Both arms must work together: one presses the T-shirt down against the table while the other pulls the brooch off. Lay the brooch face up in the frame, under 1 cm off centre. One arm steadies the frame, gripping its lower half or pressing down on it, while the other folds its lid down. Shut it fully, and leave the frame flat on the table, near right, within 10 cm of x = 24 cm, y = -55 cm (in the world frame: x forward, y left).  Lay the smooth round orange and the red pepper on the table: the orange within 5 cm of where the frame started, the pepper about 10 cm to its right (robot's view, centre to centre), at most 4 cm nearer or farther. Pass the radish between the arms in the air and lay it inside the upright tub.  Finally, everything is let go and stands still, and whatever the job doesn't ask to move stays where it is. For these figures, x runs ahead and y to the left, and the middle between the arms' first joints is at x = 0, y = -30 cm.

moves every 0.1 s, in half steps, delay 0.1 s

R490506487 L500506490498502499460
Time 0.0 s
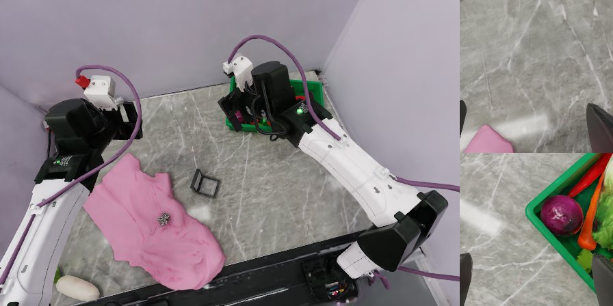C566 R502629343450557565574489567086 L422629334499544590600504499086

R479512475498498499500 L502512481498504496460
R461520456496498499500 L503524464495508493460
R447514442497496500500 L506518451499512492460
R445512438 L506498448503514490460
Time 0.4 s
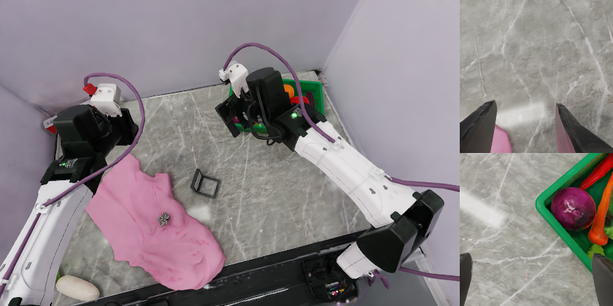C566 R499633339450561562572490569086 L423637330502551586600502497035

R446510436500500503500 L506478448510516490474
R449500442503504505500 L509470453513518490500
R447488442505504507500 L511480450510518490500
R459476462508506509500 L512478466511516493500
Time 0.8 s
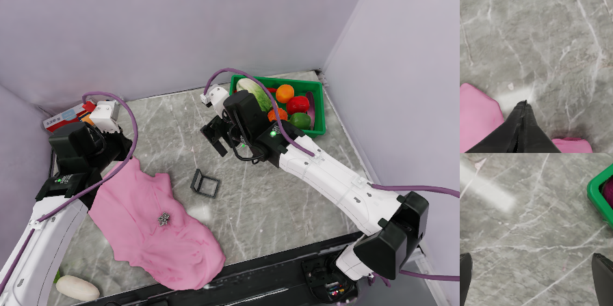C566 R490642327449566555568491573086 L422642321509554584600496492000

R460476460508506509500 L512482466511516493500
R458480459505506509500 L510486465511518493500
R453488450504504508500 L509494453509518492500
R457482458505504509500 L509484466509516495500
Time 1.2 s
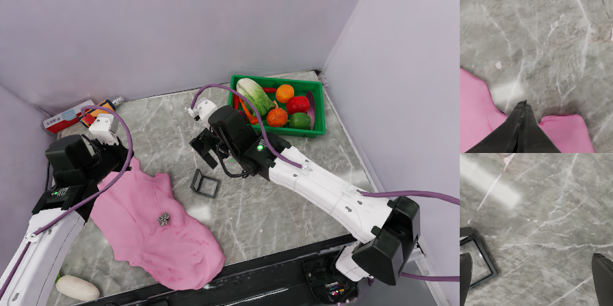C566 R484644319449567554567492573086 L423647314516556581599491487000

R457490455505504507500 L511484468511516493500
R455498457503506505500 L513486464511518493500
R449504449503506505500 L510496452507518491500
R456504459503504505500 L509490463508516493500
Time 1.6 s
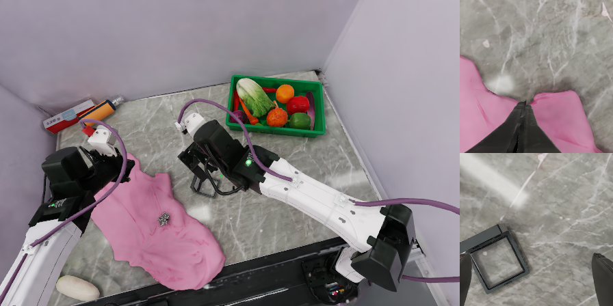C566 R477645310447567552566494575086 L424650307522557579597486482000

R453514460502504504500 L512488466508518493500
R454524461499506502500 L513494462508518493500
R446530452499506502500 L514504450505520491500
R453520460 L511498460506516492500
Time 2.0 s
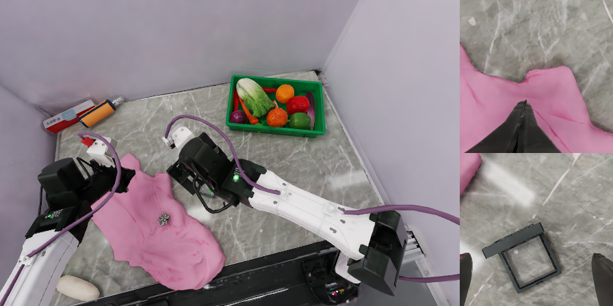C566 R470648302446568550564495576086 L424654301529557577596482478000

R450512457499504504500 L513496462506518492500
R447506460501504506500 L514500457505520491500
R438508456501504506500 L514510447503520490500
R446500465502504507500 L514504457503518492500
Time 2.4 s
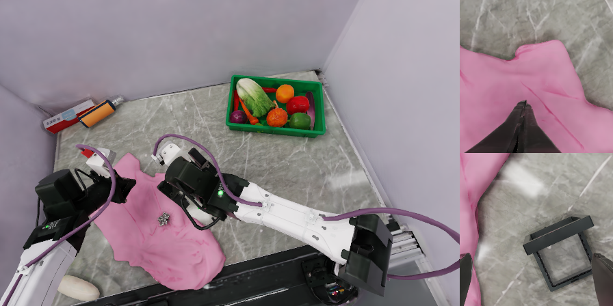C566 R464655293447571546563496578086 L424657294535557575594478473000

R443500459502504507500 L516506454502518491500
R443498459502506507500 L517506452502520491500
R434500455502506507500 L516514441499520489500
R446498462501504506500 L516508451500518490500
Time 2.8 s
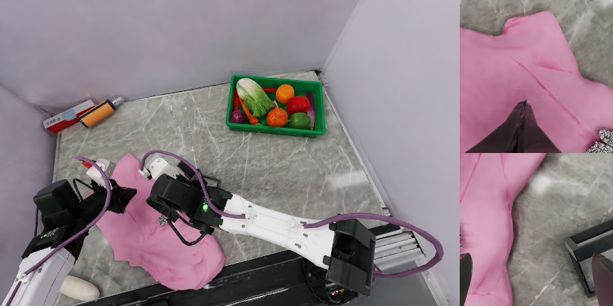C566 R456658285446572544561498579086 L425661288541557572591474469000

R454502461 L518508455500518490500
R462500470500506503500 L520504459502518491500
R460496473502506504500 L517504460502518491500
R463498473502506501500 L516502461502516491500
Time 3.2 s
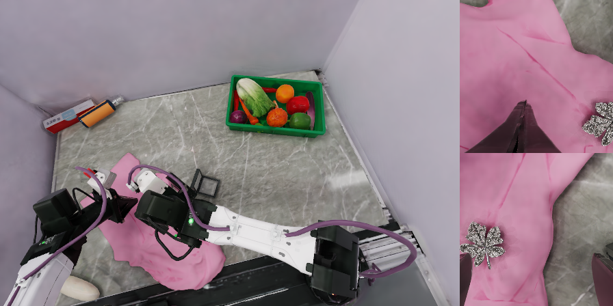C566 R449662277445572542560500580086 L425665282546557568589470465000

R470498473 L516500467502514491500
R478494483502506501500 L517496472503512492500
R482492491503506502500 L516494477503512492500
R484490495503506502500 L513492480503510492500
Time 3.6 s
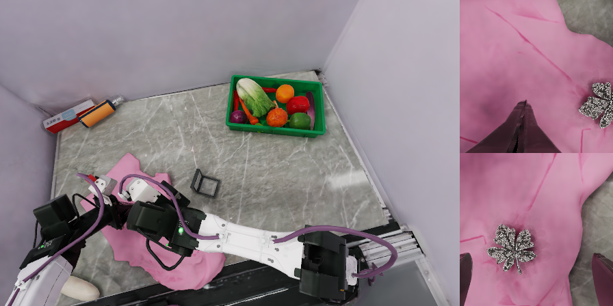C566 R445664272445573540559500581086 L426667278549557565587468462000

R481490495505506504500 L513492480503510492500
R481490492503504502500 L513494480503510492500
R480492489503504502500 L515496478502510491500
R482490491503504502500 L515494481503508492500
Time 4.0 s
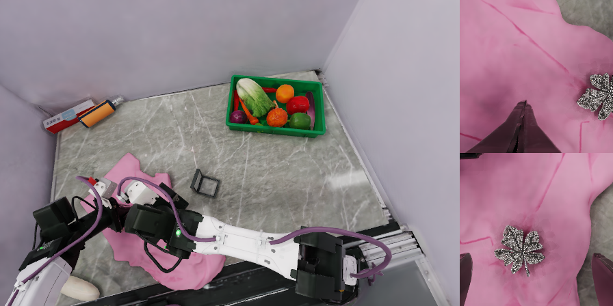C566 R444665271445574540559501581086 L426668276551557564586467460000

R485488496503506502500 L514492486503508492500
R490486500506506502500 L514490488503506492500
R492484504506506502500 L512486492505506494500
R492484504506506502500 L511486493502506494500
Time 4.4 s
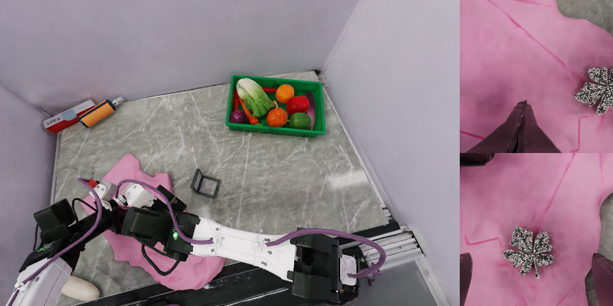C566 R443665270445574539559501581086 L426669275552557564585467460000

R492484504506504502500 L511486493502506494500
R493486502503504502500 L511488493504504495500
R496492502 L507488498
L503490500
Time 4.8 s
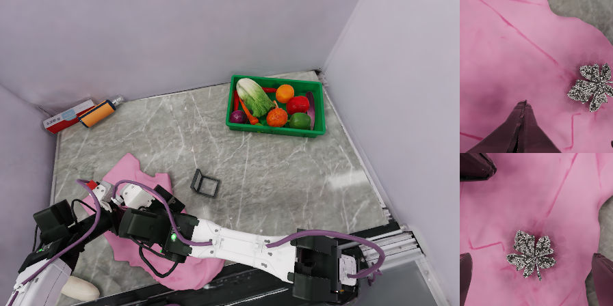C566 R442663270445572541560501580086 L427668274555555563584465458000

hold
hold
L500504500
L500504500
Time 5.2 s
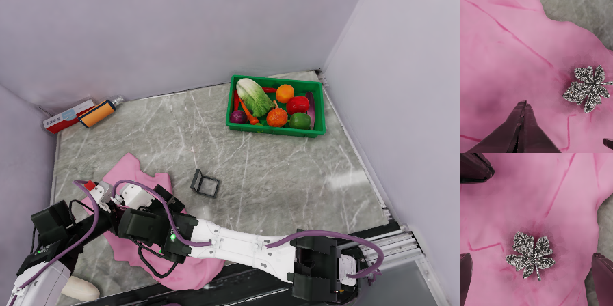C566 R442663270445572542561500579086 L427666274555554564583466457000

L500504500
L500504500
L500504500
L500504500
L500504500
L500504500
R501506498505500497483 L505516507
R502514497509500492483 L509530515
R507530495517500485487 L513550523
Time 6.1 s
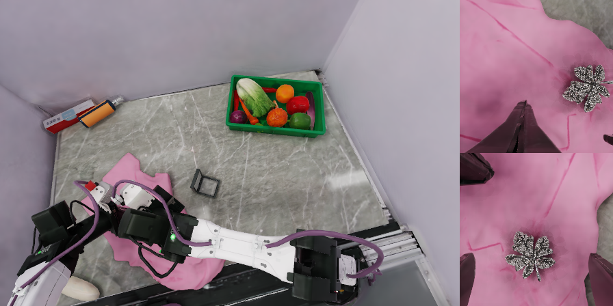C566 R442664270446572542561500579076 L428667274555554564583465457000

R508540493523500480500 L513560528
R512540494525500479500 L508554532
R513540500522500482500 L499542530505496504500
R512534507518500487500 L493530528506496505500
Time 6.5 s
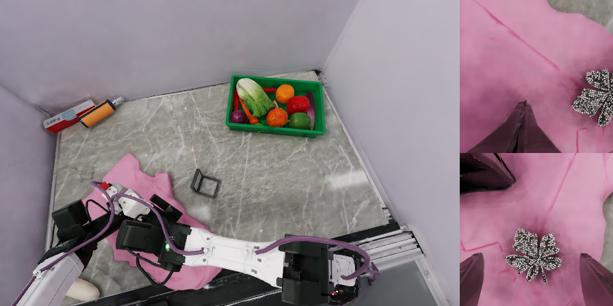C566 R442669268451573547561490579069 L431677275557555561582462457000

R511528512516500490500 L491526524506496505500
R511528512513500490500 L493524518503496505500
R509530507512500492500 L493520515503496505500
R509532505509498492500 L494520511502496504500
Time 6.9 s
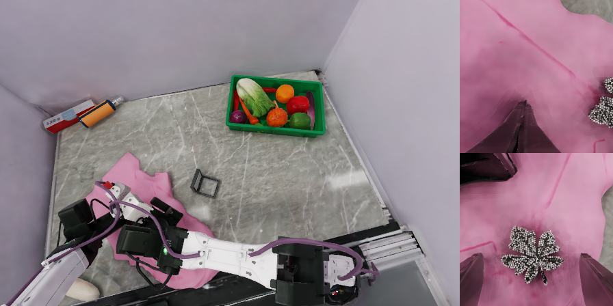C566 R443672268454572552561484577069 L431680277557553563582463457000

R508532503508498493500 L495524506
R508534503507498495500 L495528503498496506500
R509536502507498495500 L494530501495496506500
R509532502507498495500 L494530498493496505500
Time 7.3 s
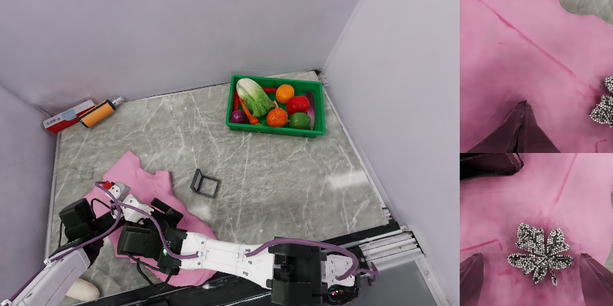C566 R442675269454572553561483577069 L431680279558551564582465455000

R509526502505498494500 L495530496492496507500
R509518502505498497500 L495530493491496505500
R509516502505498497500 L495530493491494505500
R508514503505498497500 L495530493491494505500
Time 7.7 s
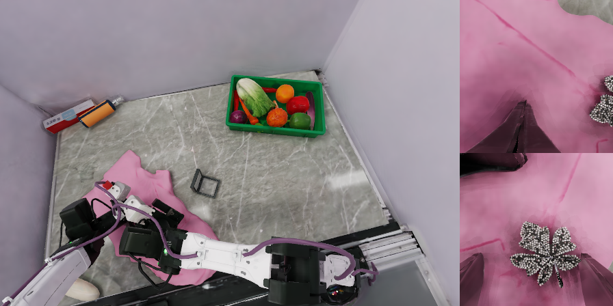C566 R443677269455572553561482577069 L431680279558550565581465454000

R509512502504498495500 L493530492489494507500
R507510501504498495500 L495526491488494506500
R506506502 L495524491488494506500
R504504501 L495522491491494505500
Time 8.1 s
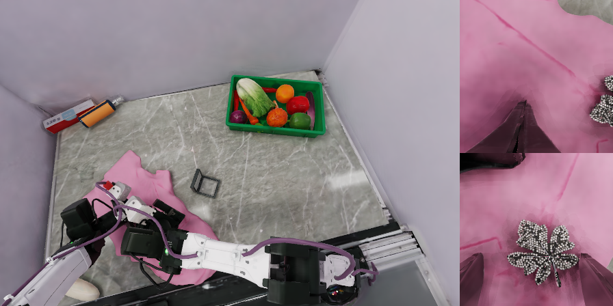C566 R443678269455572553561480577069 L431681279558550565582465454000

L495520491492496504500
L495518491492496504500
L495518491492496504500
L495518491490496503500
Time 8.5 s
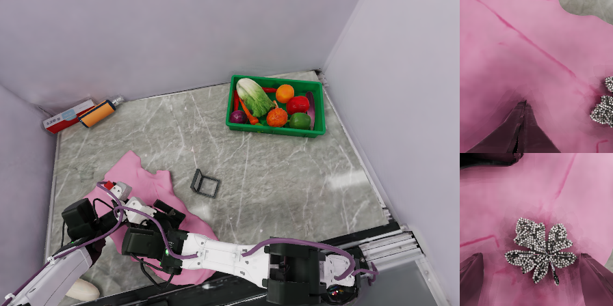C566 R444678269456572554560479577069 L431682280557550565582465454000

L495518491492496504500
L495518491492496504500
L495518491492496504500
L495518491492496504500
L495518491492496504500
L495518491492496504500
R499500502 L495518491490496503500
R499498504 L495518491492496504500
R497498510 L495518491492496504500
R496496515 L495518491492496504500
R495496516 L495518491492496504500
R493496515 L495518491492496504500
R493494512 L495518491492496504500
R493494512 L495518491492496504500
R493492512 L495518491492496504500
R493490512 L495518491492496504500
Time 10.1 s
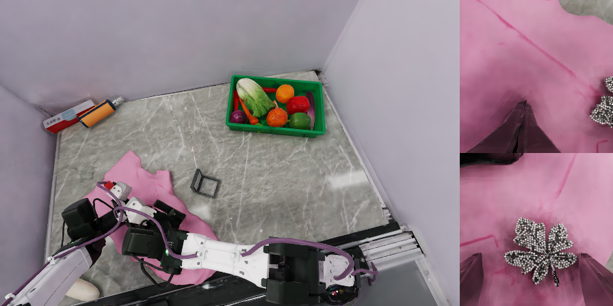C566 R444679269456572554559478578069 L431682280557550565582465454000

R493490512 L495518491492496504500
R494492511 L495518491490496503500
R498496509 L495518491492496504500
R502502504 L495518491492496504500
R501504498 L495518491492496504500
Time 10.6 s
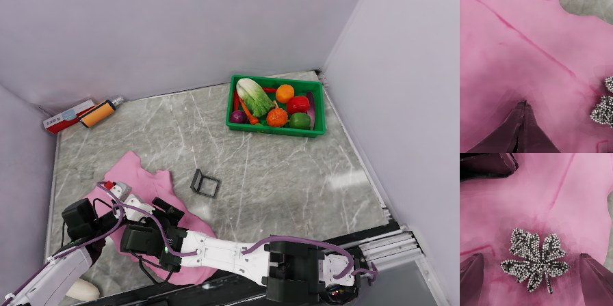C566 R443677271455571554560479577069 L431682280557550565582465454000

R501504496 L495518491492496504500
R499502494 L495518491492496504500
R501500496 L495518491492496504500
L495518491492496504500
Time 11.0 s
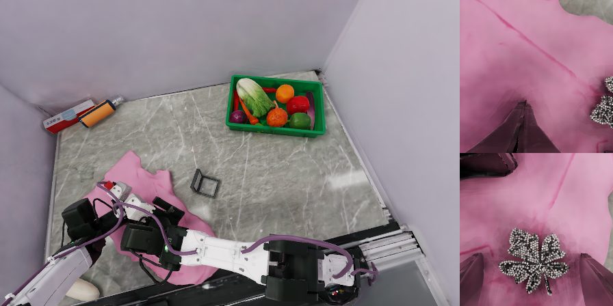C566 R443678271455572554560479577069 L431682280557550565582465454000

L495518491492496504500
R500498500500500500492 L495518491492496504500
R502496504500500500492 L495518491490496503500
R500498503502500501494 L495518491492496504500
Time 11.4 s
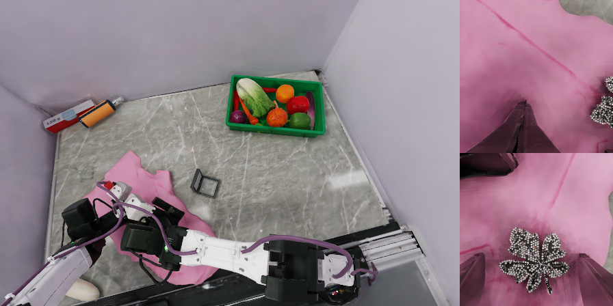C566 R443678271456572553560479578064 L431682280557550565582465454000

R500496503 L495518491492496504500
R500496503502500501470 L495518491492496504500
R500496503502500501470 L495518491492496504500
R500496503502500501479 L495518491492496504500
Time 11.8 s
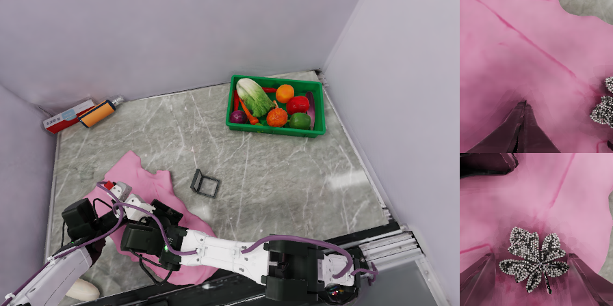C566 R443678271456572554559479578050 L431682280557550565582465454000

R499498502499500502485 L495518491490496503500
R499498502499500502485 L495518491490496503500
R499498502499500502485 L495518491492496504500
R499496502 L495518491492496504500
R499494502 L495518491492496504500
R499490502 L495518491492496504500
R499486502 L495518491492496504500
R499482502 L495518491490496503500
R499478502 L495518491492496504500
R499474502 L495518491492496504500
R499468502 L495518491492496504500
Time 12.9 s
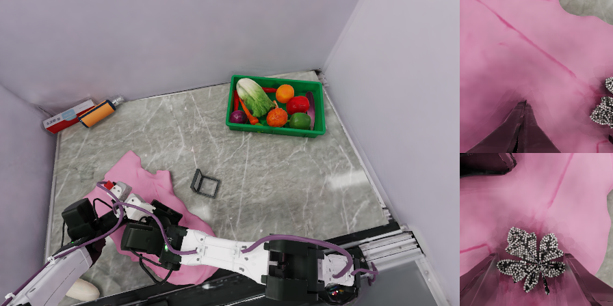C566 R443678271456572553559479578047 L431682280557550565582465454000

R499462502 L495518491492496504500
R499456502 L495518491492496504500
R497450500 L495518491492496504500
R496444502 L495518491492496504500
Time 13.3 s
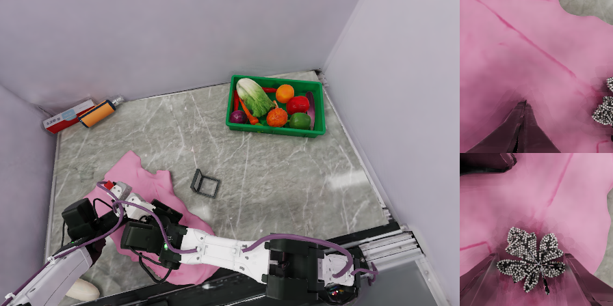C566 R444678271456574552559479578047 L431682280557550565582465454000

R496442502503502505490 L493518489492496504500
R493440502505502507490 L492518491492496504500
R496450502505502507490 L492518491492496504500
R502458501505502504490 L492518491492496504500
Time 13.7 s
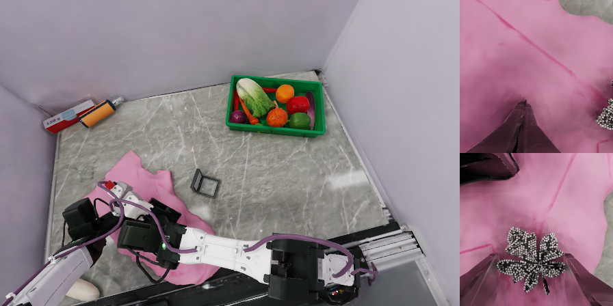C566 R443675271456573552559480579047 L431682280558550565582465454000

R502460501505502504490 L492518491492496504500
R502460501505502504490 L492518491492496504500
R502458501505502504490 L492518491492496504500
R502458501505502504490 L492518491492496504500
R499460502505502504490 L492518491492496504500
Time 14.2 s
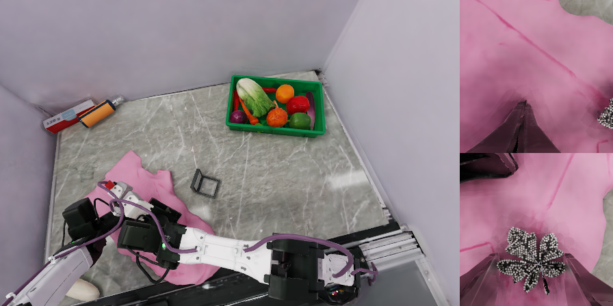C566 R443675271456574551558480579047 L431682280558550565582465454000

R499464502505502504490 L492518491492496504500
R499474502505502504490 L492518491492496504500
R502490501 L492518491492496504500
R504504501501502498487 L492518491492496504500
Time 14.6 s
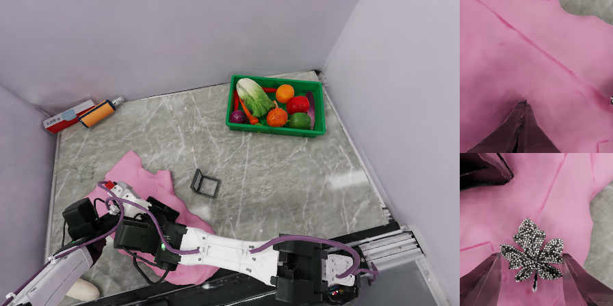C566 R443669272455572553560480578038 L431682280558550565582465454000

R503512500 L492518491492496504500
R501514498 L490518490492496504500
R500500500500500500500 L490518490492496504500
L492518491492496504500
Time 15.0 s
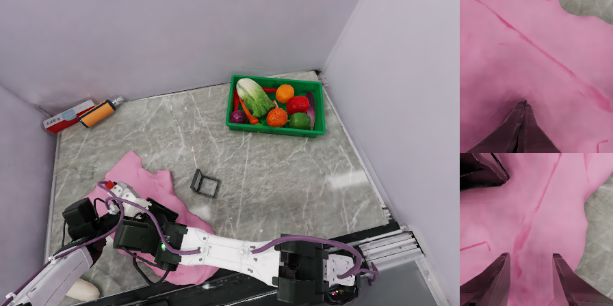C566 R443668272455571554560479577031 L431682280558550565582465454000

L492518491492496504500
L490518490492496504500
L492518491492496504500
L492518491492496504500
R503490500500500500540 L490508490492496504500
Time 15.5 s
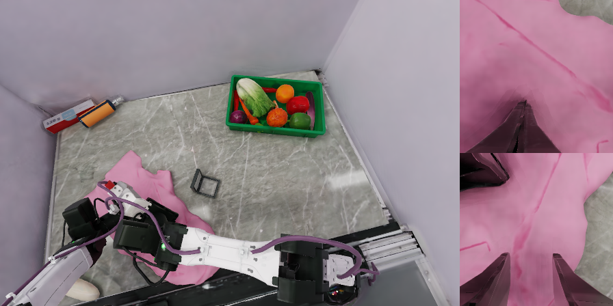C566 R443668272455571554560479577031 L431682280558550565582465454000

R504478501500500500540 L490500490492496504500
R513454503499498502540 L486476489492496504500
R517428504498496503517 L482454491492496504500
R525416504494490511512 L468426492492496504500
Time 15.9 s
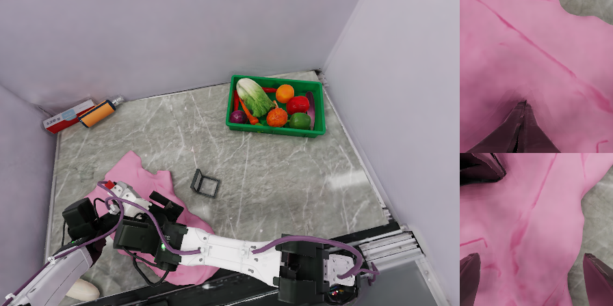C566 R444667272456572554560478577078 L431682279557552564582465456000

R527414504489484514500 L460398499
R531434507485478516500 L447378509507502501500
R532464508482476513500 L446370513513506500500
R523492503484476510500 L455382508514508498500
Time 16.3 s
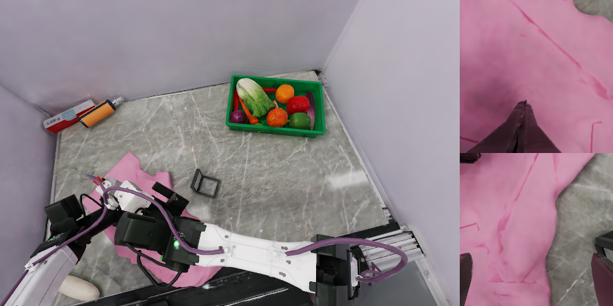C566 R449652273449569550558485580086 L424674278552559562586464463000

R514502496484476510500 L468392505514510496500
R505500491486476512500 L479400504516512492500
R502496491486478512500 L485406506517512491500
R498490496488482511500 L488412508519512492500
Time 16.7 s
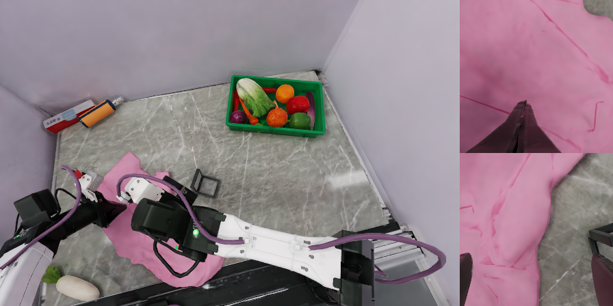C566 R454650274443571542552491585086 L416665278550561561587465464000

R497492498491484511500 L493420509517510491500
R497498495493486509500 L498430512517510491500
R499504494492488507500 L500432513520510491500
R498504496492488507500 L499432514520508491500
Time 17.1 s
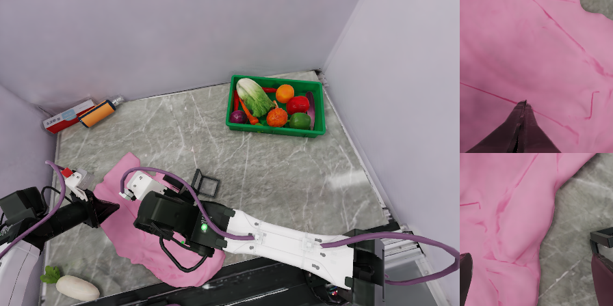C566 R454648274439570537548495588086 L414660277551562560586465463000

R497502498494490508500 L495430516522508492500
R498502499494490508500 L493428518522508492500
R498500499494490508500 L495430519523508493500
R496500499494490508500 L501436518522508492500
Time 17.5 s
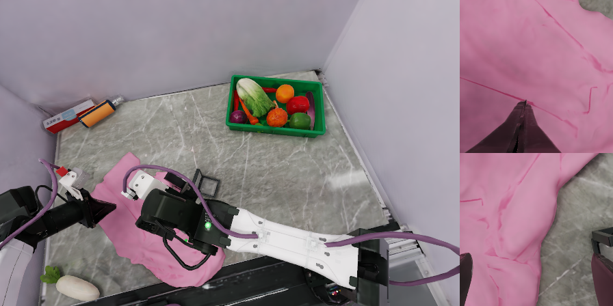C566 R455647274437570535546497589086 L412658277551562559586464463000

R496504499495492506500 L503440518522508492500
R494506498495492506500 L505442519523506493500
R494508498496494505500 L504442521523506493500
R494508498496494505500 L504442521523506493500
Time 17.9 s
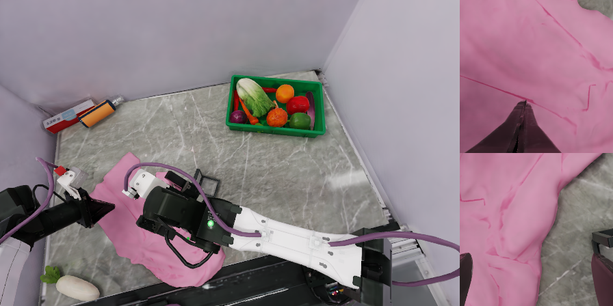C566 R455647274436569533545498589086 L412658277552562558585463463000

R496506499498496503500 L505442519523506493500
R496502499 L503446518523506493500
L507460511518506494500
L511470506512504494500
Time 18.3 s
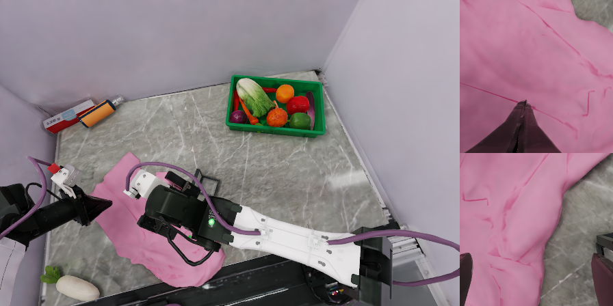C566 R455647273435569531543500590086 L411654279553558561585465460000

L510478503508504496500
L507484501507502498500
L504492501
hold
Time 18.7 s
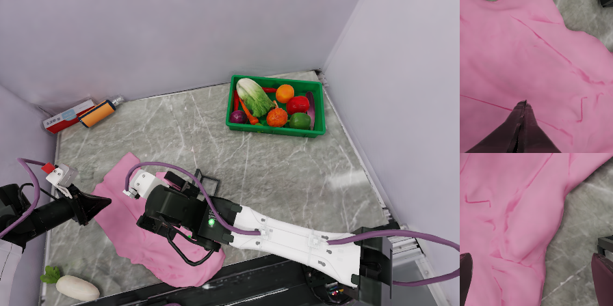C566 R454647273434568531543501590086 L412650280556554563583465457000

L498506499
L498508499
L498508499
L498508499
L498508499
L498506499
L498506499
L498506499
R499504502502504501460 L498506499
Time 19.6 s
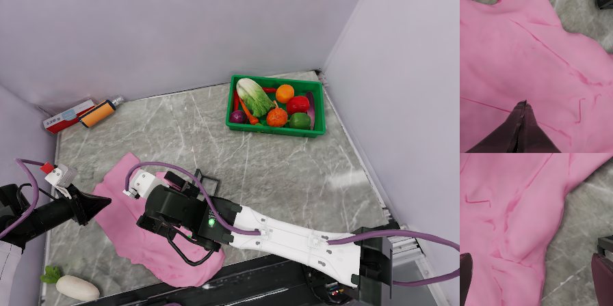C566 R454647273434568531543501590086 L413650280556553564583465457000

R495510503505508504460 L498506499
R487518507511520512460 L498506499
R474522510518528519460 L498506499
R462522513523538529460 L498506499
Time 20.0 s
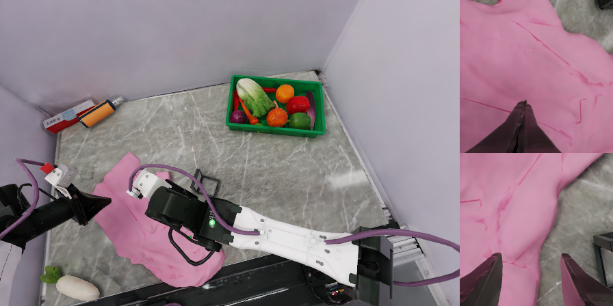C566 R456651275436568535546498589035 L412650280556553564583465457000

R451514510528542535474 L498506499
R445512515530546539500 L498504499
R445520520530548539500
R447534524528550538500
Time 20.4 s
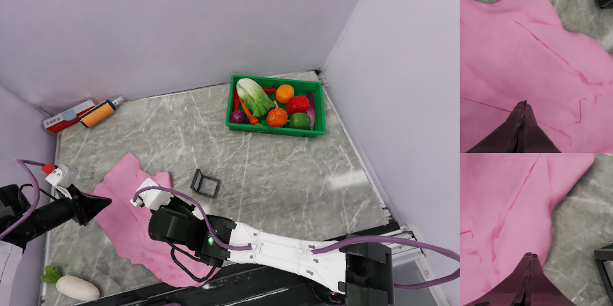C566 R452653275435554553560493580000 L413650280556553564583465457000

R453552524527552534500
R458556520528552532500
R459550519528552532500
R463544517528550535500
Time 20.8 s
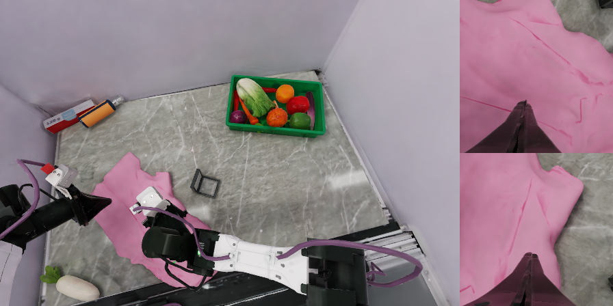C566 R445659278442537573576492565000 L412650280556554564583465457000

R463538517527550537500
R465528515525544536500
R468520511522536533500
R481522505514526524500
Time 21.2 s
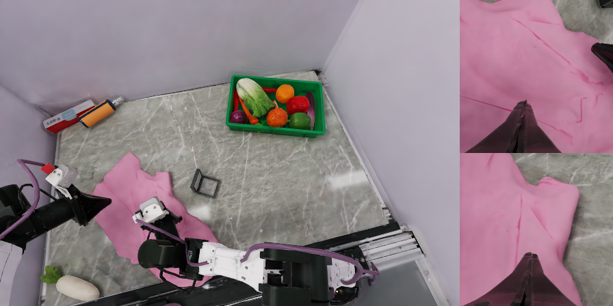C566 R441667280455521587588494547000 L412650280555554563583465457000

R487528500509516517500
R490536497505510509500
R488542493503506505500
R489546491
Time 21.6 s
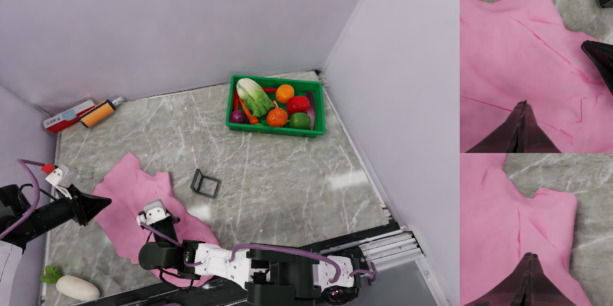C566 R441668282460513591592500540000 L412650280555554563583465457000

R489544488
R489542488
R489540488
R489542488
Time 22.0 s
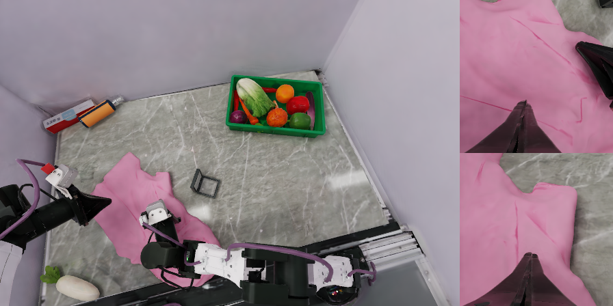C566 R441671282461512591592501539000 L412650280555554563583465457000

R490544487
R490542487
R490538487
R490534487
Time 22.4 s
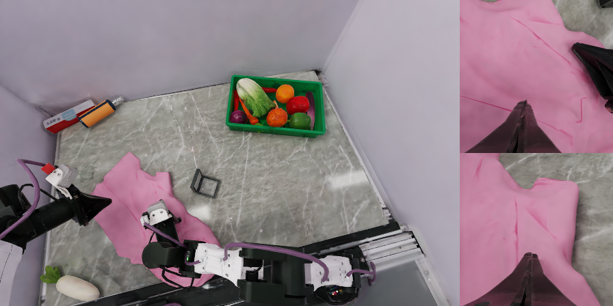C566 R441673282461512591592501539000 L412650280556554563583465457000

R490532487
R490530487
R494530488
R498518493
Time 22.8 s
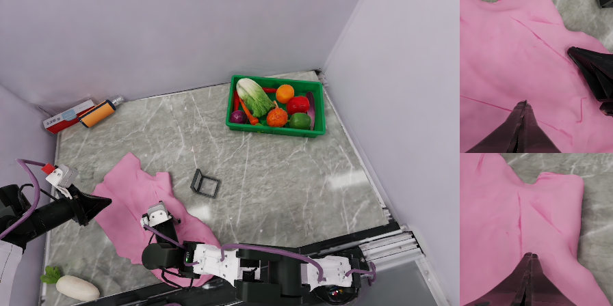C566 R440676281461512591592500539000 L412650280556554563583465457000

hold
R499494504
R499494504
R500496503
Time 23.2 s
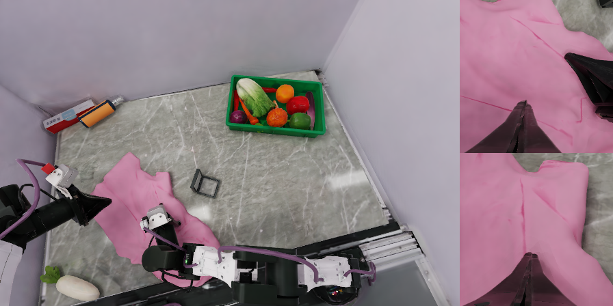C566 R439678280461512591592500539000 L412650280556554563583465457000

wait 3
R492498501502502501500
R480498499502504501500
R458498498504512501500
R447506496504516498500
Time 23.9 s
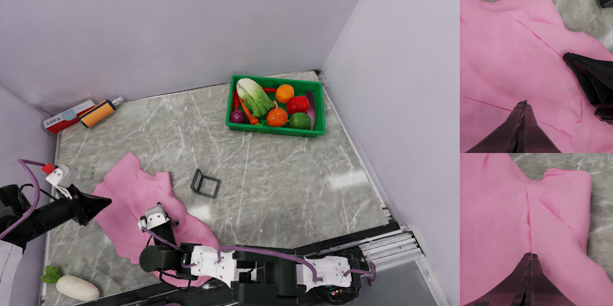C566 R437675281462510592593502538000 L412650280556554563583465457000

R461518492503514492500
R472528488503512487500
R482532488504510485500
R476526491503510487500
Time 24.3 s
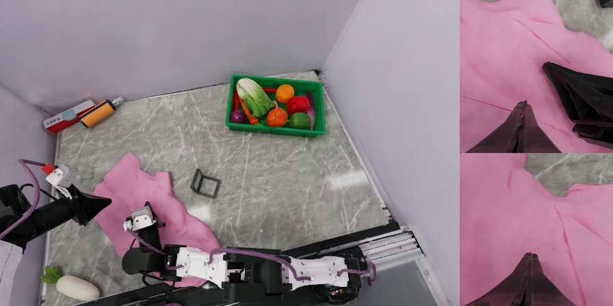C566 R429674281469507595595505531000 L412650280556554563583465457000

R483526492503508487500
R489530491501506486500
R493532492501504486500
R496534492500504487500
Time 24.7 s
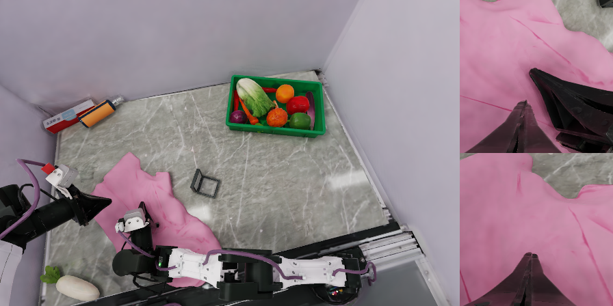C566 R425675281473505596596505527000 L412651279556554563583465457000

R500538490500502487500
R503540490500500487500
R503534490500498490500
R502530491500498490500
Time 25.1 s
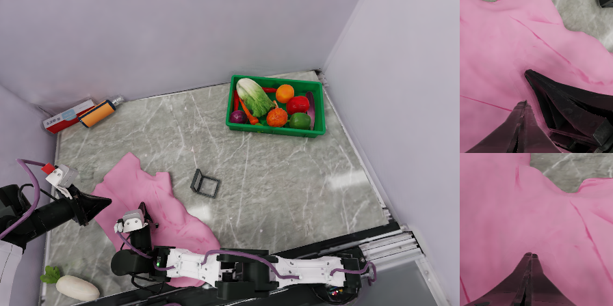C566 R424677281475505597597503525000 L412651279556554563583465457000

R502526491499498492500
R502522491499498494500
R500520490
R500520490
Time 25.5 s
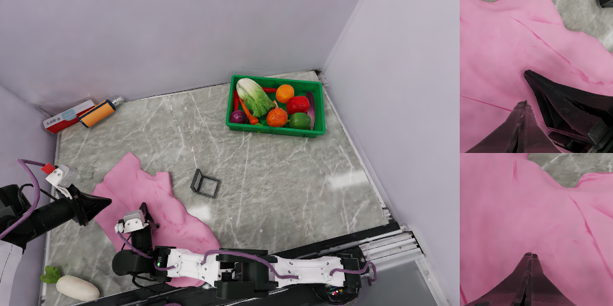C566 R424679281475505597597502525000 L412651279556554563583465457000

R500518490
R499518492
R499518492
R501518493
R501512493
R500506497
R500506497
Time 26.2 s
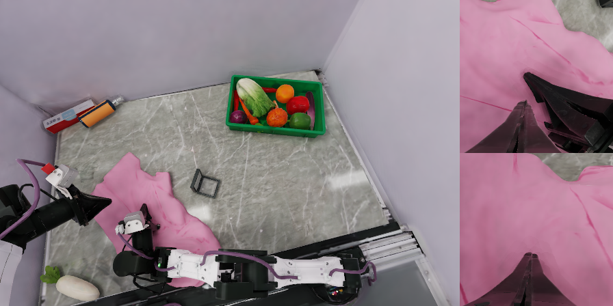C566 R425680280475506597597501525000 L412651279556554563583465457000

R501506498
R501506498
R501504498
R501504498
R500504500
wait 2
R500502500
R500500500
R507498501
R513496503
R519498505
R523496506
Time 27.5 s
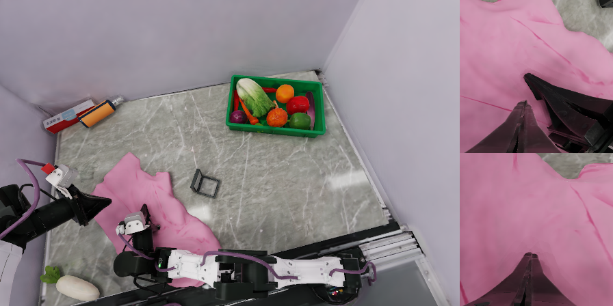C566 R425681280474506597597501525000 L412650280556554563583465457000

R525496507
R524496509
R524496509
R524496512
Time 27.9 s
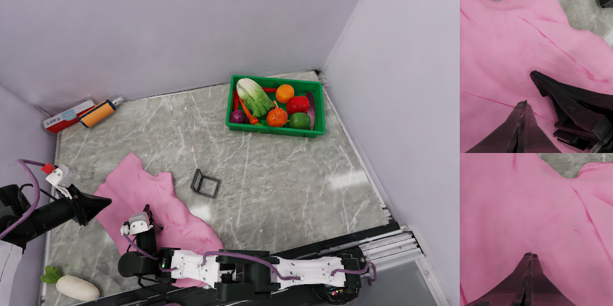C566 R427681280474506596597502526000 L412650280556554563583465457000

R521496512
R517496511499500494500
R513496510499500494500
R513496510501500493500
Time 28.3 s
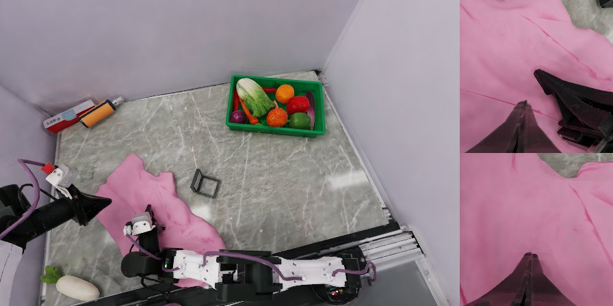C566 R429681280474506596596502526000 L412650280556554563583465457000

R511496512501502493500
R511496512501502493500
R509496507499500494500
R508496506
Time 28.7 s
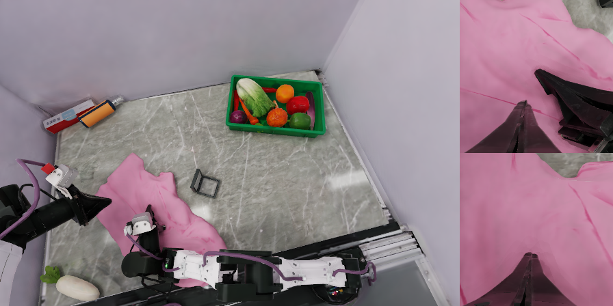C566 R429681280474506596596502526000 L412650280556554563583465457000

R505496507
R502494507
R501496506
R501496506
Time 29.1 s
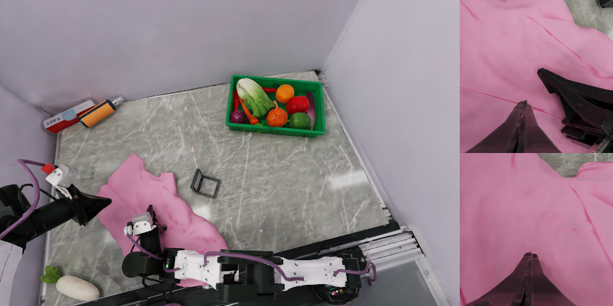C566 R430681279473507596596500527000 L412650280556554563583465457000

R501496506
R501496506
R501496506
R501496506
R501496506
R501496506
R499496504
R499496502
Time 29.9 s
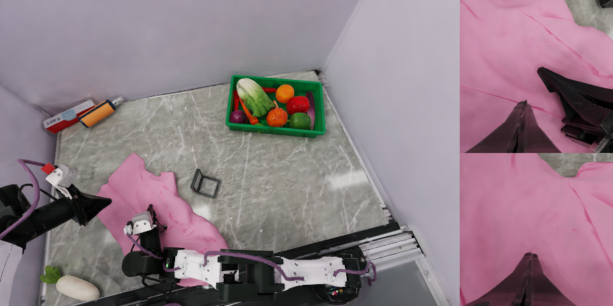C566 R430681280473507596596499527000 L412650280556554563583465457000

R498496499
R498496499
R498496499
R498496499
R498496499
R498496499
R498496499
R498496499
R494496498
R491496495
R483498492
R477496490
R476498488
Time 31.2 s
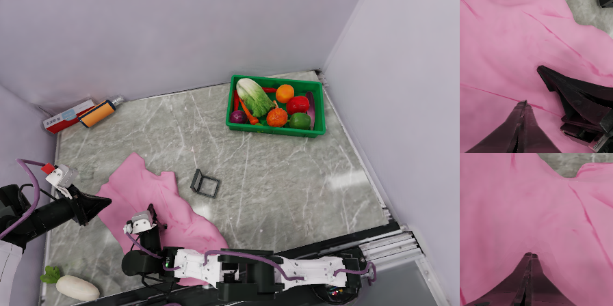C566 R430681280474507596596499527000 L412650280556554563583465457000

R476504486
R477518484
R477528481
R482530481
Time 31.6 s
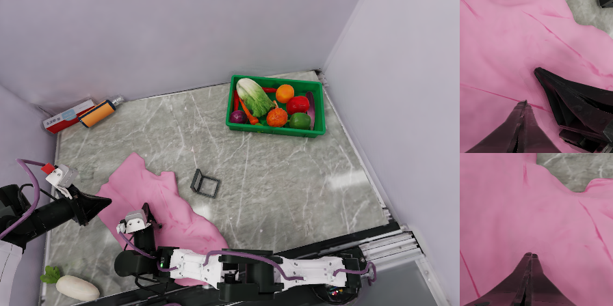C566 R427677280474507596596500526000 L412650280556554563583465457000

R483530479
R486526479
R485522480
R489522481
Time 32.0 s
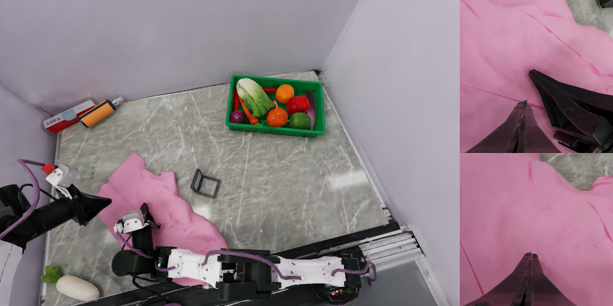C566 R425678281474507596596498526000 L412650280556554563583465457000

R492522484
R492524484
R492522484
R494520482
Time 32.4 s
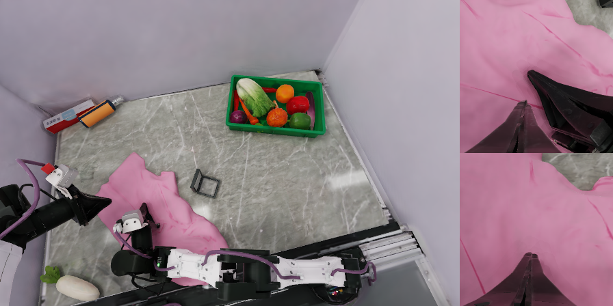C566 R425679281474507596596498526000 L412650280556554563583465457000

R495512483
R496500486
R496500489
R497502495
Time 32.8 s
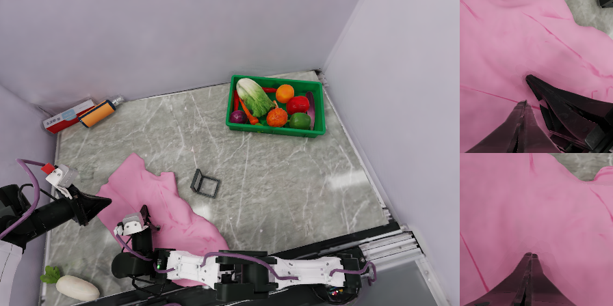C566 R425681279475507596597499526000 L412650280556554563583465457000

hold
hold
hold
hold
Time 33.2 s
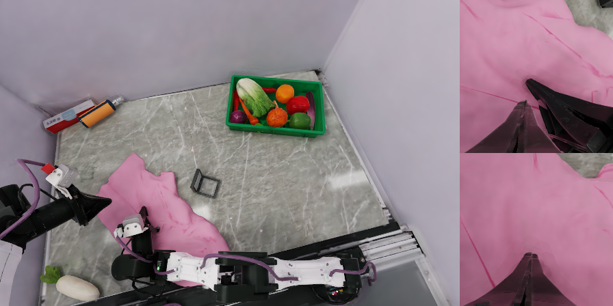C566 R424681278474506596597500526000 L412650280556554563583465457000

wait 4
R500498503 L501516498
R500496503 L502532497
R500494503 L505560494
R499492504 L508590486
R499490502 L508596486
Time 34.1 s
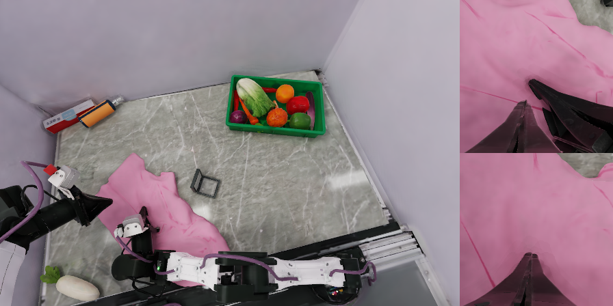C566 R424681278474506596597500526000 L413654279555554563583465457000

R499490502 L506598489
R499488502 L502594494
R499488502 L501586496505500504500
R497488500 L501580496505500504500
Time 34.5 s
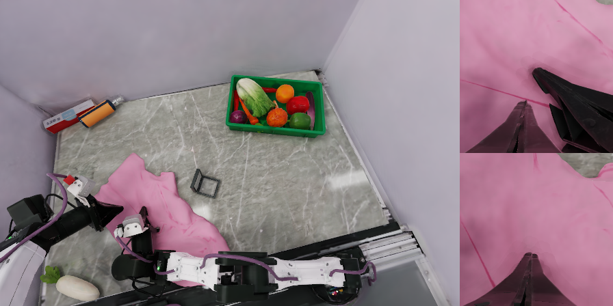C566 R424681278474506596597500526000 L414668277556554562583462458000

R499488502 L498572499506500505500
R497488500 L498562499506500505500
R497488500 L500554500505500504500
R499488502 L500544500505502504500
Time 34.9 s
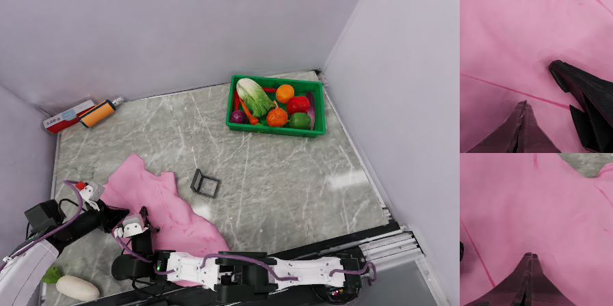C566 R424681278474506596597500526000 L414677276556554562583463458000

R497488500 L501536498
R499488502 L502528494
R499488502 L505522491
R499490502 L501516486
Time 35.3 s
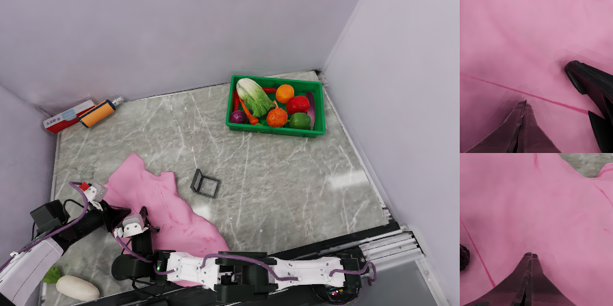C566 R424681278474507596597500526000 L413682277555554563583465457000

R499488502 L498516483
R499488502 L495516478
R499488502 L494516475
R499488502 L497514475
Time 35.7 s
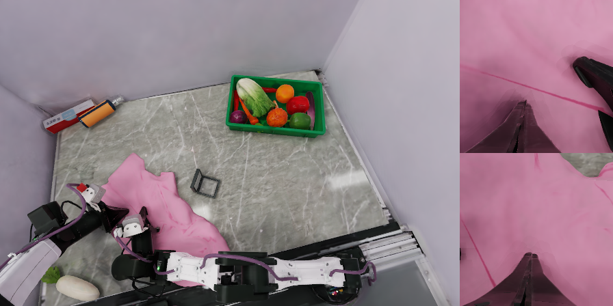C566 R424681278473507596596499527000 L411682277555553565584467457000

R499488502 L496514473
R502490501 L496512476
R502490501 L493512477
R502490501 L493512479
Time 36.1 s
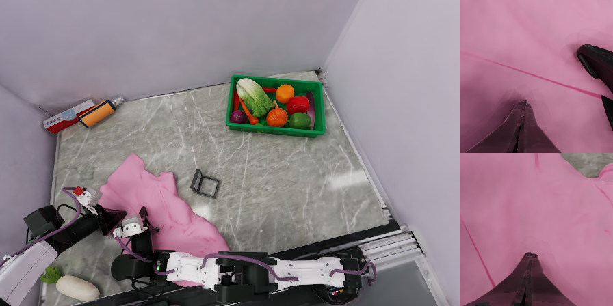C566 R424681278473507596596499527000 L410682275555553565584467456000

R502492501 L496512479
R502496501 L501512483
L504512485
L504510488
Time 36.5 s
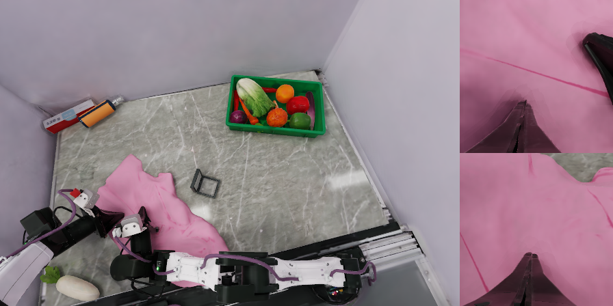C566 R424680278473507596596499527000 L408682274555553565583467456000

L504510488
L504510488494500498500
L503510490494500498500
L505510491494498498500
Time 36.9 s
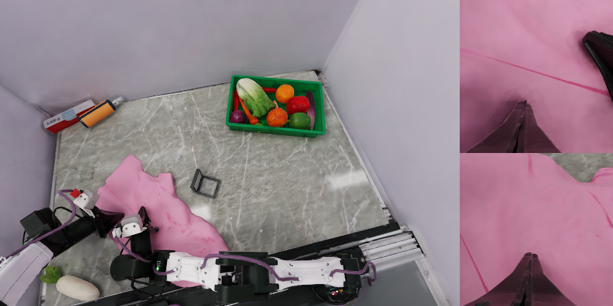C566 R424680278473507596596499527000 L408682274555553565583467456000

L505510491494498498500
L505510491
L505510491
L505510491
L505510491
L505508491
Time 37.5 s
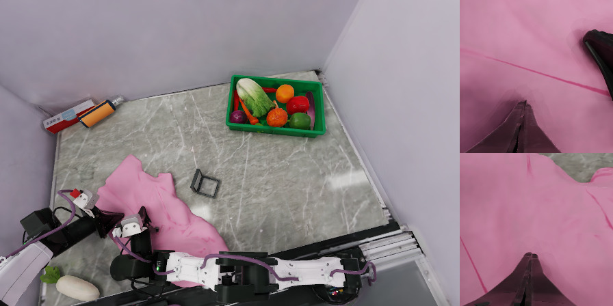C566 R424680278473507596596499527000 L408682274556552565583467456000

L505508491
L503508492
L505508494
L505506494
L505506494
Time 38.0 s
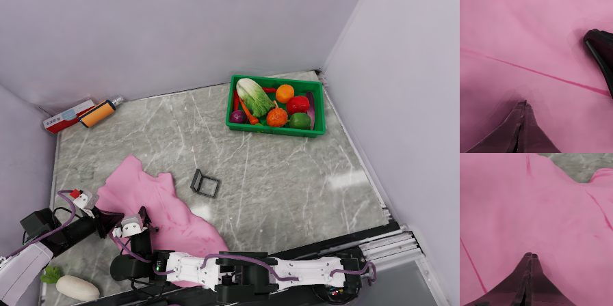C566 R424679278473507596596500527000 L408682274556552565583466456000

L505506494
L505506494
L505506494
L505506494
R500492500 L505510494
R500484500 L505512494
R512472497497498498500 L505516494
R524462496491496495500 L505518494
R547468489481492492500 L505518494
R561480485473488492500 L503518492
R572508481466484488500 L503518492494500501500
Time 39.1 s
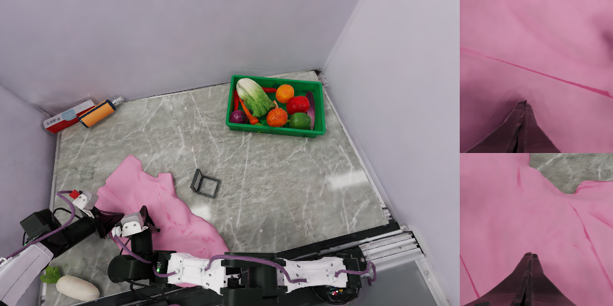C566 R428672277473510596596499527000 L408682274556551566583466456000

R579532478460482486500 L503518492493500502500
R555548482467486487500 L503518492493502502500
R553556481468486485500 L503518492493500502500
R547554479472486488500 L502518491493500502500
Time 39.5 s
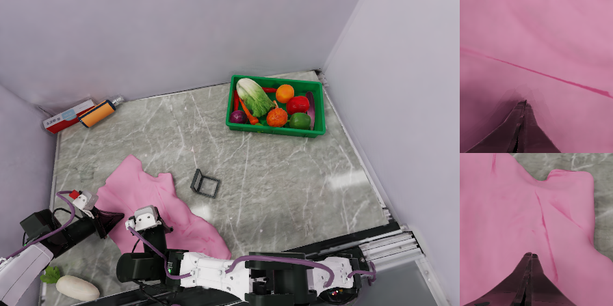C566 R438668276468523592594500533000 L408682274556551566583466456000

R547554479473488486500 L502518491493500502500
R537544483477490490500 L502518491493500502500
R524538486481492495500 L503518492493500502500
R522548489487494494500 L503518492493500502500
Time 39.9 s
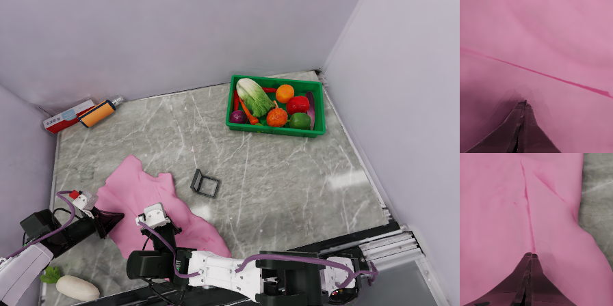C566 R444672274465533588593500537000 L408682274556551566583466456000

R516554490489496494500 L502518491493500502500
R509548492491498495500 L502518491493500502500
R505544494491498498500 L502518491493500502500
R505548494494500498500 L503518492493500502500
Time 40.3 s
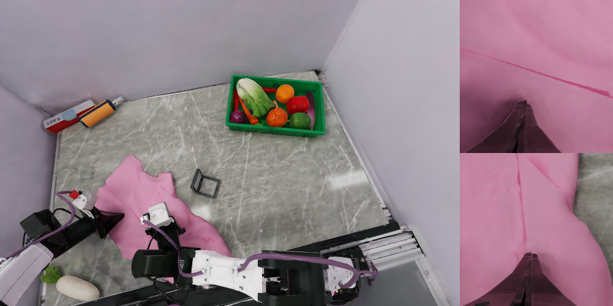C566 R446675274464536586592499539000 L408682274556551566583466456000

R505552494494500498500 L503518492493500502500
R504554495494500498500 L502518491493500502500
R507556495495500496500 L502518491493500502500
R507556495494500495500 L502518491493500502500
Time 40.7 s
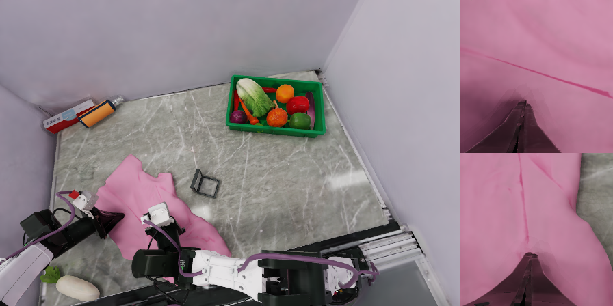C566 R445675274463536586592501539000 L408682274556551566583466456000

R508558496495500493500 L503518492493500502500
R508556496495500493500 L503518492493500502500
R508556496495498493500 L502518491493500502500
R507556495495498493500 L502518491493500502500
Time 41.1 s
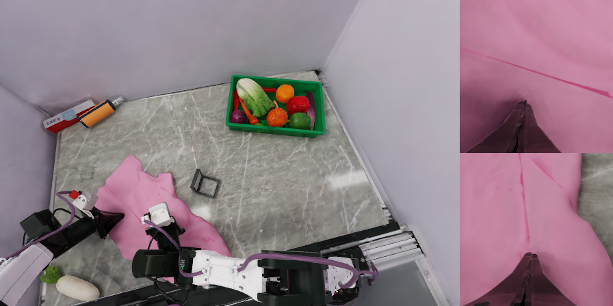C566 R445675274463536586592502539000 L408682274556551566583466456000

R508556496495498493500 L502518491493500502500
R507552495495500493500 L503518492493502502500
R505544497495500493500 L503518492493502502500
R504528498 L503518492493500502500
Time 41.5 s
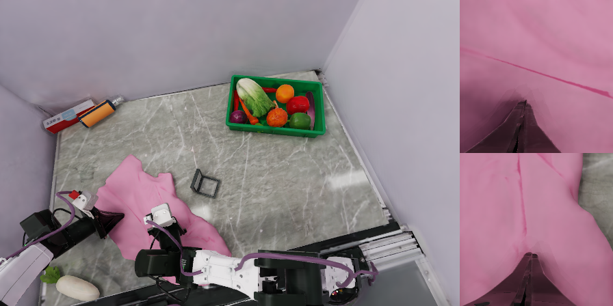C566 R446679273463537585592501539000 L408682274556551566583466456000

R504520498497498495500 L502518491493500502500
R505518497498498493500 L502518491493500502500
R505518497498498493500 L502518491493500502500
R505518497498498493500 L503518492493502502500
R505518497498498493500 L503518492493502502500
R505516497498498493500 L502518491493500502500
R505516497498498493500 L502518491493500502500
R504516498498498493500 L502518491493500502500
R504516498499498494500 L503518492493502502500
R504516498499498494500 L503518492493502502500
R505516497499498494500 L503518492493500502500
R505516497498498493500 L502518491493500502500
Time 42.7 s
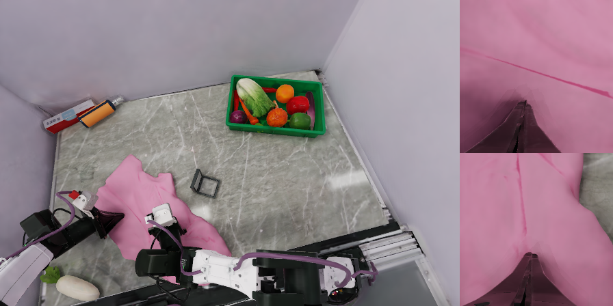C566 R446679273464537586592502538000 L408682274556551566583466456000

R505516497498498493500 L502518491493500502500
R505510497498498493500 L502520491493500502500
R505502497498498493500 L503522492493502502500
R502490504504498495500 L503522492493502502500
R497478510508496499500 L502524491493500502500
R489474527522492505500 L502524491492500504500
R481472543534490512500 L502524491492500504500
R474474556543490516500 L502524491492502504500
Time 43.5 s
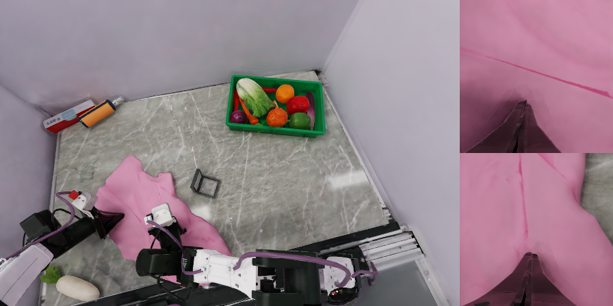C566 R445679274461534586591501541000 L408682274556550566583466456000

R471472562546492519500 L502524491492502504500
R480482553539494516500 L502524491492502504500
R490486538530496511500 L502524491492500504500
R498490519520498503500 L502524491492500504500
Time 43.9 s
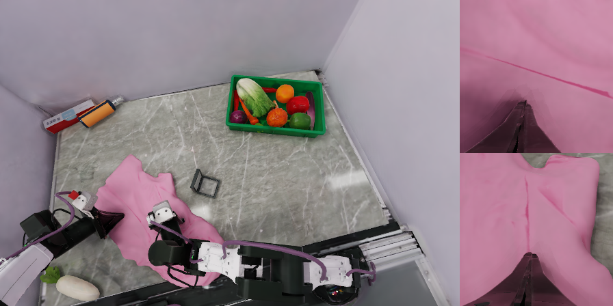C566 R441680282455515588589503545000 L408682274556550566583466456000

R503498510513500500500 L502524491492500504500
R508500506508500496500 L502524491492502504500
R513502506507502495500 L502524491492502504500
R521504506505502494500 L502524491492502504500
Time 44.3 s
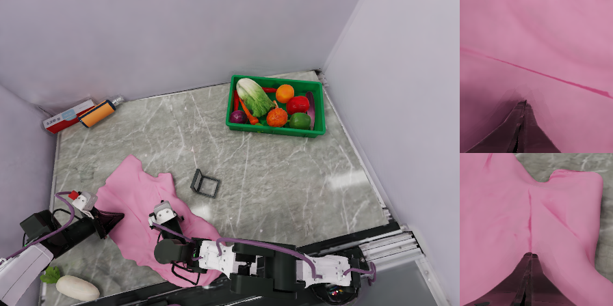C566 R440679283453509588589504546000 L408682274556550566583466456000

R528504507503502492500 L502524491492502504500
R536506506503504492500 L502524491492502504500
R541506507504504488500 L502524491492502504500
R548506507504506485500 L502524491492502504500
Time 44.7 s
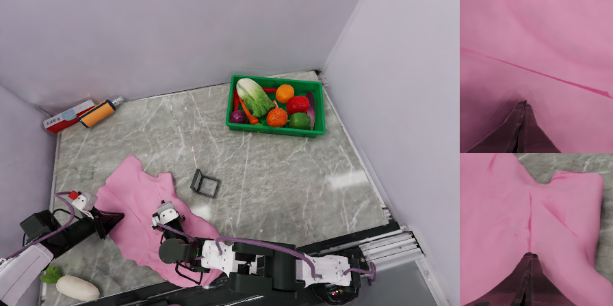C566 R440679283451506587587508548000 L408682274556550566583466456000

R552508508504508483500 L502524491492502504500
R552508508502508481500 L502524491492502504500
R551510510503508480500 L502524491492502504500
R545510511503508480500 L502524491491502505500
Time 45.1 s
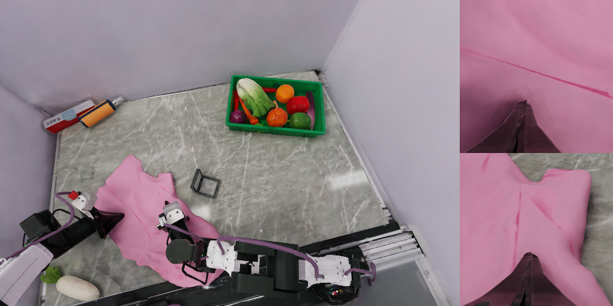C566 R444679283451505587587509549000 L408682274556550567583466456000

R545510511503508480500 L502524491491502505500
R544510509503508480500 L502524491491502505500
R544510509503508480500 L502524491491502505500
R542510508503508480500 L502524491491502505500
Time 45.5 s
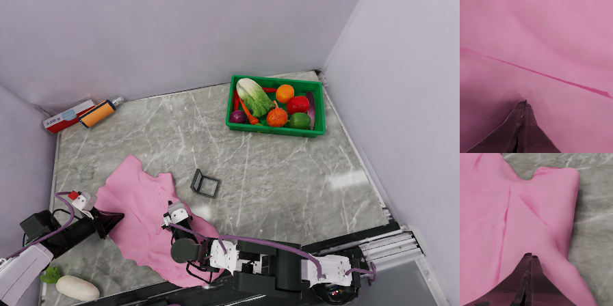C566 R446679283451505587587510549000 L408682274556549567583465456000

R541510510502508478500 L502524491491502505500
R537510509503508477500 L502524491491502505500
R532510508503508477500 L502524491491502505500
R531508507502508478500 L502524491491502505500
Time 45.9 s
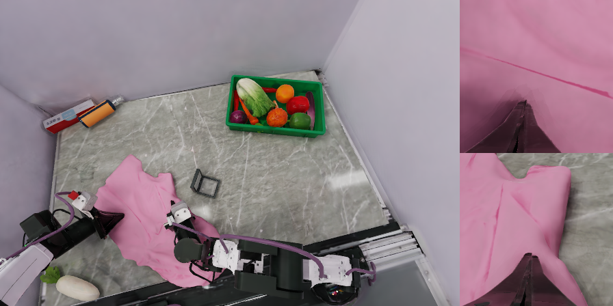C566 R448679283451505587587510549000 L408682274556549567583465456000

R529508508502508478500 L502524491491502505500
R529508508502508478500 L502524491491502505500
R527510508503508480500 L502524491491502505500
R519506505502506484500 L502524491491502505500
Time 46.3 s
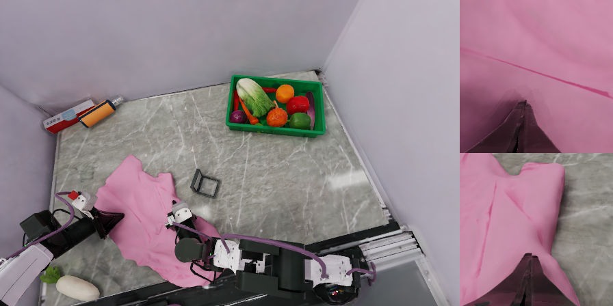C566 R450680283451506587587507548000 L408682274556549567583465456000

R516504505502506488500 L502524491491502505500
R513504506502506491500 L502524491491502505500
R509502505501506496500 L502524491491502505500
R506500505 L502524491491502505500
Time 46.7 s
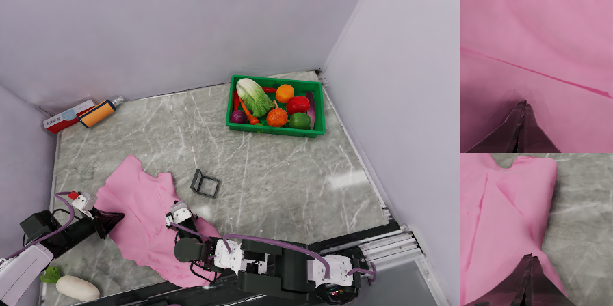C566 R451680284452509587588501548000 L408682274556549567583465456000

R505500504 L502524491491502505500
L502524491491502505500
L502524491491502505500
L502524491491502505500
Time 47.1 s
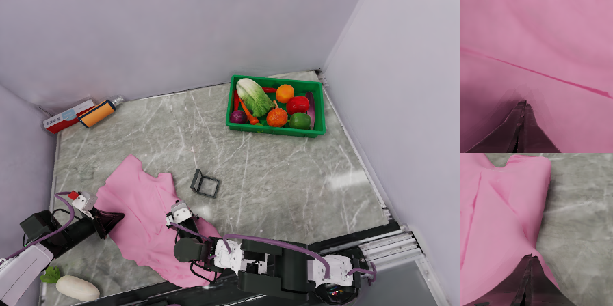C566 R452681284454509588589500546000 L408682274556549567583465456000

L502524491491502505500
L502524491491502505500
R496498499 L502524491491502505500
R496498499 L502524491491502505500
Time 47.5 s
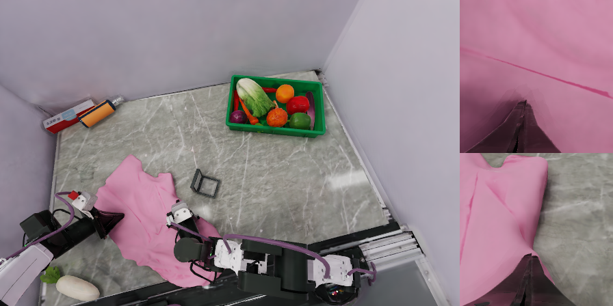C566 R452681284455509589589500545000 L408682274556549567583465456000

R496498499 L502524491491502505500
R494498498 L502524491491502505500
R491498498 L502524491491502505500
R487498500500500503500 L502524491491502505500
R479498501500504503500 L502524491491502505500
R469496503502506504500 L502524491491502505500
R459498503502508504500 L502524491491502505500
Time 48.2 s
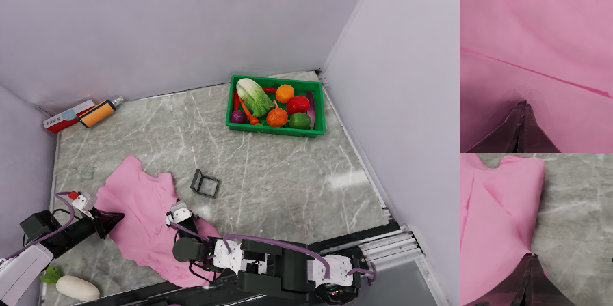C566 R452681285457509590590499543000 L408682274556549567583465456000

R452500500501506506500 L502524491491502505500
R443500495499502507500 L502524491491502505500
R438500491501500508500 L502524491491502505500
R430498488500496510500 L502524491491502505500
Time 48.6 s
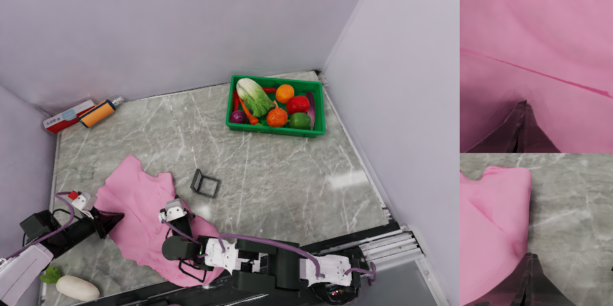C566 R451681288470508595595495531000 L408682274556549567583466456000

R426498484498494512500 L502524491489502504500
R424500483497490513500 L503524490489502504500
R423500482497488513500 L503524490489502504500
R431504478496486515500 L505524491489502504500
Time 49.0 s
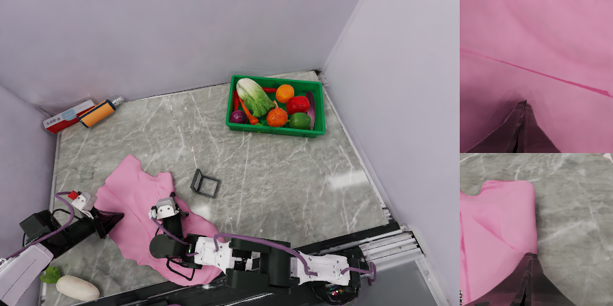C566 R447680291479506597597493522000 L408682274556549567583466456000

R432502476498484516500 L503524490489502504500
R433502475496482517500 L503524490489502504500
R433502475496482517500 L503524490489502504500
R434502473496482517500 L503524490489502504500
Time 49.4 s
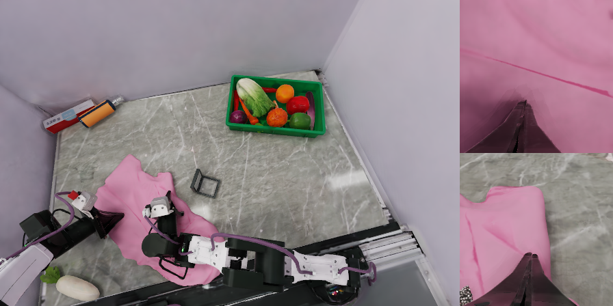C566 R444680292483506598598492518000 L408682274556549567583466456000

R437502473496482517500 L503524490489502504500
R437502473498480519500 L503524490489502504500
R441502471497480520500 L503524490489502504500
R444500471497478520500 L503524490489502504500
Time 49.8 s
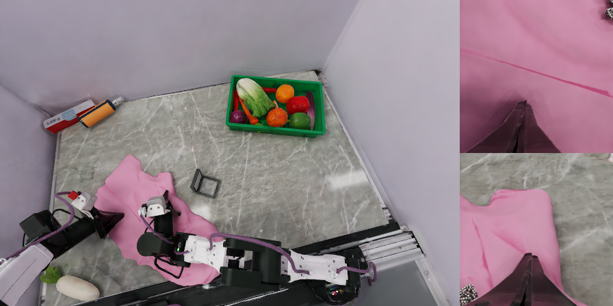C566 R443680292485505599598491515000 L408682274556549567583466456000

R445500469495478519500 L503524490489502504500
R448500469495478519500 L503524490489502504500
R448500469495476519500 L503524490489502504500
R448500469497476520500 L503524490489502504500
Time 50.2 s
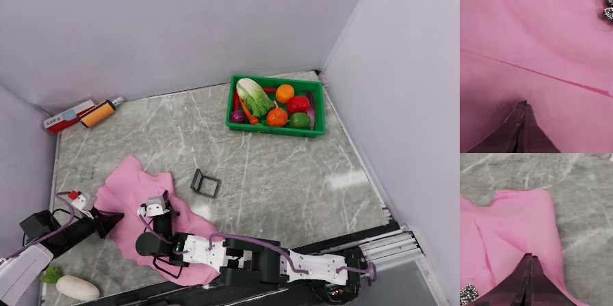C566 R442680292485505599598491515000 L408682274556549567583466456000

R450500470496478517500 L503524490489502504500
R451500471498478516500 L503524490489502504500
R457500474497478513500 L503524490489502504500
R466502478497480508500 L503524490489502504500
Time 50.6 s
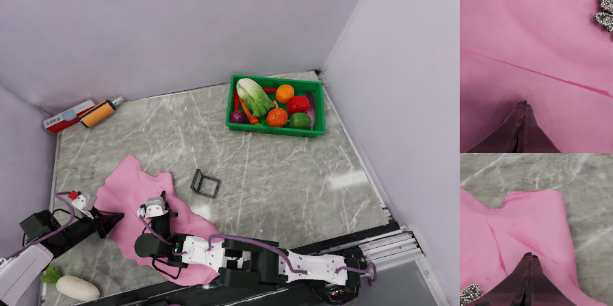C566 R440680291483505598599497517000 L408682274556549567583466456000

R475504483498484503500 L503524490489502504500
R486506489498490499500 L503524490489502504500
R497504498 L503524490489502504500
R506504505 L503524490489502504500
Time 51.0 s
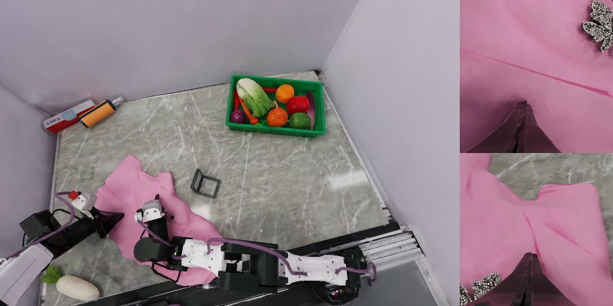C566 R435680288474505596596501526000 L408682274556549567583466456000

R511502509501506496500 L503524490489502504500
R514500511501506496500 L503524490489502504500
R514498511502508497500 L503524490489502504500
R515498510502508497500 L503524490489502504500
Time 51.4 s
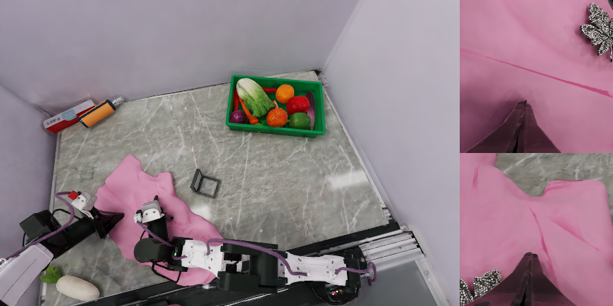C566 R434681287472506596596501528000 L408682274556549567583466456000

R513498510502508497500 L503524490489502504500
R513498510501506498500 L503524490489502504500
R511498509501506498500 L503524490489502504500
R511498509501506498500 L503524490489502504500
R514492508 L503524490489502504500
R514486508 L503524490489502504500
R517474508500502497500 L503524490489502504500
R521462506498500496500 L503524490489502504500
R516458502492492491540 L503524490489502504500
R510452497487486487540 L503524490489502504500
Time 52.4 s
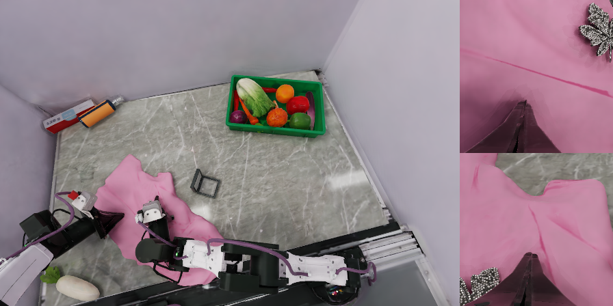C566 R435680287471506595596501529004 L408682274556549567583466456000

R499454492478476485540 L502524491489502504500
R488456486474468487527 L502524491489502504500
R481452482470464489522 L503524490489502504500
R475452480468460492513 L503524490489502504500
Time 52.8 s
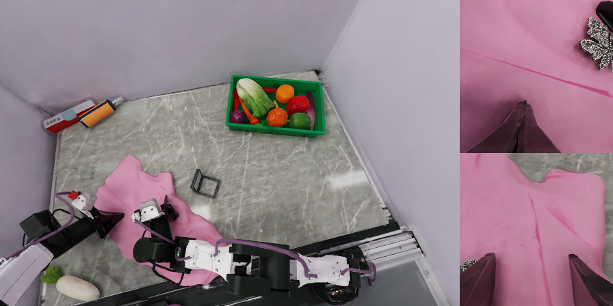C566 R436680285463518591592491539058 L408682274556549567583466456000

R470450476465458493500 L503524490489502504500
R472446475464458494500 L503524490489502504500
R472442475465458495500 L503524490489502504500
R472440475467460497500 L503524490489502504500
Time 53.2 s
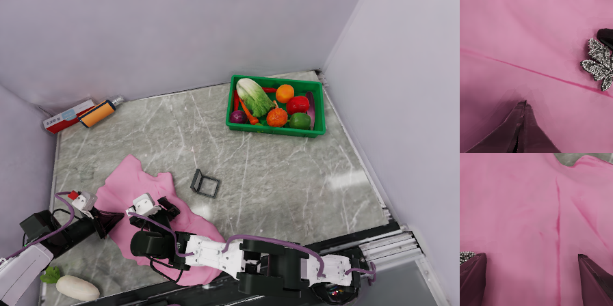C566 R434681282451535580583489555064 L408682274556549567583466456000

R470438473472466500500 L502524491489502504500
R470434473475468503500 L502524491489502504500
R470432471475470503500 L503524490489502504500
R471430472476472504500 L502524491489502504500
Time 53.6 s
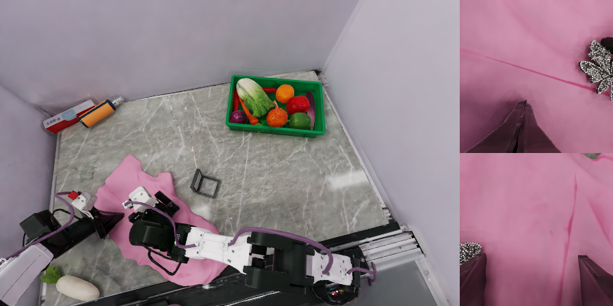C566 R433681281445548569574491566064 L408682274556549567583466456000

R471428472478472505500 L502524491489502504500
R474428474481476508500 L503524490489502504500
R476426478487480510500 L502524491489502504500
R478426483491486511500 L503524490489502504500
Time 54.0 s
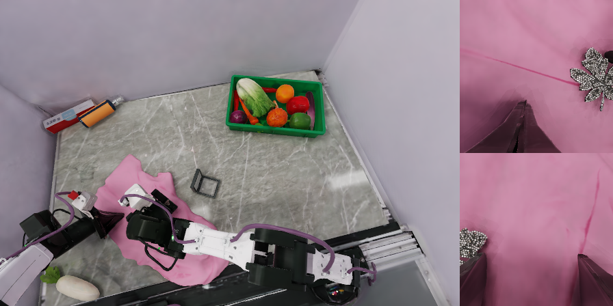C566 R432682279442556559568494573064 L408682274556549567583466456000

R478426485494488513500 L502524491489502504500
R480426487494490513500 L502524491489502504500
R480426489496492515500 L502524491489502504500
R482424491496492515500 L503524490489502504500
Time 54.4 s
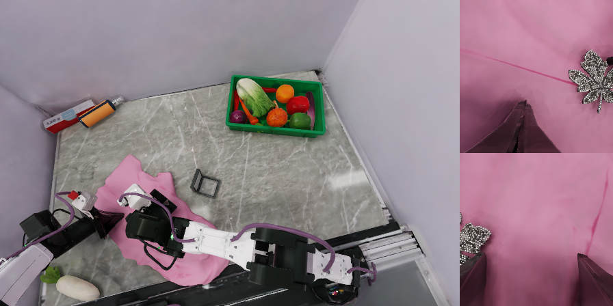C566 R432682278441558556566495575064 L408682274556549567583466456000

R482428493499494514500 L503524490489502504500
R482434501500498516500 L503524490489502504500
R481442508503502515500 L503524490489502504500
R484456510506504512500 L503524490489502504500
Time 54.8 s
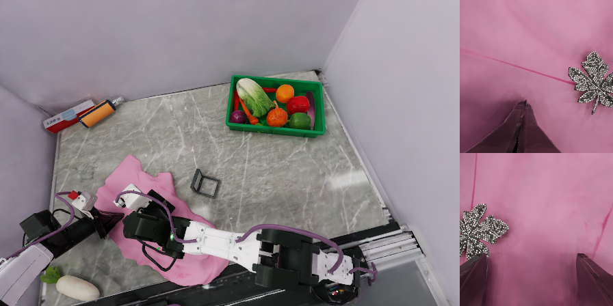C566 R431677276437559551562499578064 L408682274556549567583466456000

R491476511504504508500 L502524491489502504500
R497492510503504505500 L503524490489502504500
R498500509 L503524490489502504500
R499500507 L502524491489500504500
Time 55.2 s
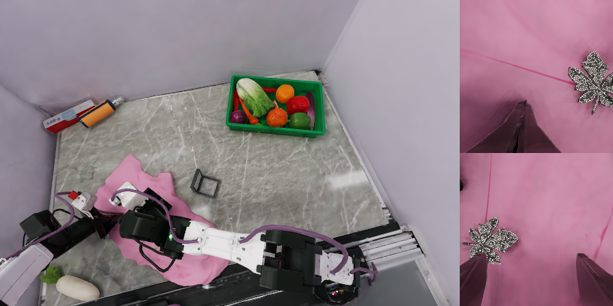C566 R429672276435557551562501578064 L408682274556549567583466456000

R499502507 L502524491489502504500
R503506505 L503524490489502504500
R505508504 L502524491491502505500
R504510501 L503524490489502504500
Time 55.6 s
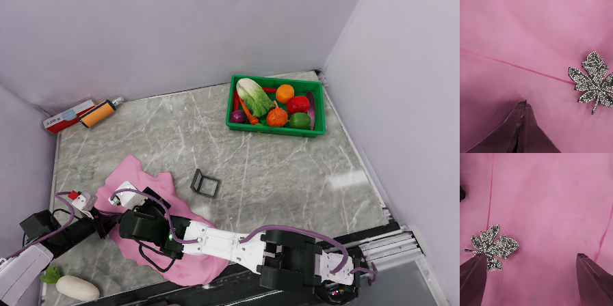C566 R428671277435554553563501578064 L408682274556549567583466456000

R506512499 L502524491489502504500
R506512499 L503524490489502504500
R506512499 L502524491489502504500
R504510498 L503524490489502504500
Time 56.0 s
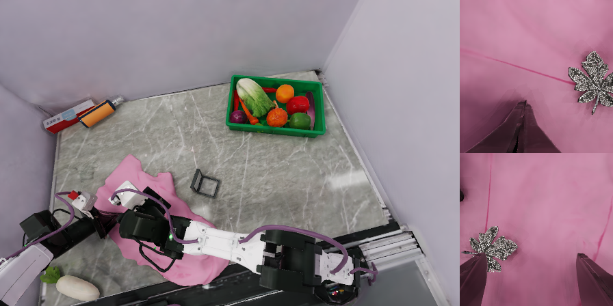C566 R428671277435554553564501577064 L408682274556549567583466456000

R504508498 L503524490489502504500
R501506498 L502524491489502504500
R500504500 L502524491489502504500
L503524490489502504500
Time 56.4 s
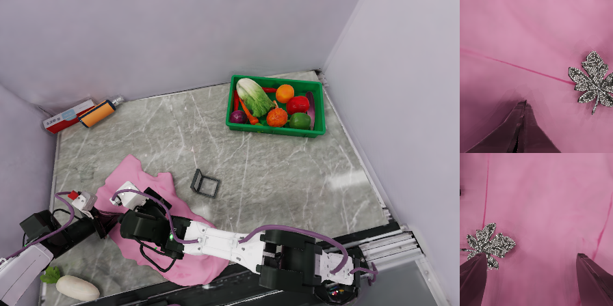C566 R429672277435555553564500577064 L408682274556549567583466456000

L502524491489502504500
R497502498502504501494 L503524490489502504500
R494504495503510502494 L502524491489502504500
R488506493508524503495 L502524491489502504500
R481508485511536509500 L502524491489502504500
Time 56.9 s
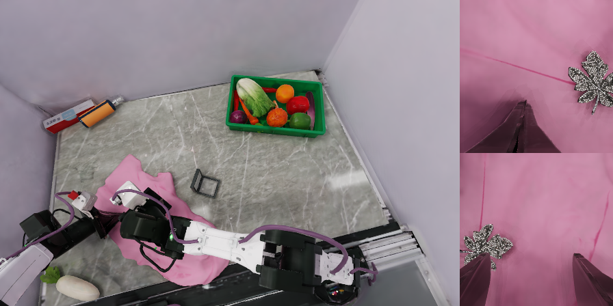C566 R429672277436554555565500576059 L408682274556549567583466456000

R472514478514544511500 L502524491489502504500
R475532477514552508500 L503524490489502504500
R484544485513556506500 L502524491489502504500
R492546494515560504500 L502524491489502504500
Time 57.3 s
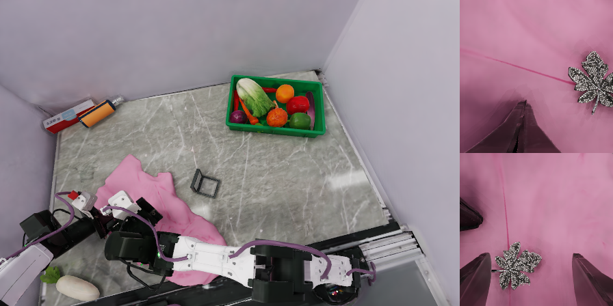C566 R423669273443544569577501564059 L408682274556549567583466456000

R503542500513556503500 L502524491489502504500
R507538501514552501500 L503524490489502504500
R517544501510538497500 L502524491489502504500
R523548503508528493500 L503524490489502504500
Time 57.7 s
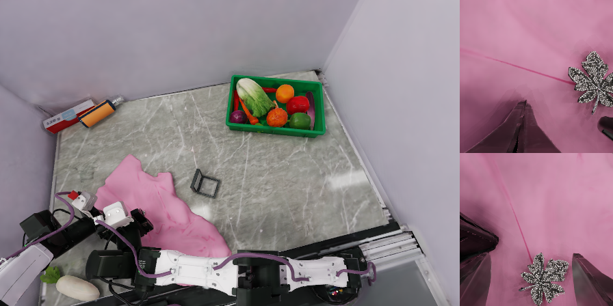C566 R418670271457536583589505544059 L408682274556549567583466456000

R526560503504518488500 L503524490489502504500
R517558504503512490500 L502524491489502504500
R513556503502508491500 L502524491489502504500
R513556500503506490500 L502524491489502504500
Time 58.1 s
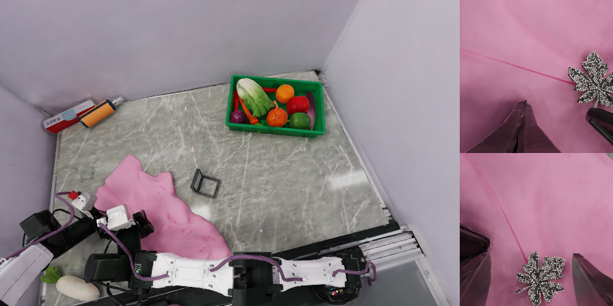C566 R420673272464535586593504538059 L408682274556549567583466456000

R511554499502504491500 L502524491489502504500
R510558497502504491500 L502524491489502504500
R510560497502504491500 L502524491489502504500
R510564497502504491500 L502524491489502504500
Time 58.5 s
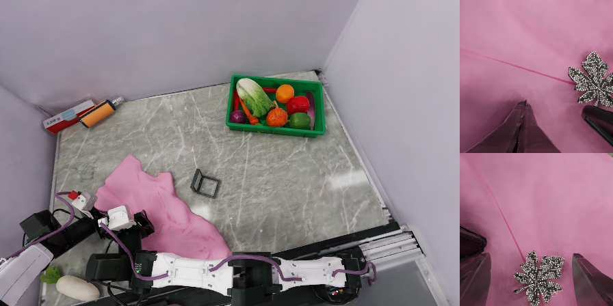C566 R420674272464535587593503537059 L408682274556549567583466456000

R510566497502504491500 L502524491489502504500
R508558496502504491500 L503524490489502504500
R508554496502504491500 L503524490489502504500
R508548496502504491500 L503524490489502504500
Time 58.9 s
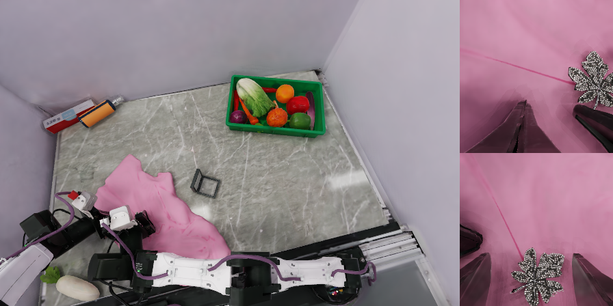C566 R420677272465535587593503537059 L408682274556549567583466456000

R507542498502504494500 L502524491489502504500
R507532498502502494500 L502524491489502504500
R507530498 L502524491489502504500
R505528497 L503524490489502504500
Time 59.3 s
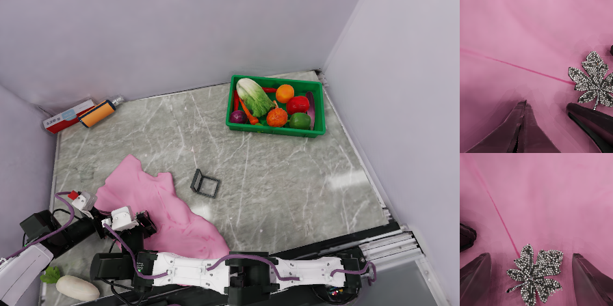C566 R420679272466535587593501536059 L408682274556549567583466456000

R505526497 L502524491489502504500
R502518497 L503524490489502504500
R502506497 L502524491489502504500
R501506498 L502524491489502504500
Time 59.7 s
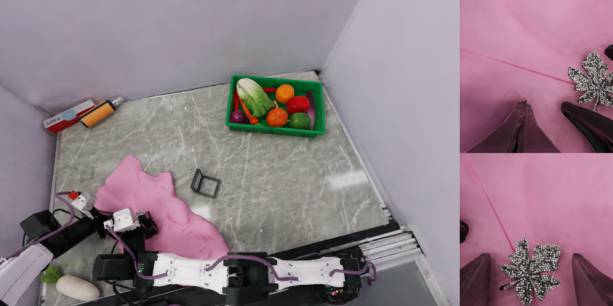C566 R421682272467535588594500535059 L408682274556549567583466456000

R501506498 L502524491489502504500
R501506498 L502524491489502504500
R501504498 L503524490489502504500
R501504498 L502524491489502504500
R501504498 L502524491489502504500
R501504498 L502524491489502504500
R501504498 L503524490489502504500
R501504498 L502524491489502504500
R501504498 L502524491489502504500
R502504497 L502524491489502504500
R502502497 L502524491489502504500
R503502492 L502524491489502504500
R505502491 L503524490489502504500
R505504491 L502524491489502504500
R505506491 L503524490489500504500
R505508491 L503524490489502504500
R505508491 L502524491489502504500
R505508491498500499494 L502524491491502505500
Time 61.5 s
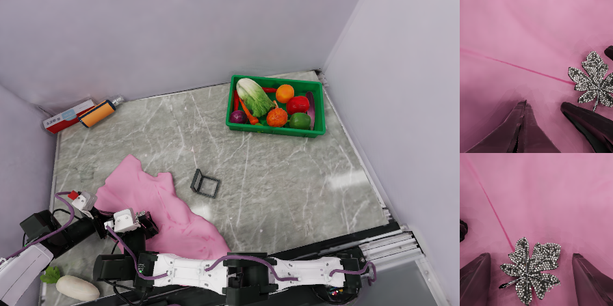C566 R421682272467534588594500535059 L408682274556549567583466456000

R505508491498500499494 L502524491489502504500
R505510491497498498488 L503524490489502504500
R502510491497498498488 L502524491489502504500
R502510491497498498488 L502524491489502504500
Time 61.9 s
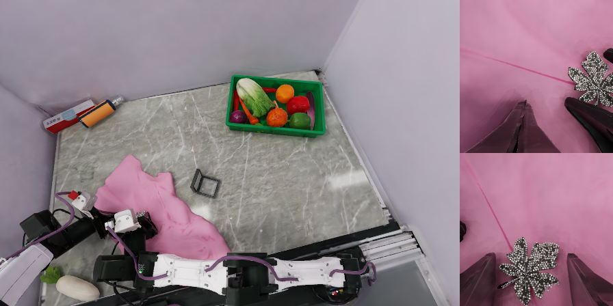C566 R421682272468533589594500534049 L408682274556549567583466456000

R502510491495496496488 L502524491489502504500
R501508493497496498489 L502524491489502504500
R499508492497496498490 L503524490489502504500
R501506493497496498494 L502524491489502504500
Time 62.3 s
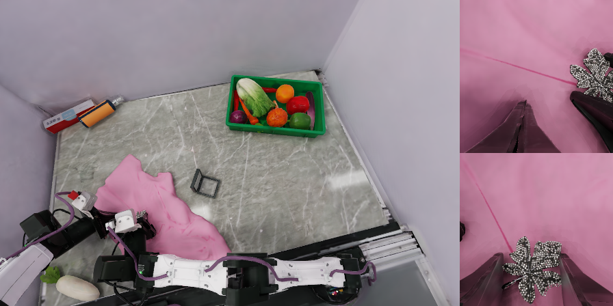C566 R421682272468533589594501533040 L408682274556549567583466456000

R499506494497496498494 L502524491489502504500
R499506494497496498494 L502524491489500504500
R499506494498496496504 L502524491489502504500
R499506494 L502524491489502504500
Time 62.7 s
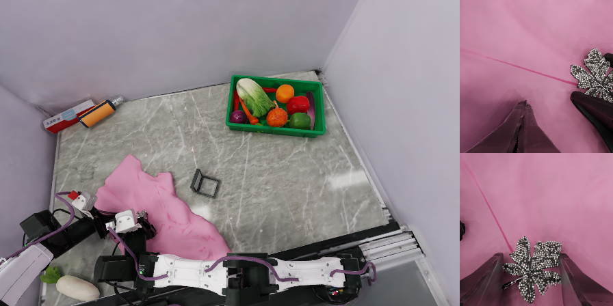C566 R421682272468533589594501534040 L408682274556549567583466456000

R499506494 L502524491491502505500
R499506494 L503524490489502504500
R499506494 L503524490489502504500
R499506494 L503524490489502504500
R499506494 L502524491489502504500
R499506494 L502524491489502504500
R499506494 L503524490489502504500
R499506494 L503524490489502504500
R499506494 L503524490489502504500
R499506494 L502524491489502504500
R501502496 L502524491489502504500
R501498496 L502524491489500504500
R501490496 L502524491489502504500
R502482497 L502524491489502504500
R506470499 L502524491491502505500
R507458501 L502524491489502504500
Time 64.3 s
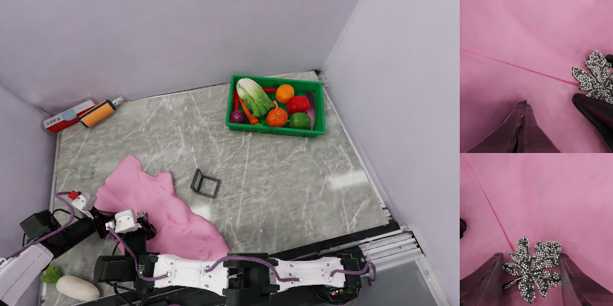C566 R422682271467535588594501535040 L408682274556549567583466456000

R512448504 L502524491489502504500
R511440509 L500524490489502504500
R513434513505506504500 L500524490489502504500
R508434516508508506500 L500524490489502504500
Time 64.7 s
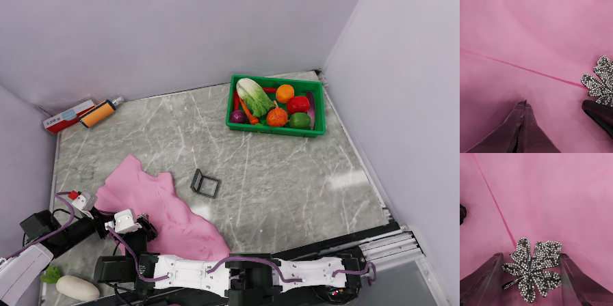C566 R423682269465540585592499538040 L408682274556549567583466456000

R507430521508508509500 L496524486489502504500
R507424523511510512500 L492524484489502504500
R506422525511510512500 L492524484491502505500
R502424527512512514500 L491524480491502505500
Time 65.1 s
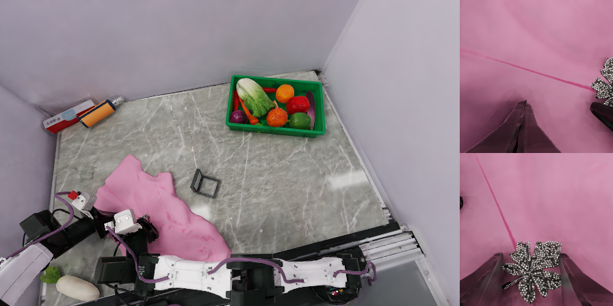C566 R424681268465542584592496540040 L408682274556549567583465456000

R499424527512512514500 L486524476489502507500
R499424530513512516500 L486524476488502506500
R499424530513512516500 L483524476487500507500
R497424533513512516500 L485524480488500508500
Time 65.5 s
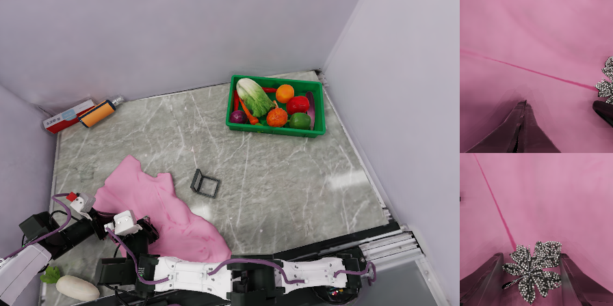C566 R424681268465543583591496541040 L408682273558547567582464455000

R499426533513514516500 L485524483487500510500
R496430530513512516500 L484524485488500511500
R496434525513512516500 L486524486488500511500
R494442523512510514500 L486524486488500511500
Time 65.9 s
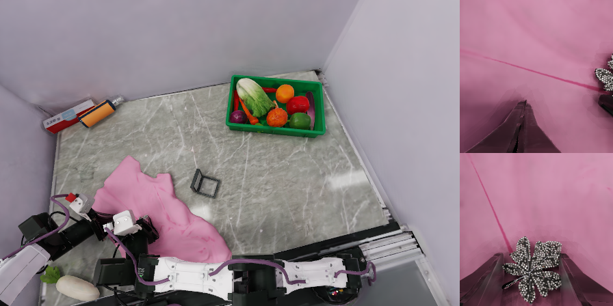C566 R425679268465541584592495540040 L408682272558547567581464455000

R494458521508508512500 L486524486488500511500
R495478516505506509500 L486524486488500511500
R498496512502504504500 L486524486488500511500
R499506507 L486524486488500511500
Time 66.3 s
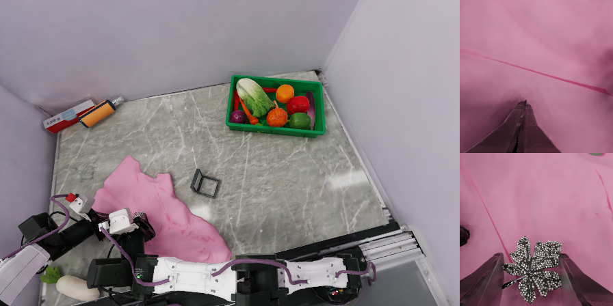C566 R424671270466535587593499536040 L408682272558547566581464455000

R499508502 L486524486488500511500
R498510496 L486524486488500511500
R499514494 L486524486488500511500
R501518496 L486524486488500511500
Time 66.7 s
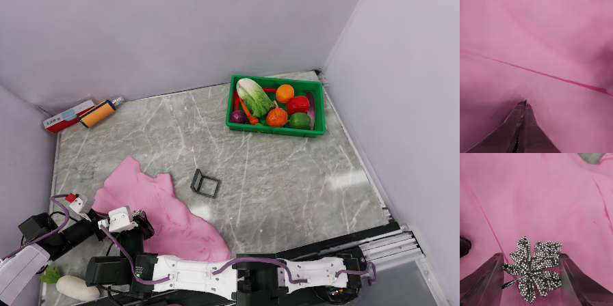C566 R424670271467534588594501535040 L408682272558547566581464455000

R501518496 L486524486488500511500
R501518496 L486524486488500511500
R501518496 L486524486488500511500
R502518497 L486524486488500511500
R502518497 L486524486488500511500
R502518497 L486524486488500511500
R511512496498492496500 L486520486488500511500
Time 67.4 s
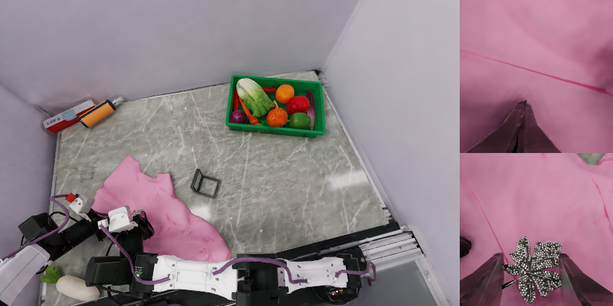C566 R424670271467534588594500535040 L408682272558547566581464455000

R521506496500486497500 L486514486488500511500
R545488498498472499500 L487502487488500511500
R552438498499460507500 L487488487488500511500
R523398503498466522500 L486488489488500511500
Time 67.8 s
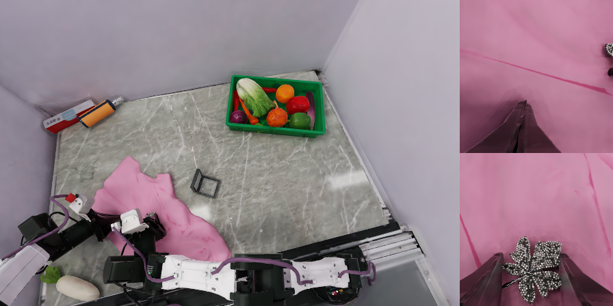C566 R432680270466539585591491541040 L408682272558548566581463455000

R521388506500460523500 L485462493493500512500
R522404505500456523500 L484438498497502510500
R534442499500458510500 L485432503501502511500
R539440503501456511500 L488408516508502509500
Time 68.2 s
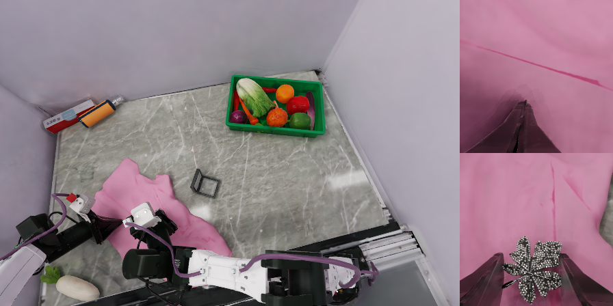C566 R440670271451540578584495555040 L408682268557555561582459460000

R537430504500452516500 L494388526515502510500
R540438501502456514500 L495388532519502508500
R545440508502454517500 L515398542520500503500
R544442512502452520500 L537416550518498499500
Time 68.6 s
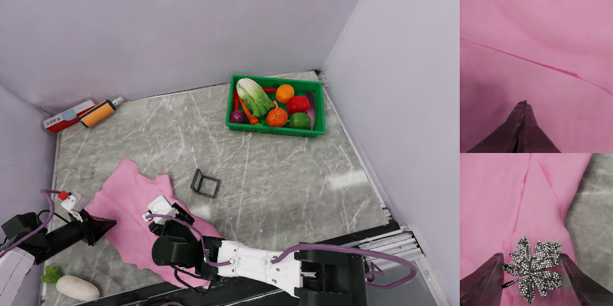C566 R450666273439542568573496568040 L407673267555557561584461461000

R552458508502452514500 L548428551517498495500
R557460512504452514500 L558438559518494494500
R554454510505450517500 L561446564519490492500
R552458503505450517500 L562452567521488493500
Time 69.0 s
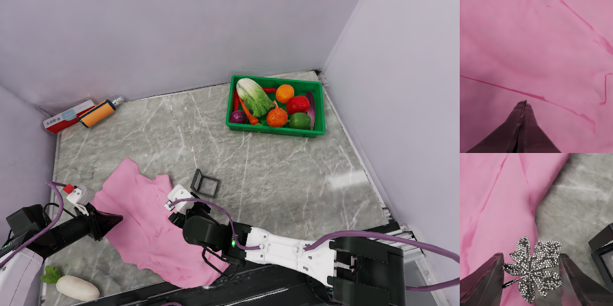C566 R462665277429543556561499579040 L416669271556557560582457463000

R555460505505448517500 L564448574523488493500
R557460505505446517500 L563442581526486493500
R554466500506448515500 L559440580528488494500
R546474506507454513500 L562438583529488492500
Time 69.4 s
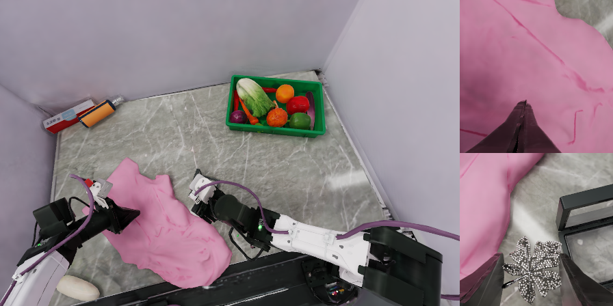C566 R474664282420543542547502588040 L427670275556556561582452468000

R535482510509456515500 L564434584529486492500
R528490510509462515500 L560432581529488492500
R523504523508468512500 L566434581530488491500
R513512528510474513500 L568438582530488491500
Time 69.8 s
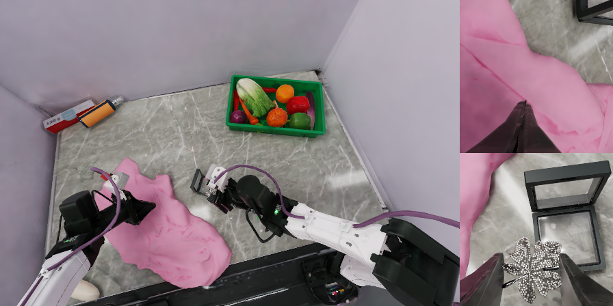C566 R482665287415542532537504593040 L438670281554554564582450473000

R503516528508478512500 L564444577529490492500
R496526525508482509500 L559456570528494494500
R490520515508484509500 L546462565528494494500
R486508512510486510500 L541466558527498496500
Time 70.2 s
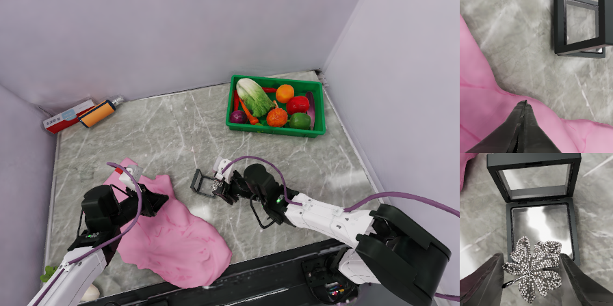C566 R484670293414542528533505594040 L447671287552552567582449476000

R483498512511488512500 L536462554527500496500
R483492515513488513500 L533456552528502497500
R484486513513490513500 L528450548529502495500
R483484512511490512500 L528448545529504495500
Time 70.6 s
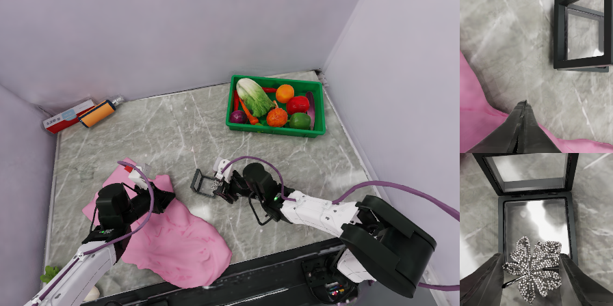C566 R484674294413542526531505595040 L451674290551552569583448478000

R480482509511490512500 L528450542527504496500
R477484510511490512500 L529454541527506496500
R478490508511490512500 L530456539525506497500
R479490507511492512500 L527452540527506496500
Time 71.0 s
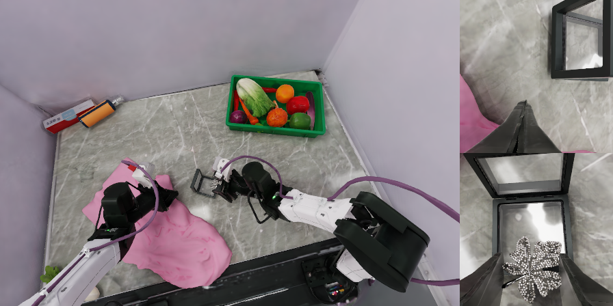C566 R483676296413542526530505595040 L453675291550552569583449479000

R481484505511492512500 L524448537527506496500
R482478503511492512500 L520444536527506496500
R483476502511492512500 L517444534527506496500
R485476503510492510500 L518444532527506496500
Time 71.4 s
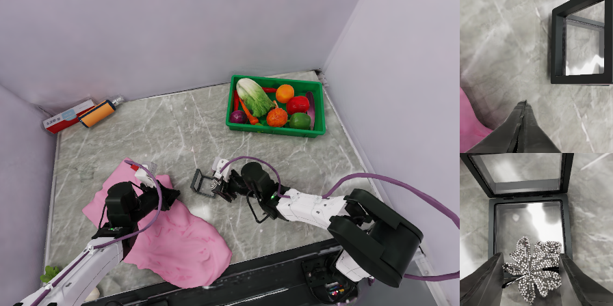C566 R483677296413542526530505595040 L454676292550552570583449479000

R485478503510492510500 L518444532525506494500
R486478502510492510500 L518448529524506496500
R486480502508492509500 L513454526521506496500
R490486500507494508500 L509460520515506497500
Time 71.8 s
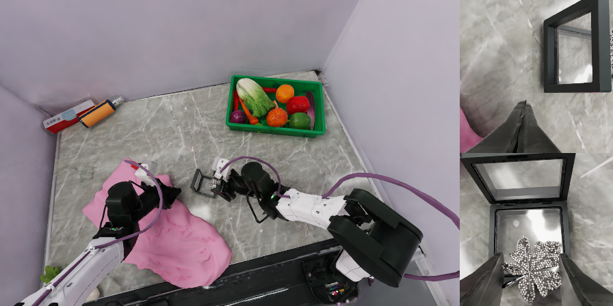C566 R482676296412539526529503596040 L455674294550548572583449476000

R494490501503496505500 L505466517512504497500
L503474512508502499500
L501484506
R503504500 L500492500
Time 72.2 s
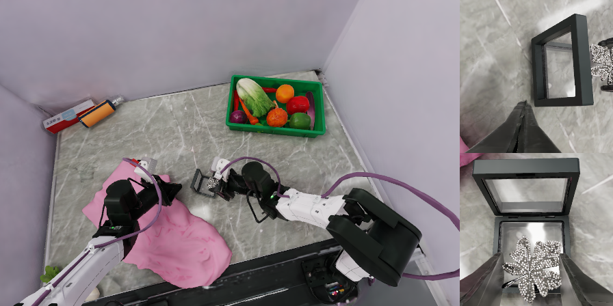C566 R480674296410535524526502596040 L456670296552543573582450471000

R504506501 L500496500
R504504501
R504506501
R503504500
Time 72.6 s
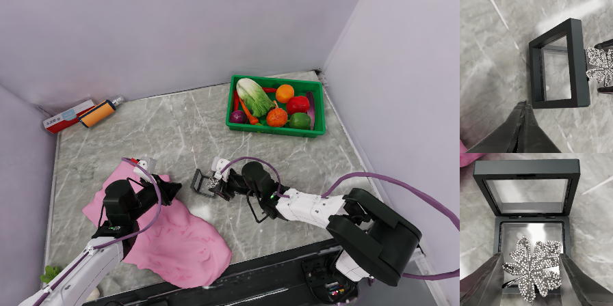C566 R480674296410535524526502596040 L456669296552542574582450471000

R503504500
R503504500
R503504500
R496510499
R490514500
R482520501498498499500
R475518503
R471508505
R473496504505498504500
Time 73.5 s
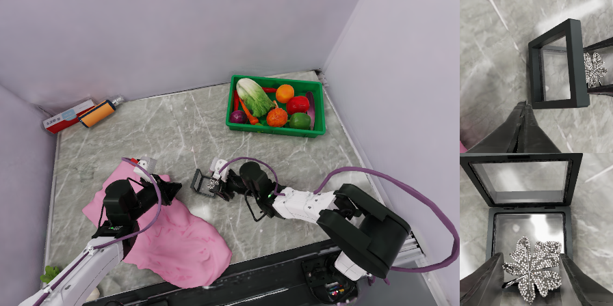C566 R480679297411539523526503596040 L456669296553542574582450471000

R476494501505498504500
R477496500503498505500
R476500498503498505500
R478504495
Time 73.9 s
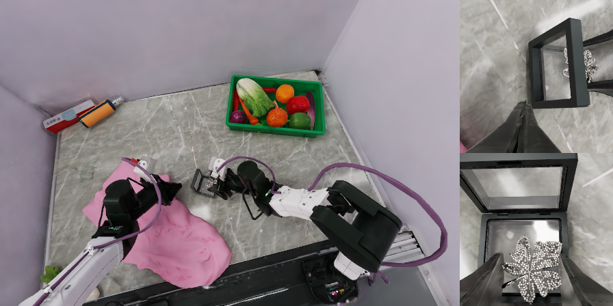C566 R479680298411538523526503596040 L456669296553543574582450471000

R479500494
R481496495
R484496495
R485496493
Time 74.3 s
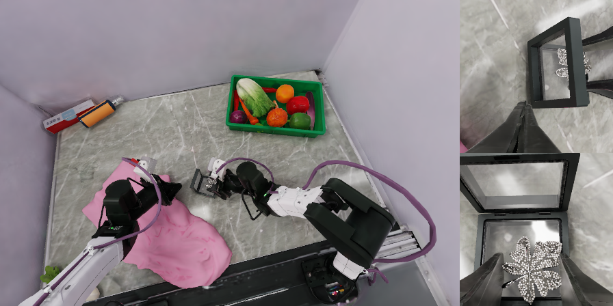C566 R478682298410537523526503596040 L456669296552543574582450471000

R486496492
R486496492
R488496493
R492496497
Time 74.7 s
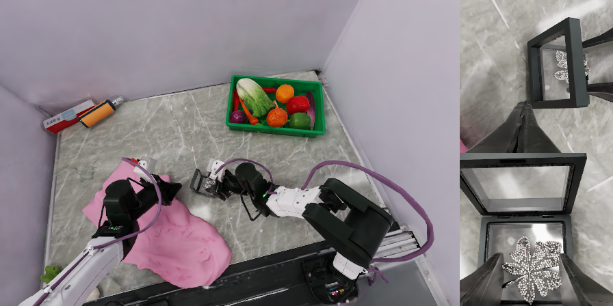C566 R477682298410537523525502597040 L456669296552543574582450471000

R496496502
R499498504
hold
hold
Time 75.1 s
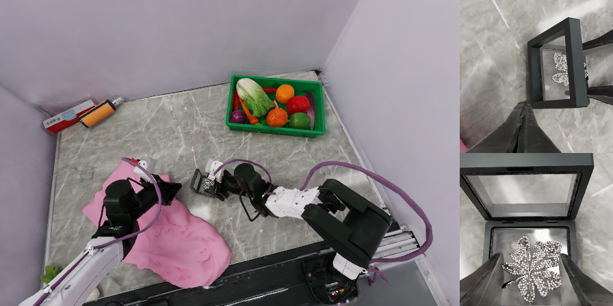C566 R476681297410536523525502597040 L456669296552543574582450471000

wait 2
R497498500
R494498501
R496500502
hold
R500502497
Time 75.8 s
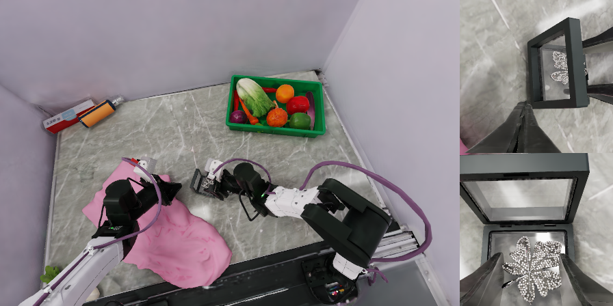C566 R475681298410536523526502597040 L456669296552543574582450471000

hold
R500500497501500498540
R500500497501500498540
R500500497500500500537
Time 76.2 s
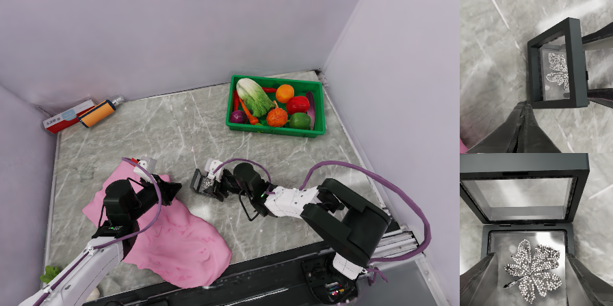C566 R475681298410536523526502597063 L456669296552543574582450471000

R500500497500498500509
R501500498500500500505
R501500498
R501498498
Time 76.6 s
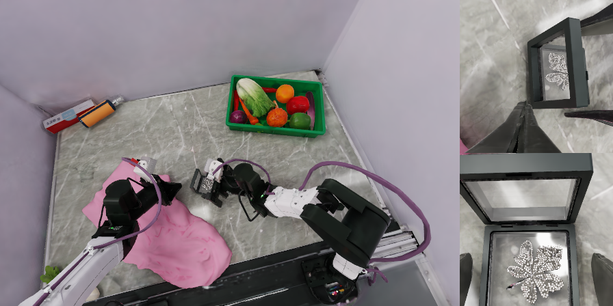C566 R475681298410536523526502597086 L456669296552543574582450471000

hold
R507500498500498497500
R514500496498498493500
R526504493497498488500
R534504489495498483500
R539500490498498483500
R534498489500496484500
R536506490500496484500
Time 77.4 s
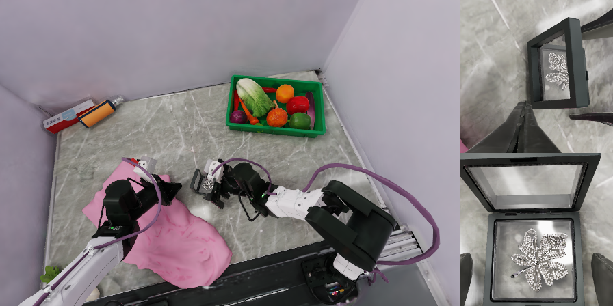C566 R477682296411541522525503597086 L456669296552543574582450471000

R537516492497498485500
R537520492497498485500
R535514495497500488500
R531512497500500490500
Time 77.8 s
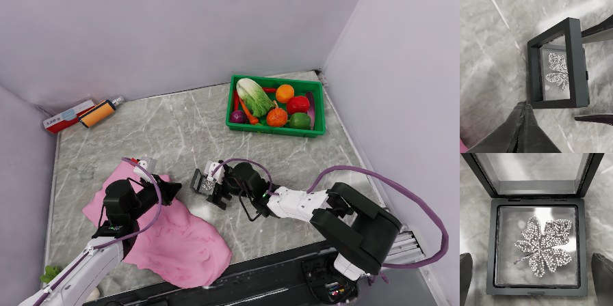C566 R479683295413546520524503597086 L456669296552543574582450471000

R527510498501500493500
R524506502
R523502500
R522502502
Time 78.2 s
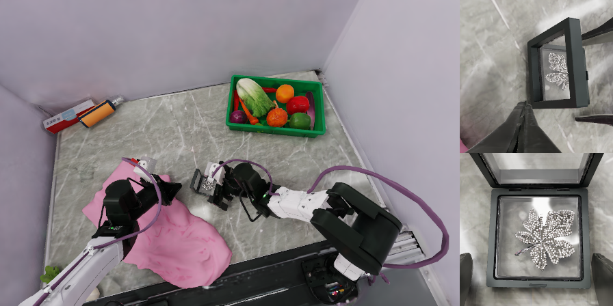C566 R480684295414547520524503597086 L456669296552543574582450471000

R522502502
R522502502
R520502501
R514502498
R505502497
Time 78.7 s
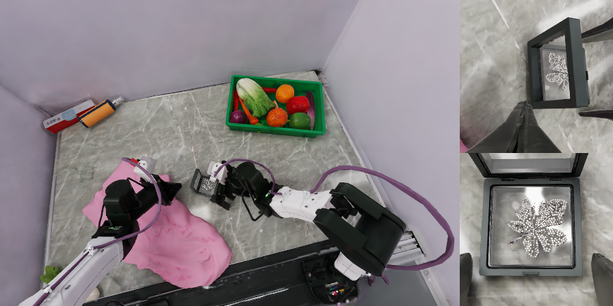C566 R482684295415548521525502597086 L456669296552543574582450471000

hold
hold
hold
R498500499498500499495 L500500500500500500508
R498502499498500499495
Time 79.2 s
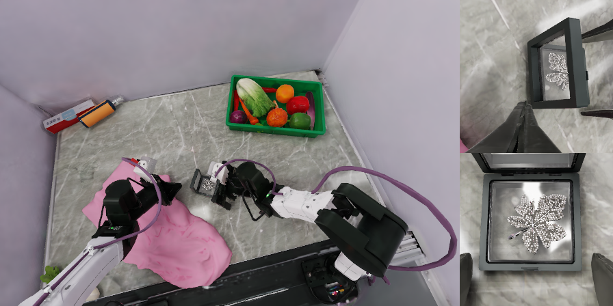C566 R483684295415549521524501597085 L456669296552543574582450471000

R498500499498500499495
R498500499499500502495
R498500499499500502495
R498500499499500502495
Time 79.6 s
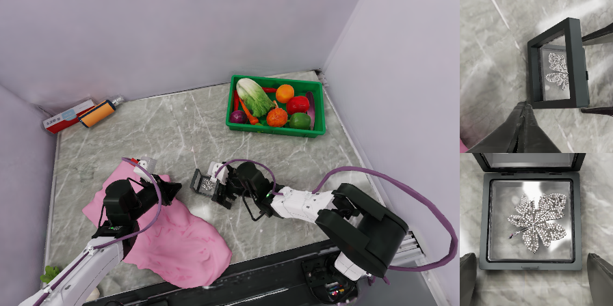C566 R483684295415549521524501597078 L456669296552543574582450471000

R498500499499500502495
R498500499499500502495
R498500499500500500495
R498500499500500500495
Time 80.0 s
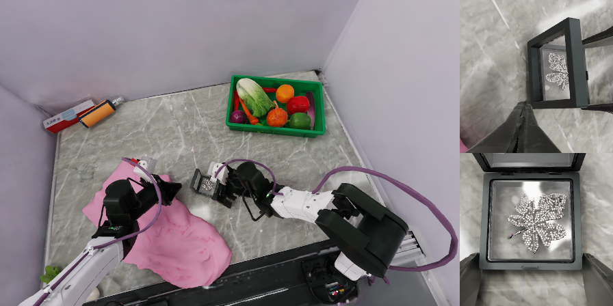C566 R483684295415549521524501597072 L456669296552543574582450471000

R498500499500500500495
R498500499500500500495
R498500499500500500495
R499500502500500500495
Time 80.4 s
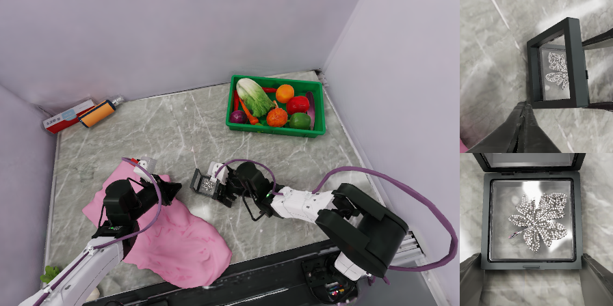C566 R483684295415549521524501597068 L456669296552543574582450471000

R499500502500500500508
L507500501
L514502501
L532502502
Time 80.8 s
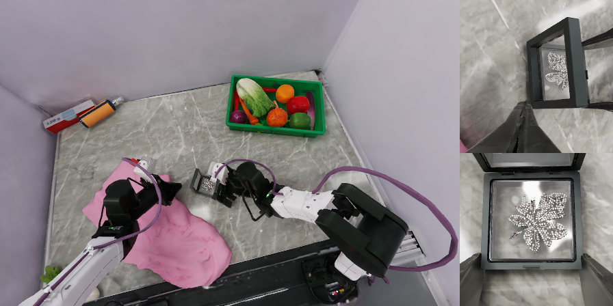C566 R483684295415549521524501597068 L457669296552543574582450471000

L543502504
L553500504
L556496504
L556496501501494498500
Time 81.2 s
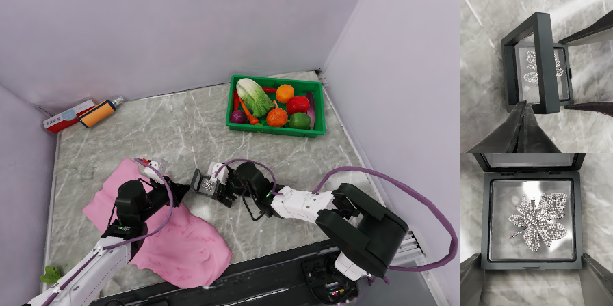C566 R483684295415549521524501597068 L464670295554544572581451469000

L554498500502494497500
L552506498502492497500
L550514499501492496500
L547528496500492497500
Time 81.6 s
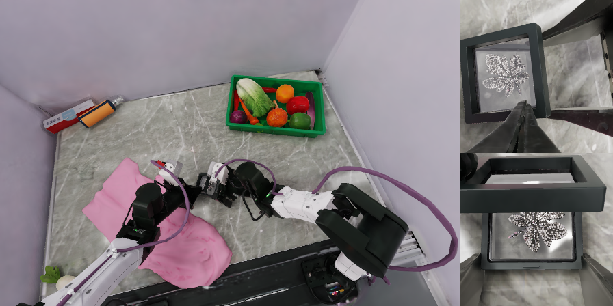C566 R483684295415549521524501597068 L475670293555544571581451467000

L538538494500492497500
L522532497500490497500
L512532497500492497500
L505532497500492497500
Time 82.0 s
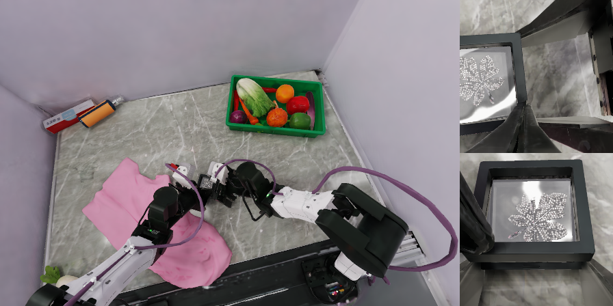C566 R483684295415549521524501597068 L482674293555544571581451468000

L505536494500494497500
L504540488
L502546481494496501500
L500552477492496501500
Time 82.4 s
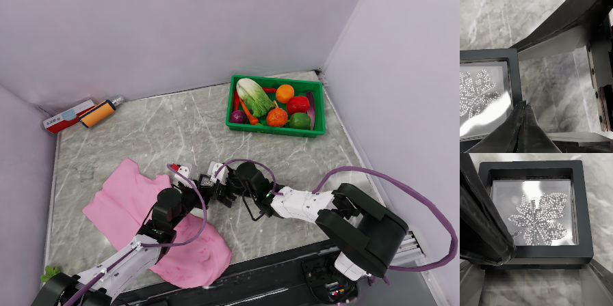C566 R483684295415549521524501597068 L483674295554540574581451467000

L500558474489498501500
L497562472485498503500
L495564468483500505500
L493568464481500505500
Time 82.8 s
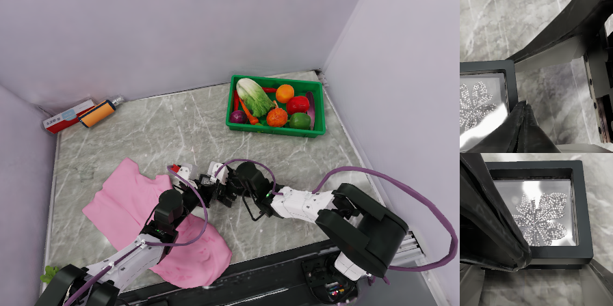C566 R483684295415549521524501597068 L485674296554535577580451466000

R500500500500500500514 L493568464479500507500
R500500500500500500505 L487564464479500507500
L485558468482498506500
R500500500500500500495 L488542473486498504500
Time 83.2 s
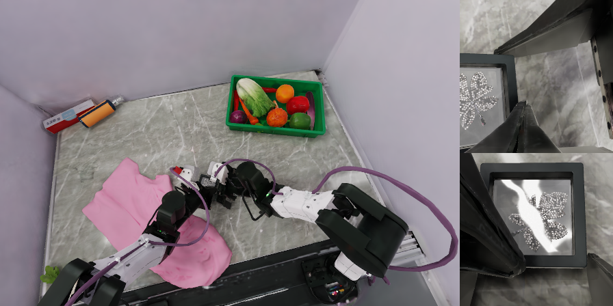C566 R483684295415549520524501597076 L485677295553538576581451468000

L490540474486500504500
L493534477488500503500
L496528479489502501500
L496528479489502501500
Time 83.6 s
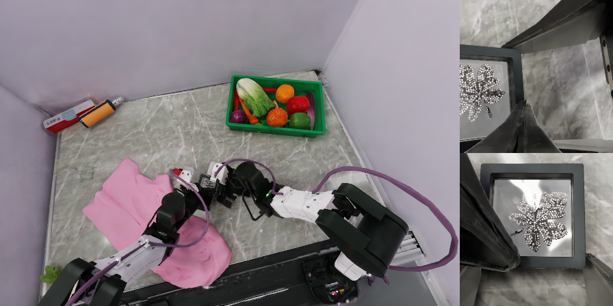C566 R483684295415549520524501597074 L484679294552539576582451469000

L497528482488502503500
L498526483489502504500
L498526483489504504500
L500524484489504504500
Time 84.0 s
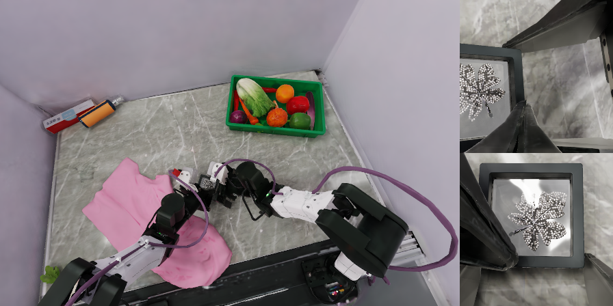C566 R483684295415549520524501597074 L484679294552538577581451469000

L500524484490504503500
L498524486490502503500
L498522486490502503500
L498522486492502504500
L498522486491502505500
L498522486492502504500
L498522486491502505500
L498522486491502505500
L498522486492502504500
L495508481492502504490
R499500502 L492492475492502504500
R497500500 L485466465491502505500
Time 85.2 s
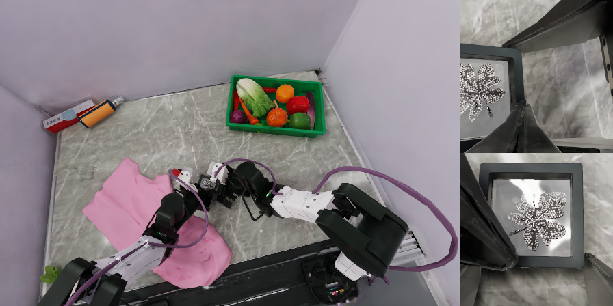C566 R483684295415549520524501597074 L484679294552538576581450469000

R496500502 L480440458492502504500
R494500501 L480418464
R496500505 L478398473503500500500
R495500506 L472376490512494497500
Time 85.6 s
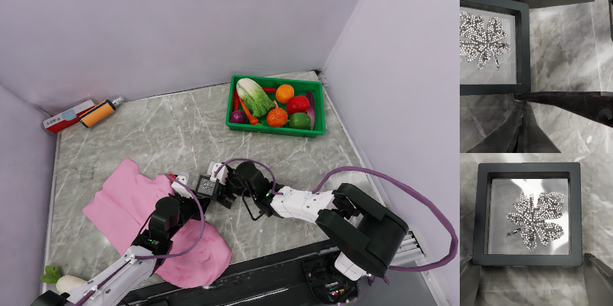C566 R482684295415549520524503597074 L480678284551551570583451475000

R496502505 L467368509522488497500
R498504503503498500481 L448374520526478500540
R499508502501498498481 L429386528523468503540
R500508500501498498486 L426398535523466506540
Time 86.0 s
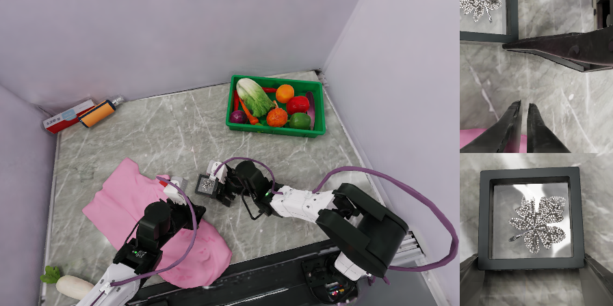C566 R482683295415548520524503597068 L475670277549556567585451479023

R501504498501498498487 L416400538524460509540
R503498500501498498487 L409400540525456510540
R504496498 L413398545528456510530
R512474497 L406390548530454511508
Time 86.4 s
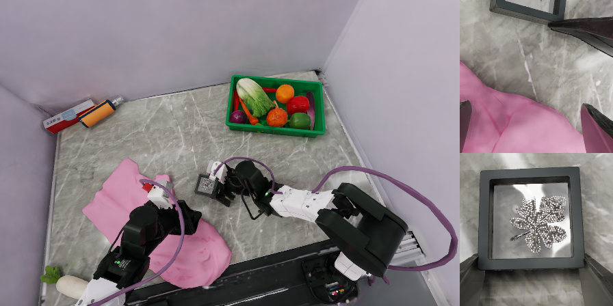C566 R482683296415548520524503597068 L464669273536563569590456494080

R520452498 L403386548530452514500
R518454497 L425388553534460509500
R520446498 L434388554537464509500
R538442500 L428390552535462510500
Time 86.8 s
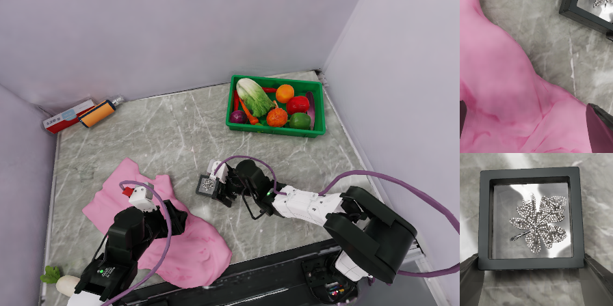C566 R483681295416550520525504597068 L453667271520568570592463509085

R561438497504500501490 L409384550533456513500
R554444497506498502490 L422380556537462512500
R554456490 L428382555538466510500
R565482480502494497490 L427388549537466512500
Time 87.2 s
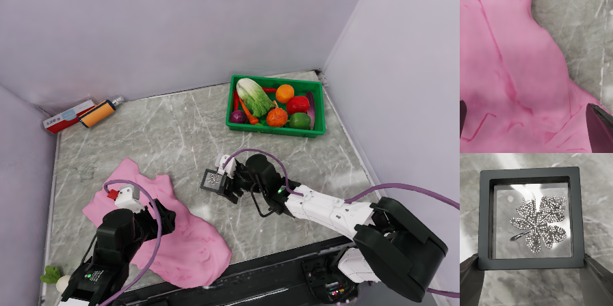C566 R488671297415547523528502596068 L444665270507572569592469522085

R590498474499496494490 L414388544534460515500
R607496475 L404382544535456517500
R576490481 L424384547539464516500
R543492481503492500490 L443392549540472511500
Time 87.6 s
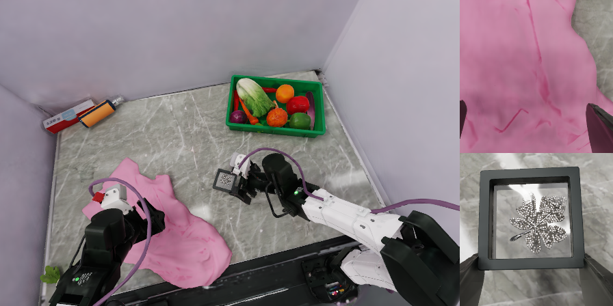C566 R500670296416549525530503595068 L435663269495574567590475534085

R547502476501490498490 L441400535537472512500
R571510472500492497490 L427402524536466513500
R596508472501494498490 L410400513533458516500
R574500477503494500490 L424400521536464516500
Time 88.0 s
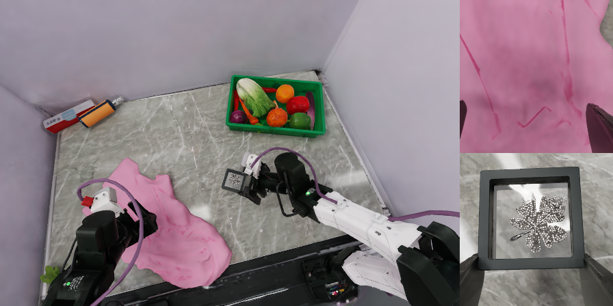C566 R508669296417549526531503595068 L430662265487576564588479543085

R570502474503490500490 L426410510532464515500
R572510468500488500490 L426416497529462515500
R591520463498490499490 L415418481529458515500
R575516467498492499490 L427420493530464517500
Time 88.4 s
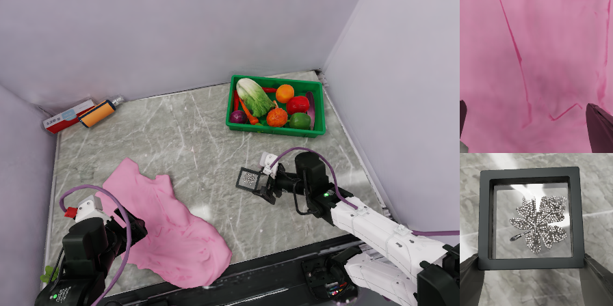C566 R520669296417548528533502594068 L422661259477577559582483554085

R564518464500488500490 L426430487528464517500
R560524461499486502490 L425442479522464517500
R575532457497486500490 L415450465519460518500
R561526462497488500490 L426448477521466519500
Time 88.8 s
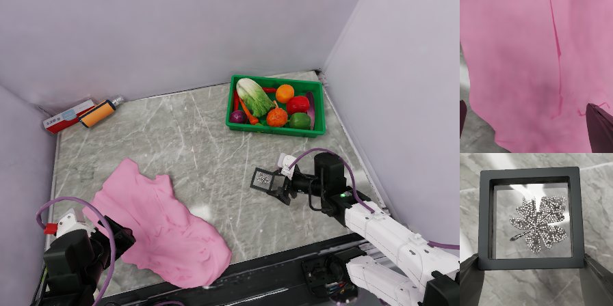C566 R531670296418549530535501594068 L415660252468578554575485565085

R542530460499486502490 L426452474518468519500
R529542457499484504490 L424454470515468522500
R534554458499486504490 L414458460513464523500
R527548463496488505490 L426454474514472524500
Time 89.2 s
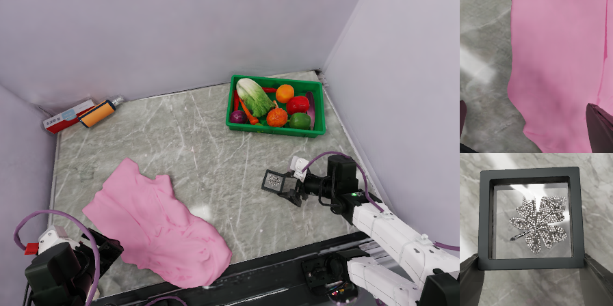C566 R540674296419550530535500594068 L408661242460580545563488577085

R513544467498488506490 L426456471513476526500
R499536469499486507490 L422458469510476526500
R498540470499488507490 L412460456509472527500
R497530475501490506490 L424456473512478527500
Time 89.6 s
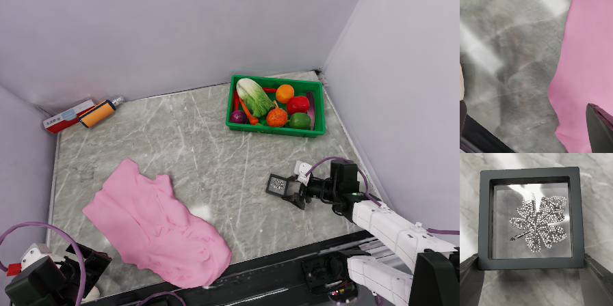C566 R544681294419551528534502594068 L402663233454582534551493586085

R496520479502490507490 L429456477510484529500
R495510481504492508490 L431456484509486530500
R496512479502492507490 L428456481509486530500
R496514476501494506490 L428454484509486530500
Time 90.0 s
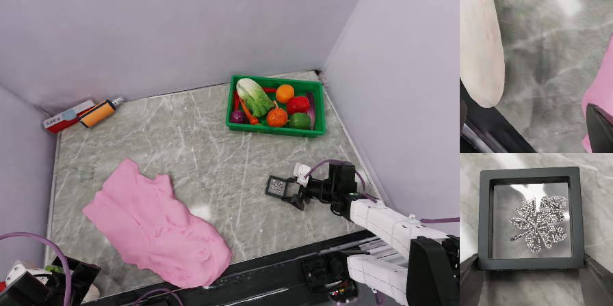C566 R544683294418550528533501595068 L396664225451583526541496591085

R496514476499494504490 L433452490509490530500
R497514475498494503490 L437450499509492533500
R498514473495494503490 L439450503509494533500
R498514473495494503490 L439450503509494533500
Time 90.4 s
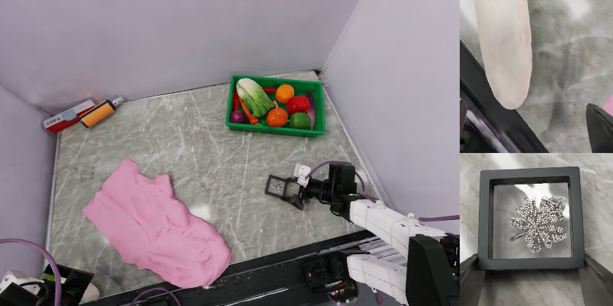C566 R544683294417549528532500595068 L394665221450584521536498593085

R498514473495496503490 L435448502511492534500
R498514473496496502490 L435448502511492534500
R500514474494496501490 L435448502511492534500
R500514477494496501490 L435446507510494536500
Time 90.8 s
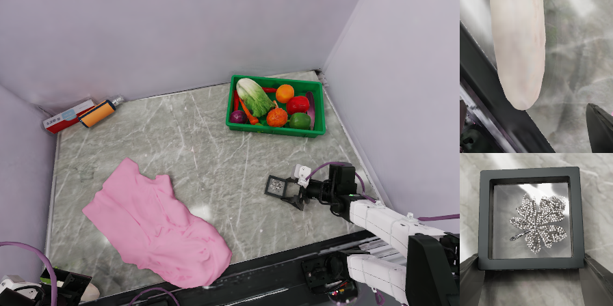C566 R543683294416547528531499595068 L393666218450585518533499594085

R502514478493498499490 L437446511511496537500
R502514481491500498490 L439444515511498537500
R504514485491502498490 L439444515511498537500
R504514488491502495490 L439442515513496536500
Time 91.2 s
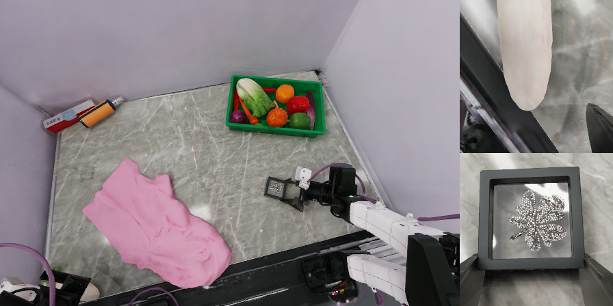C566 R543683293415545526529499596068 L392666217450585517533500594085

R503514490491502495490 L438442517514496537500
R505512491491502495490 L442444518513496536500
R505512491491502495490 L448450517511498532500
R505512491492502497490 L458456515510498526500
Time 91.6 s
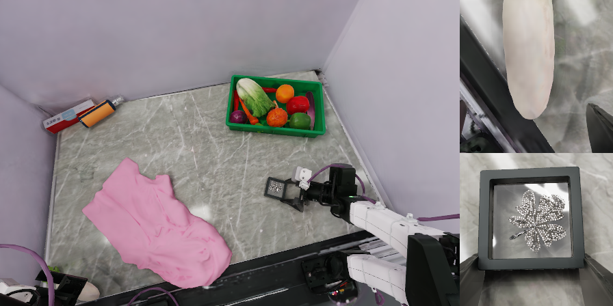C566 R543683292415545526529499596068 L389664217445582518532501595085

R503512492494502495490 L466464514508498519500
R503512492494502495490 L476474511507498513500
R505512494494502495490 L487486507504498508500
R505510494494504495490 L495496503
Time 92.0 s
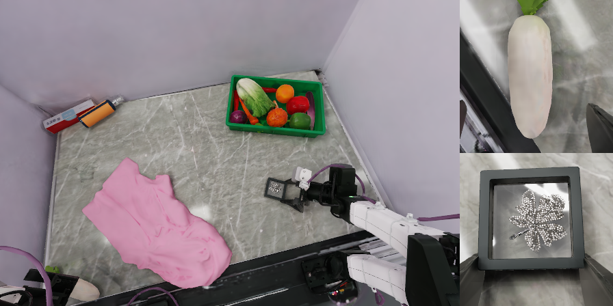C566 R543683292414545526528499596068 L385660219438576520532501595085

R505510494494504495490
R505510494494504495490 L504504498
R507510495494504495490 L506504499
R507510495494504495490 L506504499
R505510494494504495490 L506504499
R505510494494504495490 L504504498
R505510494494504495490 L504504498
R507510495494504495490 L504504498
R507510495494504495490 L504504498
R502506497494504495519 L504504498
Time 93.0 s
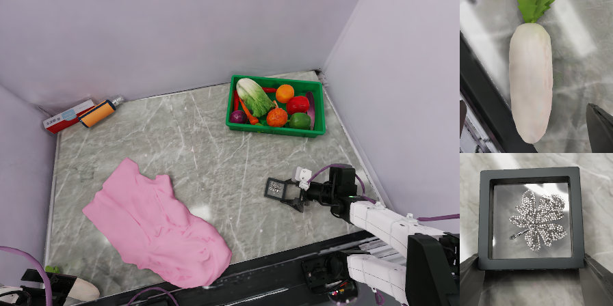C566 R543683292414545526528500596068 L384659219436574520531501595085

R499500502494504495519 L504504498
R498498503495504496516 L503504500
R496490512
R498474512
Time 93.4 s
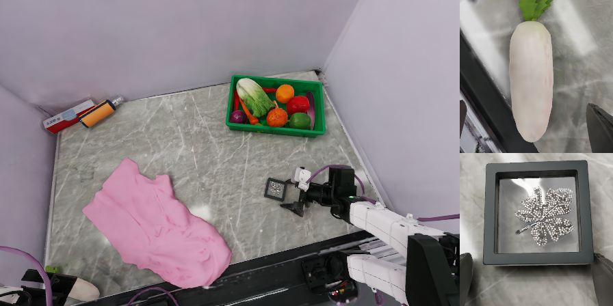C566 R543684291415547525529502596085 L384659219436575520531501595085

R500456510
R502416520
R501380534
R498346567511500506500
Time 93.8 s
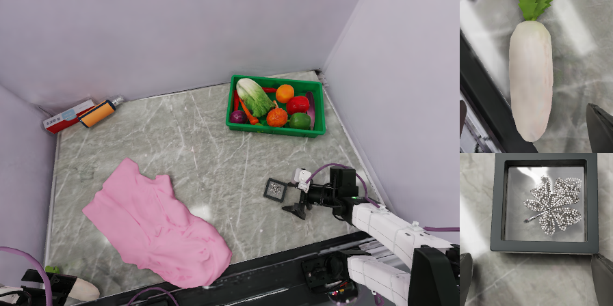C566 R545682289418552523531506595085 L384659219436575520531501595085

R494372562512500507500
R494376565509500507500
R496400569508508506500
R499398594511516506500
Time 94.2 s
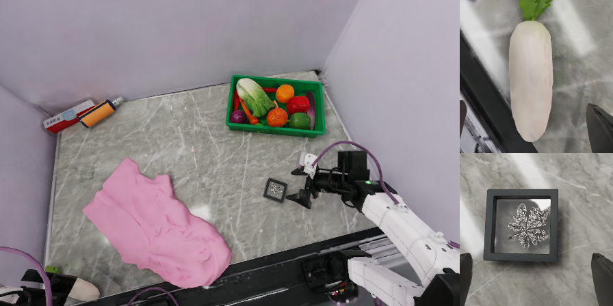C566 R545668295418553523532507595085 L384659219436575520531500595085

R498412598513518506500
R499430604512526504500
R499438614512532504500
R498440621516536502500
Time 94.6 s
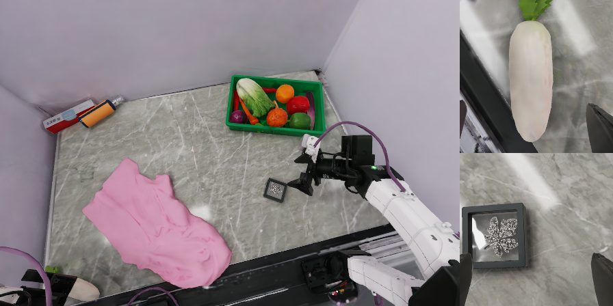C566 R546662304421555528538508592085 L384659219436575520531500595085

R497434636520538503500
R493428643524540502500
R492424642526538503500
R492422645527540504500
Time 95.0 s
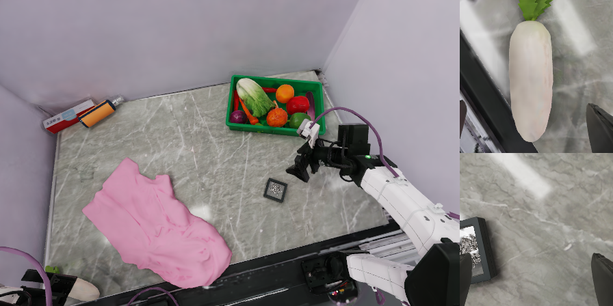C566 R548664316431562539556511582085 L384659219436575520531500595085

R494420646527542504500
R491420621529532505500
R489418617531528507500
R489416619531530507500
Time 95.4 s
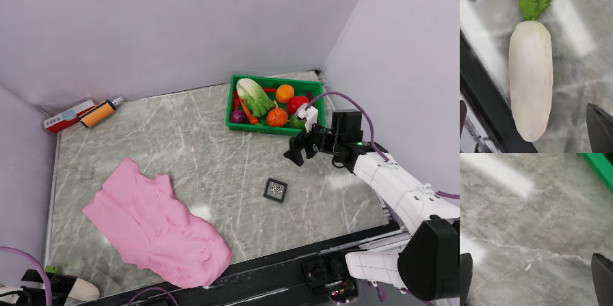C566 R549664328442565549570508571085 L384659219436575520531500595085

R489414639531536507500
R487416622531528507500
R486416614532528508500
R488412618531530507500
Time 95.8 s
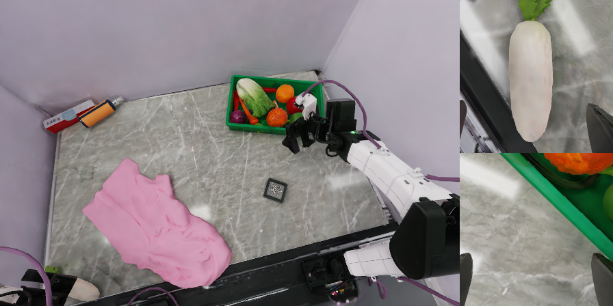C566 R551664339452568556579506561085 L384659219437575520531500595085

R487408638531536507500
R484410623532528508500
R486416607529528508500
R488422605527530508500
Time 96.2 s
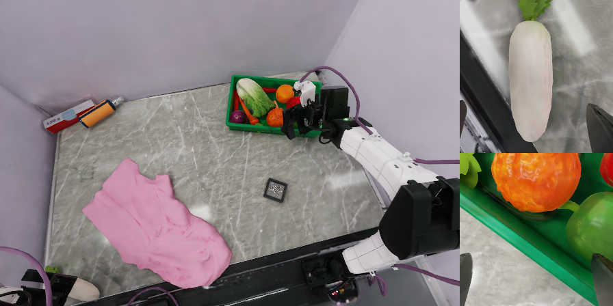C566 R551662350463569562587502550085 L384659219437575520531500595085

R486416630527534508500
R485416634527534508500
R488426631525530507500
R490434625524524509500
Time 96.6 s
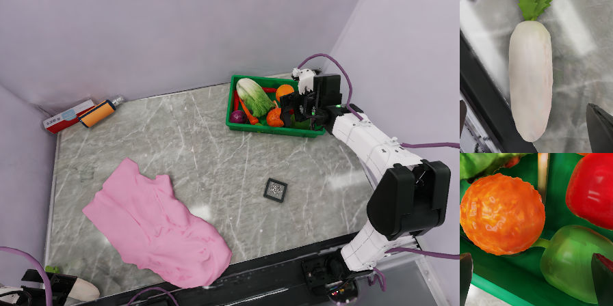C566 R552662363474569567593499537085 L384659219437575520531500595085

R489438629525520510500
R489444627525514510500
R488444618525510510500
R489440607527506511500
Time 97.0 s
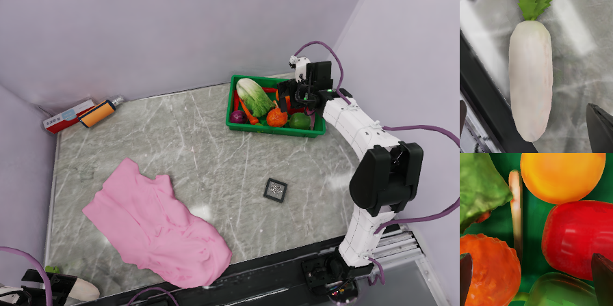C566 R552664377481570569595497530085 L384659219437575520531500595085

R491436595526504513500
R490432584526504513500
R492428578527504511500
R495428570527504511500
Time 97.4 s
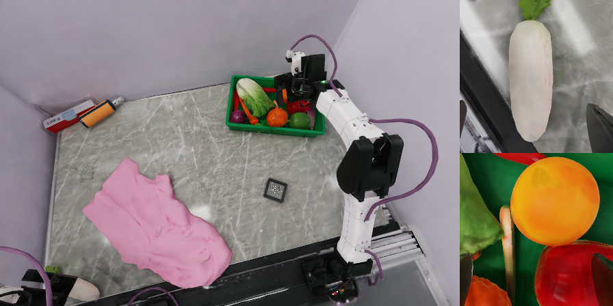C566 R551667385481571568596497529085 L384659219437575520531500595085

R496428566527504511500
R497428564528504512500
R497426564528504512500
R497426564528502512500
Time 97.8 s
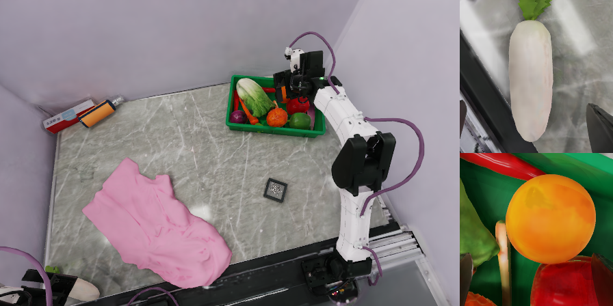C566 R552668388482571568596497529085 L384659219437575520531500595085

R494424565528502512500
R494424556528502512500
R493424548528502512500
R492422545528502512500
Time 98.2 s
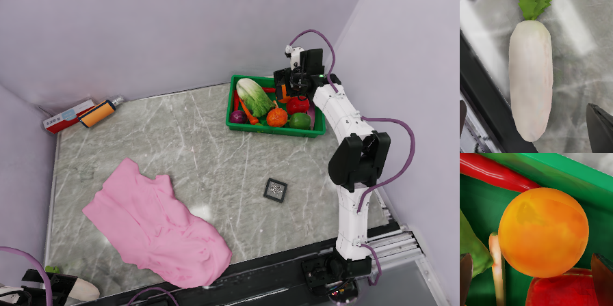C566 R552669391482571568596497528085 L384659219437575520531500595085

R492422545528502512500
R492422545528502512500
R492420545528502512500
R492424545528500512500
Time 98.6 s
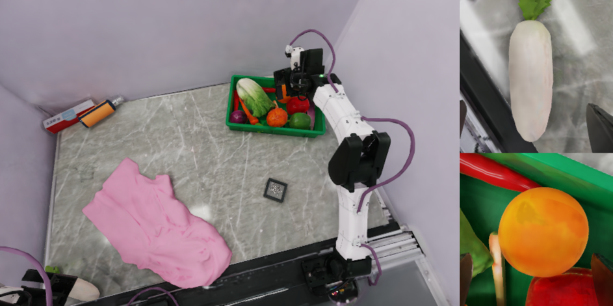C566 R552668391482570569596497528085 L384659219437575520531500595085

R492436539525500510500
R493454531519500508500
R494470521515500504500
R493478512510500503500
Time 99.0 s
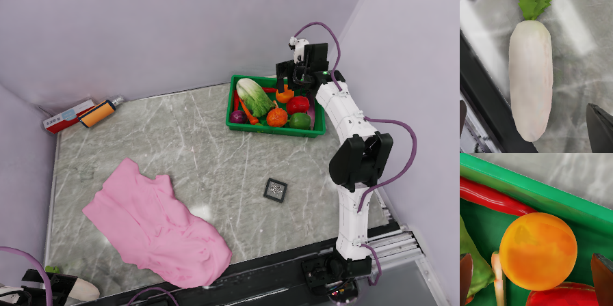C566 R552661396480564574596498527085 L384659219437575520531500595085

R495486506
R497494500
R498498496
R499500494
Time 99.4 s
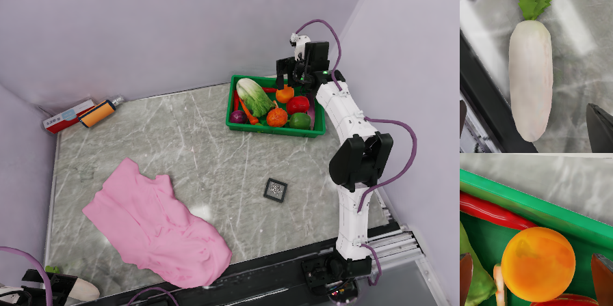C566 R552659398480560577596498527085 L384659219437575520531500595085

R499502494
R499502494
R499502494
R499502494
R499500494
R499498494
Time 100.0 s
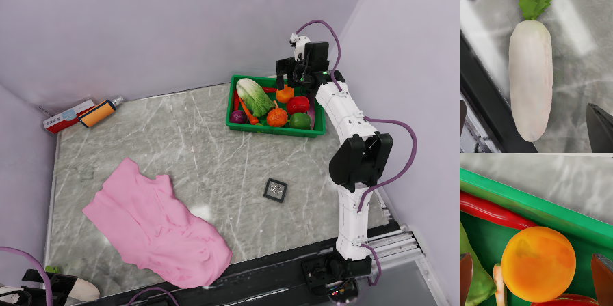C566 R552660397480561577596499527085 L384659219437575520531500595085

R500494497
R500492497
R501490498
R501490498
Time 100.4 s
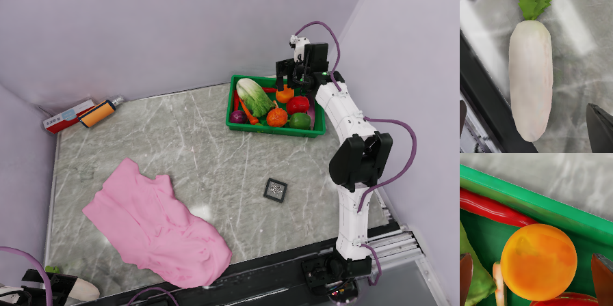C566 R552661397480561576596499527085 L384659219437575520531500595085

R502502497498498499500
R505518497494496498500
R509544495490494497500
R511564493488494496500
R512564497488494496500
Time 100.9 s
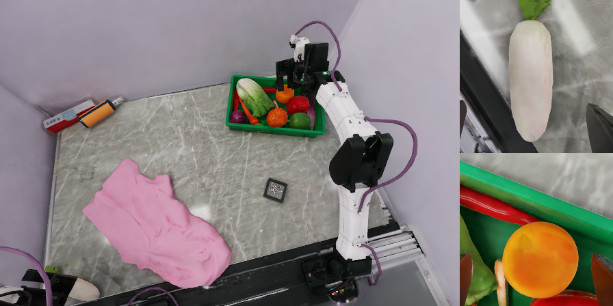C566 R551660396479562576596499527085 L384659219437575520531500595085

R514578498487496494500
R513584500487496494500
R512590502487498494500
R510598500485498496500
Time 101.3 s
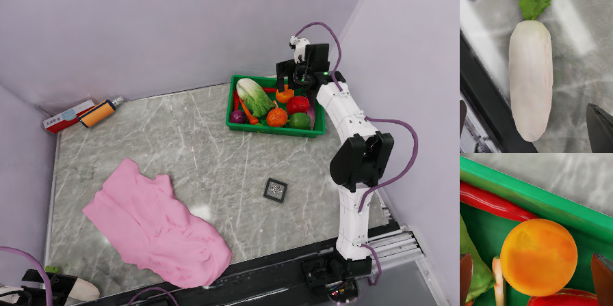C566 R552661396478563575596499529085 L384659219437575520531500595085

R510602500485498496500
R510602500485498496500
R510598500485498496500
R510592503488498496500
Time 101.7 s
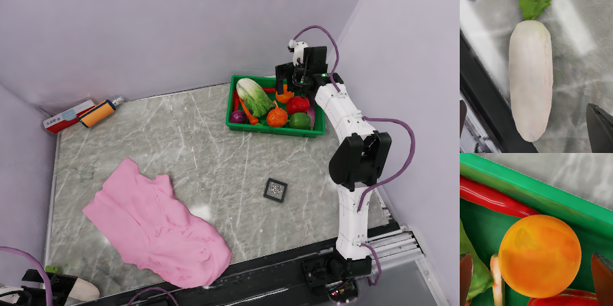C566 R552665396478564573596499529085 L384659219437575520531500595085

R510592503488498496500
R510590503488498496500
R510584503490498497500
R510580503491498495500
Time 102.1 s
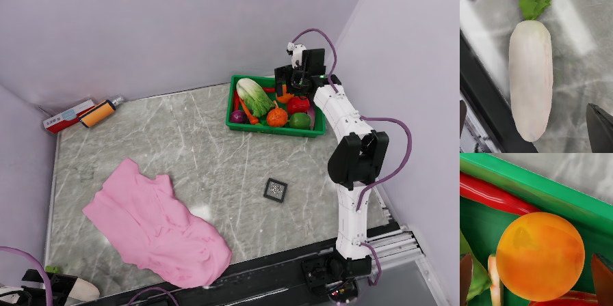C566 R552668395478566572596500529085 L384659219437575520531500595085

R510572503492498497500
R510570503492498497500
R510570503492500497500
R510566503492500497500
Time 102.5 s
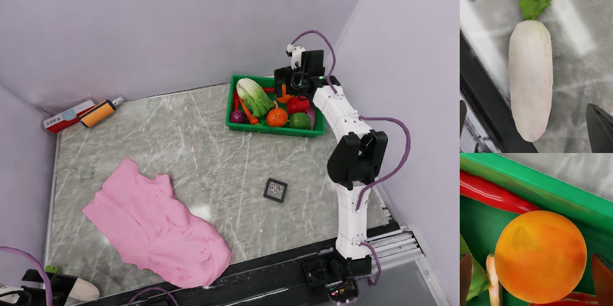C566 R552670395478566572596500529085 L384659219437575520531500595085

R510564503492500497500
R508550499492500497500
R504526498
hold
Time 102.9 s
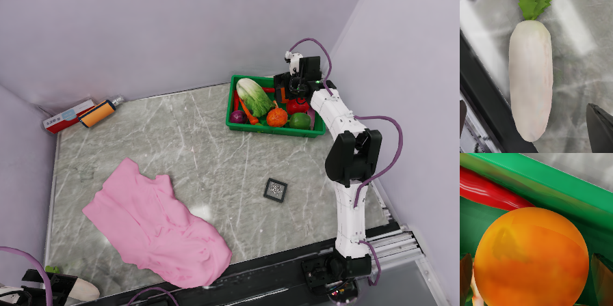C566 R553679396479569569596499529085 L384659219437575520531500595085

R498486503
R498486503
R498486503
R496486502
R496486502
R496486502
R496486502
R496486502
R498486503
R499488502502500501472
R500488503502500501472
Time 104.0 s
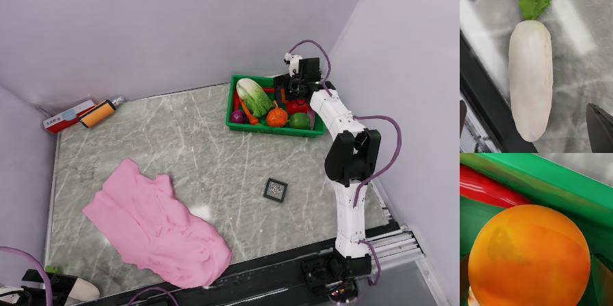C566 R553680395479570568596499530082 L384659219437575520531500595085

R500488503502500501480
R500488503502500501487
R499490502502500501488
R498496499500500500488
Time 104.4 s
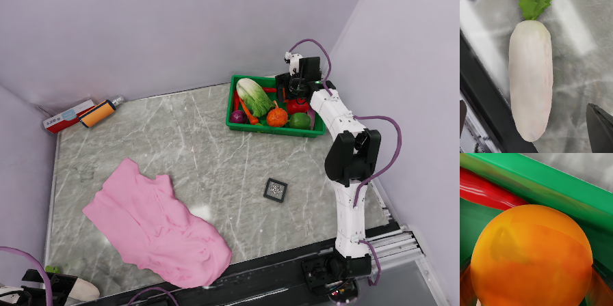C566 R553679396479569569596499530071 L384659219437575520531500595085

R500484497502500501490
R500470497
R502436494506498502490
R500400490509498502490
R497360478512490502490
R496334466512484502490
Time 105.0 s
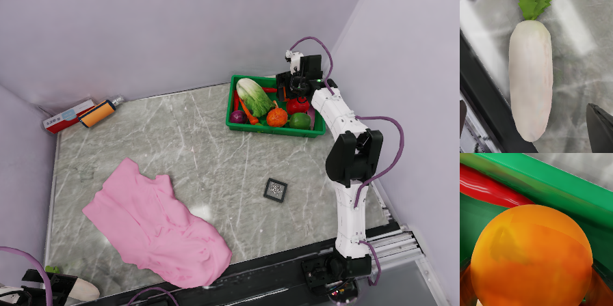C566 R553675395479569569595499530070 L384659219437575520531500595085

R486338448510476500490
R478358429506472499490
R463416414500472497490
R448468408494474498490
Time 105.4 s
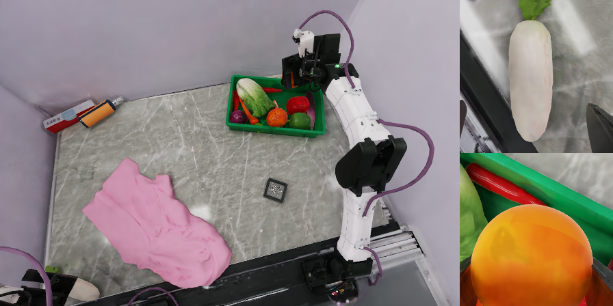C566 R552648390472563573593498538070 L384659219437575520531500595085

R440512409490476497490
R426528416490476497490
R420522424494478498490
R422508428500480500490
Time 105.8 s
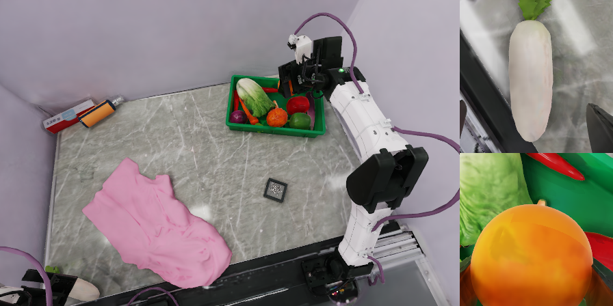C566 R545647376466567566588499547070 L384659219437575520531500595085

R445496451504484501490
R447490450507486501490
R445494451507486501490
R437506435503484500490
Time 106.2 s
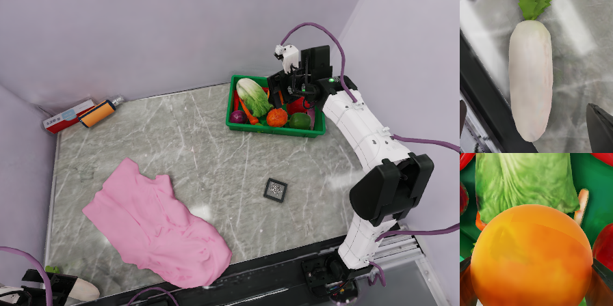C566 R536646367461567563585499553070 L384659219437575520531500595085

R444506448503486500490
R444504448503488500490
R448504446503488500490
R443510434500488500490
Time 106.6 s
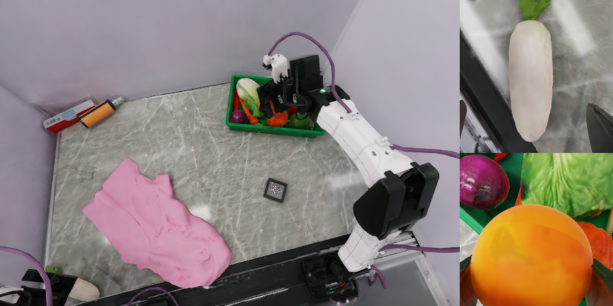C566 R527646358456567560580499560070 L384659219437575520531500595085

R451506446500490500490
R448506446502490501490
R450508444502492501490
R446514434500492500490
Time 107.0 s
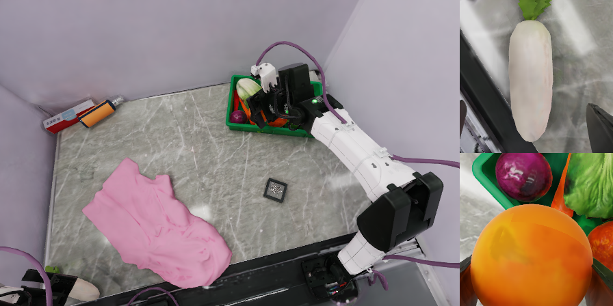C566 R520646350452567556575499566070 L384659219437575520531500595085

R452512444498492499490
R450510444500492500490
R454512445500494500490
R448518433497494500490
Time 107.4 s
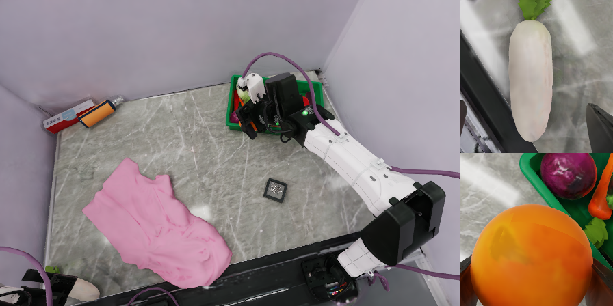C566 R511646340448567553570498571070 L384659219437575520531500595085

R455516444
R452512444499494502490
R454514445498494499490
R449516436498494499490
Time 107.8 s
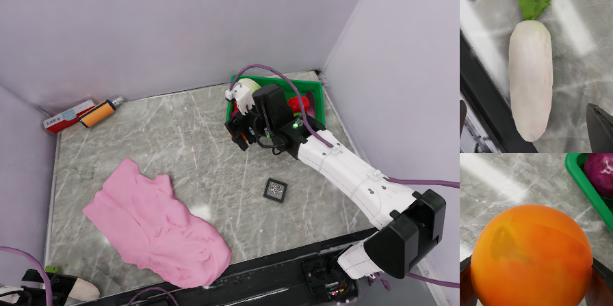C566 R503646331445568549566499575070 L384659219437575520531500595085

R455516444498494499490
R458524441497494500490
R460530445498494499490
R455536438498492499490
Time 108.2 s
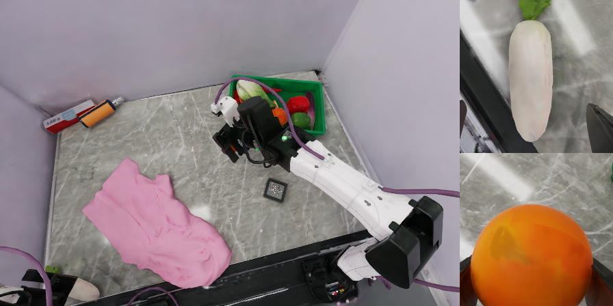C566 R495647322442568545561499579070 L384659219437575520531500595085

R448550433498486499490
R449562436499484502490
R456570442499484502490
R470552463500490503490
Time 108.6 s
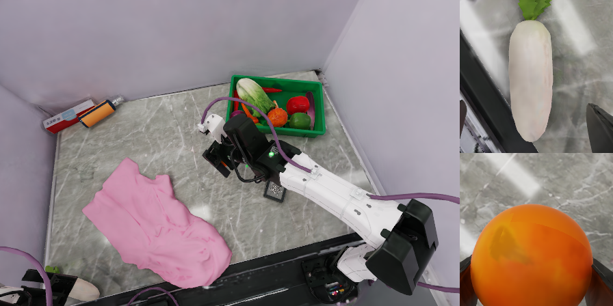C566 R488653312440570539554499584070 L384659219437575520531500595085

R466554465500488503490
R463564463500486503490
R459584452500482500490
R467582455498484499490
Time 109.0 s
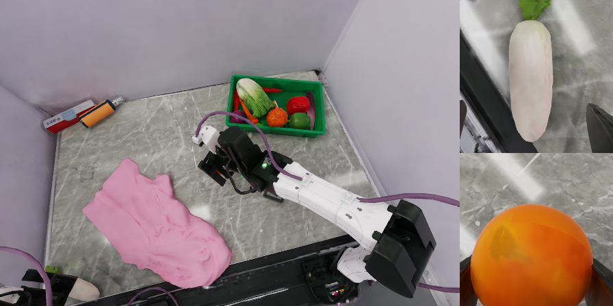C566 R484657307436568537549499587070 L384659219437575520531500595085

R468588459497484498490
R474588469497486498490
R475590470498486496490
R479586468498486496490
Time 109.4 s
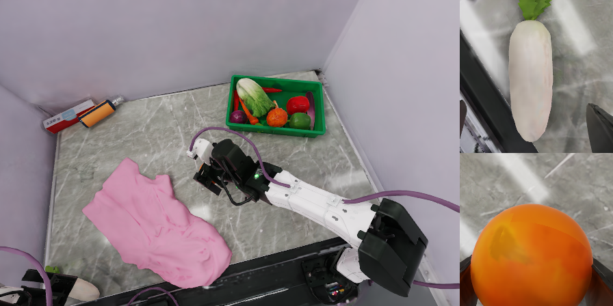C566 R479664302434567533544499590070 L384659219437575520531500595085

R486580473498488496490
R492572481498490496490
R496568486498494496490
R498566486497494495490
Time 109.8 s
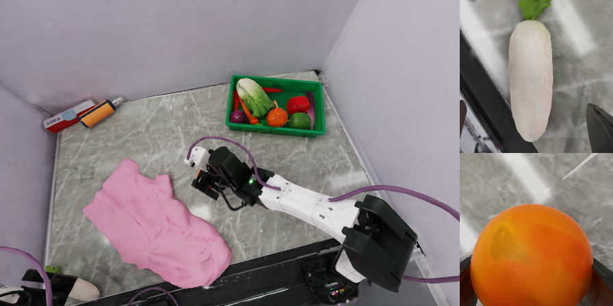C566 R477670300432567530540499592070 L384659219437575520531500595085

R501566483497494495490
R502562484497494495490
R504562483497494495490
R504564483496494492490
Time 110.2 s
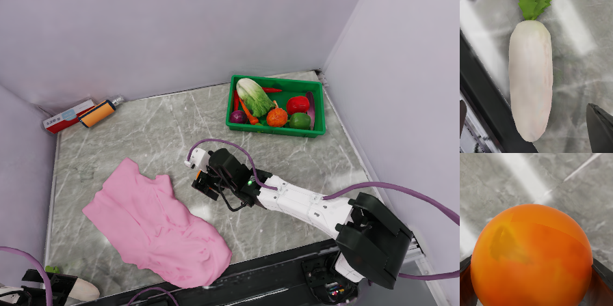C566 R477672300431566530540499592070 L384659219437575520531500595085

R504562483496496492490
R505560484496496492490
R507554482496496492490
R507552485496496492490
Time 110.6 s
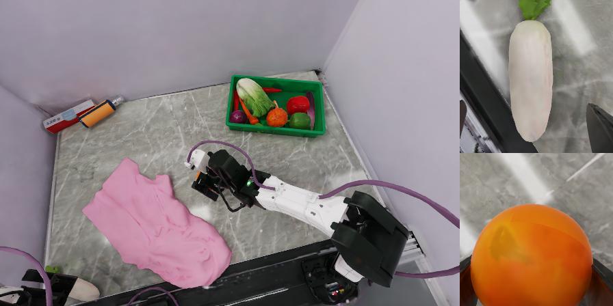C566 R476674300431566530539499592070 L384659219437575520531500595085

R508550483496496492490
R508550483496496492490
R507546485495496493490
R505530491
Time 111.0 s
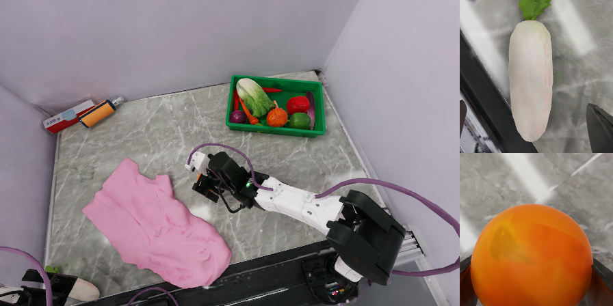C566 R477678299432568529538499592070 L384659219437575520531500595085

R500508497
R501502498
R502502497
R502502497
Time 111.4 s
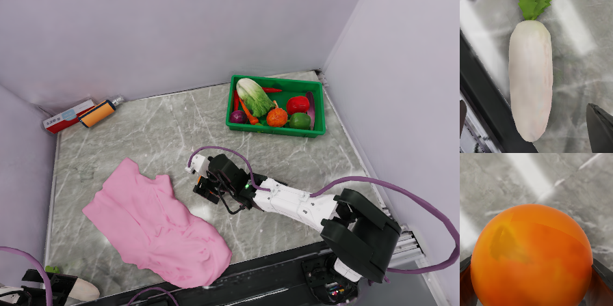C566 R477680298432568528537499593070 L384659219437575520531500595085

R504502498
R504502498
R504502498
R504502498
R504502498
R504502498
R504502498
R501500498498500499517
R500500500500500497516
R500498500500500497514
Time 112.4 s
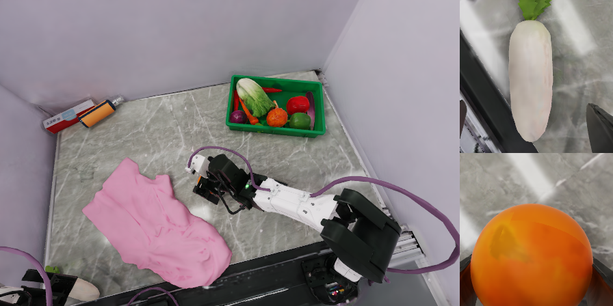C566 R477680298432568527537499593078 L384659219437575520531500595085

R499496504
R498478503
R496462505
R498420509
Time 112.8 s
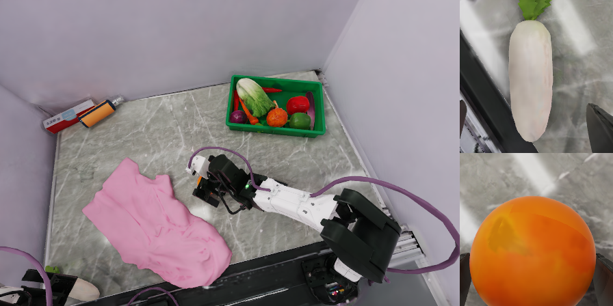C566 R478681297434570526537500593085 L384659219437575520531500595085

R499378514505502504500
R508338535508502509500
R504354534511500512500
R523360542508500509500
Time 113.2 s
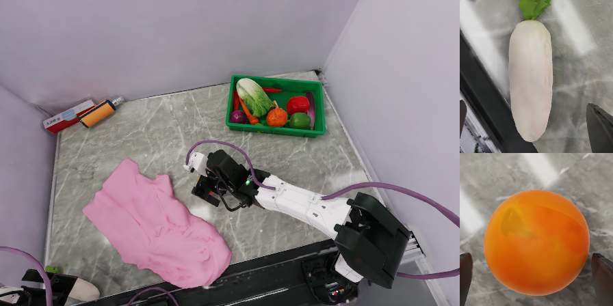C566 R478672297435572525536501593085 L384659219437575520531500595085

R544398551507500501500
R559416560508496493500
R563418563511496493500
R564426564515490491500
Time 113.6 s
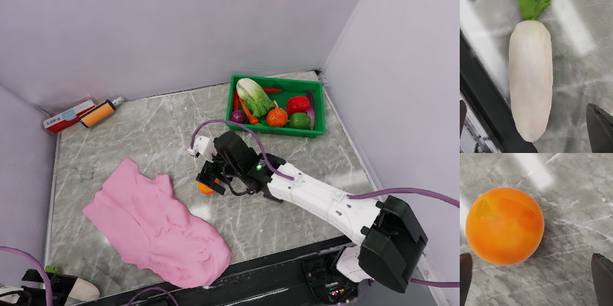C566 R484662304436572526537500593085 L384659219437575520531500595085

R564434564519486489500
R567442566520484488500
R572450570521484486500
R571454572521482483500
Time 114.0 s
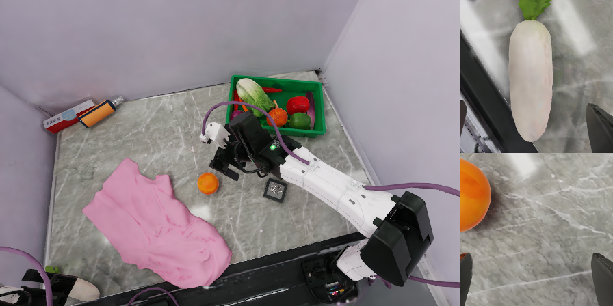C566 R494657314439575526532493594085 L384659219437575520531500595085

R571462572521482481500
R548472551516486487500
R548484551512486484500
R553490552511484483500
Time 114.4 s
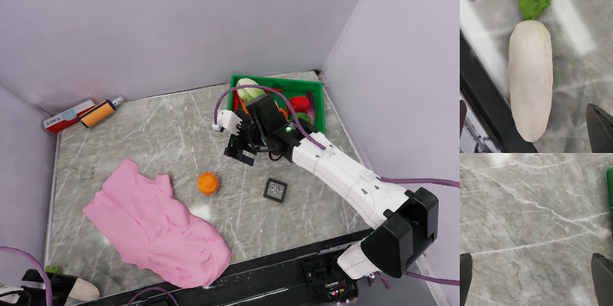C566 R504653323443577529526483595085 L384659219437575520531500595085

R563484568513484480500
R552482557514488486500
R554480554512488484500
R556480552514486483500
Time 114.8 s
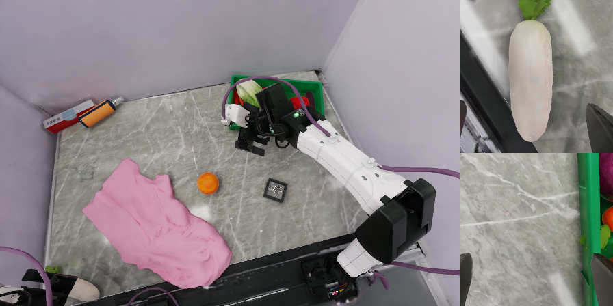C566 R512654331448580529519477596085 L384659219437575520531500595085

R564478567515486481500
R555482556512490484500
R560484556514490483500
R560486556513488480500
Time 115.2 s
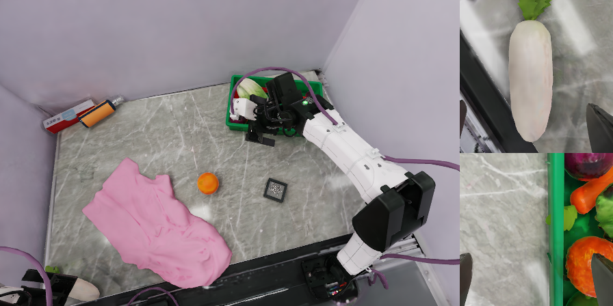C566 R520653339452582531511471595085 L384659219437575520531500595085

R572482567515486478500
R561482559514492483500
R568484556513492480500
R566486555513490480500
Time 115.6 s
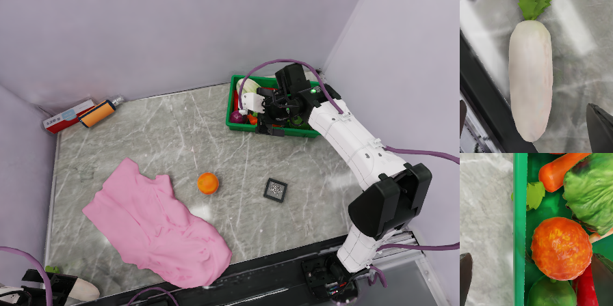C566 R528653347456584532504466594085 L384659219437575520531500595085

R572482567516488477500
R562484554512490482500
R568486552512492479500
R570484553512490479500
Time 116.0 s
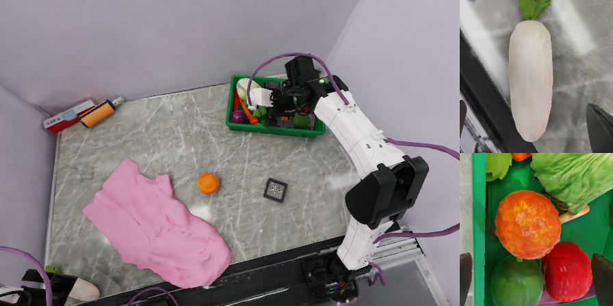C566 R536652355460585535496461592085 L384659219437575520531500595085

R574482564516488477500
R563484553512492482500
R571496546508492481500
R572502545508492481500
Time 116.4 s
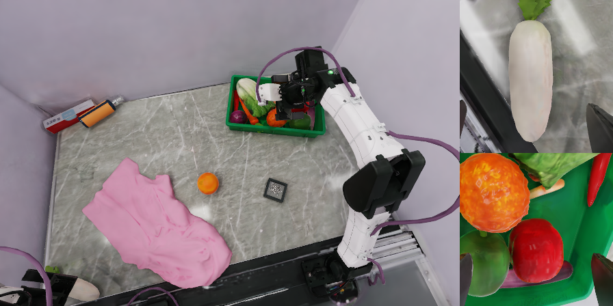C566 R544652363465586538488456589085 L384659219437575520531500595085

R572504547508492481500
R576518540505494484500
R570522531500496487500
R558520521500498490500
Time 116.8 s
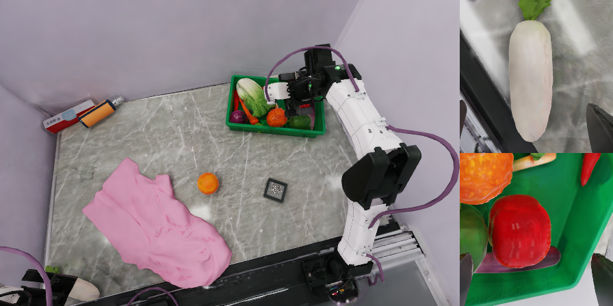C566 R553655369469587538482455588085 L384659219437575520531500595085

R546516516501498493500
R538510513
R530506511
R527510511500500497500
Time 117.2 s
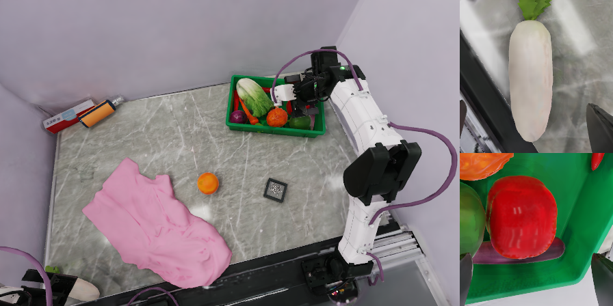C566 R558658371471588537479456587085 L384659219437575520531500595085

R525514510
R524518509
R524514509498502499500
R524510509
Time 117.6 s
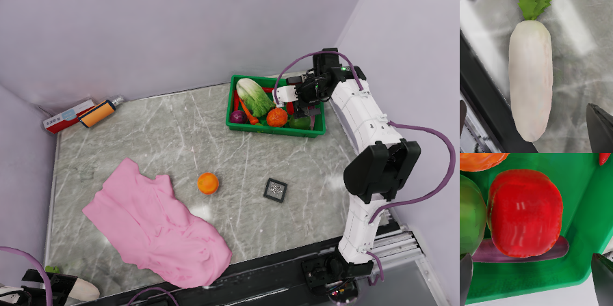C566 R561661371472589536478457588085 L384659219437575520531500595085

R521510509
R517506508
R513504506
R511502506
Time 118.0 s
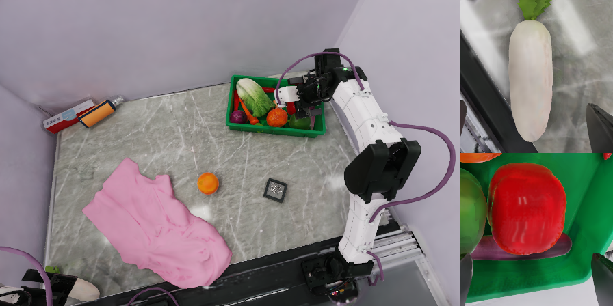C566 R562662372472589536478458588085 L384659219437575520531500595085

R511502506
R511502506
R509502505
R506500505
R502496504
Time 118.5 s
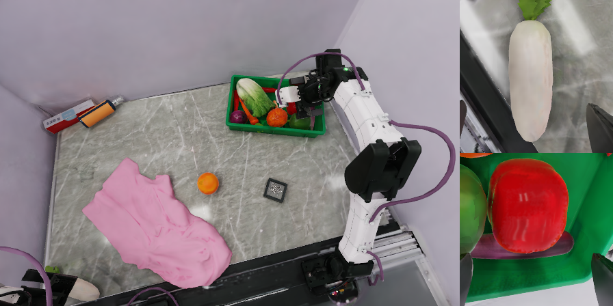C566 R563663372472589536479458588085 L384659219437575520531500595085

R498494503
R498492503
R498492503
R498492503
R499492504
R499494502
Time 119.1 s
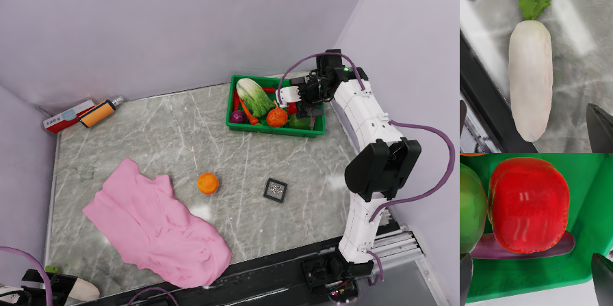C566 R564663372472589536479458588085 L384659219437575520531500595085

hold
hold
hold
R501504508500506503500 L507510498500500500481
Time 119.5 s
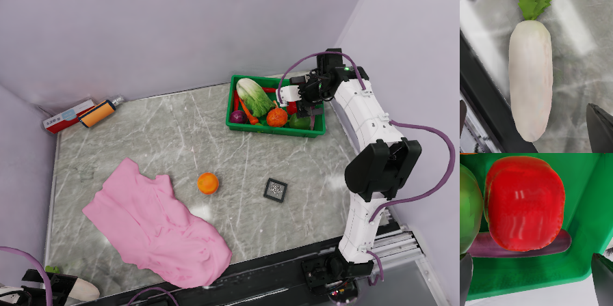C566 R564662373472589537479457588085 L384659219437575520531500595085

R502506517501514506500 L515520497500500500481
R503514528501522508500 L529542492500498497486
R507522536503528510500 L538556487
R507528533501524508500 L538562484500492500500
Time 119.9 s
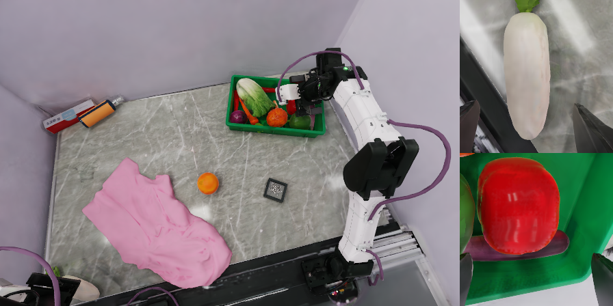C566 R563663375472588538483456588085 L387662219437575522533500594067

R506530528501518506500 L534560483500490500500
R506522528502514504500 L522552485498490499500
R506516528503510502500 L510544485497488498500
R506508531503510502500 L504542485497490498500
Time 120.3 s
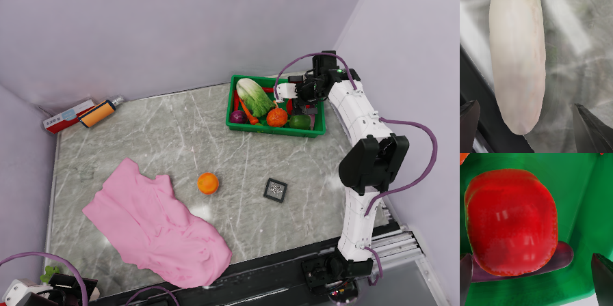C566 R563668378472588539489457589085 L392670218437574523533499594067

R505506532502508501500 L499538492498492499500
R504518527497508500500 L497534495500494503500
R507530513493508499500 L495532496500494503500
R508534496488508498500 L495522496500494503500
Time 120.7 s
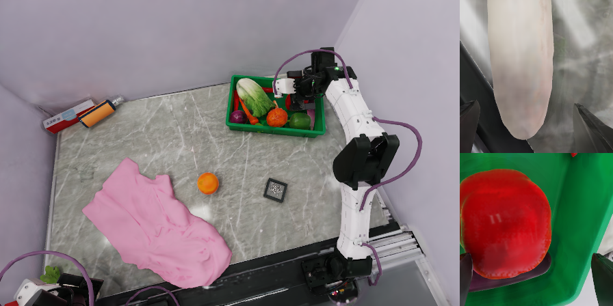C566 R563669385472586543490452587085 L393676217438575521532500595067

R509536489487508500500 L495518496500494503500
R508526493490508500500 L494514498500494503500
R508522496493508499500 L495518496500494503500
R508522496493506499500 L497518495502494501500
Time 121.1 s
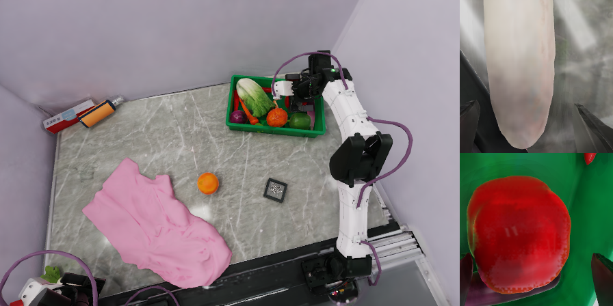C566 R563673385472587541490455589085 L393679217437575521532500595067

R508522493493506499500 L497514495502494501500
R508522496494506501500 L495512496502494501500
R507522498496506499500 L497514498
R507520498496506499500 L498514496
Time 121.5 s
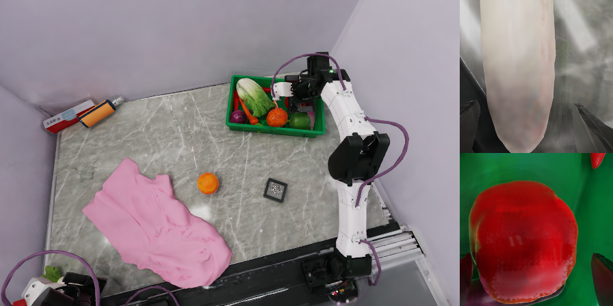C566 R563676385472587540490456589085 L392681218437575521532500595067

R507518498497506500500 L499512494
R507518498497506500500 L498508496
R507514498497506500500 L498506496
R508514496496506499500 L499506494
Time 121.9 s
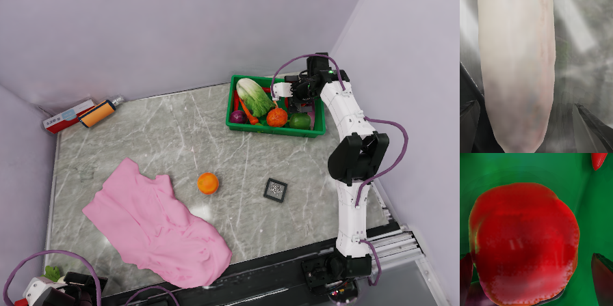C566 R563676386472587540490456589085 L392682218437574521532500595067

R507514495496506499500 L499508494
R507514495496506499500 L501506496
R507512495496506499500 L501504496
R508512496496506499500
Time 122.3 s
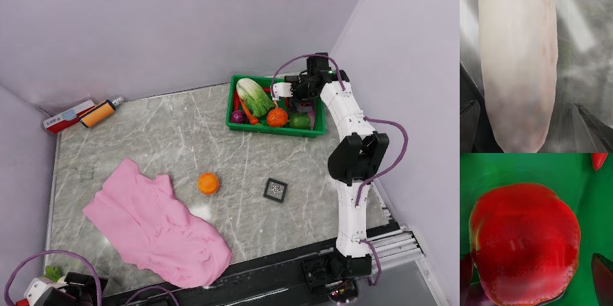C566 R563677386472587540491456590085 L392682218437575521531500595067

R508512496
R505510497
R505502497
R504498498
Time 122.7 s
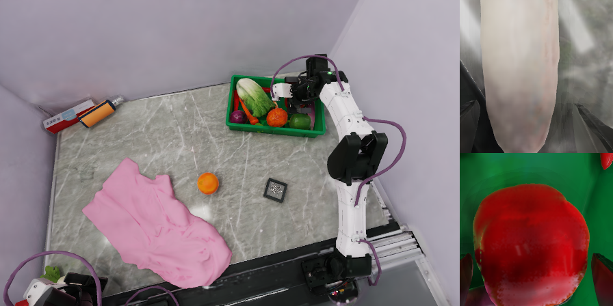C566 R563678385473588539493458590085 L392682217437574520530499595067

hold
hold
hold
hold
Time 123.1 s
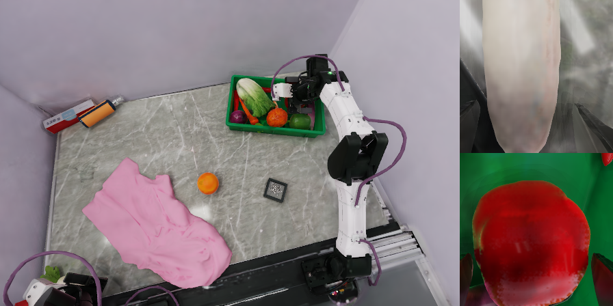C566 R564678385473588539493458590085 L392682217436574520530500595067

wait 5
R488502498
R480506499
R482504501
R483502502
R486502502502500501474 L500500500498500499464
R486502502502500501474 L500500500500500500464
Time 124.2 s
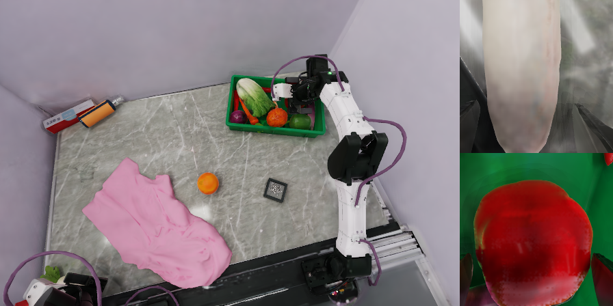C566 R564679385474588539494458591082 L392682217436574520530500595062

R486502502502498501481 L500500500500500500474
R486502502500498500485 L498500499500500500489
R487502500500498500486 L500500500500500500489
R487502500500498500486 L500500500500500500489
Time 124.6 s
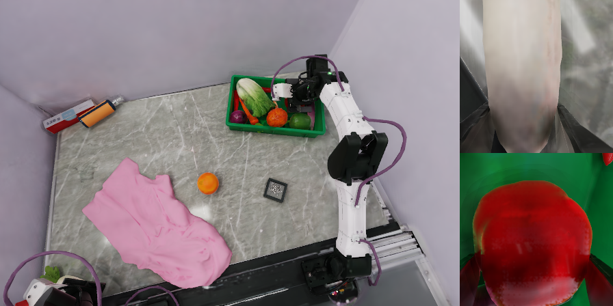C566 R564679385474588539494458590075 L392683217436575520530500595042

R488488496 L502484504500502500490
R491474493503498502490 L504468508500504500490
R494440482507500501490 L509430515500510500490
R497406472512500502490 L511392524500514500490
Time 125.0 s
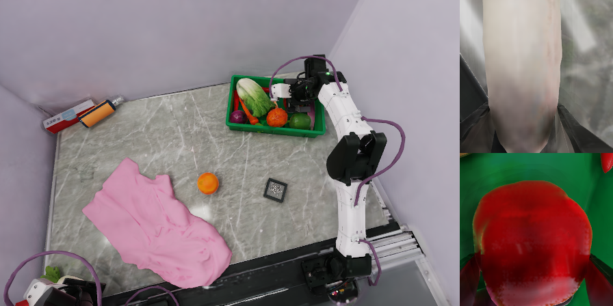C566 R563679385474588539493458590075 L393682217437575520531500595042

R485364465517500504490 L513378541502524504490
R474324472527500504490 L520390549503528502490
R479338491530500504490 L518436532500520500490
R473354486530500504490 L519460531498520499490
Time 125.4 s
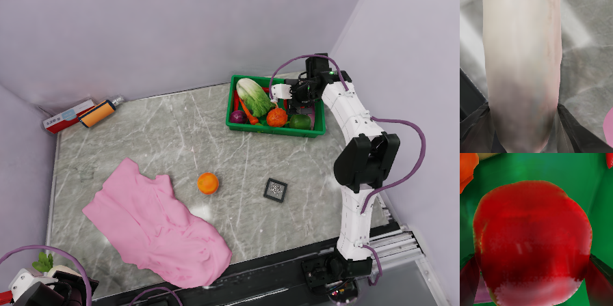C566 R560669379473588540493457590075 L395666224440574529544500590042

R470386476523500503490 L517470537500524500490
R472410468517502501490 L518466548503528502490
R460416460517500501490 L518460558505532504490
R455418454517500501490 L517458562508534503490
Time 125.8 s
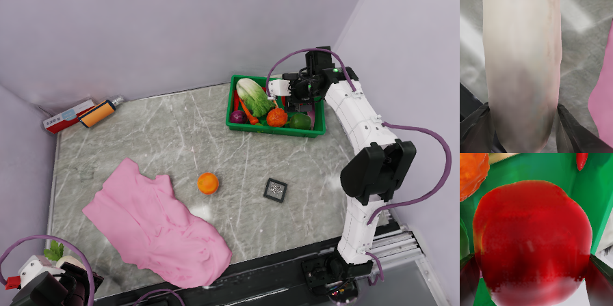C566 R554658373472586543492453588075 L399665228446577534555502584042

R452424444516500502490 L516456567509536505490
R468428469517502504490 L508460555512528504490
R469438468517502504490 L509458559513530506490
R469444465516502502490 L513456564513532506490
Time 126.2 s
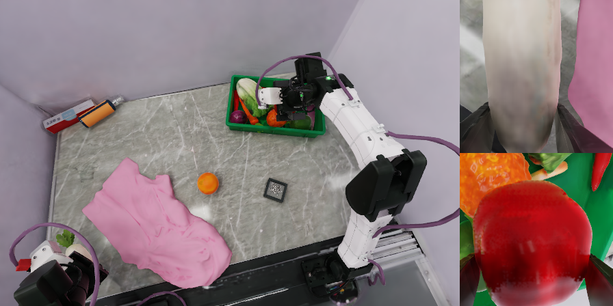C566 R546655363471586542490453588075 L402664233451578539565503576042

R460454448512502502490 L517452575513538506490
R463446460513502503490 L513456567512534504490
R459442462515500504490 L513456567515534504490
R463444460515502504490 L515454568515536504490
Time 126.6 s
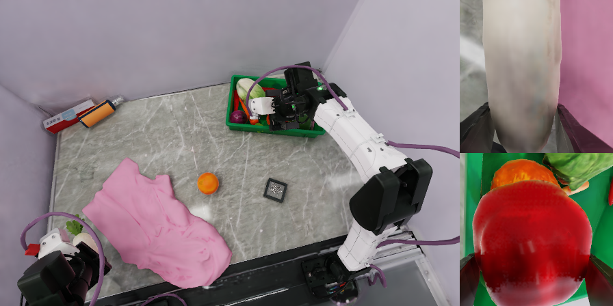C566 R539655353471587540488455589075 L404662239457579544575503567042

R462452449513502503490 L521450576515540504490
R466452460513502503490 L516452569515536504490
R461452459515502504490 L516452569516536502490
R461454459513504506490 L519454569516538502490
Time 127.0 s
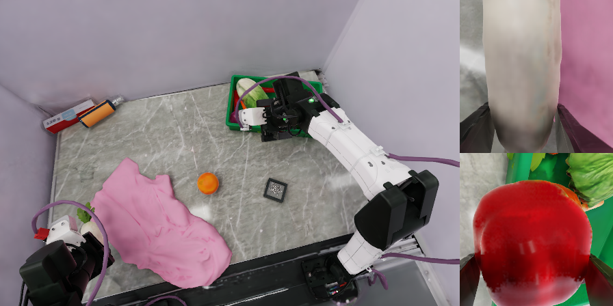C566 R532654344471588538486457589075 L407661245465579549583502556042

R458458446510504503490 L524450576516542502490
R464456461512502504490 L521452570516536502490
R463456460512502504490 L521452570516536502490
R467460455509504505490 L521452570516538502490
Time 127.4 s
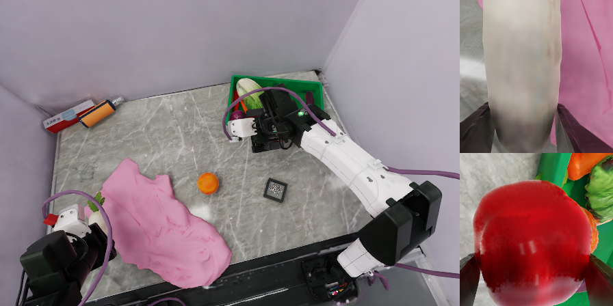C566 R524653334470588537484457589075 L409659251473580554590501544042

R461464446508504503490 L526450577516542502490
R465462457509504505490 L522452569517538504490
R465464451508504503490 L525452568517538504490
R469466449508504503490 L525450571516540502490
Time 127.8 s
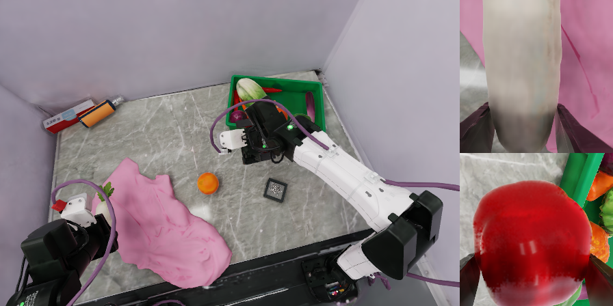C566 R517653325470588536483458589075 L412657257480580557595501531042

R463468440506504502490 L529448576517544501490
R472468449505502504490 L524452570517538501490
R472480452505504504490 L529454566517540501490
R476492453503506502490 L534454570517544501490
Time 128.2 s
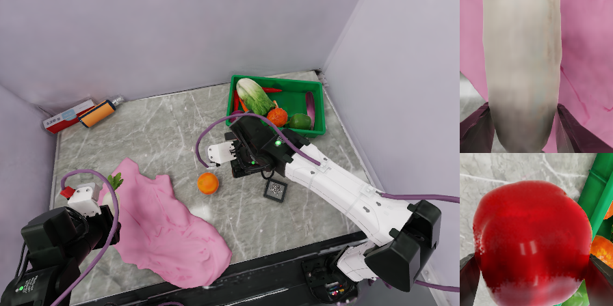C566 R509653316469589534481459589075 L414656263489580559598500518042

R476500453504506501490 L535452571517546501490
R471518459506504505490 L536456570517548501490
R474532474509506507490 L538458561517548501490
R480544487511508509490 L542460559517550498490
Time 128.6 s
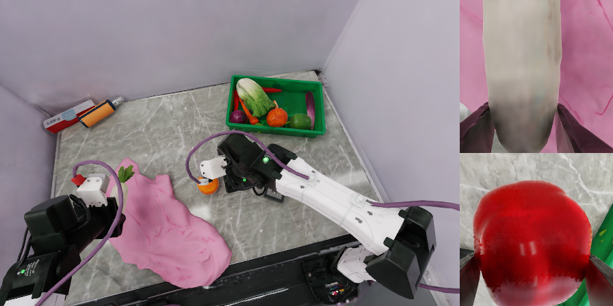C566 R506659306472591531479463591075 L417654270499580560600500501042

R477546500514508511490 L545460559517552498490
R469544506516506512490 L545462556517552498490
R468542511516504512490 L546464552517550498490
R472524519514504511490 L537466540515540497490
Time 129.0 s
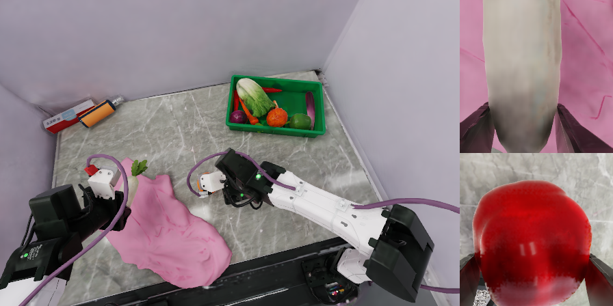C566 R505670300473591531480463591075 L422654275511579560598499483042

R477524523513504510490 L539466541515540497490
R481524523511504509490 L539466541514542498490
R485526522511504506490 L542466541512544497490
R488524518509504505490 L539470534512538497490
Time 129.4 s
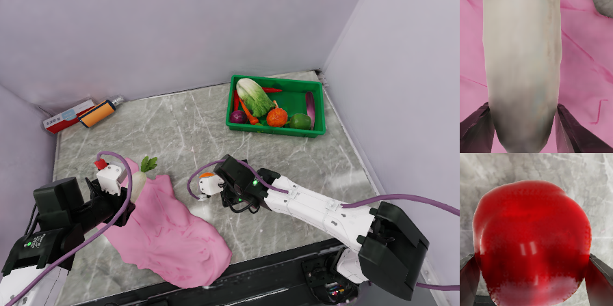C566 R503676300471590533481461590075 L425653279520578559595499469042

R488514518509504505490 L539472528511536496490
R488504518511502506490 L536472526511534496490
R488500521511502506490 L536470529509534495490
R491502518509502505490 L534472527509532495490
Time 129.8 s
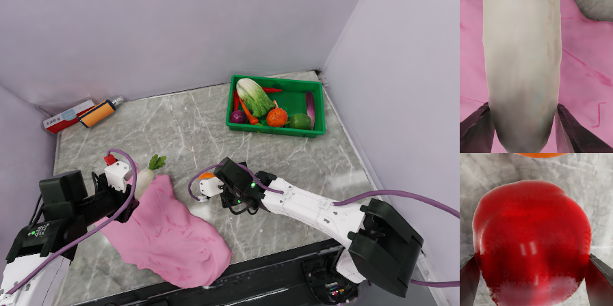C566 R503679300471590533482460590075 L428653281527578556591499458042

R492504517508502503490 L536472526509532495490
R496506515506502502490 L535474523509532495490
R497506513 L531472519509526495490
R497506513 L526472516509520495490
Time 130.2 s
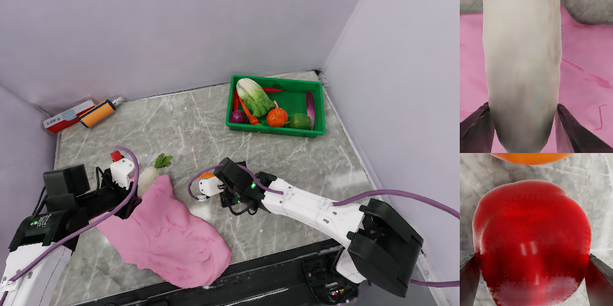C566 R502679301469588535483459589075 L430653283532578553586499449042

R498506512 L524472512509516495490
R498506512 L523472513509514495490
R500506510 L523472513511514493490
R502506507 L520472513511512493490
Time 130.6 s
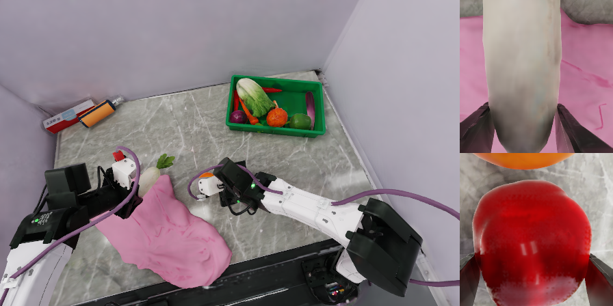C566 R501679302469588536484457589075 L431653283534578552585499447042

R505506504 L518476512509510495490
R504506501 L512484507505508497490
R504506498 L508492503
R504506498 L502496501
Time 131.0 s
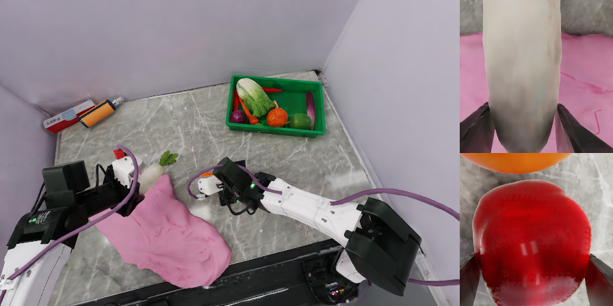C566 R501679302468587537484456588075 L433649285538575554582499443042

R504506498
R504506498 L498504499
R502506497 L497504500
R502506497
R502506497
R502506497
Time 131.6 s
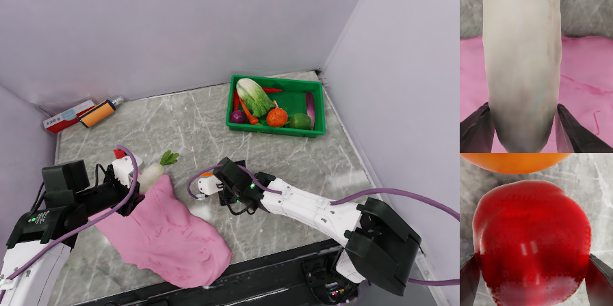C566 R501679303468587538484456588075 L433649285539575553581499442042

R502506497
R502504497
R503502500497500498514
R503500500497500498512
R503498500498500499511
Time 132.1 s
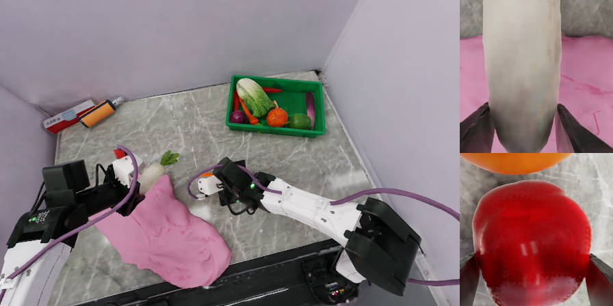C566 R501680302469588537484457589080 L433649285539575553581499442042

R499486502
R496458499 L508500506500508500490
R495442496 L517500514500520500490
R497414488503498505500 L523500519500528500490
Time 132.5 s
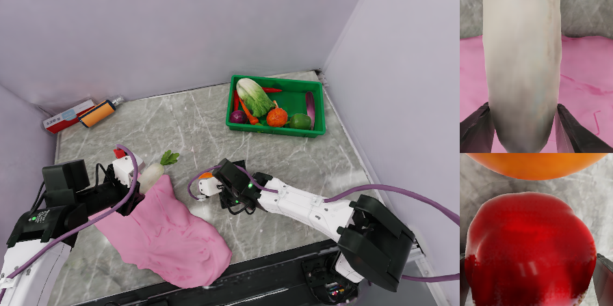C566 R502682302471589536483459589085 L433649286539575553581499441042

R500386484503498505500 L530500517501534498490
R496366486505498509500 L531500509501532498490
R480346489513494523500 L534498509501534498490
R479342488516488528500 L537498512500536497490
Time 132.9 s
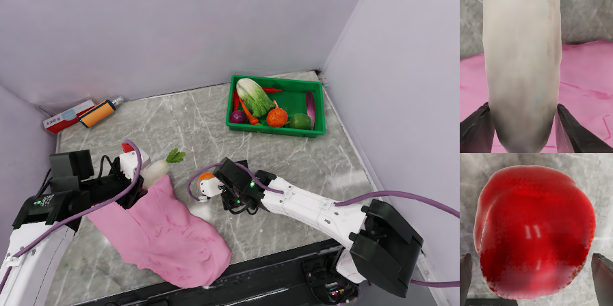C566 R504676300474591533481461590086 L436649290544576548573500432042

R482370488513488526500 L532500508501530496490
R476376491515480532500 L533502506499532494490
R469378493519472541500 L535502505498536496490
R467372494523466549500 L541498512498540496490
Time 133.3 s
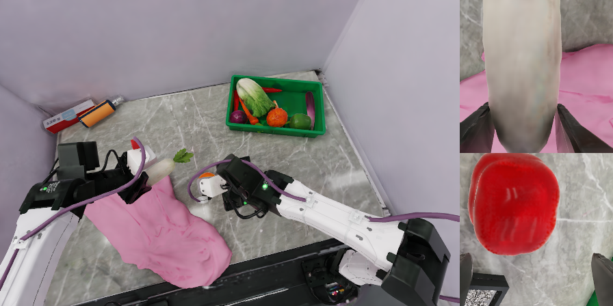C566 R503664298465587535481457588086 L439649292550576542564500423042

R465366495526464554500 L546500513501544496490
R457372499528462555500 L549502506498544496490
R450382501528462558500 L549502503497544495490
R440400495528460558500 L557500505497540495490
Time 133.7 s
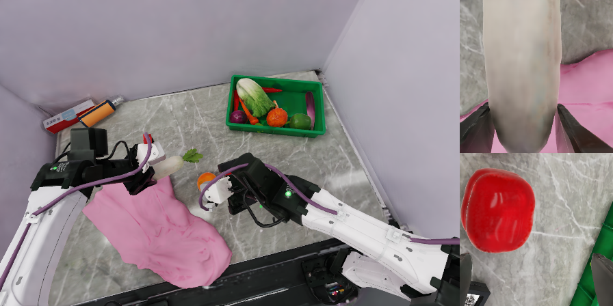C566 R501653296446577534477447582086 L444649297556576532549501413042

R431410491529460559500 L564502503497536495490
R425410489533460562500 L568502495495532493490
R419404489534460563500 L565500496495528493490
R413406500534464563500 L555500495495520493490
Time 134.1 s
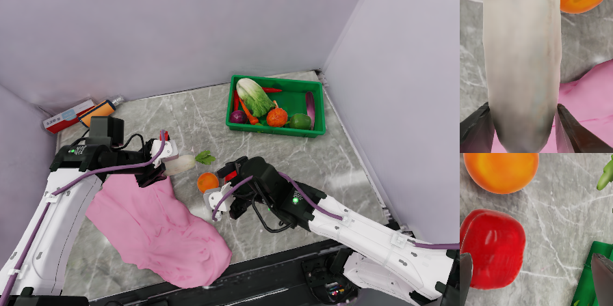C566 R495653293429564528475439576086 L452649300561576523534501406042

R407408510534466560500 L548500495495516493490
R406426528528474551491 L534502489495510493490
R416450535524482537491 L523500487495508493490
R427458537519488528493 L514500486495506493490
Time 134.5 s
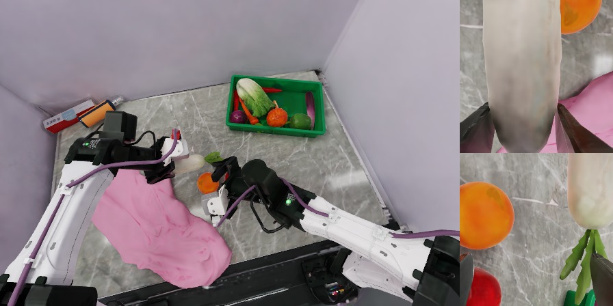C566 R484653294415548522478430568081 L457649302562576519528501404042

R445440530520492526500 L512500489495504493490
R450426534520494526500 L512500489497504495490
R454422535518496525500 L511498486497504495490
R451424535518496525500 L513498487495504493490
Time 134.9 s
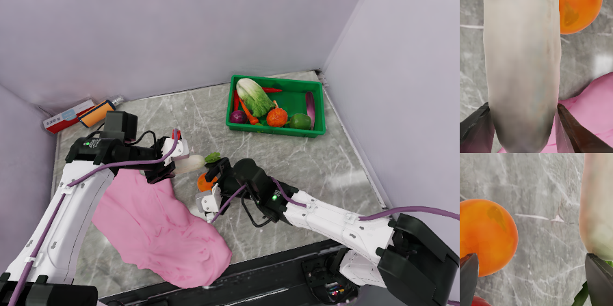C566 R479658296414547519477430567077 L457650302562576519528501404042

R453422534518496525500 L517498485495506493490
R454416535520498526500 L519498482495506493490
R456406536522498527500 L518498484495506493490
R454402538523498529500 L518498484493504492490
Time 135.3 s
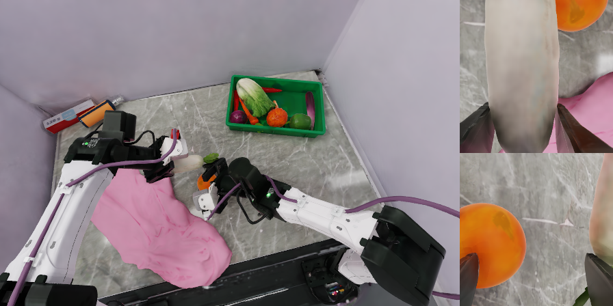C566 R478663297415549517475432569076 L456650302561576520528503404042

R452398541523500529500 L518498484493504492490
R451396543525500530500 L517498482493504492490
R454390542526500531500 L515500484494504495490
R456384542526500531500 L512500484494502495490
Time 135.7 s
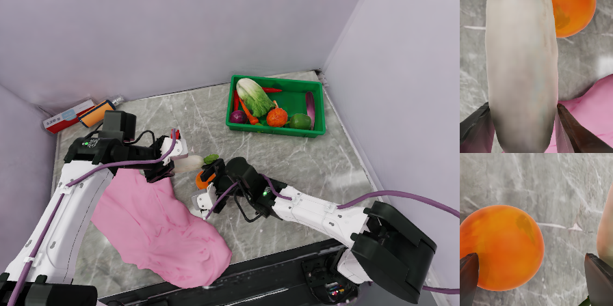C566 R476666297415551515473434570076 L457649302563575520527503404042

R458378540528502532500 L507502485493502499490
R458374543529502534500 L501504486493500499490
R459372544529504534500 L500506487493500502490
R459372544529504534500 L499506489493500502490
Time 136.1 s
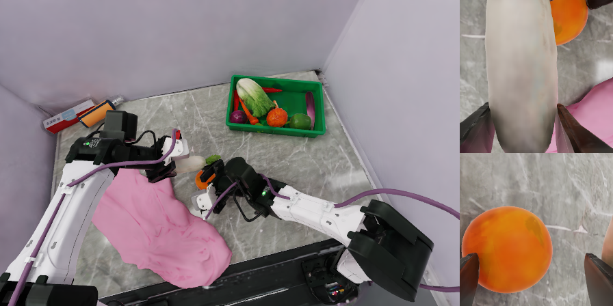C566 R476667297415551514472435570076 L458649302565574519526502403042

R459374544529504534500 L499506489494498501490
R459378542528502532500 L498508486493498502490
R462380538528502532500 L498510486492500501490
R462380538528502532500 L498510486493500502490
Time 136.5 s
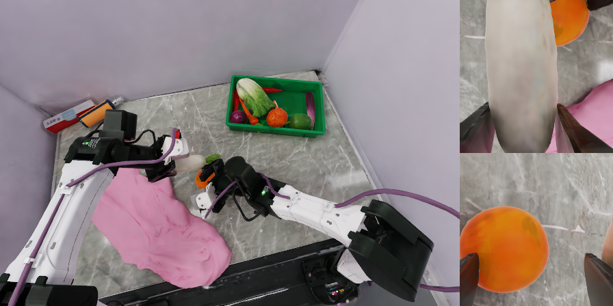C566 R476666297415551514472435570075 L458648303565574519526503403042

R462380538529502534500 L498510486493500502490
R462380538529502534500 L498510486492498501490
R462380538529502534500 L498510486492498501490
R462380538529502534500 L498510486492500501490
R462380538529502534500 L498510486493500502490
R462380538529502534500 L498510486493500502490
R462380538529502534500 L498510486492498501490
R462380538529502534500 L498510486492498501490
R500500500500500500500 L500500500500500500490
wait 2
R498494503
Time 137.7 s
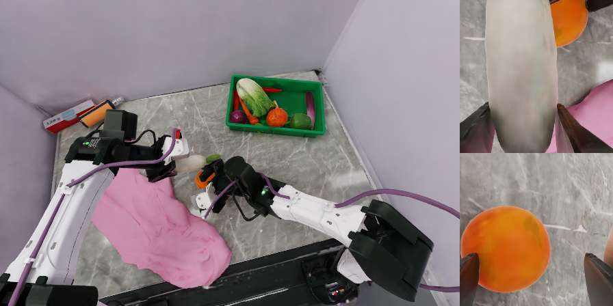C566 R476667297416552514472435571075 L459648302565574519525503403042

R496492505 L496500502
R496492505 L496500502
R500486500 L496500502
R504480495 L496500502
R512466484 L496500502
R520452472 L496500502
R530434462 L498500503
R534420458 L494502508
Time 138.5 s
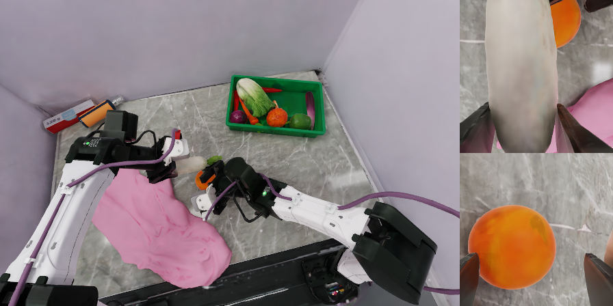C566 R478666295417554513470436571075 L460648301567572517524500403042

R531408461499502507500 L486504514507496508490
R527400460494502508500 L478506518507494511490
R524398463484502508500 L478506521508494512490
R523396465473502504500 L478506521508494512490
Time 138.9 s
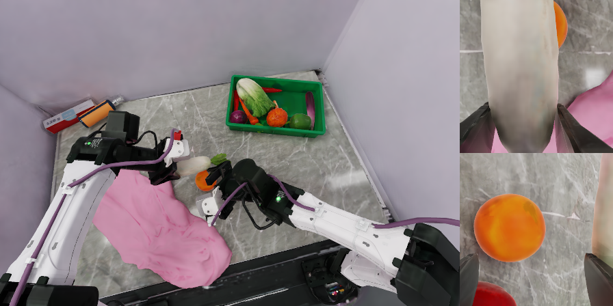C566 R482655291416553515473436572076 L462647300569571514523497403042

R517402478466500504500 L481506521506494505490
R520426478460498499500 L487502520504494495490
R523468493452498493510 L491502518499494479490
R521494499452498490510 L495502516495494471490
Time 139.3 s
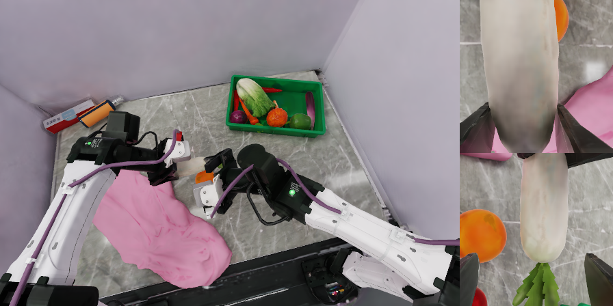C566 R481636293413547515480438575077 L461648299567573514524497403042

R514514496456496488507 L499504514495494468490
R509528492459494488500 L503506512493494467490
R508530486462492487500 L508504509493496467490
R506520487466494491500 L510500513495496468490
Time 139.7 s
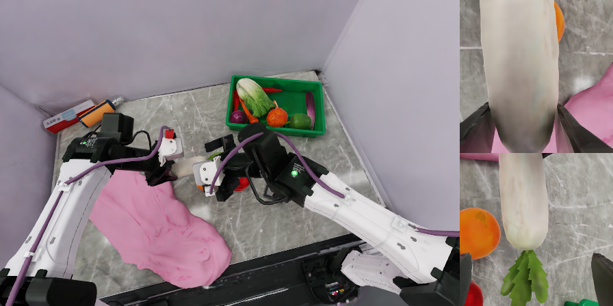C566 R482633299413549511480447582086 L460648299574566513525491404042

R507514488469494493500 L506500515497496472490
R507516485471494495500 L503500515497496475490
R508518481474494494500 L502500514499496479490
R508516481474494494500 L502500514499496479490
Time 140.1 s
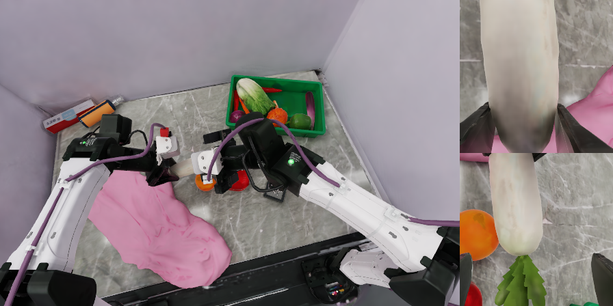C566 R481632301414550508480451585086 L461648299579560512525486404042

R508514481474494494500 L502502514497494478490
R507512485474494494500 L502502514496494479490
R509514482477496494500 L499502514497494482490
R512520476478494493500 L499502514500496484490
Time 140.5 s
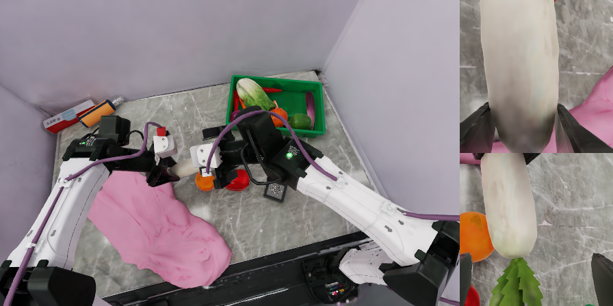C566 R480631303413550507480454587086 L461648299582556511525483405042

R511522470478494493500 L499500514500496487490
R511520470479494494500 L499500514502496488490
R510518472481494495500 L499502514502496488490
R510518472481494495500 L497502513502496491490
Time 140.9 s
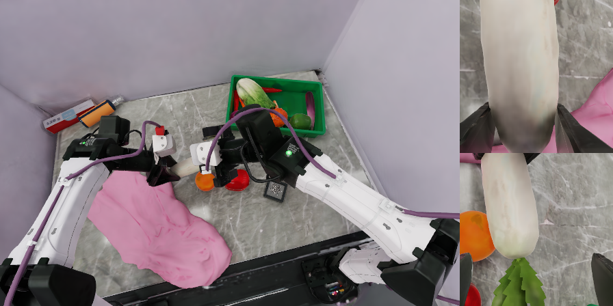C566 R480632303414550506480456587086 L461648299583554512525482405042

R510516475484496495500 L498502509502498494490
R508514481487498494500 L501498506
R506510489492498497500
R504504495
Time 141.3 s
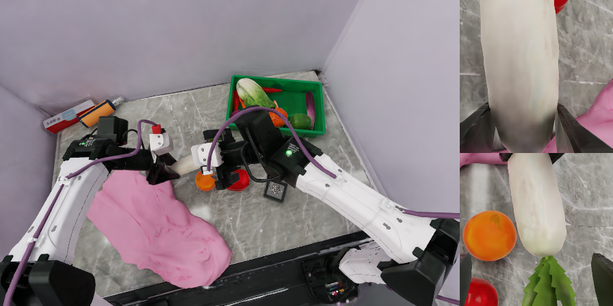C566 R481633300415552501478462590086 L461649301585551513526482405042

hold
hold
hold
hold
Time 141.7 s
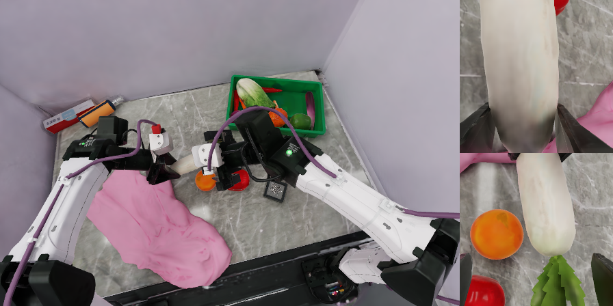C566 R482634300415553499477464590086 L461648301585550513526482405042

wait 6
R496500505501498498500
R492500507502496497500
R484504513502490494500
R483512515503484490500
R482518513501480486500
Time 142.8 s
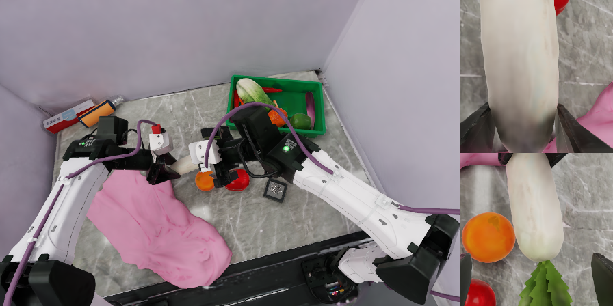C566 R480633302415553499476462589086 L461648301585550513526482405042

R483526509501476483500
R485532503500478484491
R487538497498480486491
R492544491497486490493
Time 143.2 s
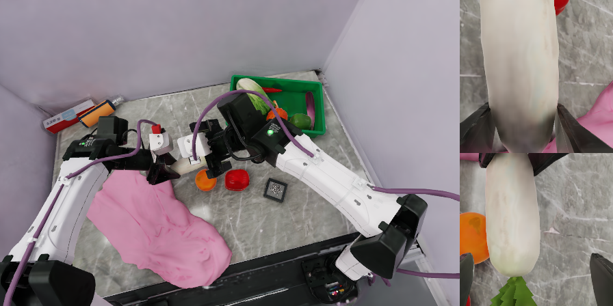C566 R475635307418557494466461586081 L461648301585550513526482405042

R490542490496490492500
R492534488497492495500
R490530487497494498500
R489528488498494499500
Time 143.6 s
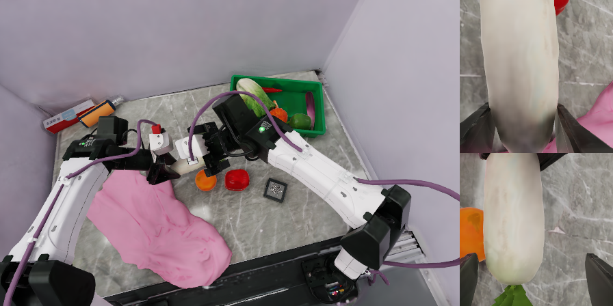C566 R474640308421560491463463585077 L461648301585550513526482405042

R489524488
R487530490
R492530488
R490534487497496498500
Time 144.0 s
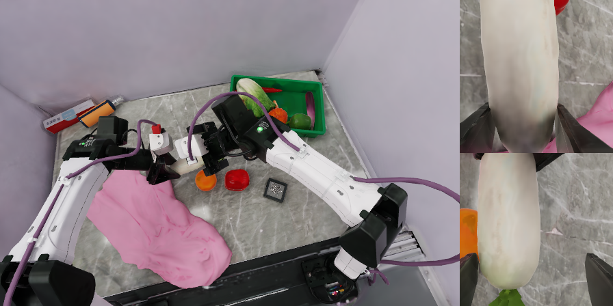C566 R473640309420560492463462585077 L461649301585551513526482405042

R490536487497496498500
R491534485497496498500
R491532485497496498500
R494528485497496498500
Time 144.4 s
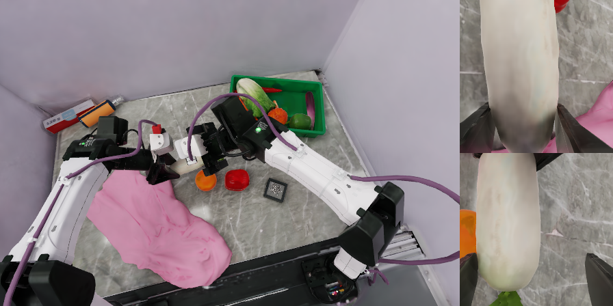C566 R473642309420560491463462585077 L461649301585552514526482405042

R494526485
R494524485
R494524485
R494522485
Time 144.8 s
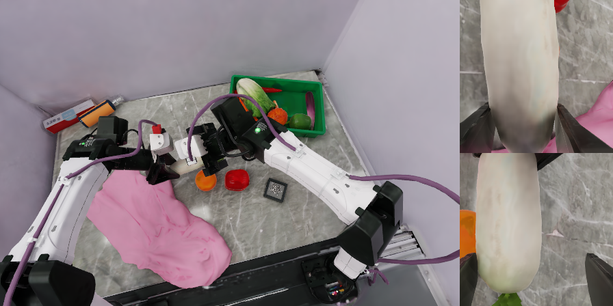C566 R472643309420560491463463585077 L461649301585552514526482405042

R496514486
R497506490
hold
hold
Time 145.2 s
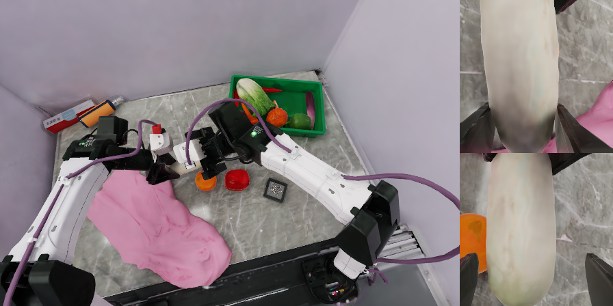C566 R472645307421560489461464585077 L461649301585552514526482405042

hold
hold
hold
hold
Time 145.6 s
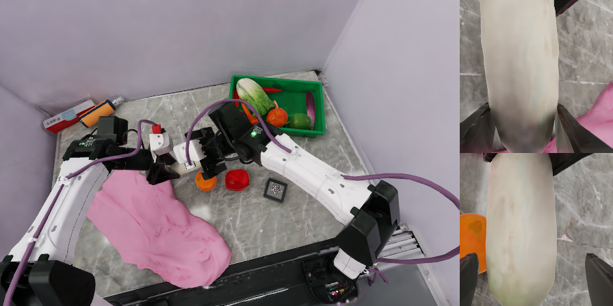C566 R472646307421560489461464585077 L461649301585551513526482405042

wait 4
R502498497500500500490
R505500494500500500490
R505500494500500500493
R504494495
R498484499503500502466
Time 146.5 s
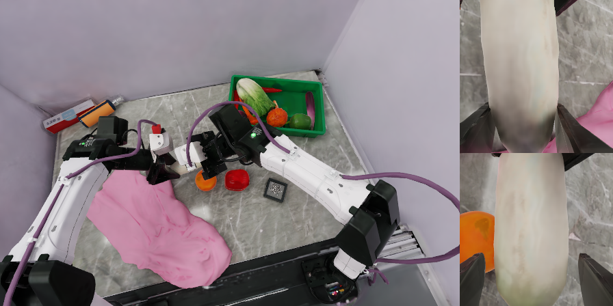C566 R472648306422562488460466585067 L461649301585551513526482405042

R497480500505500504466
R497480500505500504476
R498480499505500504490
R498482499505500504490
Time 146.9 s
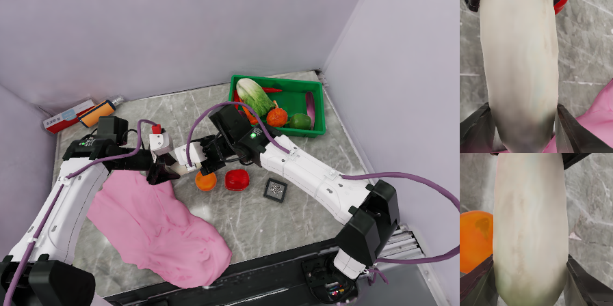C566 R472648306422562488461466585044 L461649301585551513526481405042

R498482499503500502490
R498482499 L499500502500500500530
R498482499 L499500502500500500530
R498484499 L499502502500500500525
R499490502
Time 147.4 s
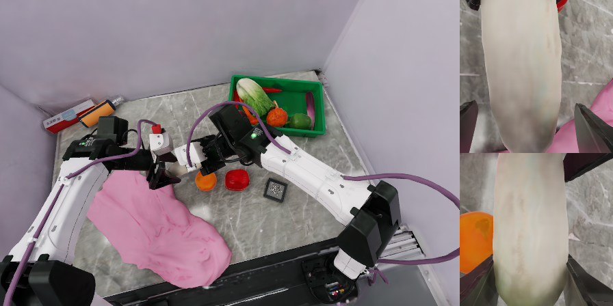C566 R472647306422561489461465585044 L461649301585551513526481405070

R499498504
R499504504
R499504504
R515500510 L491496498
R530496517 L482492493
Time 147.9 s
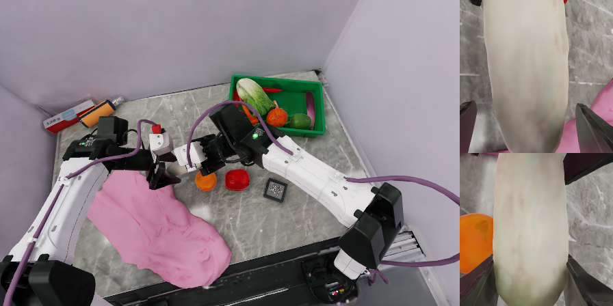C566 R472645306421561489461464585044 L461649301585551513526482405071

R556492529 L468484489
R578488537499504502490 L457476486
R589484543499506502490 L456470485
R590488544496510502490 L464472487
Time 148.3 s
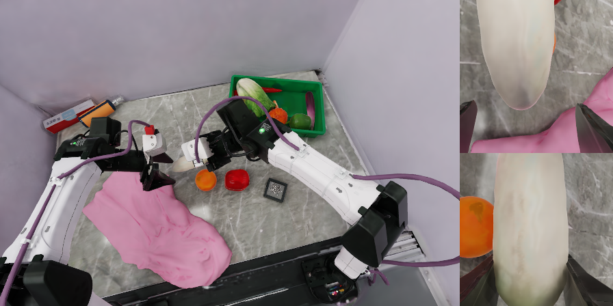C566 R478644310421560491462463585044 L456647300585551514526482405071

R586498540492510501490 L476478486
R584512539489512501490 L483482486
R567520525487510500490 L490490490
R566518527487512500490 L492494494
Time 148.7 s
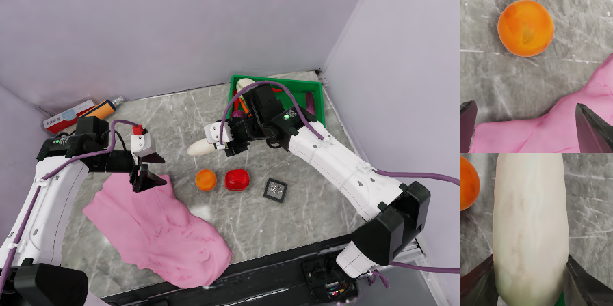C566 R490641319419559498470461587044 L452644298585551514526483405071

R565512531488514503490 L497496498
R573508543489518504490
R565510534489516504490
R565510537489516504490
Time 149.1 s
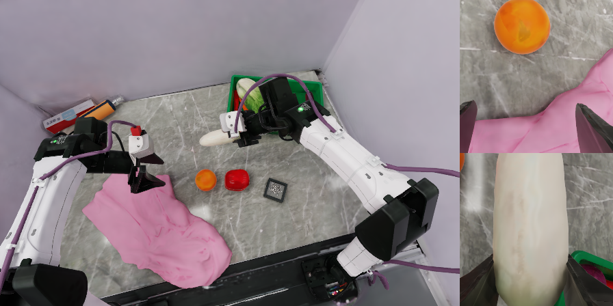C566 R499642326418558504477463590044 L451644297585551513525482405071

R564510536489516504490
R571508546488520506490
R560510537489516504490 L499506502
R562510544488518506490 L500508500
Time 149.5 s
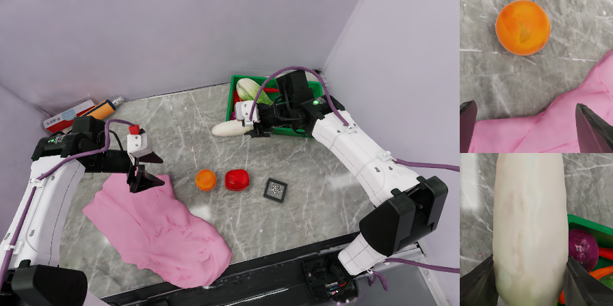C566 R508642333418557510486463592044 L451643297585551514525483405071

R558510546488518506490 L500506500
R566510555487520507490
R555514549487518507490
R558526552482520506490
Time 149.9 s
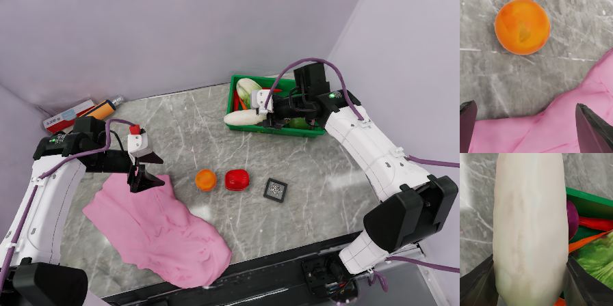C566 R517639341418555518495462592044 L451643297585551513525482405071

R557532551481520505490
R564530561481522508490
R555528549482520506490
R561528549482520506490
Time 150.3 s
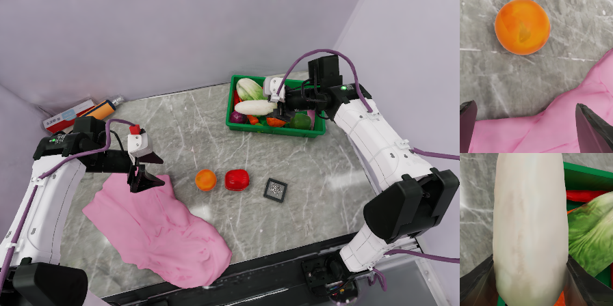C566 R526639349419554525505464593044 L451643297585551513525482405071

R560528550482520506490
R567526561483522509490
R558530546481520508490
R563534546481520508490
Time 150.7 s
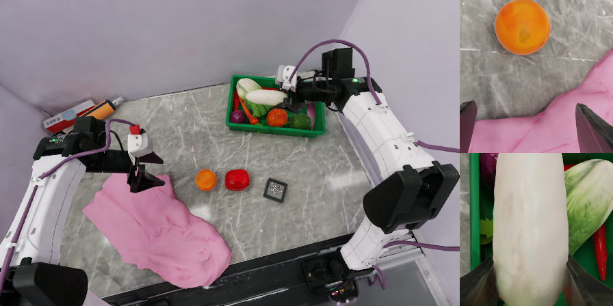C566 R534639357421552532514464592044 L451643297585551513525482405071

R562532547481520508490
R568528559483522509490
R558532546481520508490
R562538544480522509490
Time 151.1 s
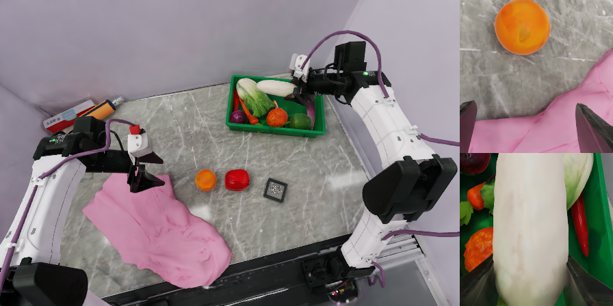C566 R543638365423551539524465591044 L451643297585551513525482405071

R563538543477522510490
R572536555480524509490
R563536546480520509490
R563550546480522509490
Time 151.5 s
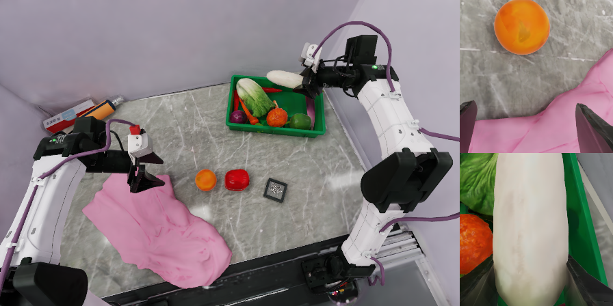C566 R551638373426549546533468589044 L451643297585551513525482405071

R558560549478522508490
R551560548480520509490
R538582548481518508490
R524606540479514507490
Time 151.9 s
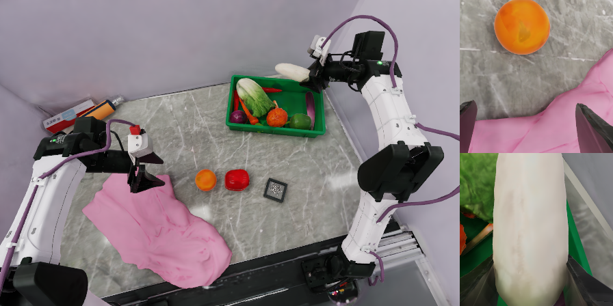C566 R558640381428548550541471587044 L451644297585551513525482405071

R514606537483512505490
R507616536483510502490
R503618531483508499490
R506612525483508499490
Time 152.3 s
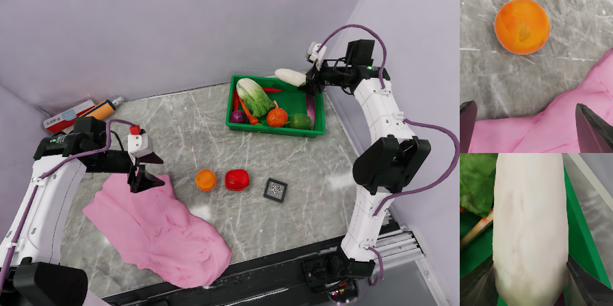C566 R559652385429550549544477587044 L451644297585551513525482405071

R503610518483506499490
R503598512483506499490
R501586511486506499490
R501570508487504500490
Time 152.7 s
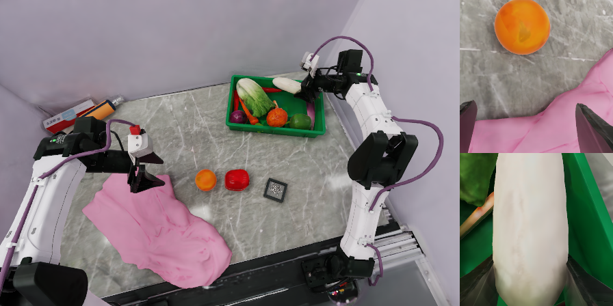C566 R560664386430554547545482587044 L451644297585551513525482405071

R501564508490504500490
R501560506492504501490
R501558506493504499490
R500562503492504501490
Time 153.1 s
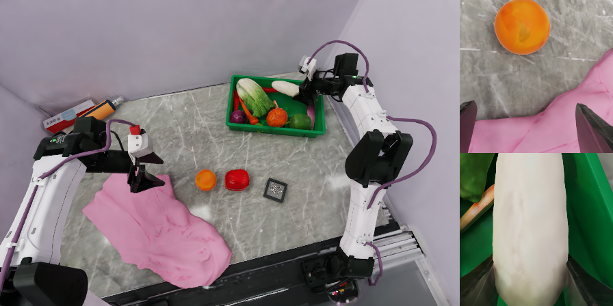C566 R560668387430555547545483587044 L451644297585551513525482405071

R501570498489504501490
R501574496486504502490
R501578493484504500490
R501578493484504500490
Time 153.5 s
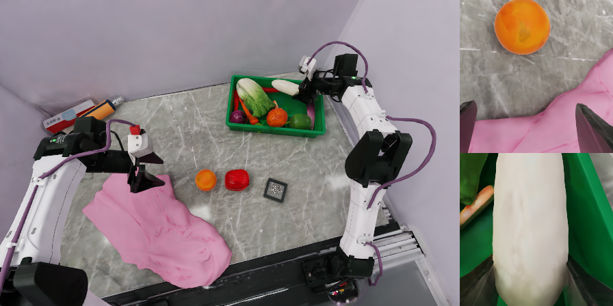C566 R560669388430554548546481587044 L451644297585551513525482405071

R501576493484504500490
R499572492486504502490
R500568490487504500490
R500564490487504500490
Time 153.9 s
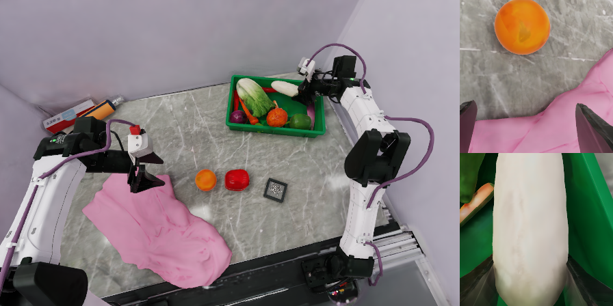C566 R560671388431554548546482587044 L451644297585551513525482405071

R501556493487504500490
R501548496489504501490
R499546494489502501490
R499540494490502500490
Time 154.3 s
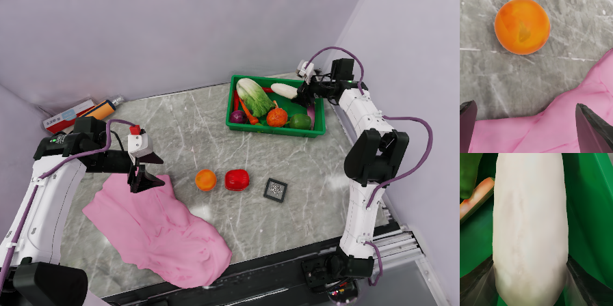C566 R560674388431555547546484587044 L451644297585551513525482405071

R499524494493502499490
R501506496
R500494497
R501492498
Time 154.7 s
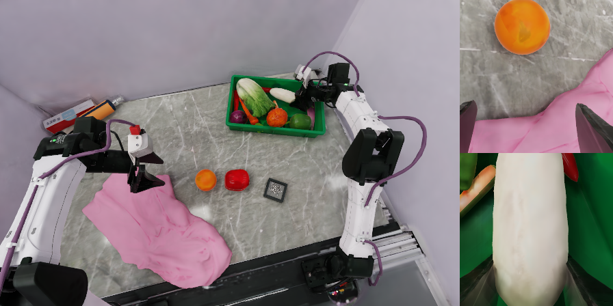C566 R560679387431557545547487587044 L451644297585551513525482405071

R501492498
R500492500
R500492500
R500492500
R500492500
R500492500
R500492500
R500492500502498501519
R500492500502498501519
R500492500502498501516
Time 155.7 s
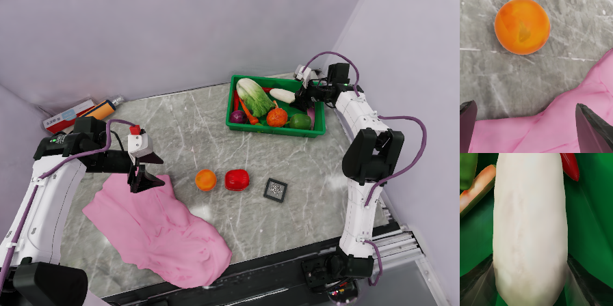C566 R560679387431557545547488587053 L451644297585551513525482405071

R500492500
R500492500
R502492501
R500492503
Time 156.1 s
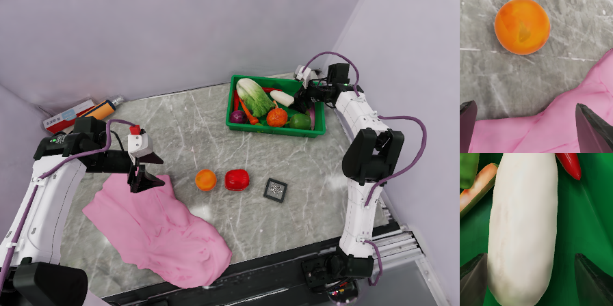C566 R560680387431557545547488587062 L451644297585551513525482405071

R500480500
R500470500
R497440498
R495408496508500499500
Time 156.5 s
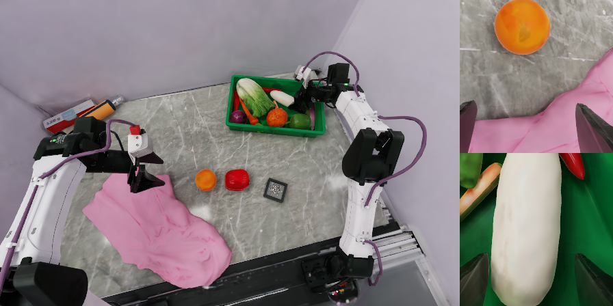C566 R560679386431557544547489588062 L451644297585551513525482405071

R492372494516500500500
R489342491522500502500
R488344493524500502500
R486368489519500502500
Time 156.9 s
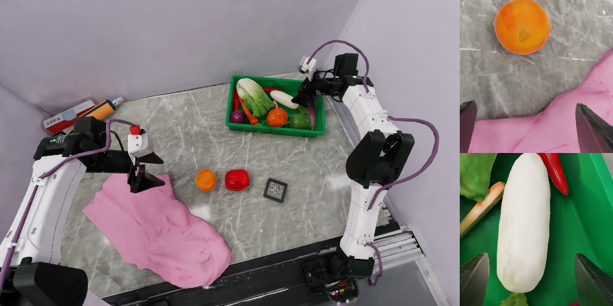C566 R560664386431555548547484587062 L451644297585551513525482405071

R486426489509500502500
R486474492
R489498494
R492502497
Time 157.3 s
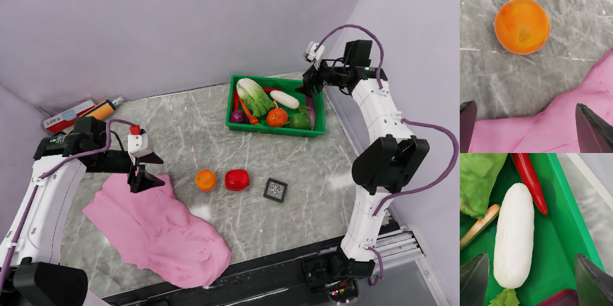C566 R559651385431551551547477585062 L451644297585551513525482405071

R494500498
R494500498
R494498498
R496498499
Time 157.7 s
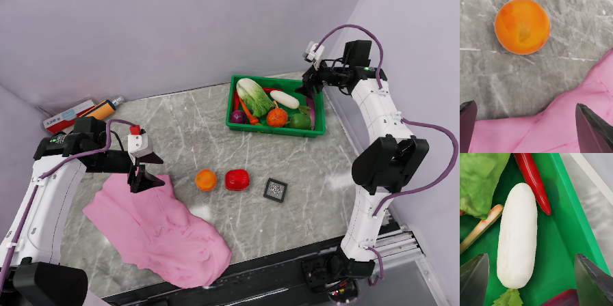C566 R558651385431551551547478586062 L451644297585551513525482405071

hold
hold
hold
hold
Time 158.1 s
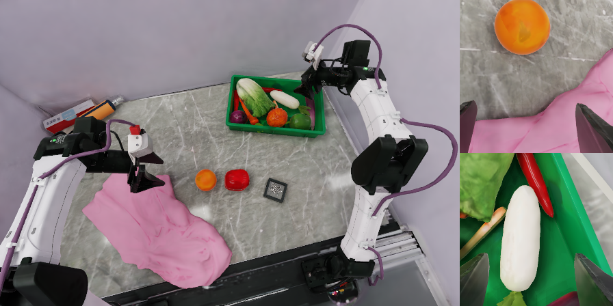C566 R558651385430551551547479586062 L451644297585551513525482405071

L494508488499496502460
L490516477499492502460
L482530455500484503460
L474526446503478505468
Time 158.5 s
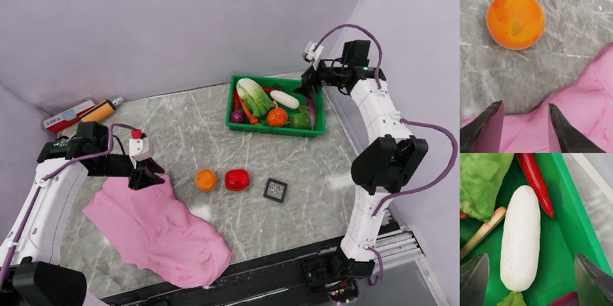C566 R558651385430551551547479586062 L451648294585551512527478406030

L472522449508476506473
L467524455509474507489
L465534457507474511500
L462546452504472511500
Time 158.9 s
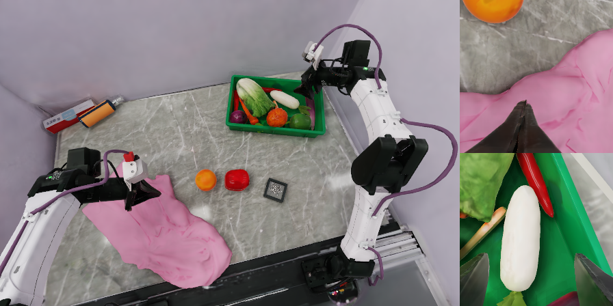C566 R558651385430551551547479586062 L448652282584551521536478410000

L470530473504480511500
L470530473505478509500
L470532471505478509500
L466546447501474508500
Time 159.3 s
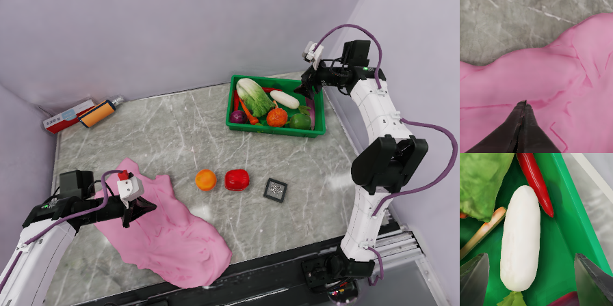C566 R558651385430551551547479586062 L444658274580552530546479414000

L471530466501480508500
L470530471503480510500
L468536467503478510500
L464552446500474510500
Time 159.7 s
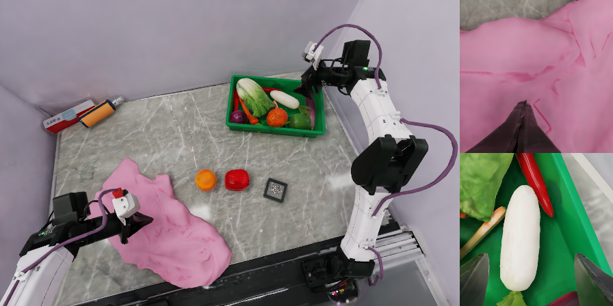C566 R558651385431551551547479586062 L441664266576553538555479419000

L464558446500476510500
L467562455500480510500
L472554470501486508500
L477560481503494510500
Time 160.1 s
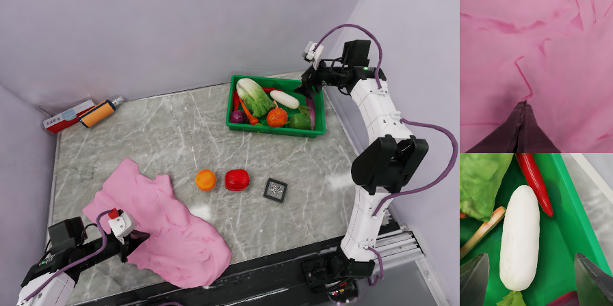C566 R558651385431551551547479586062 L437672256570555546565477427000

L479558494507498511500
L484550500507502511500
L486550502504502508500
L487544507504502508500
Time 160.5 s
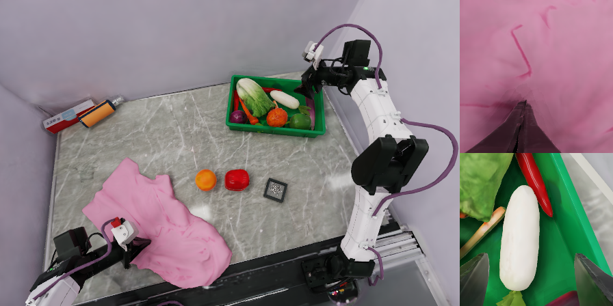C566 R558651385431551551547479586062 L436680253569555547567478429000

L485536509504502508500
L482534506501500511500
L478534505499502514500
L471534505498500516500
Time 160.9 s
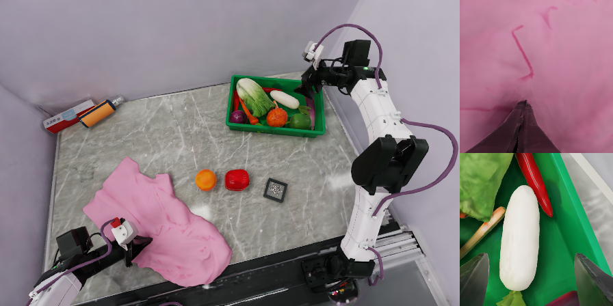C566 R558651385431551551547479586062 L436681254571551549566478428000

L464534507498500516500
L461534507495502519500
L457534509495502522500
L451534510496502527500
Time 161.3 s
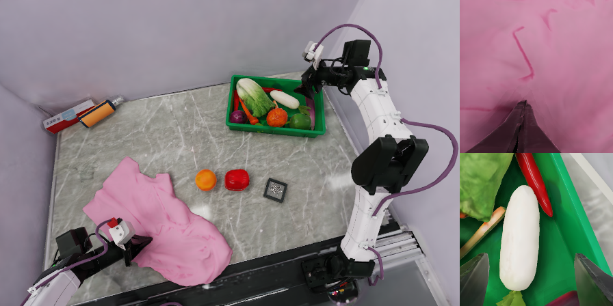C566 R558651385431551551547479586062 L436681254573547550565475428000

L447534512496502527500
L447534512496502530500
L448536510495502529500
L454536507495502529500
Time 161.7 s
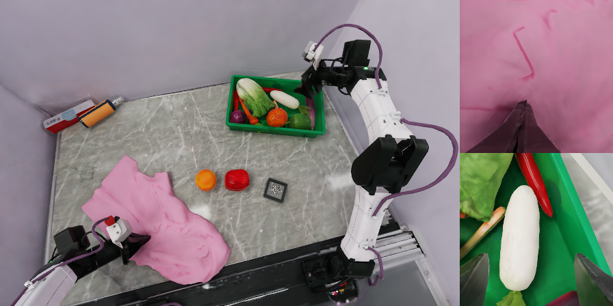C566 R558651385431551551547479586062 L434681256573546550565475428000

L456536504493502528500
L459536503493502528500
L460536502494500526500
L460536502494500526500
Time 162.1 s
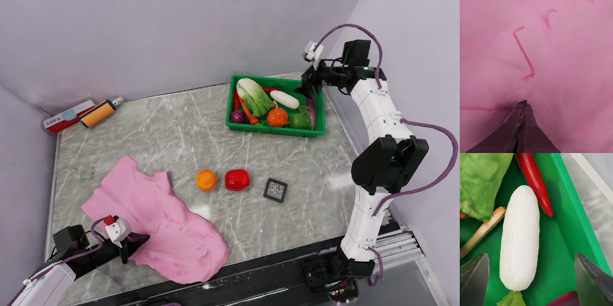C566 R558651385431551551547479586062 L434681256573547549564475428000

L460536502493500528500
L462536503493500528500
L463534501493502528500
L463536501493500528500
L463534501494500526500
L463534501494500526500
L463534501494500526500
L463534501493500528500
L463534501494500526500
L463534501494500526500
L463534501494500526500
L500500500500500500500
hold
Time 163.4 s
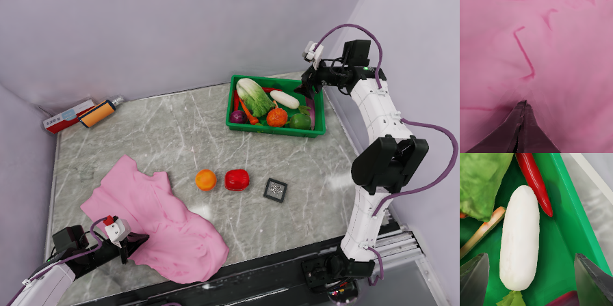C566 R558651385431551551547479586062 L433681256573546550565476428000

hold
L498504499
L496506499
L496510499
L492516497
L488520496
L482520493
L477520490498502506500
L474516487497502510500
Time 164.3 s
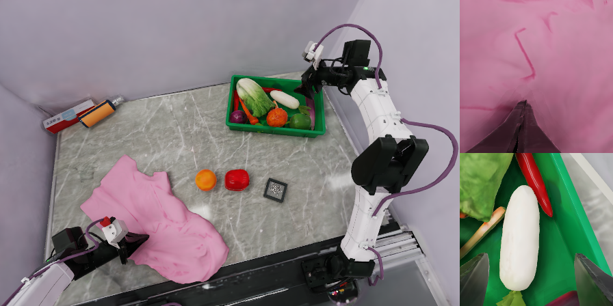C566 R558651385431551551547479586062 L433681256575542552564475428000

L472514488494502513500
L476504488494504513500
L480494489491504511500
L486468492490504510500
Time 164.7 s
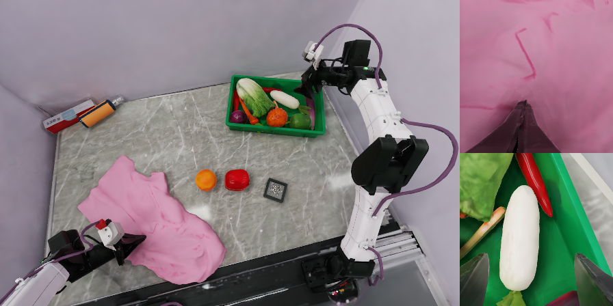C566 R558651385431551551547479586062 L430681256573542553565477428000

L491442493491502508500
L490406497493502509540
L488378498493502509540
L487368497490502510540
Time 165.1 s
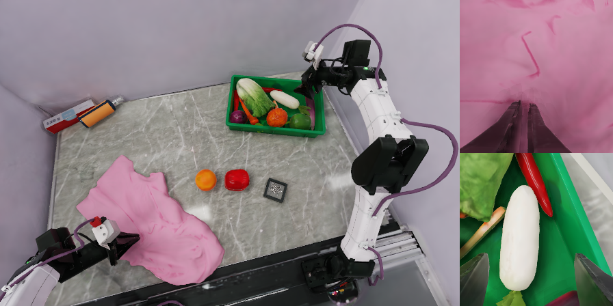C566 R558651385431551551547479586062 L427673256570549552566482427023

L491368493485502509532
L498396486481502505528
L505420481480500502516
L513454477483500496500
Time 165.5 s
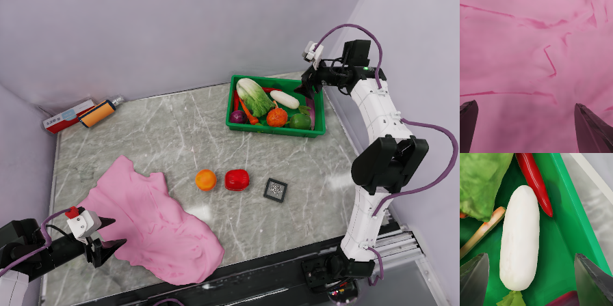C566 R558651385431551551547479586062 L421655260565555552568489427070

L519474477484500495500
L517482482488500493500
L514484488491500495500
L513482493495500496500
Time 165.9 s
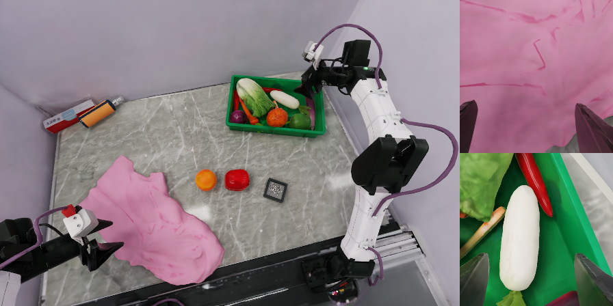C566 R558651385431551551547479586062 L422653257565557549567485428070

L511482496
L510484497
L507488498
L504494498
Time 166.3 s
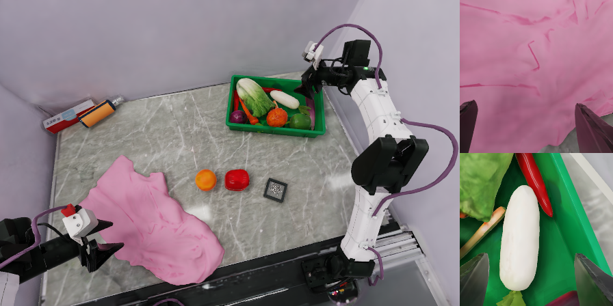C566 R558651385431551551547479586062 L423651257566558548567484428070

hold
hold
hold
hold
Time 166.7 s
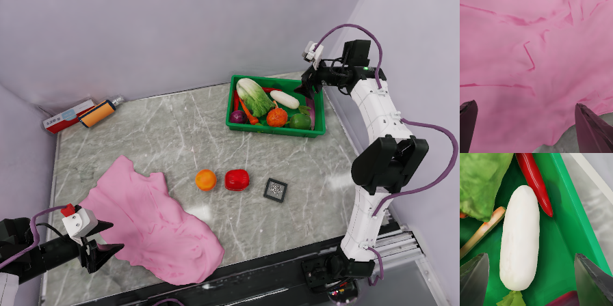C566 R558651385431551551547479586062 L423651256566558548567482428070

hold
hold
hold
hold
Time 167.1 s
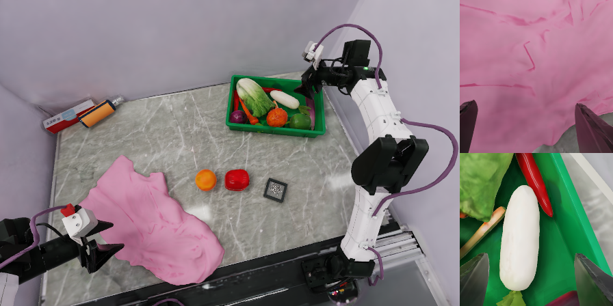C566 R558651385431551551547479586062 L423651256566558548567482428070

hold
hold
hold
hold
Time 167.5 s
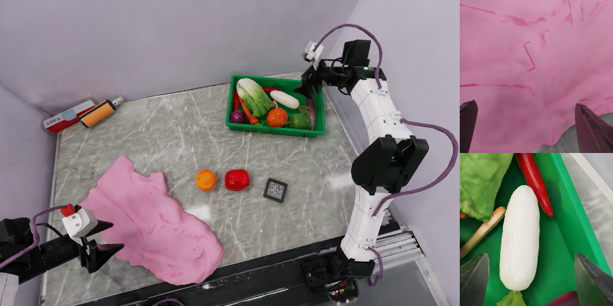C566 R558651385431551551547479586062 L423651256566558548567482428070

hold
hold
hold
hold
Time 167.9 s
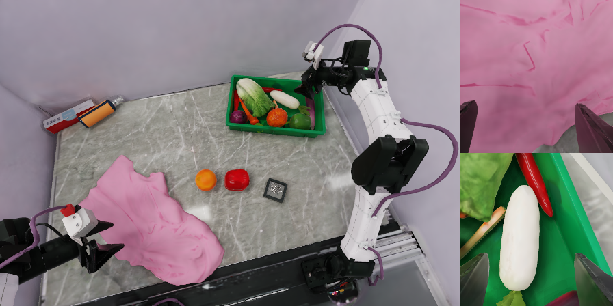C566 R558651385431551551547479586062 L423651256566558548567482428070

done
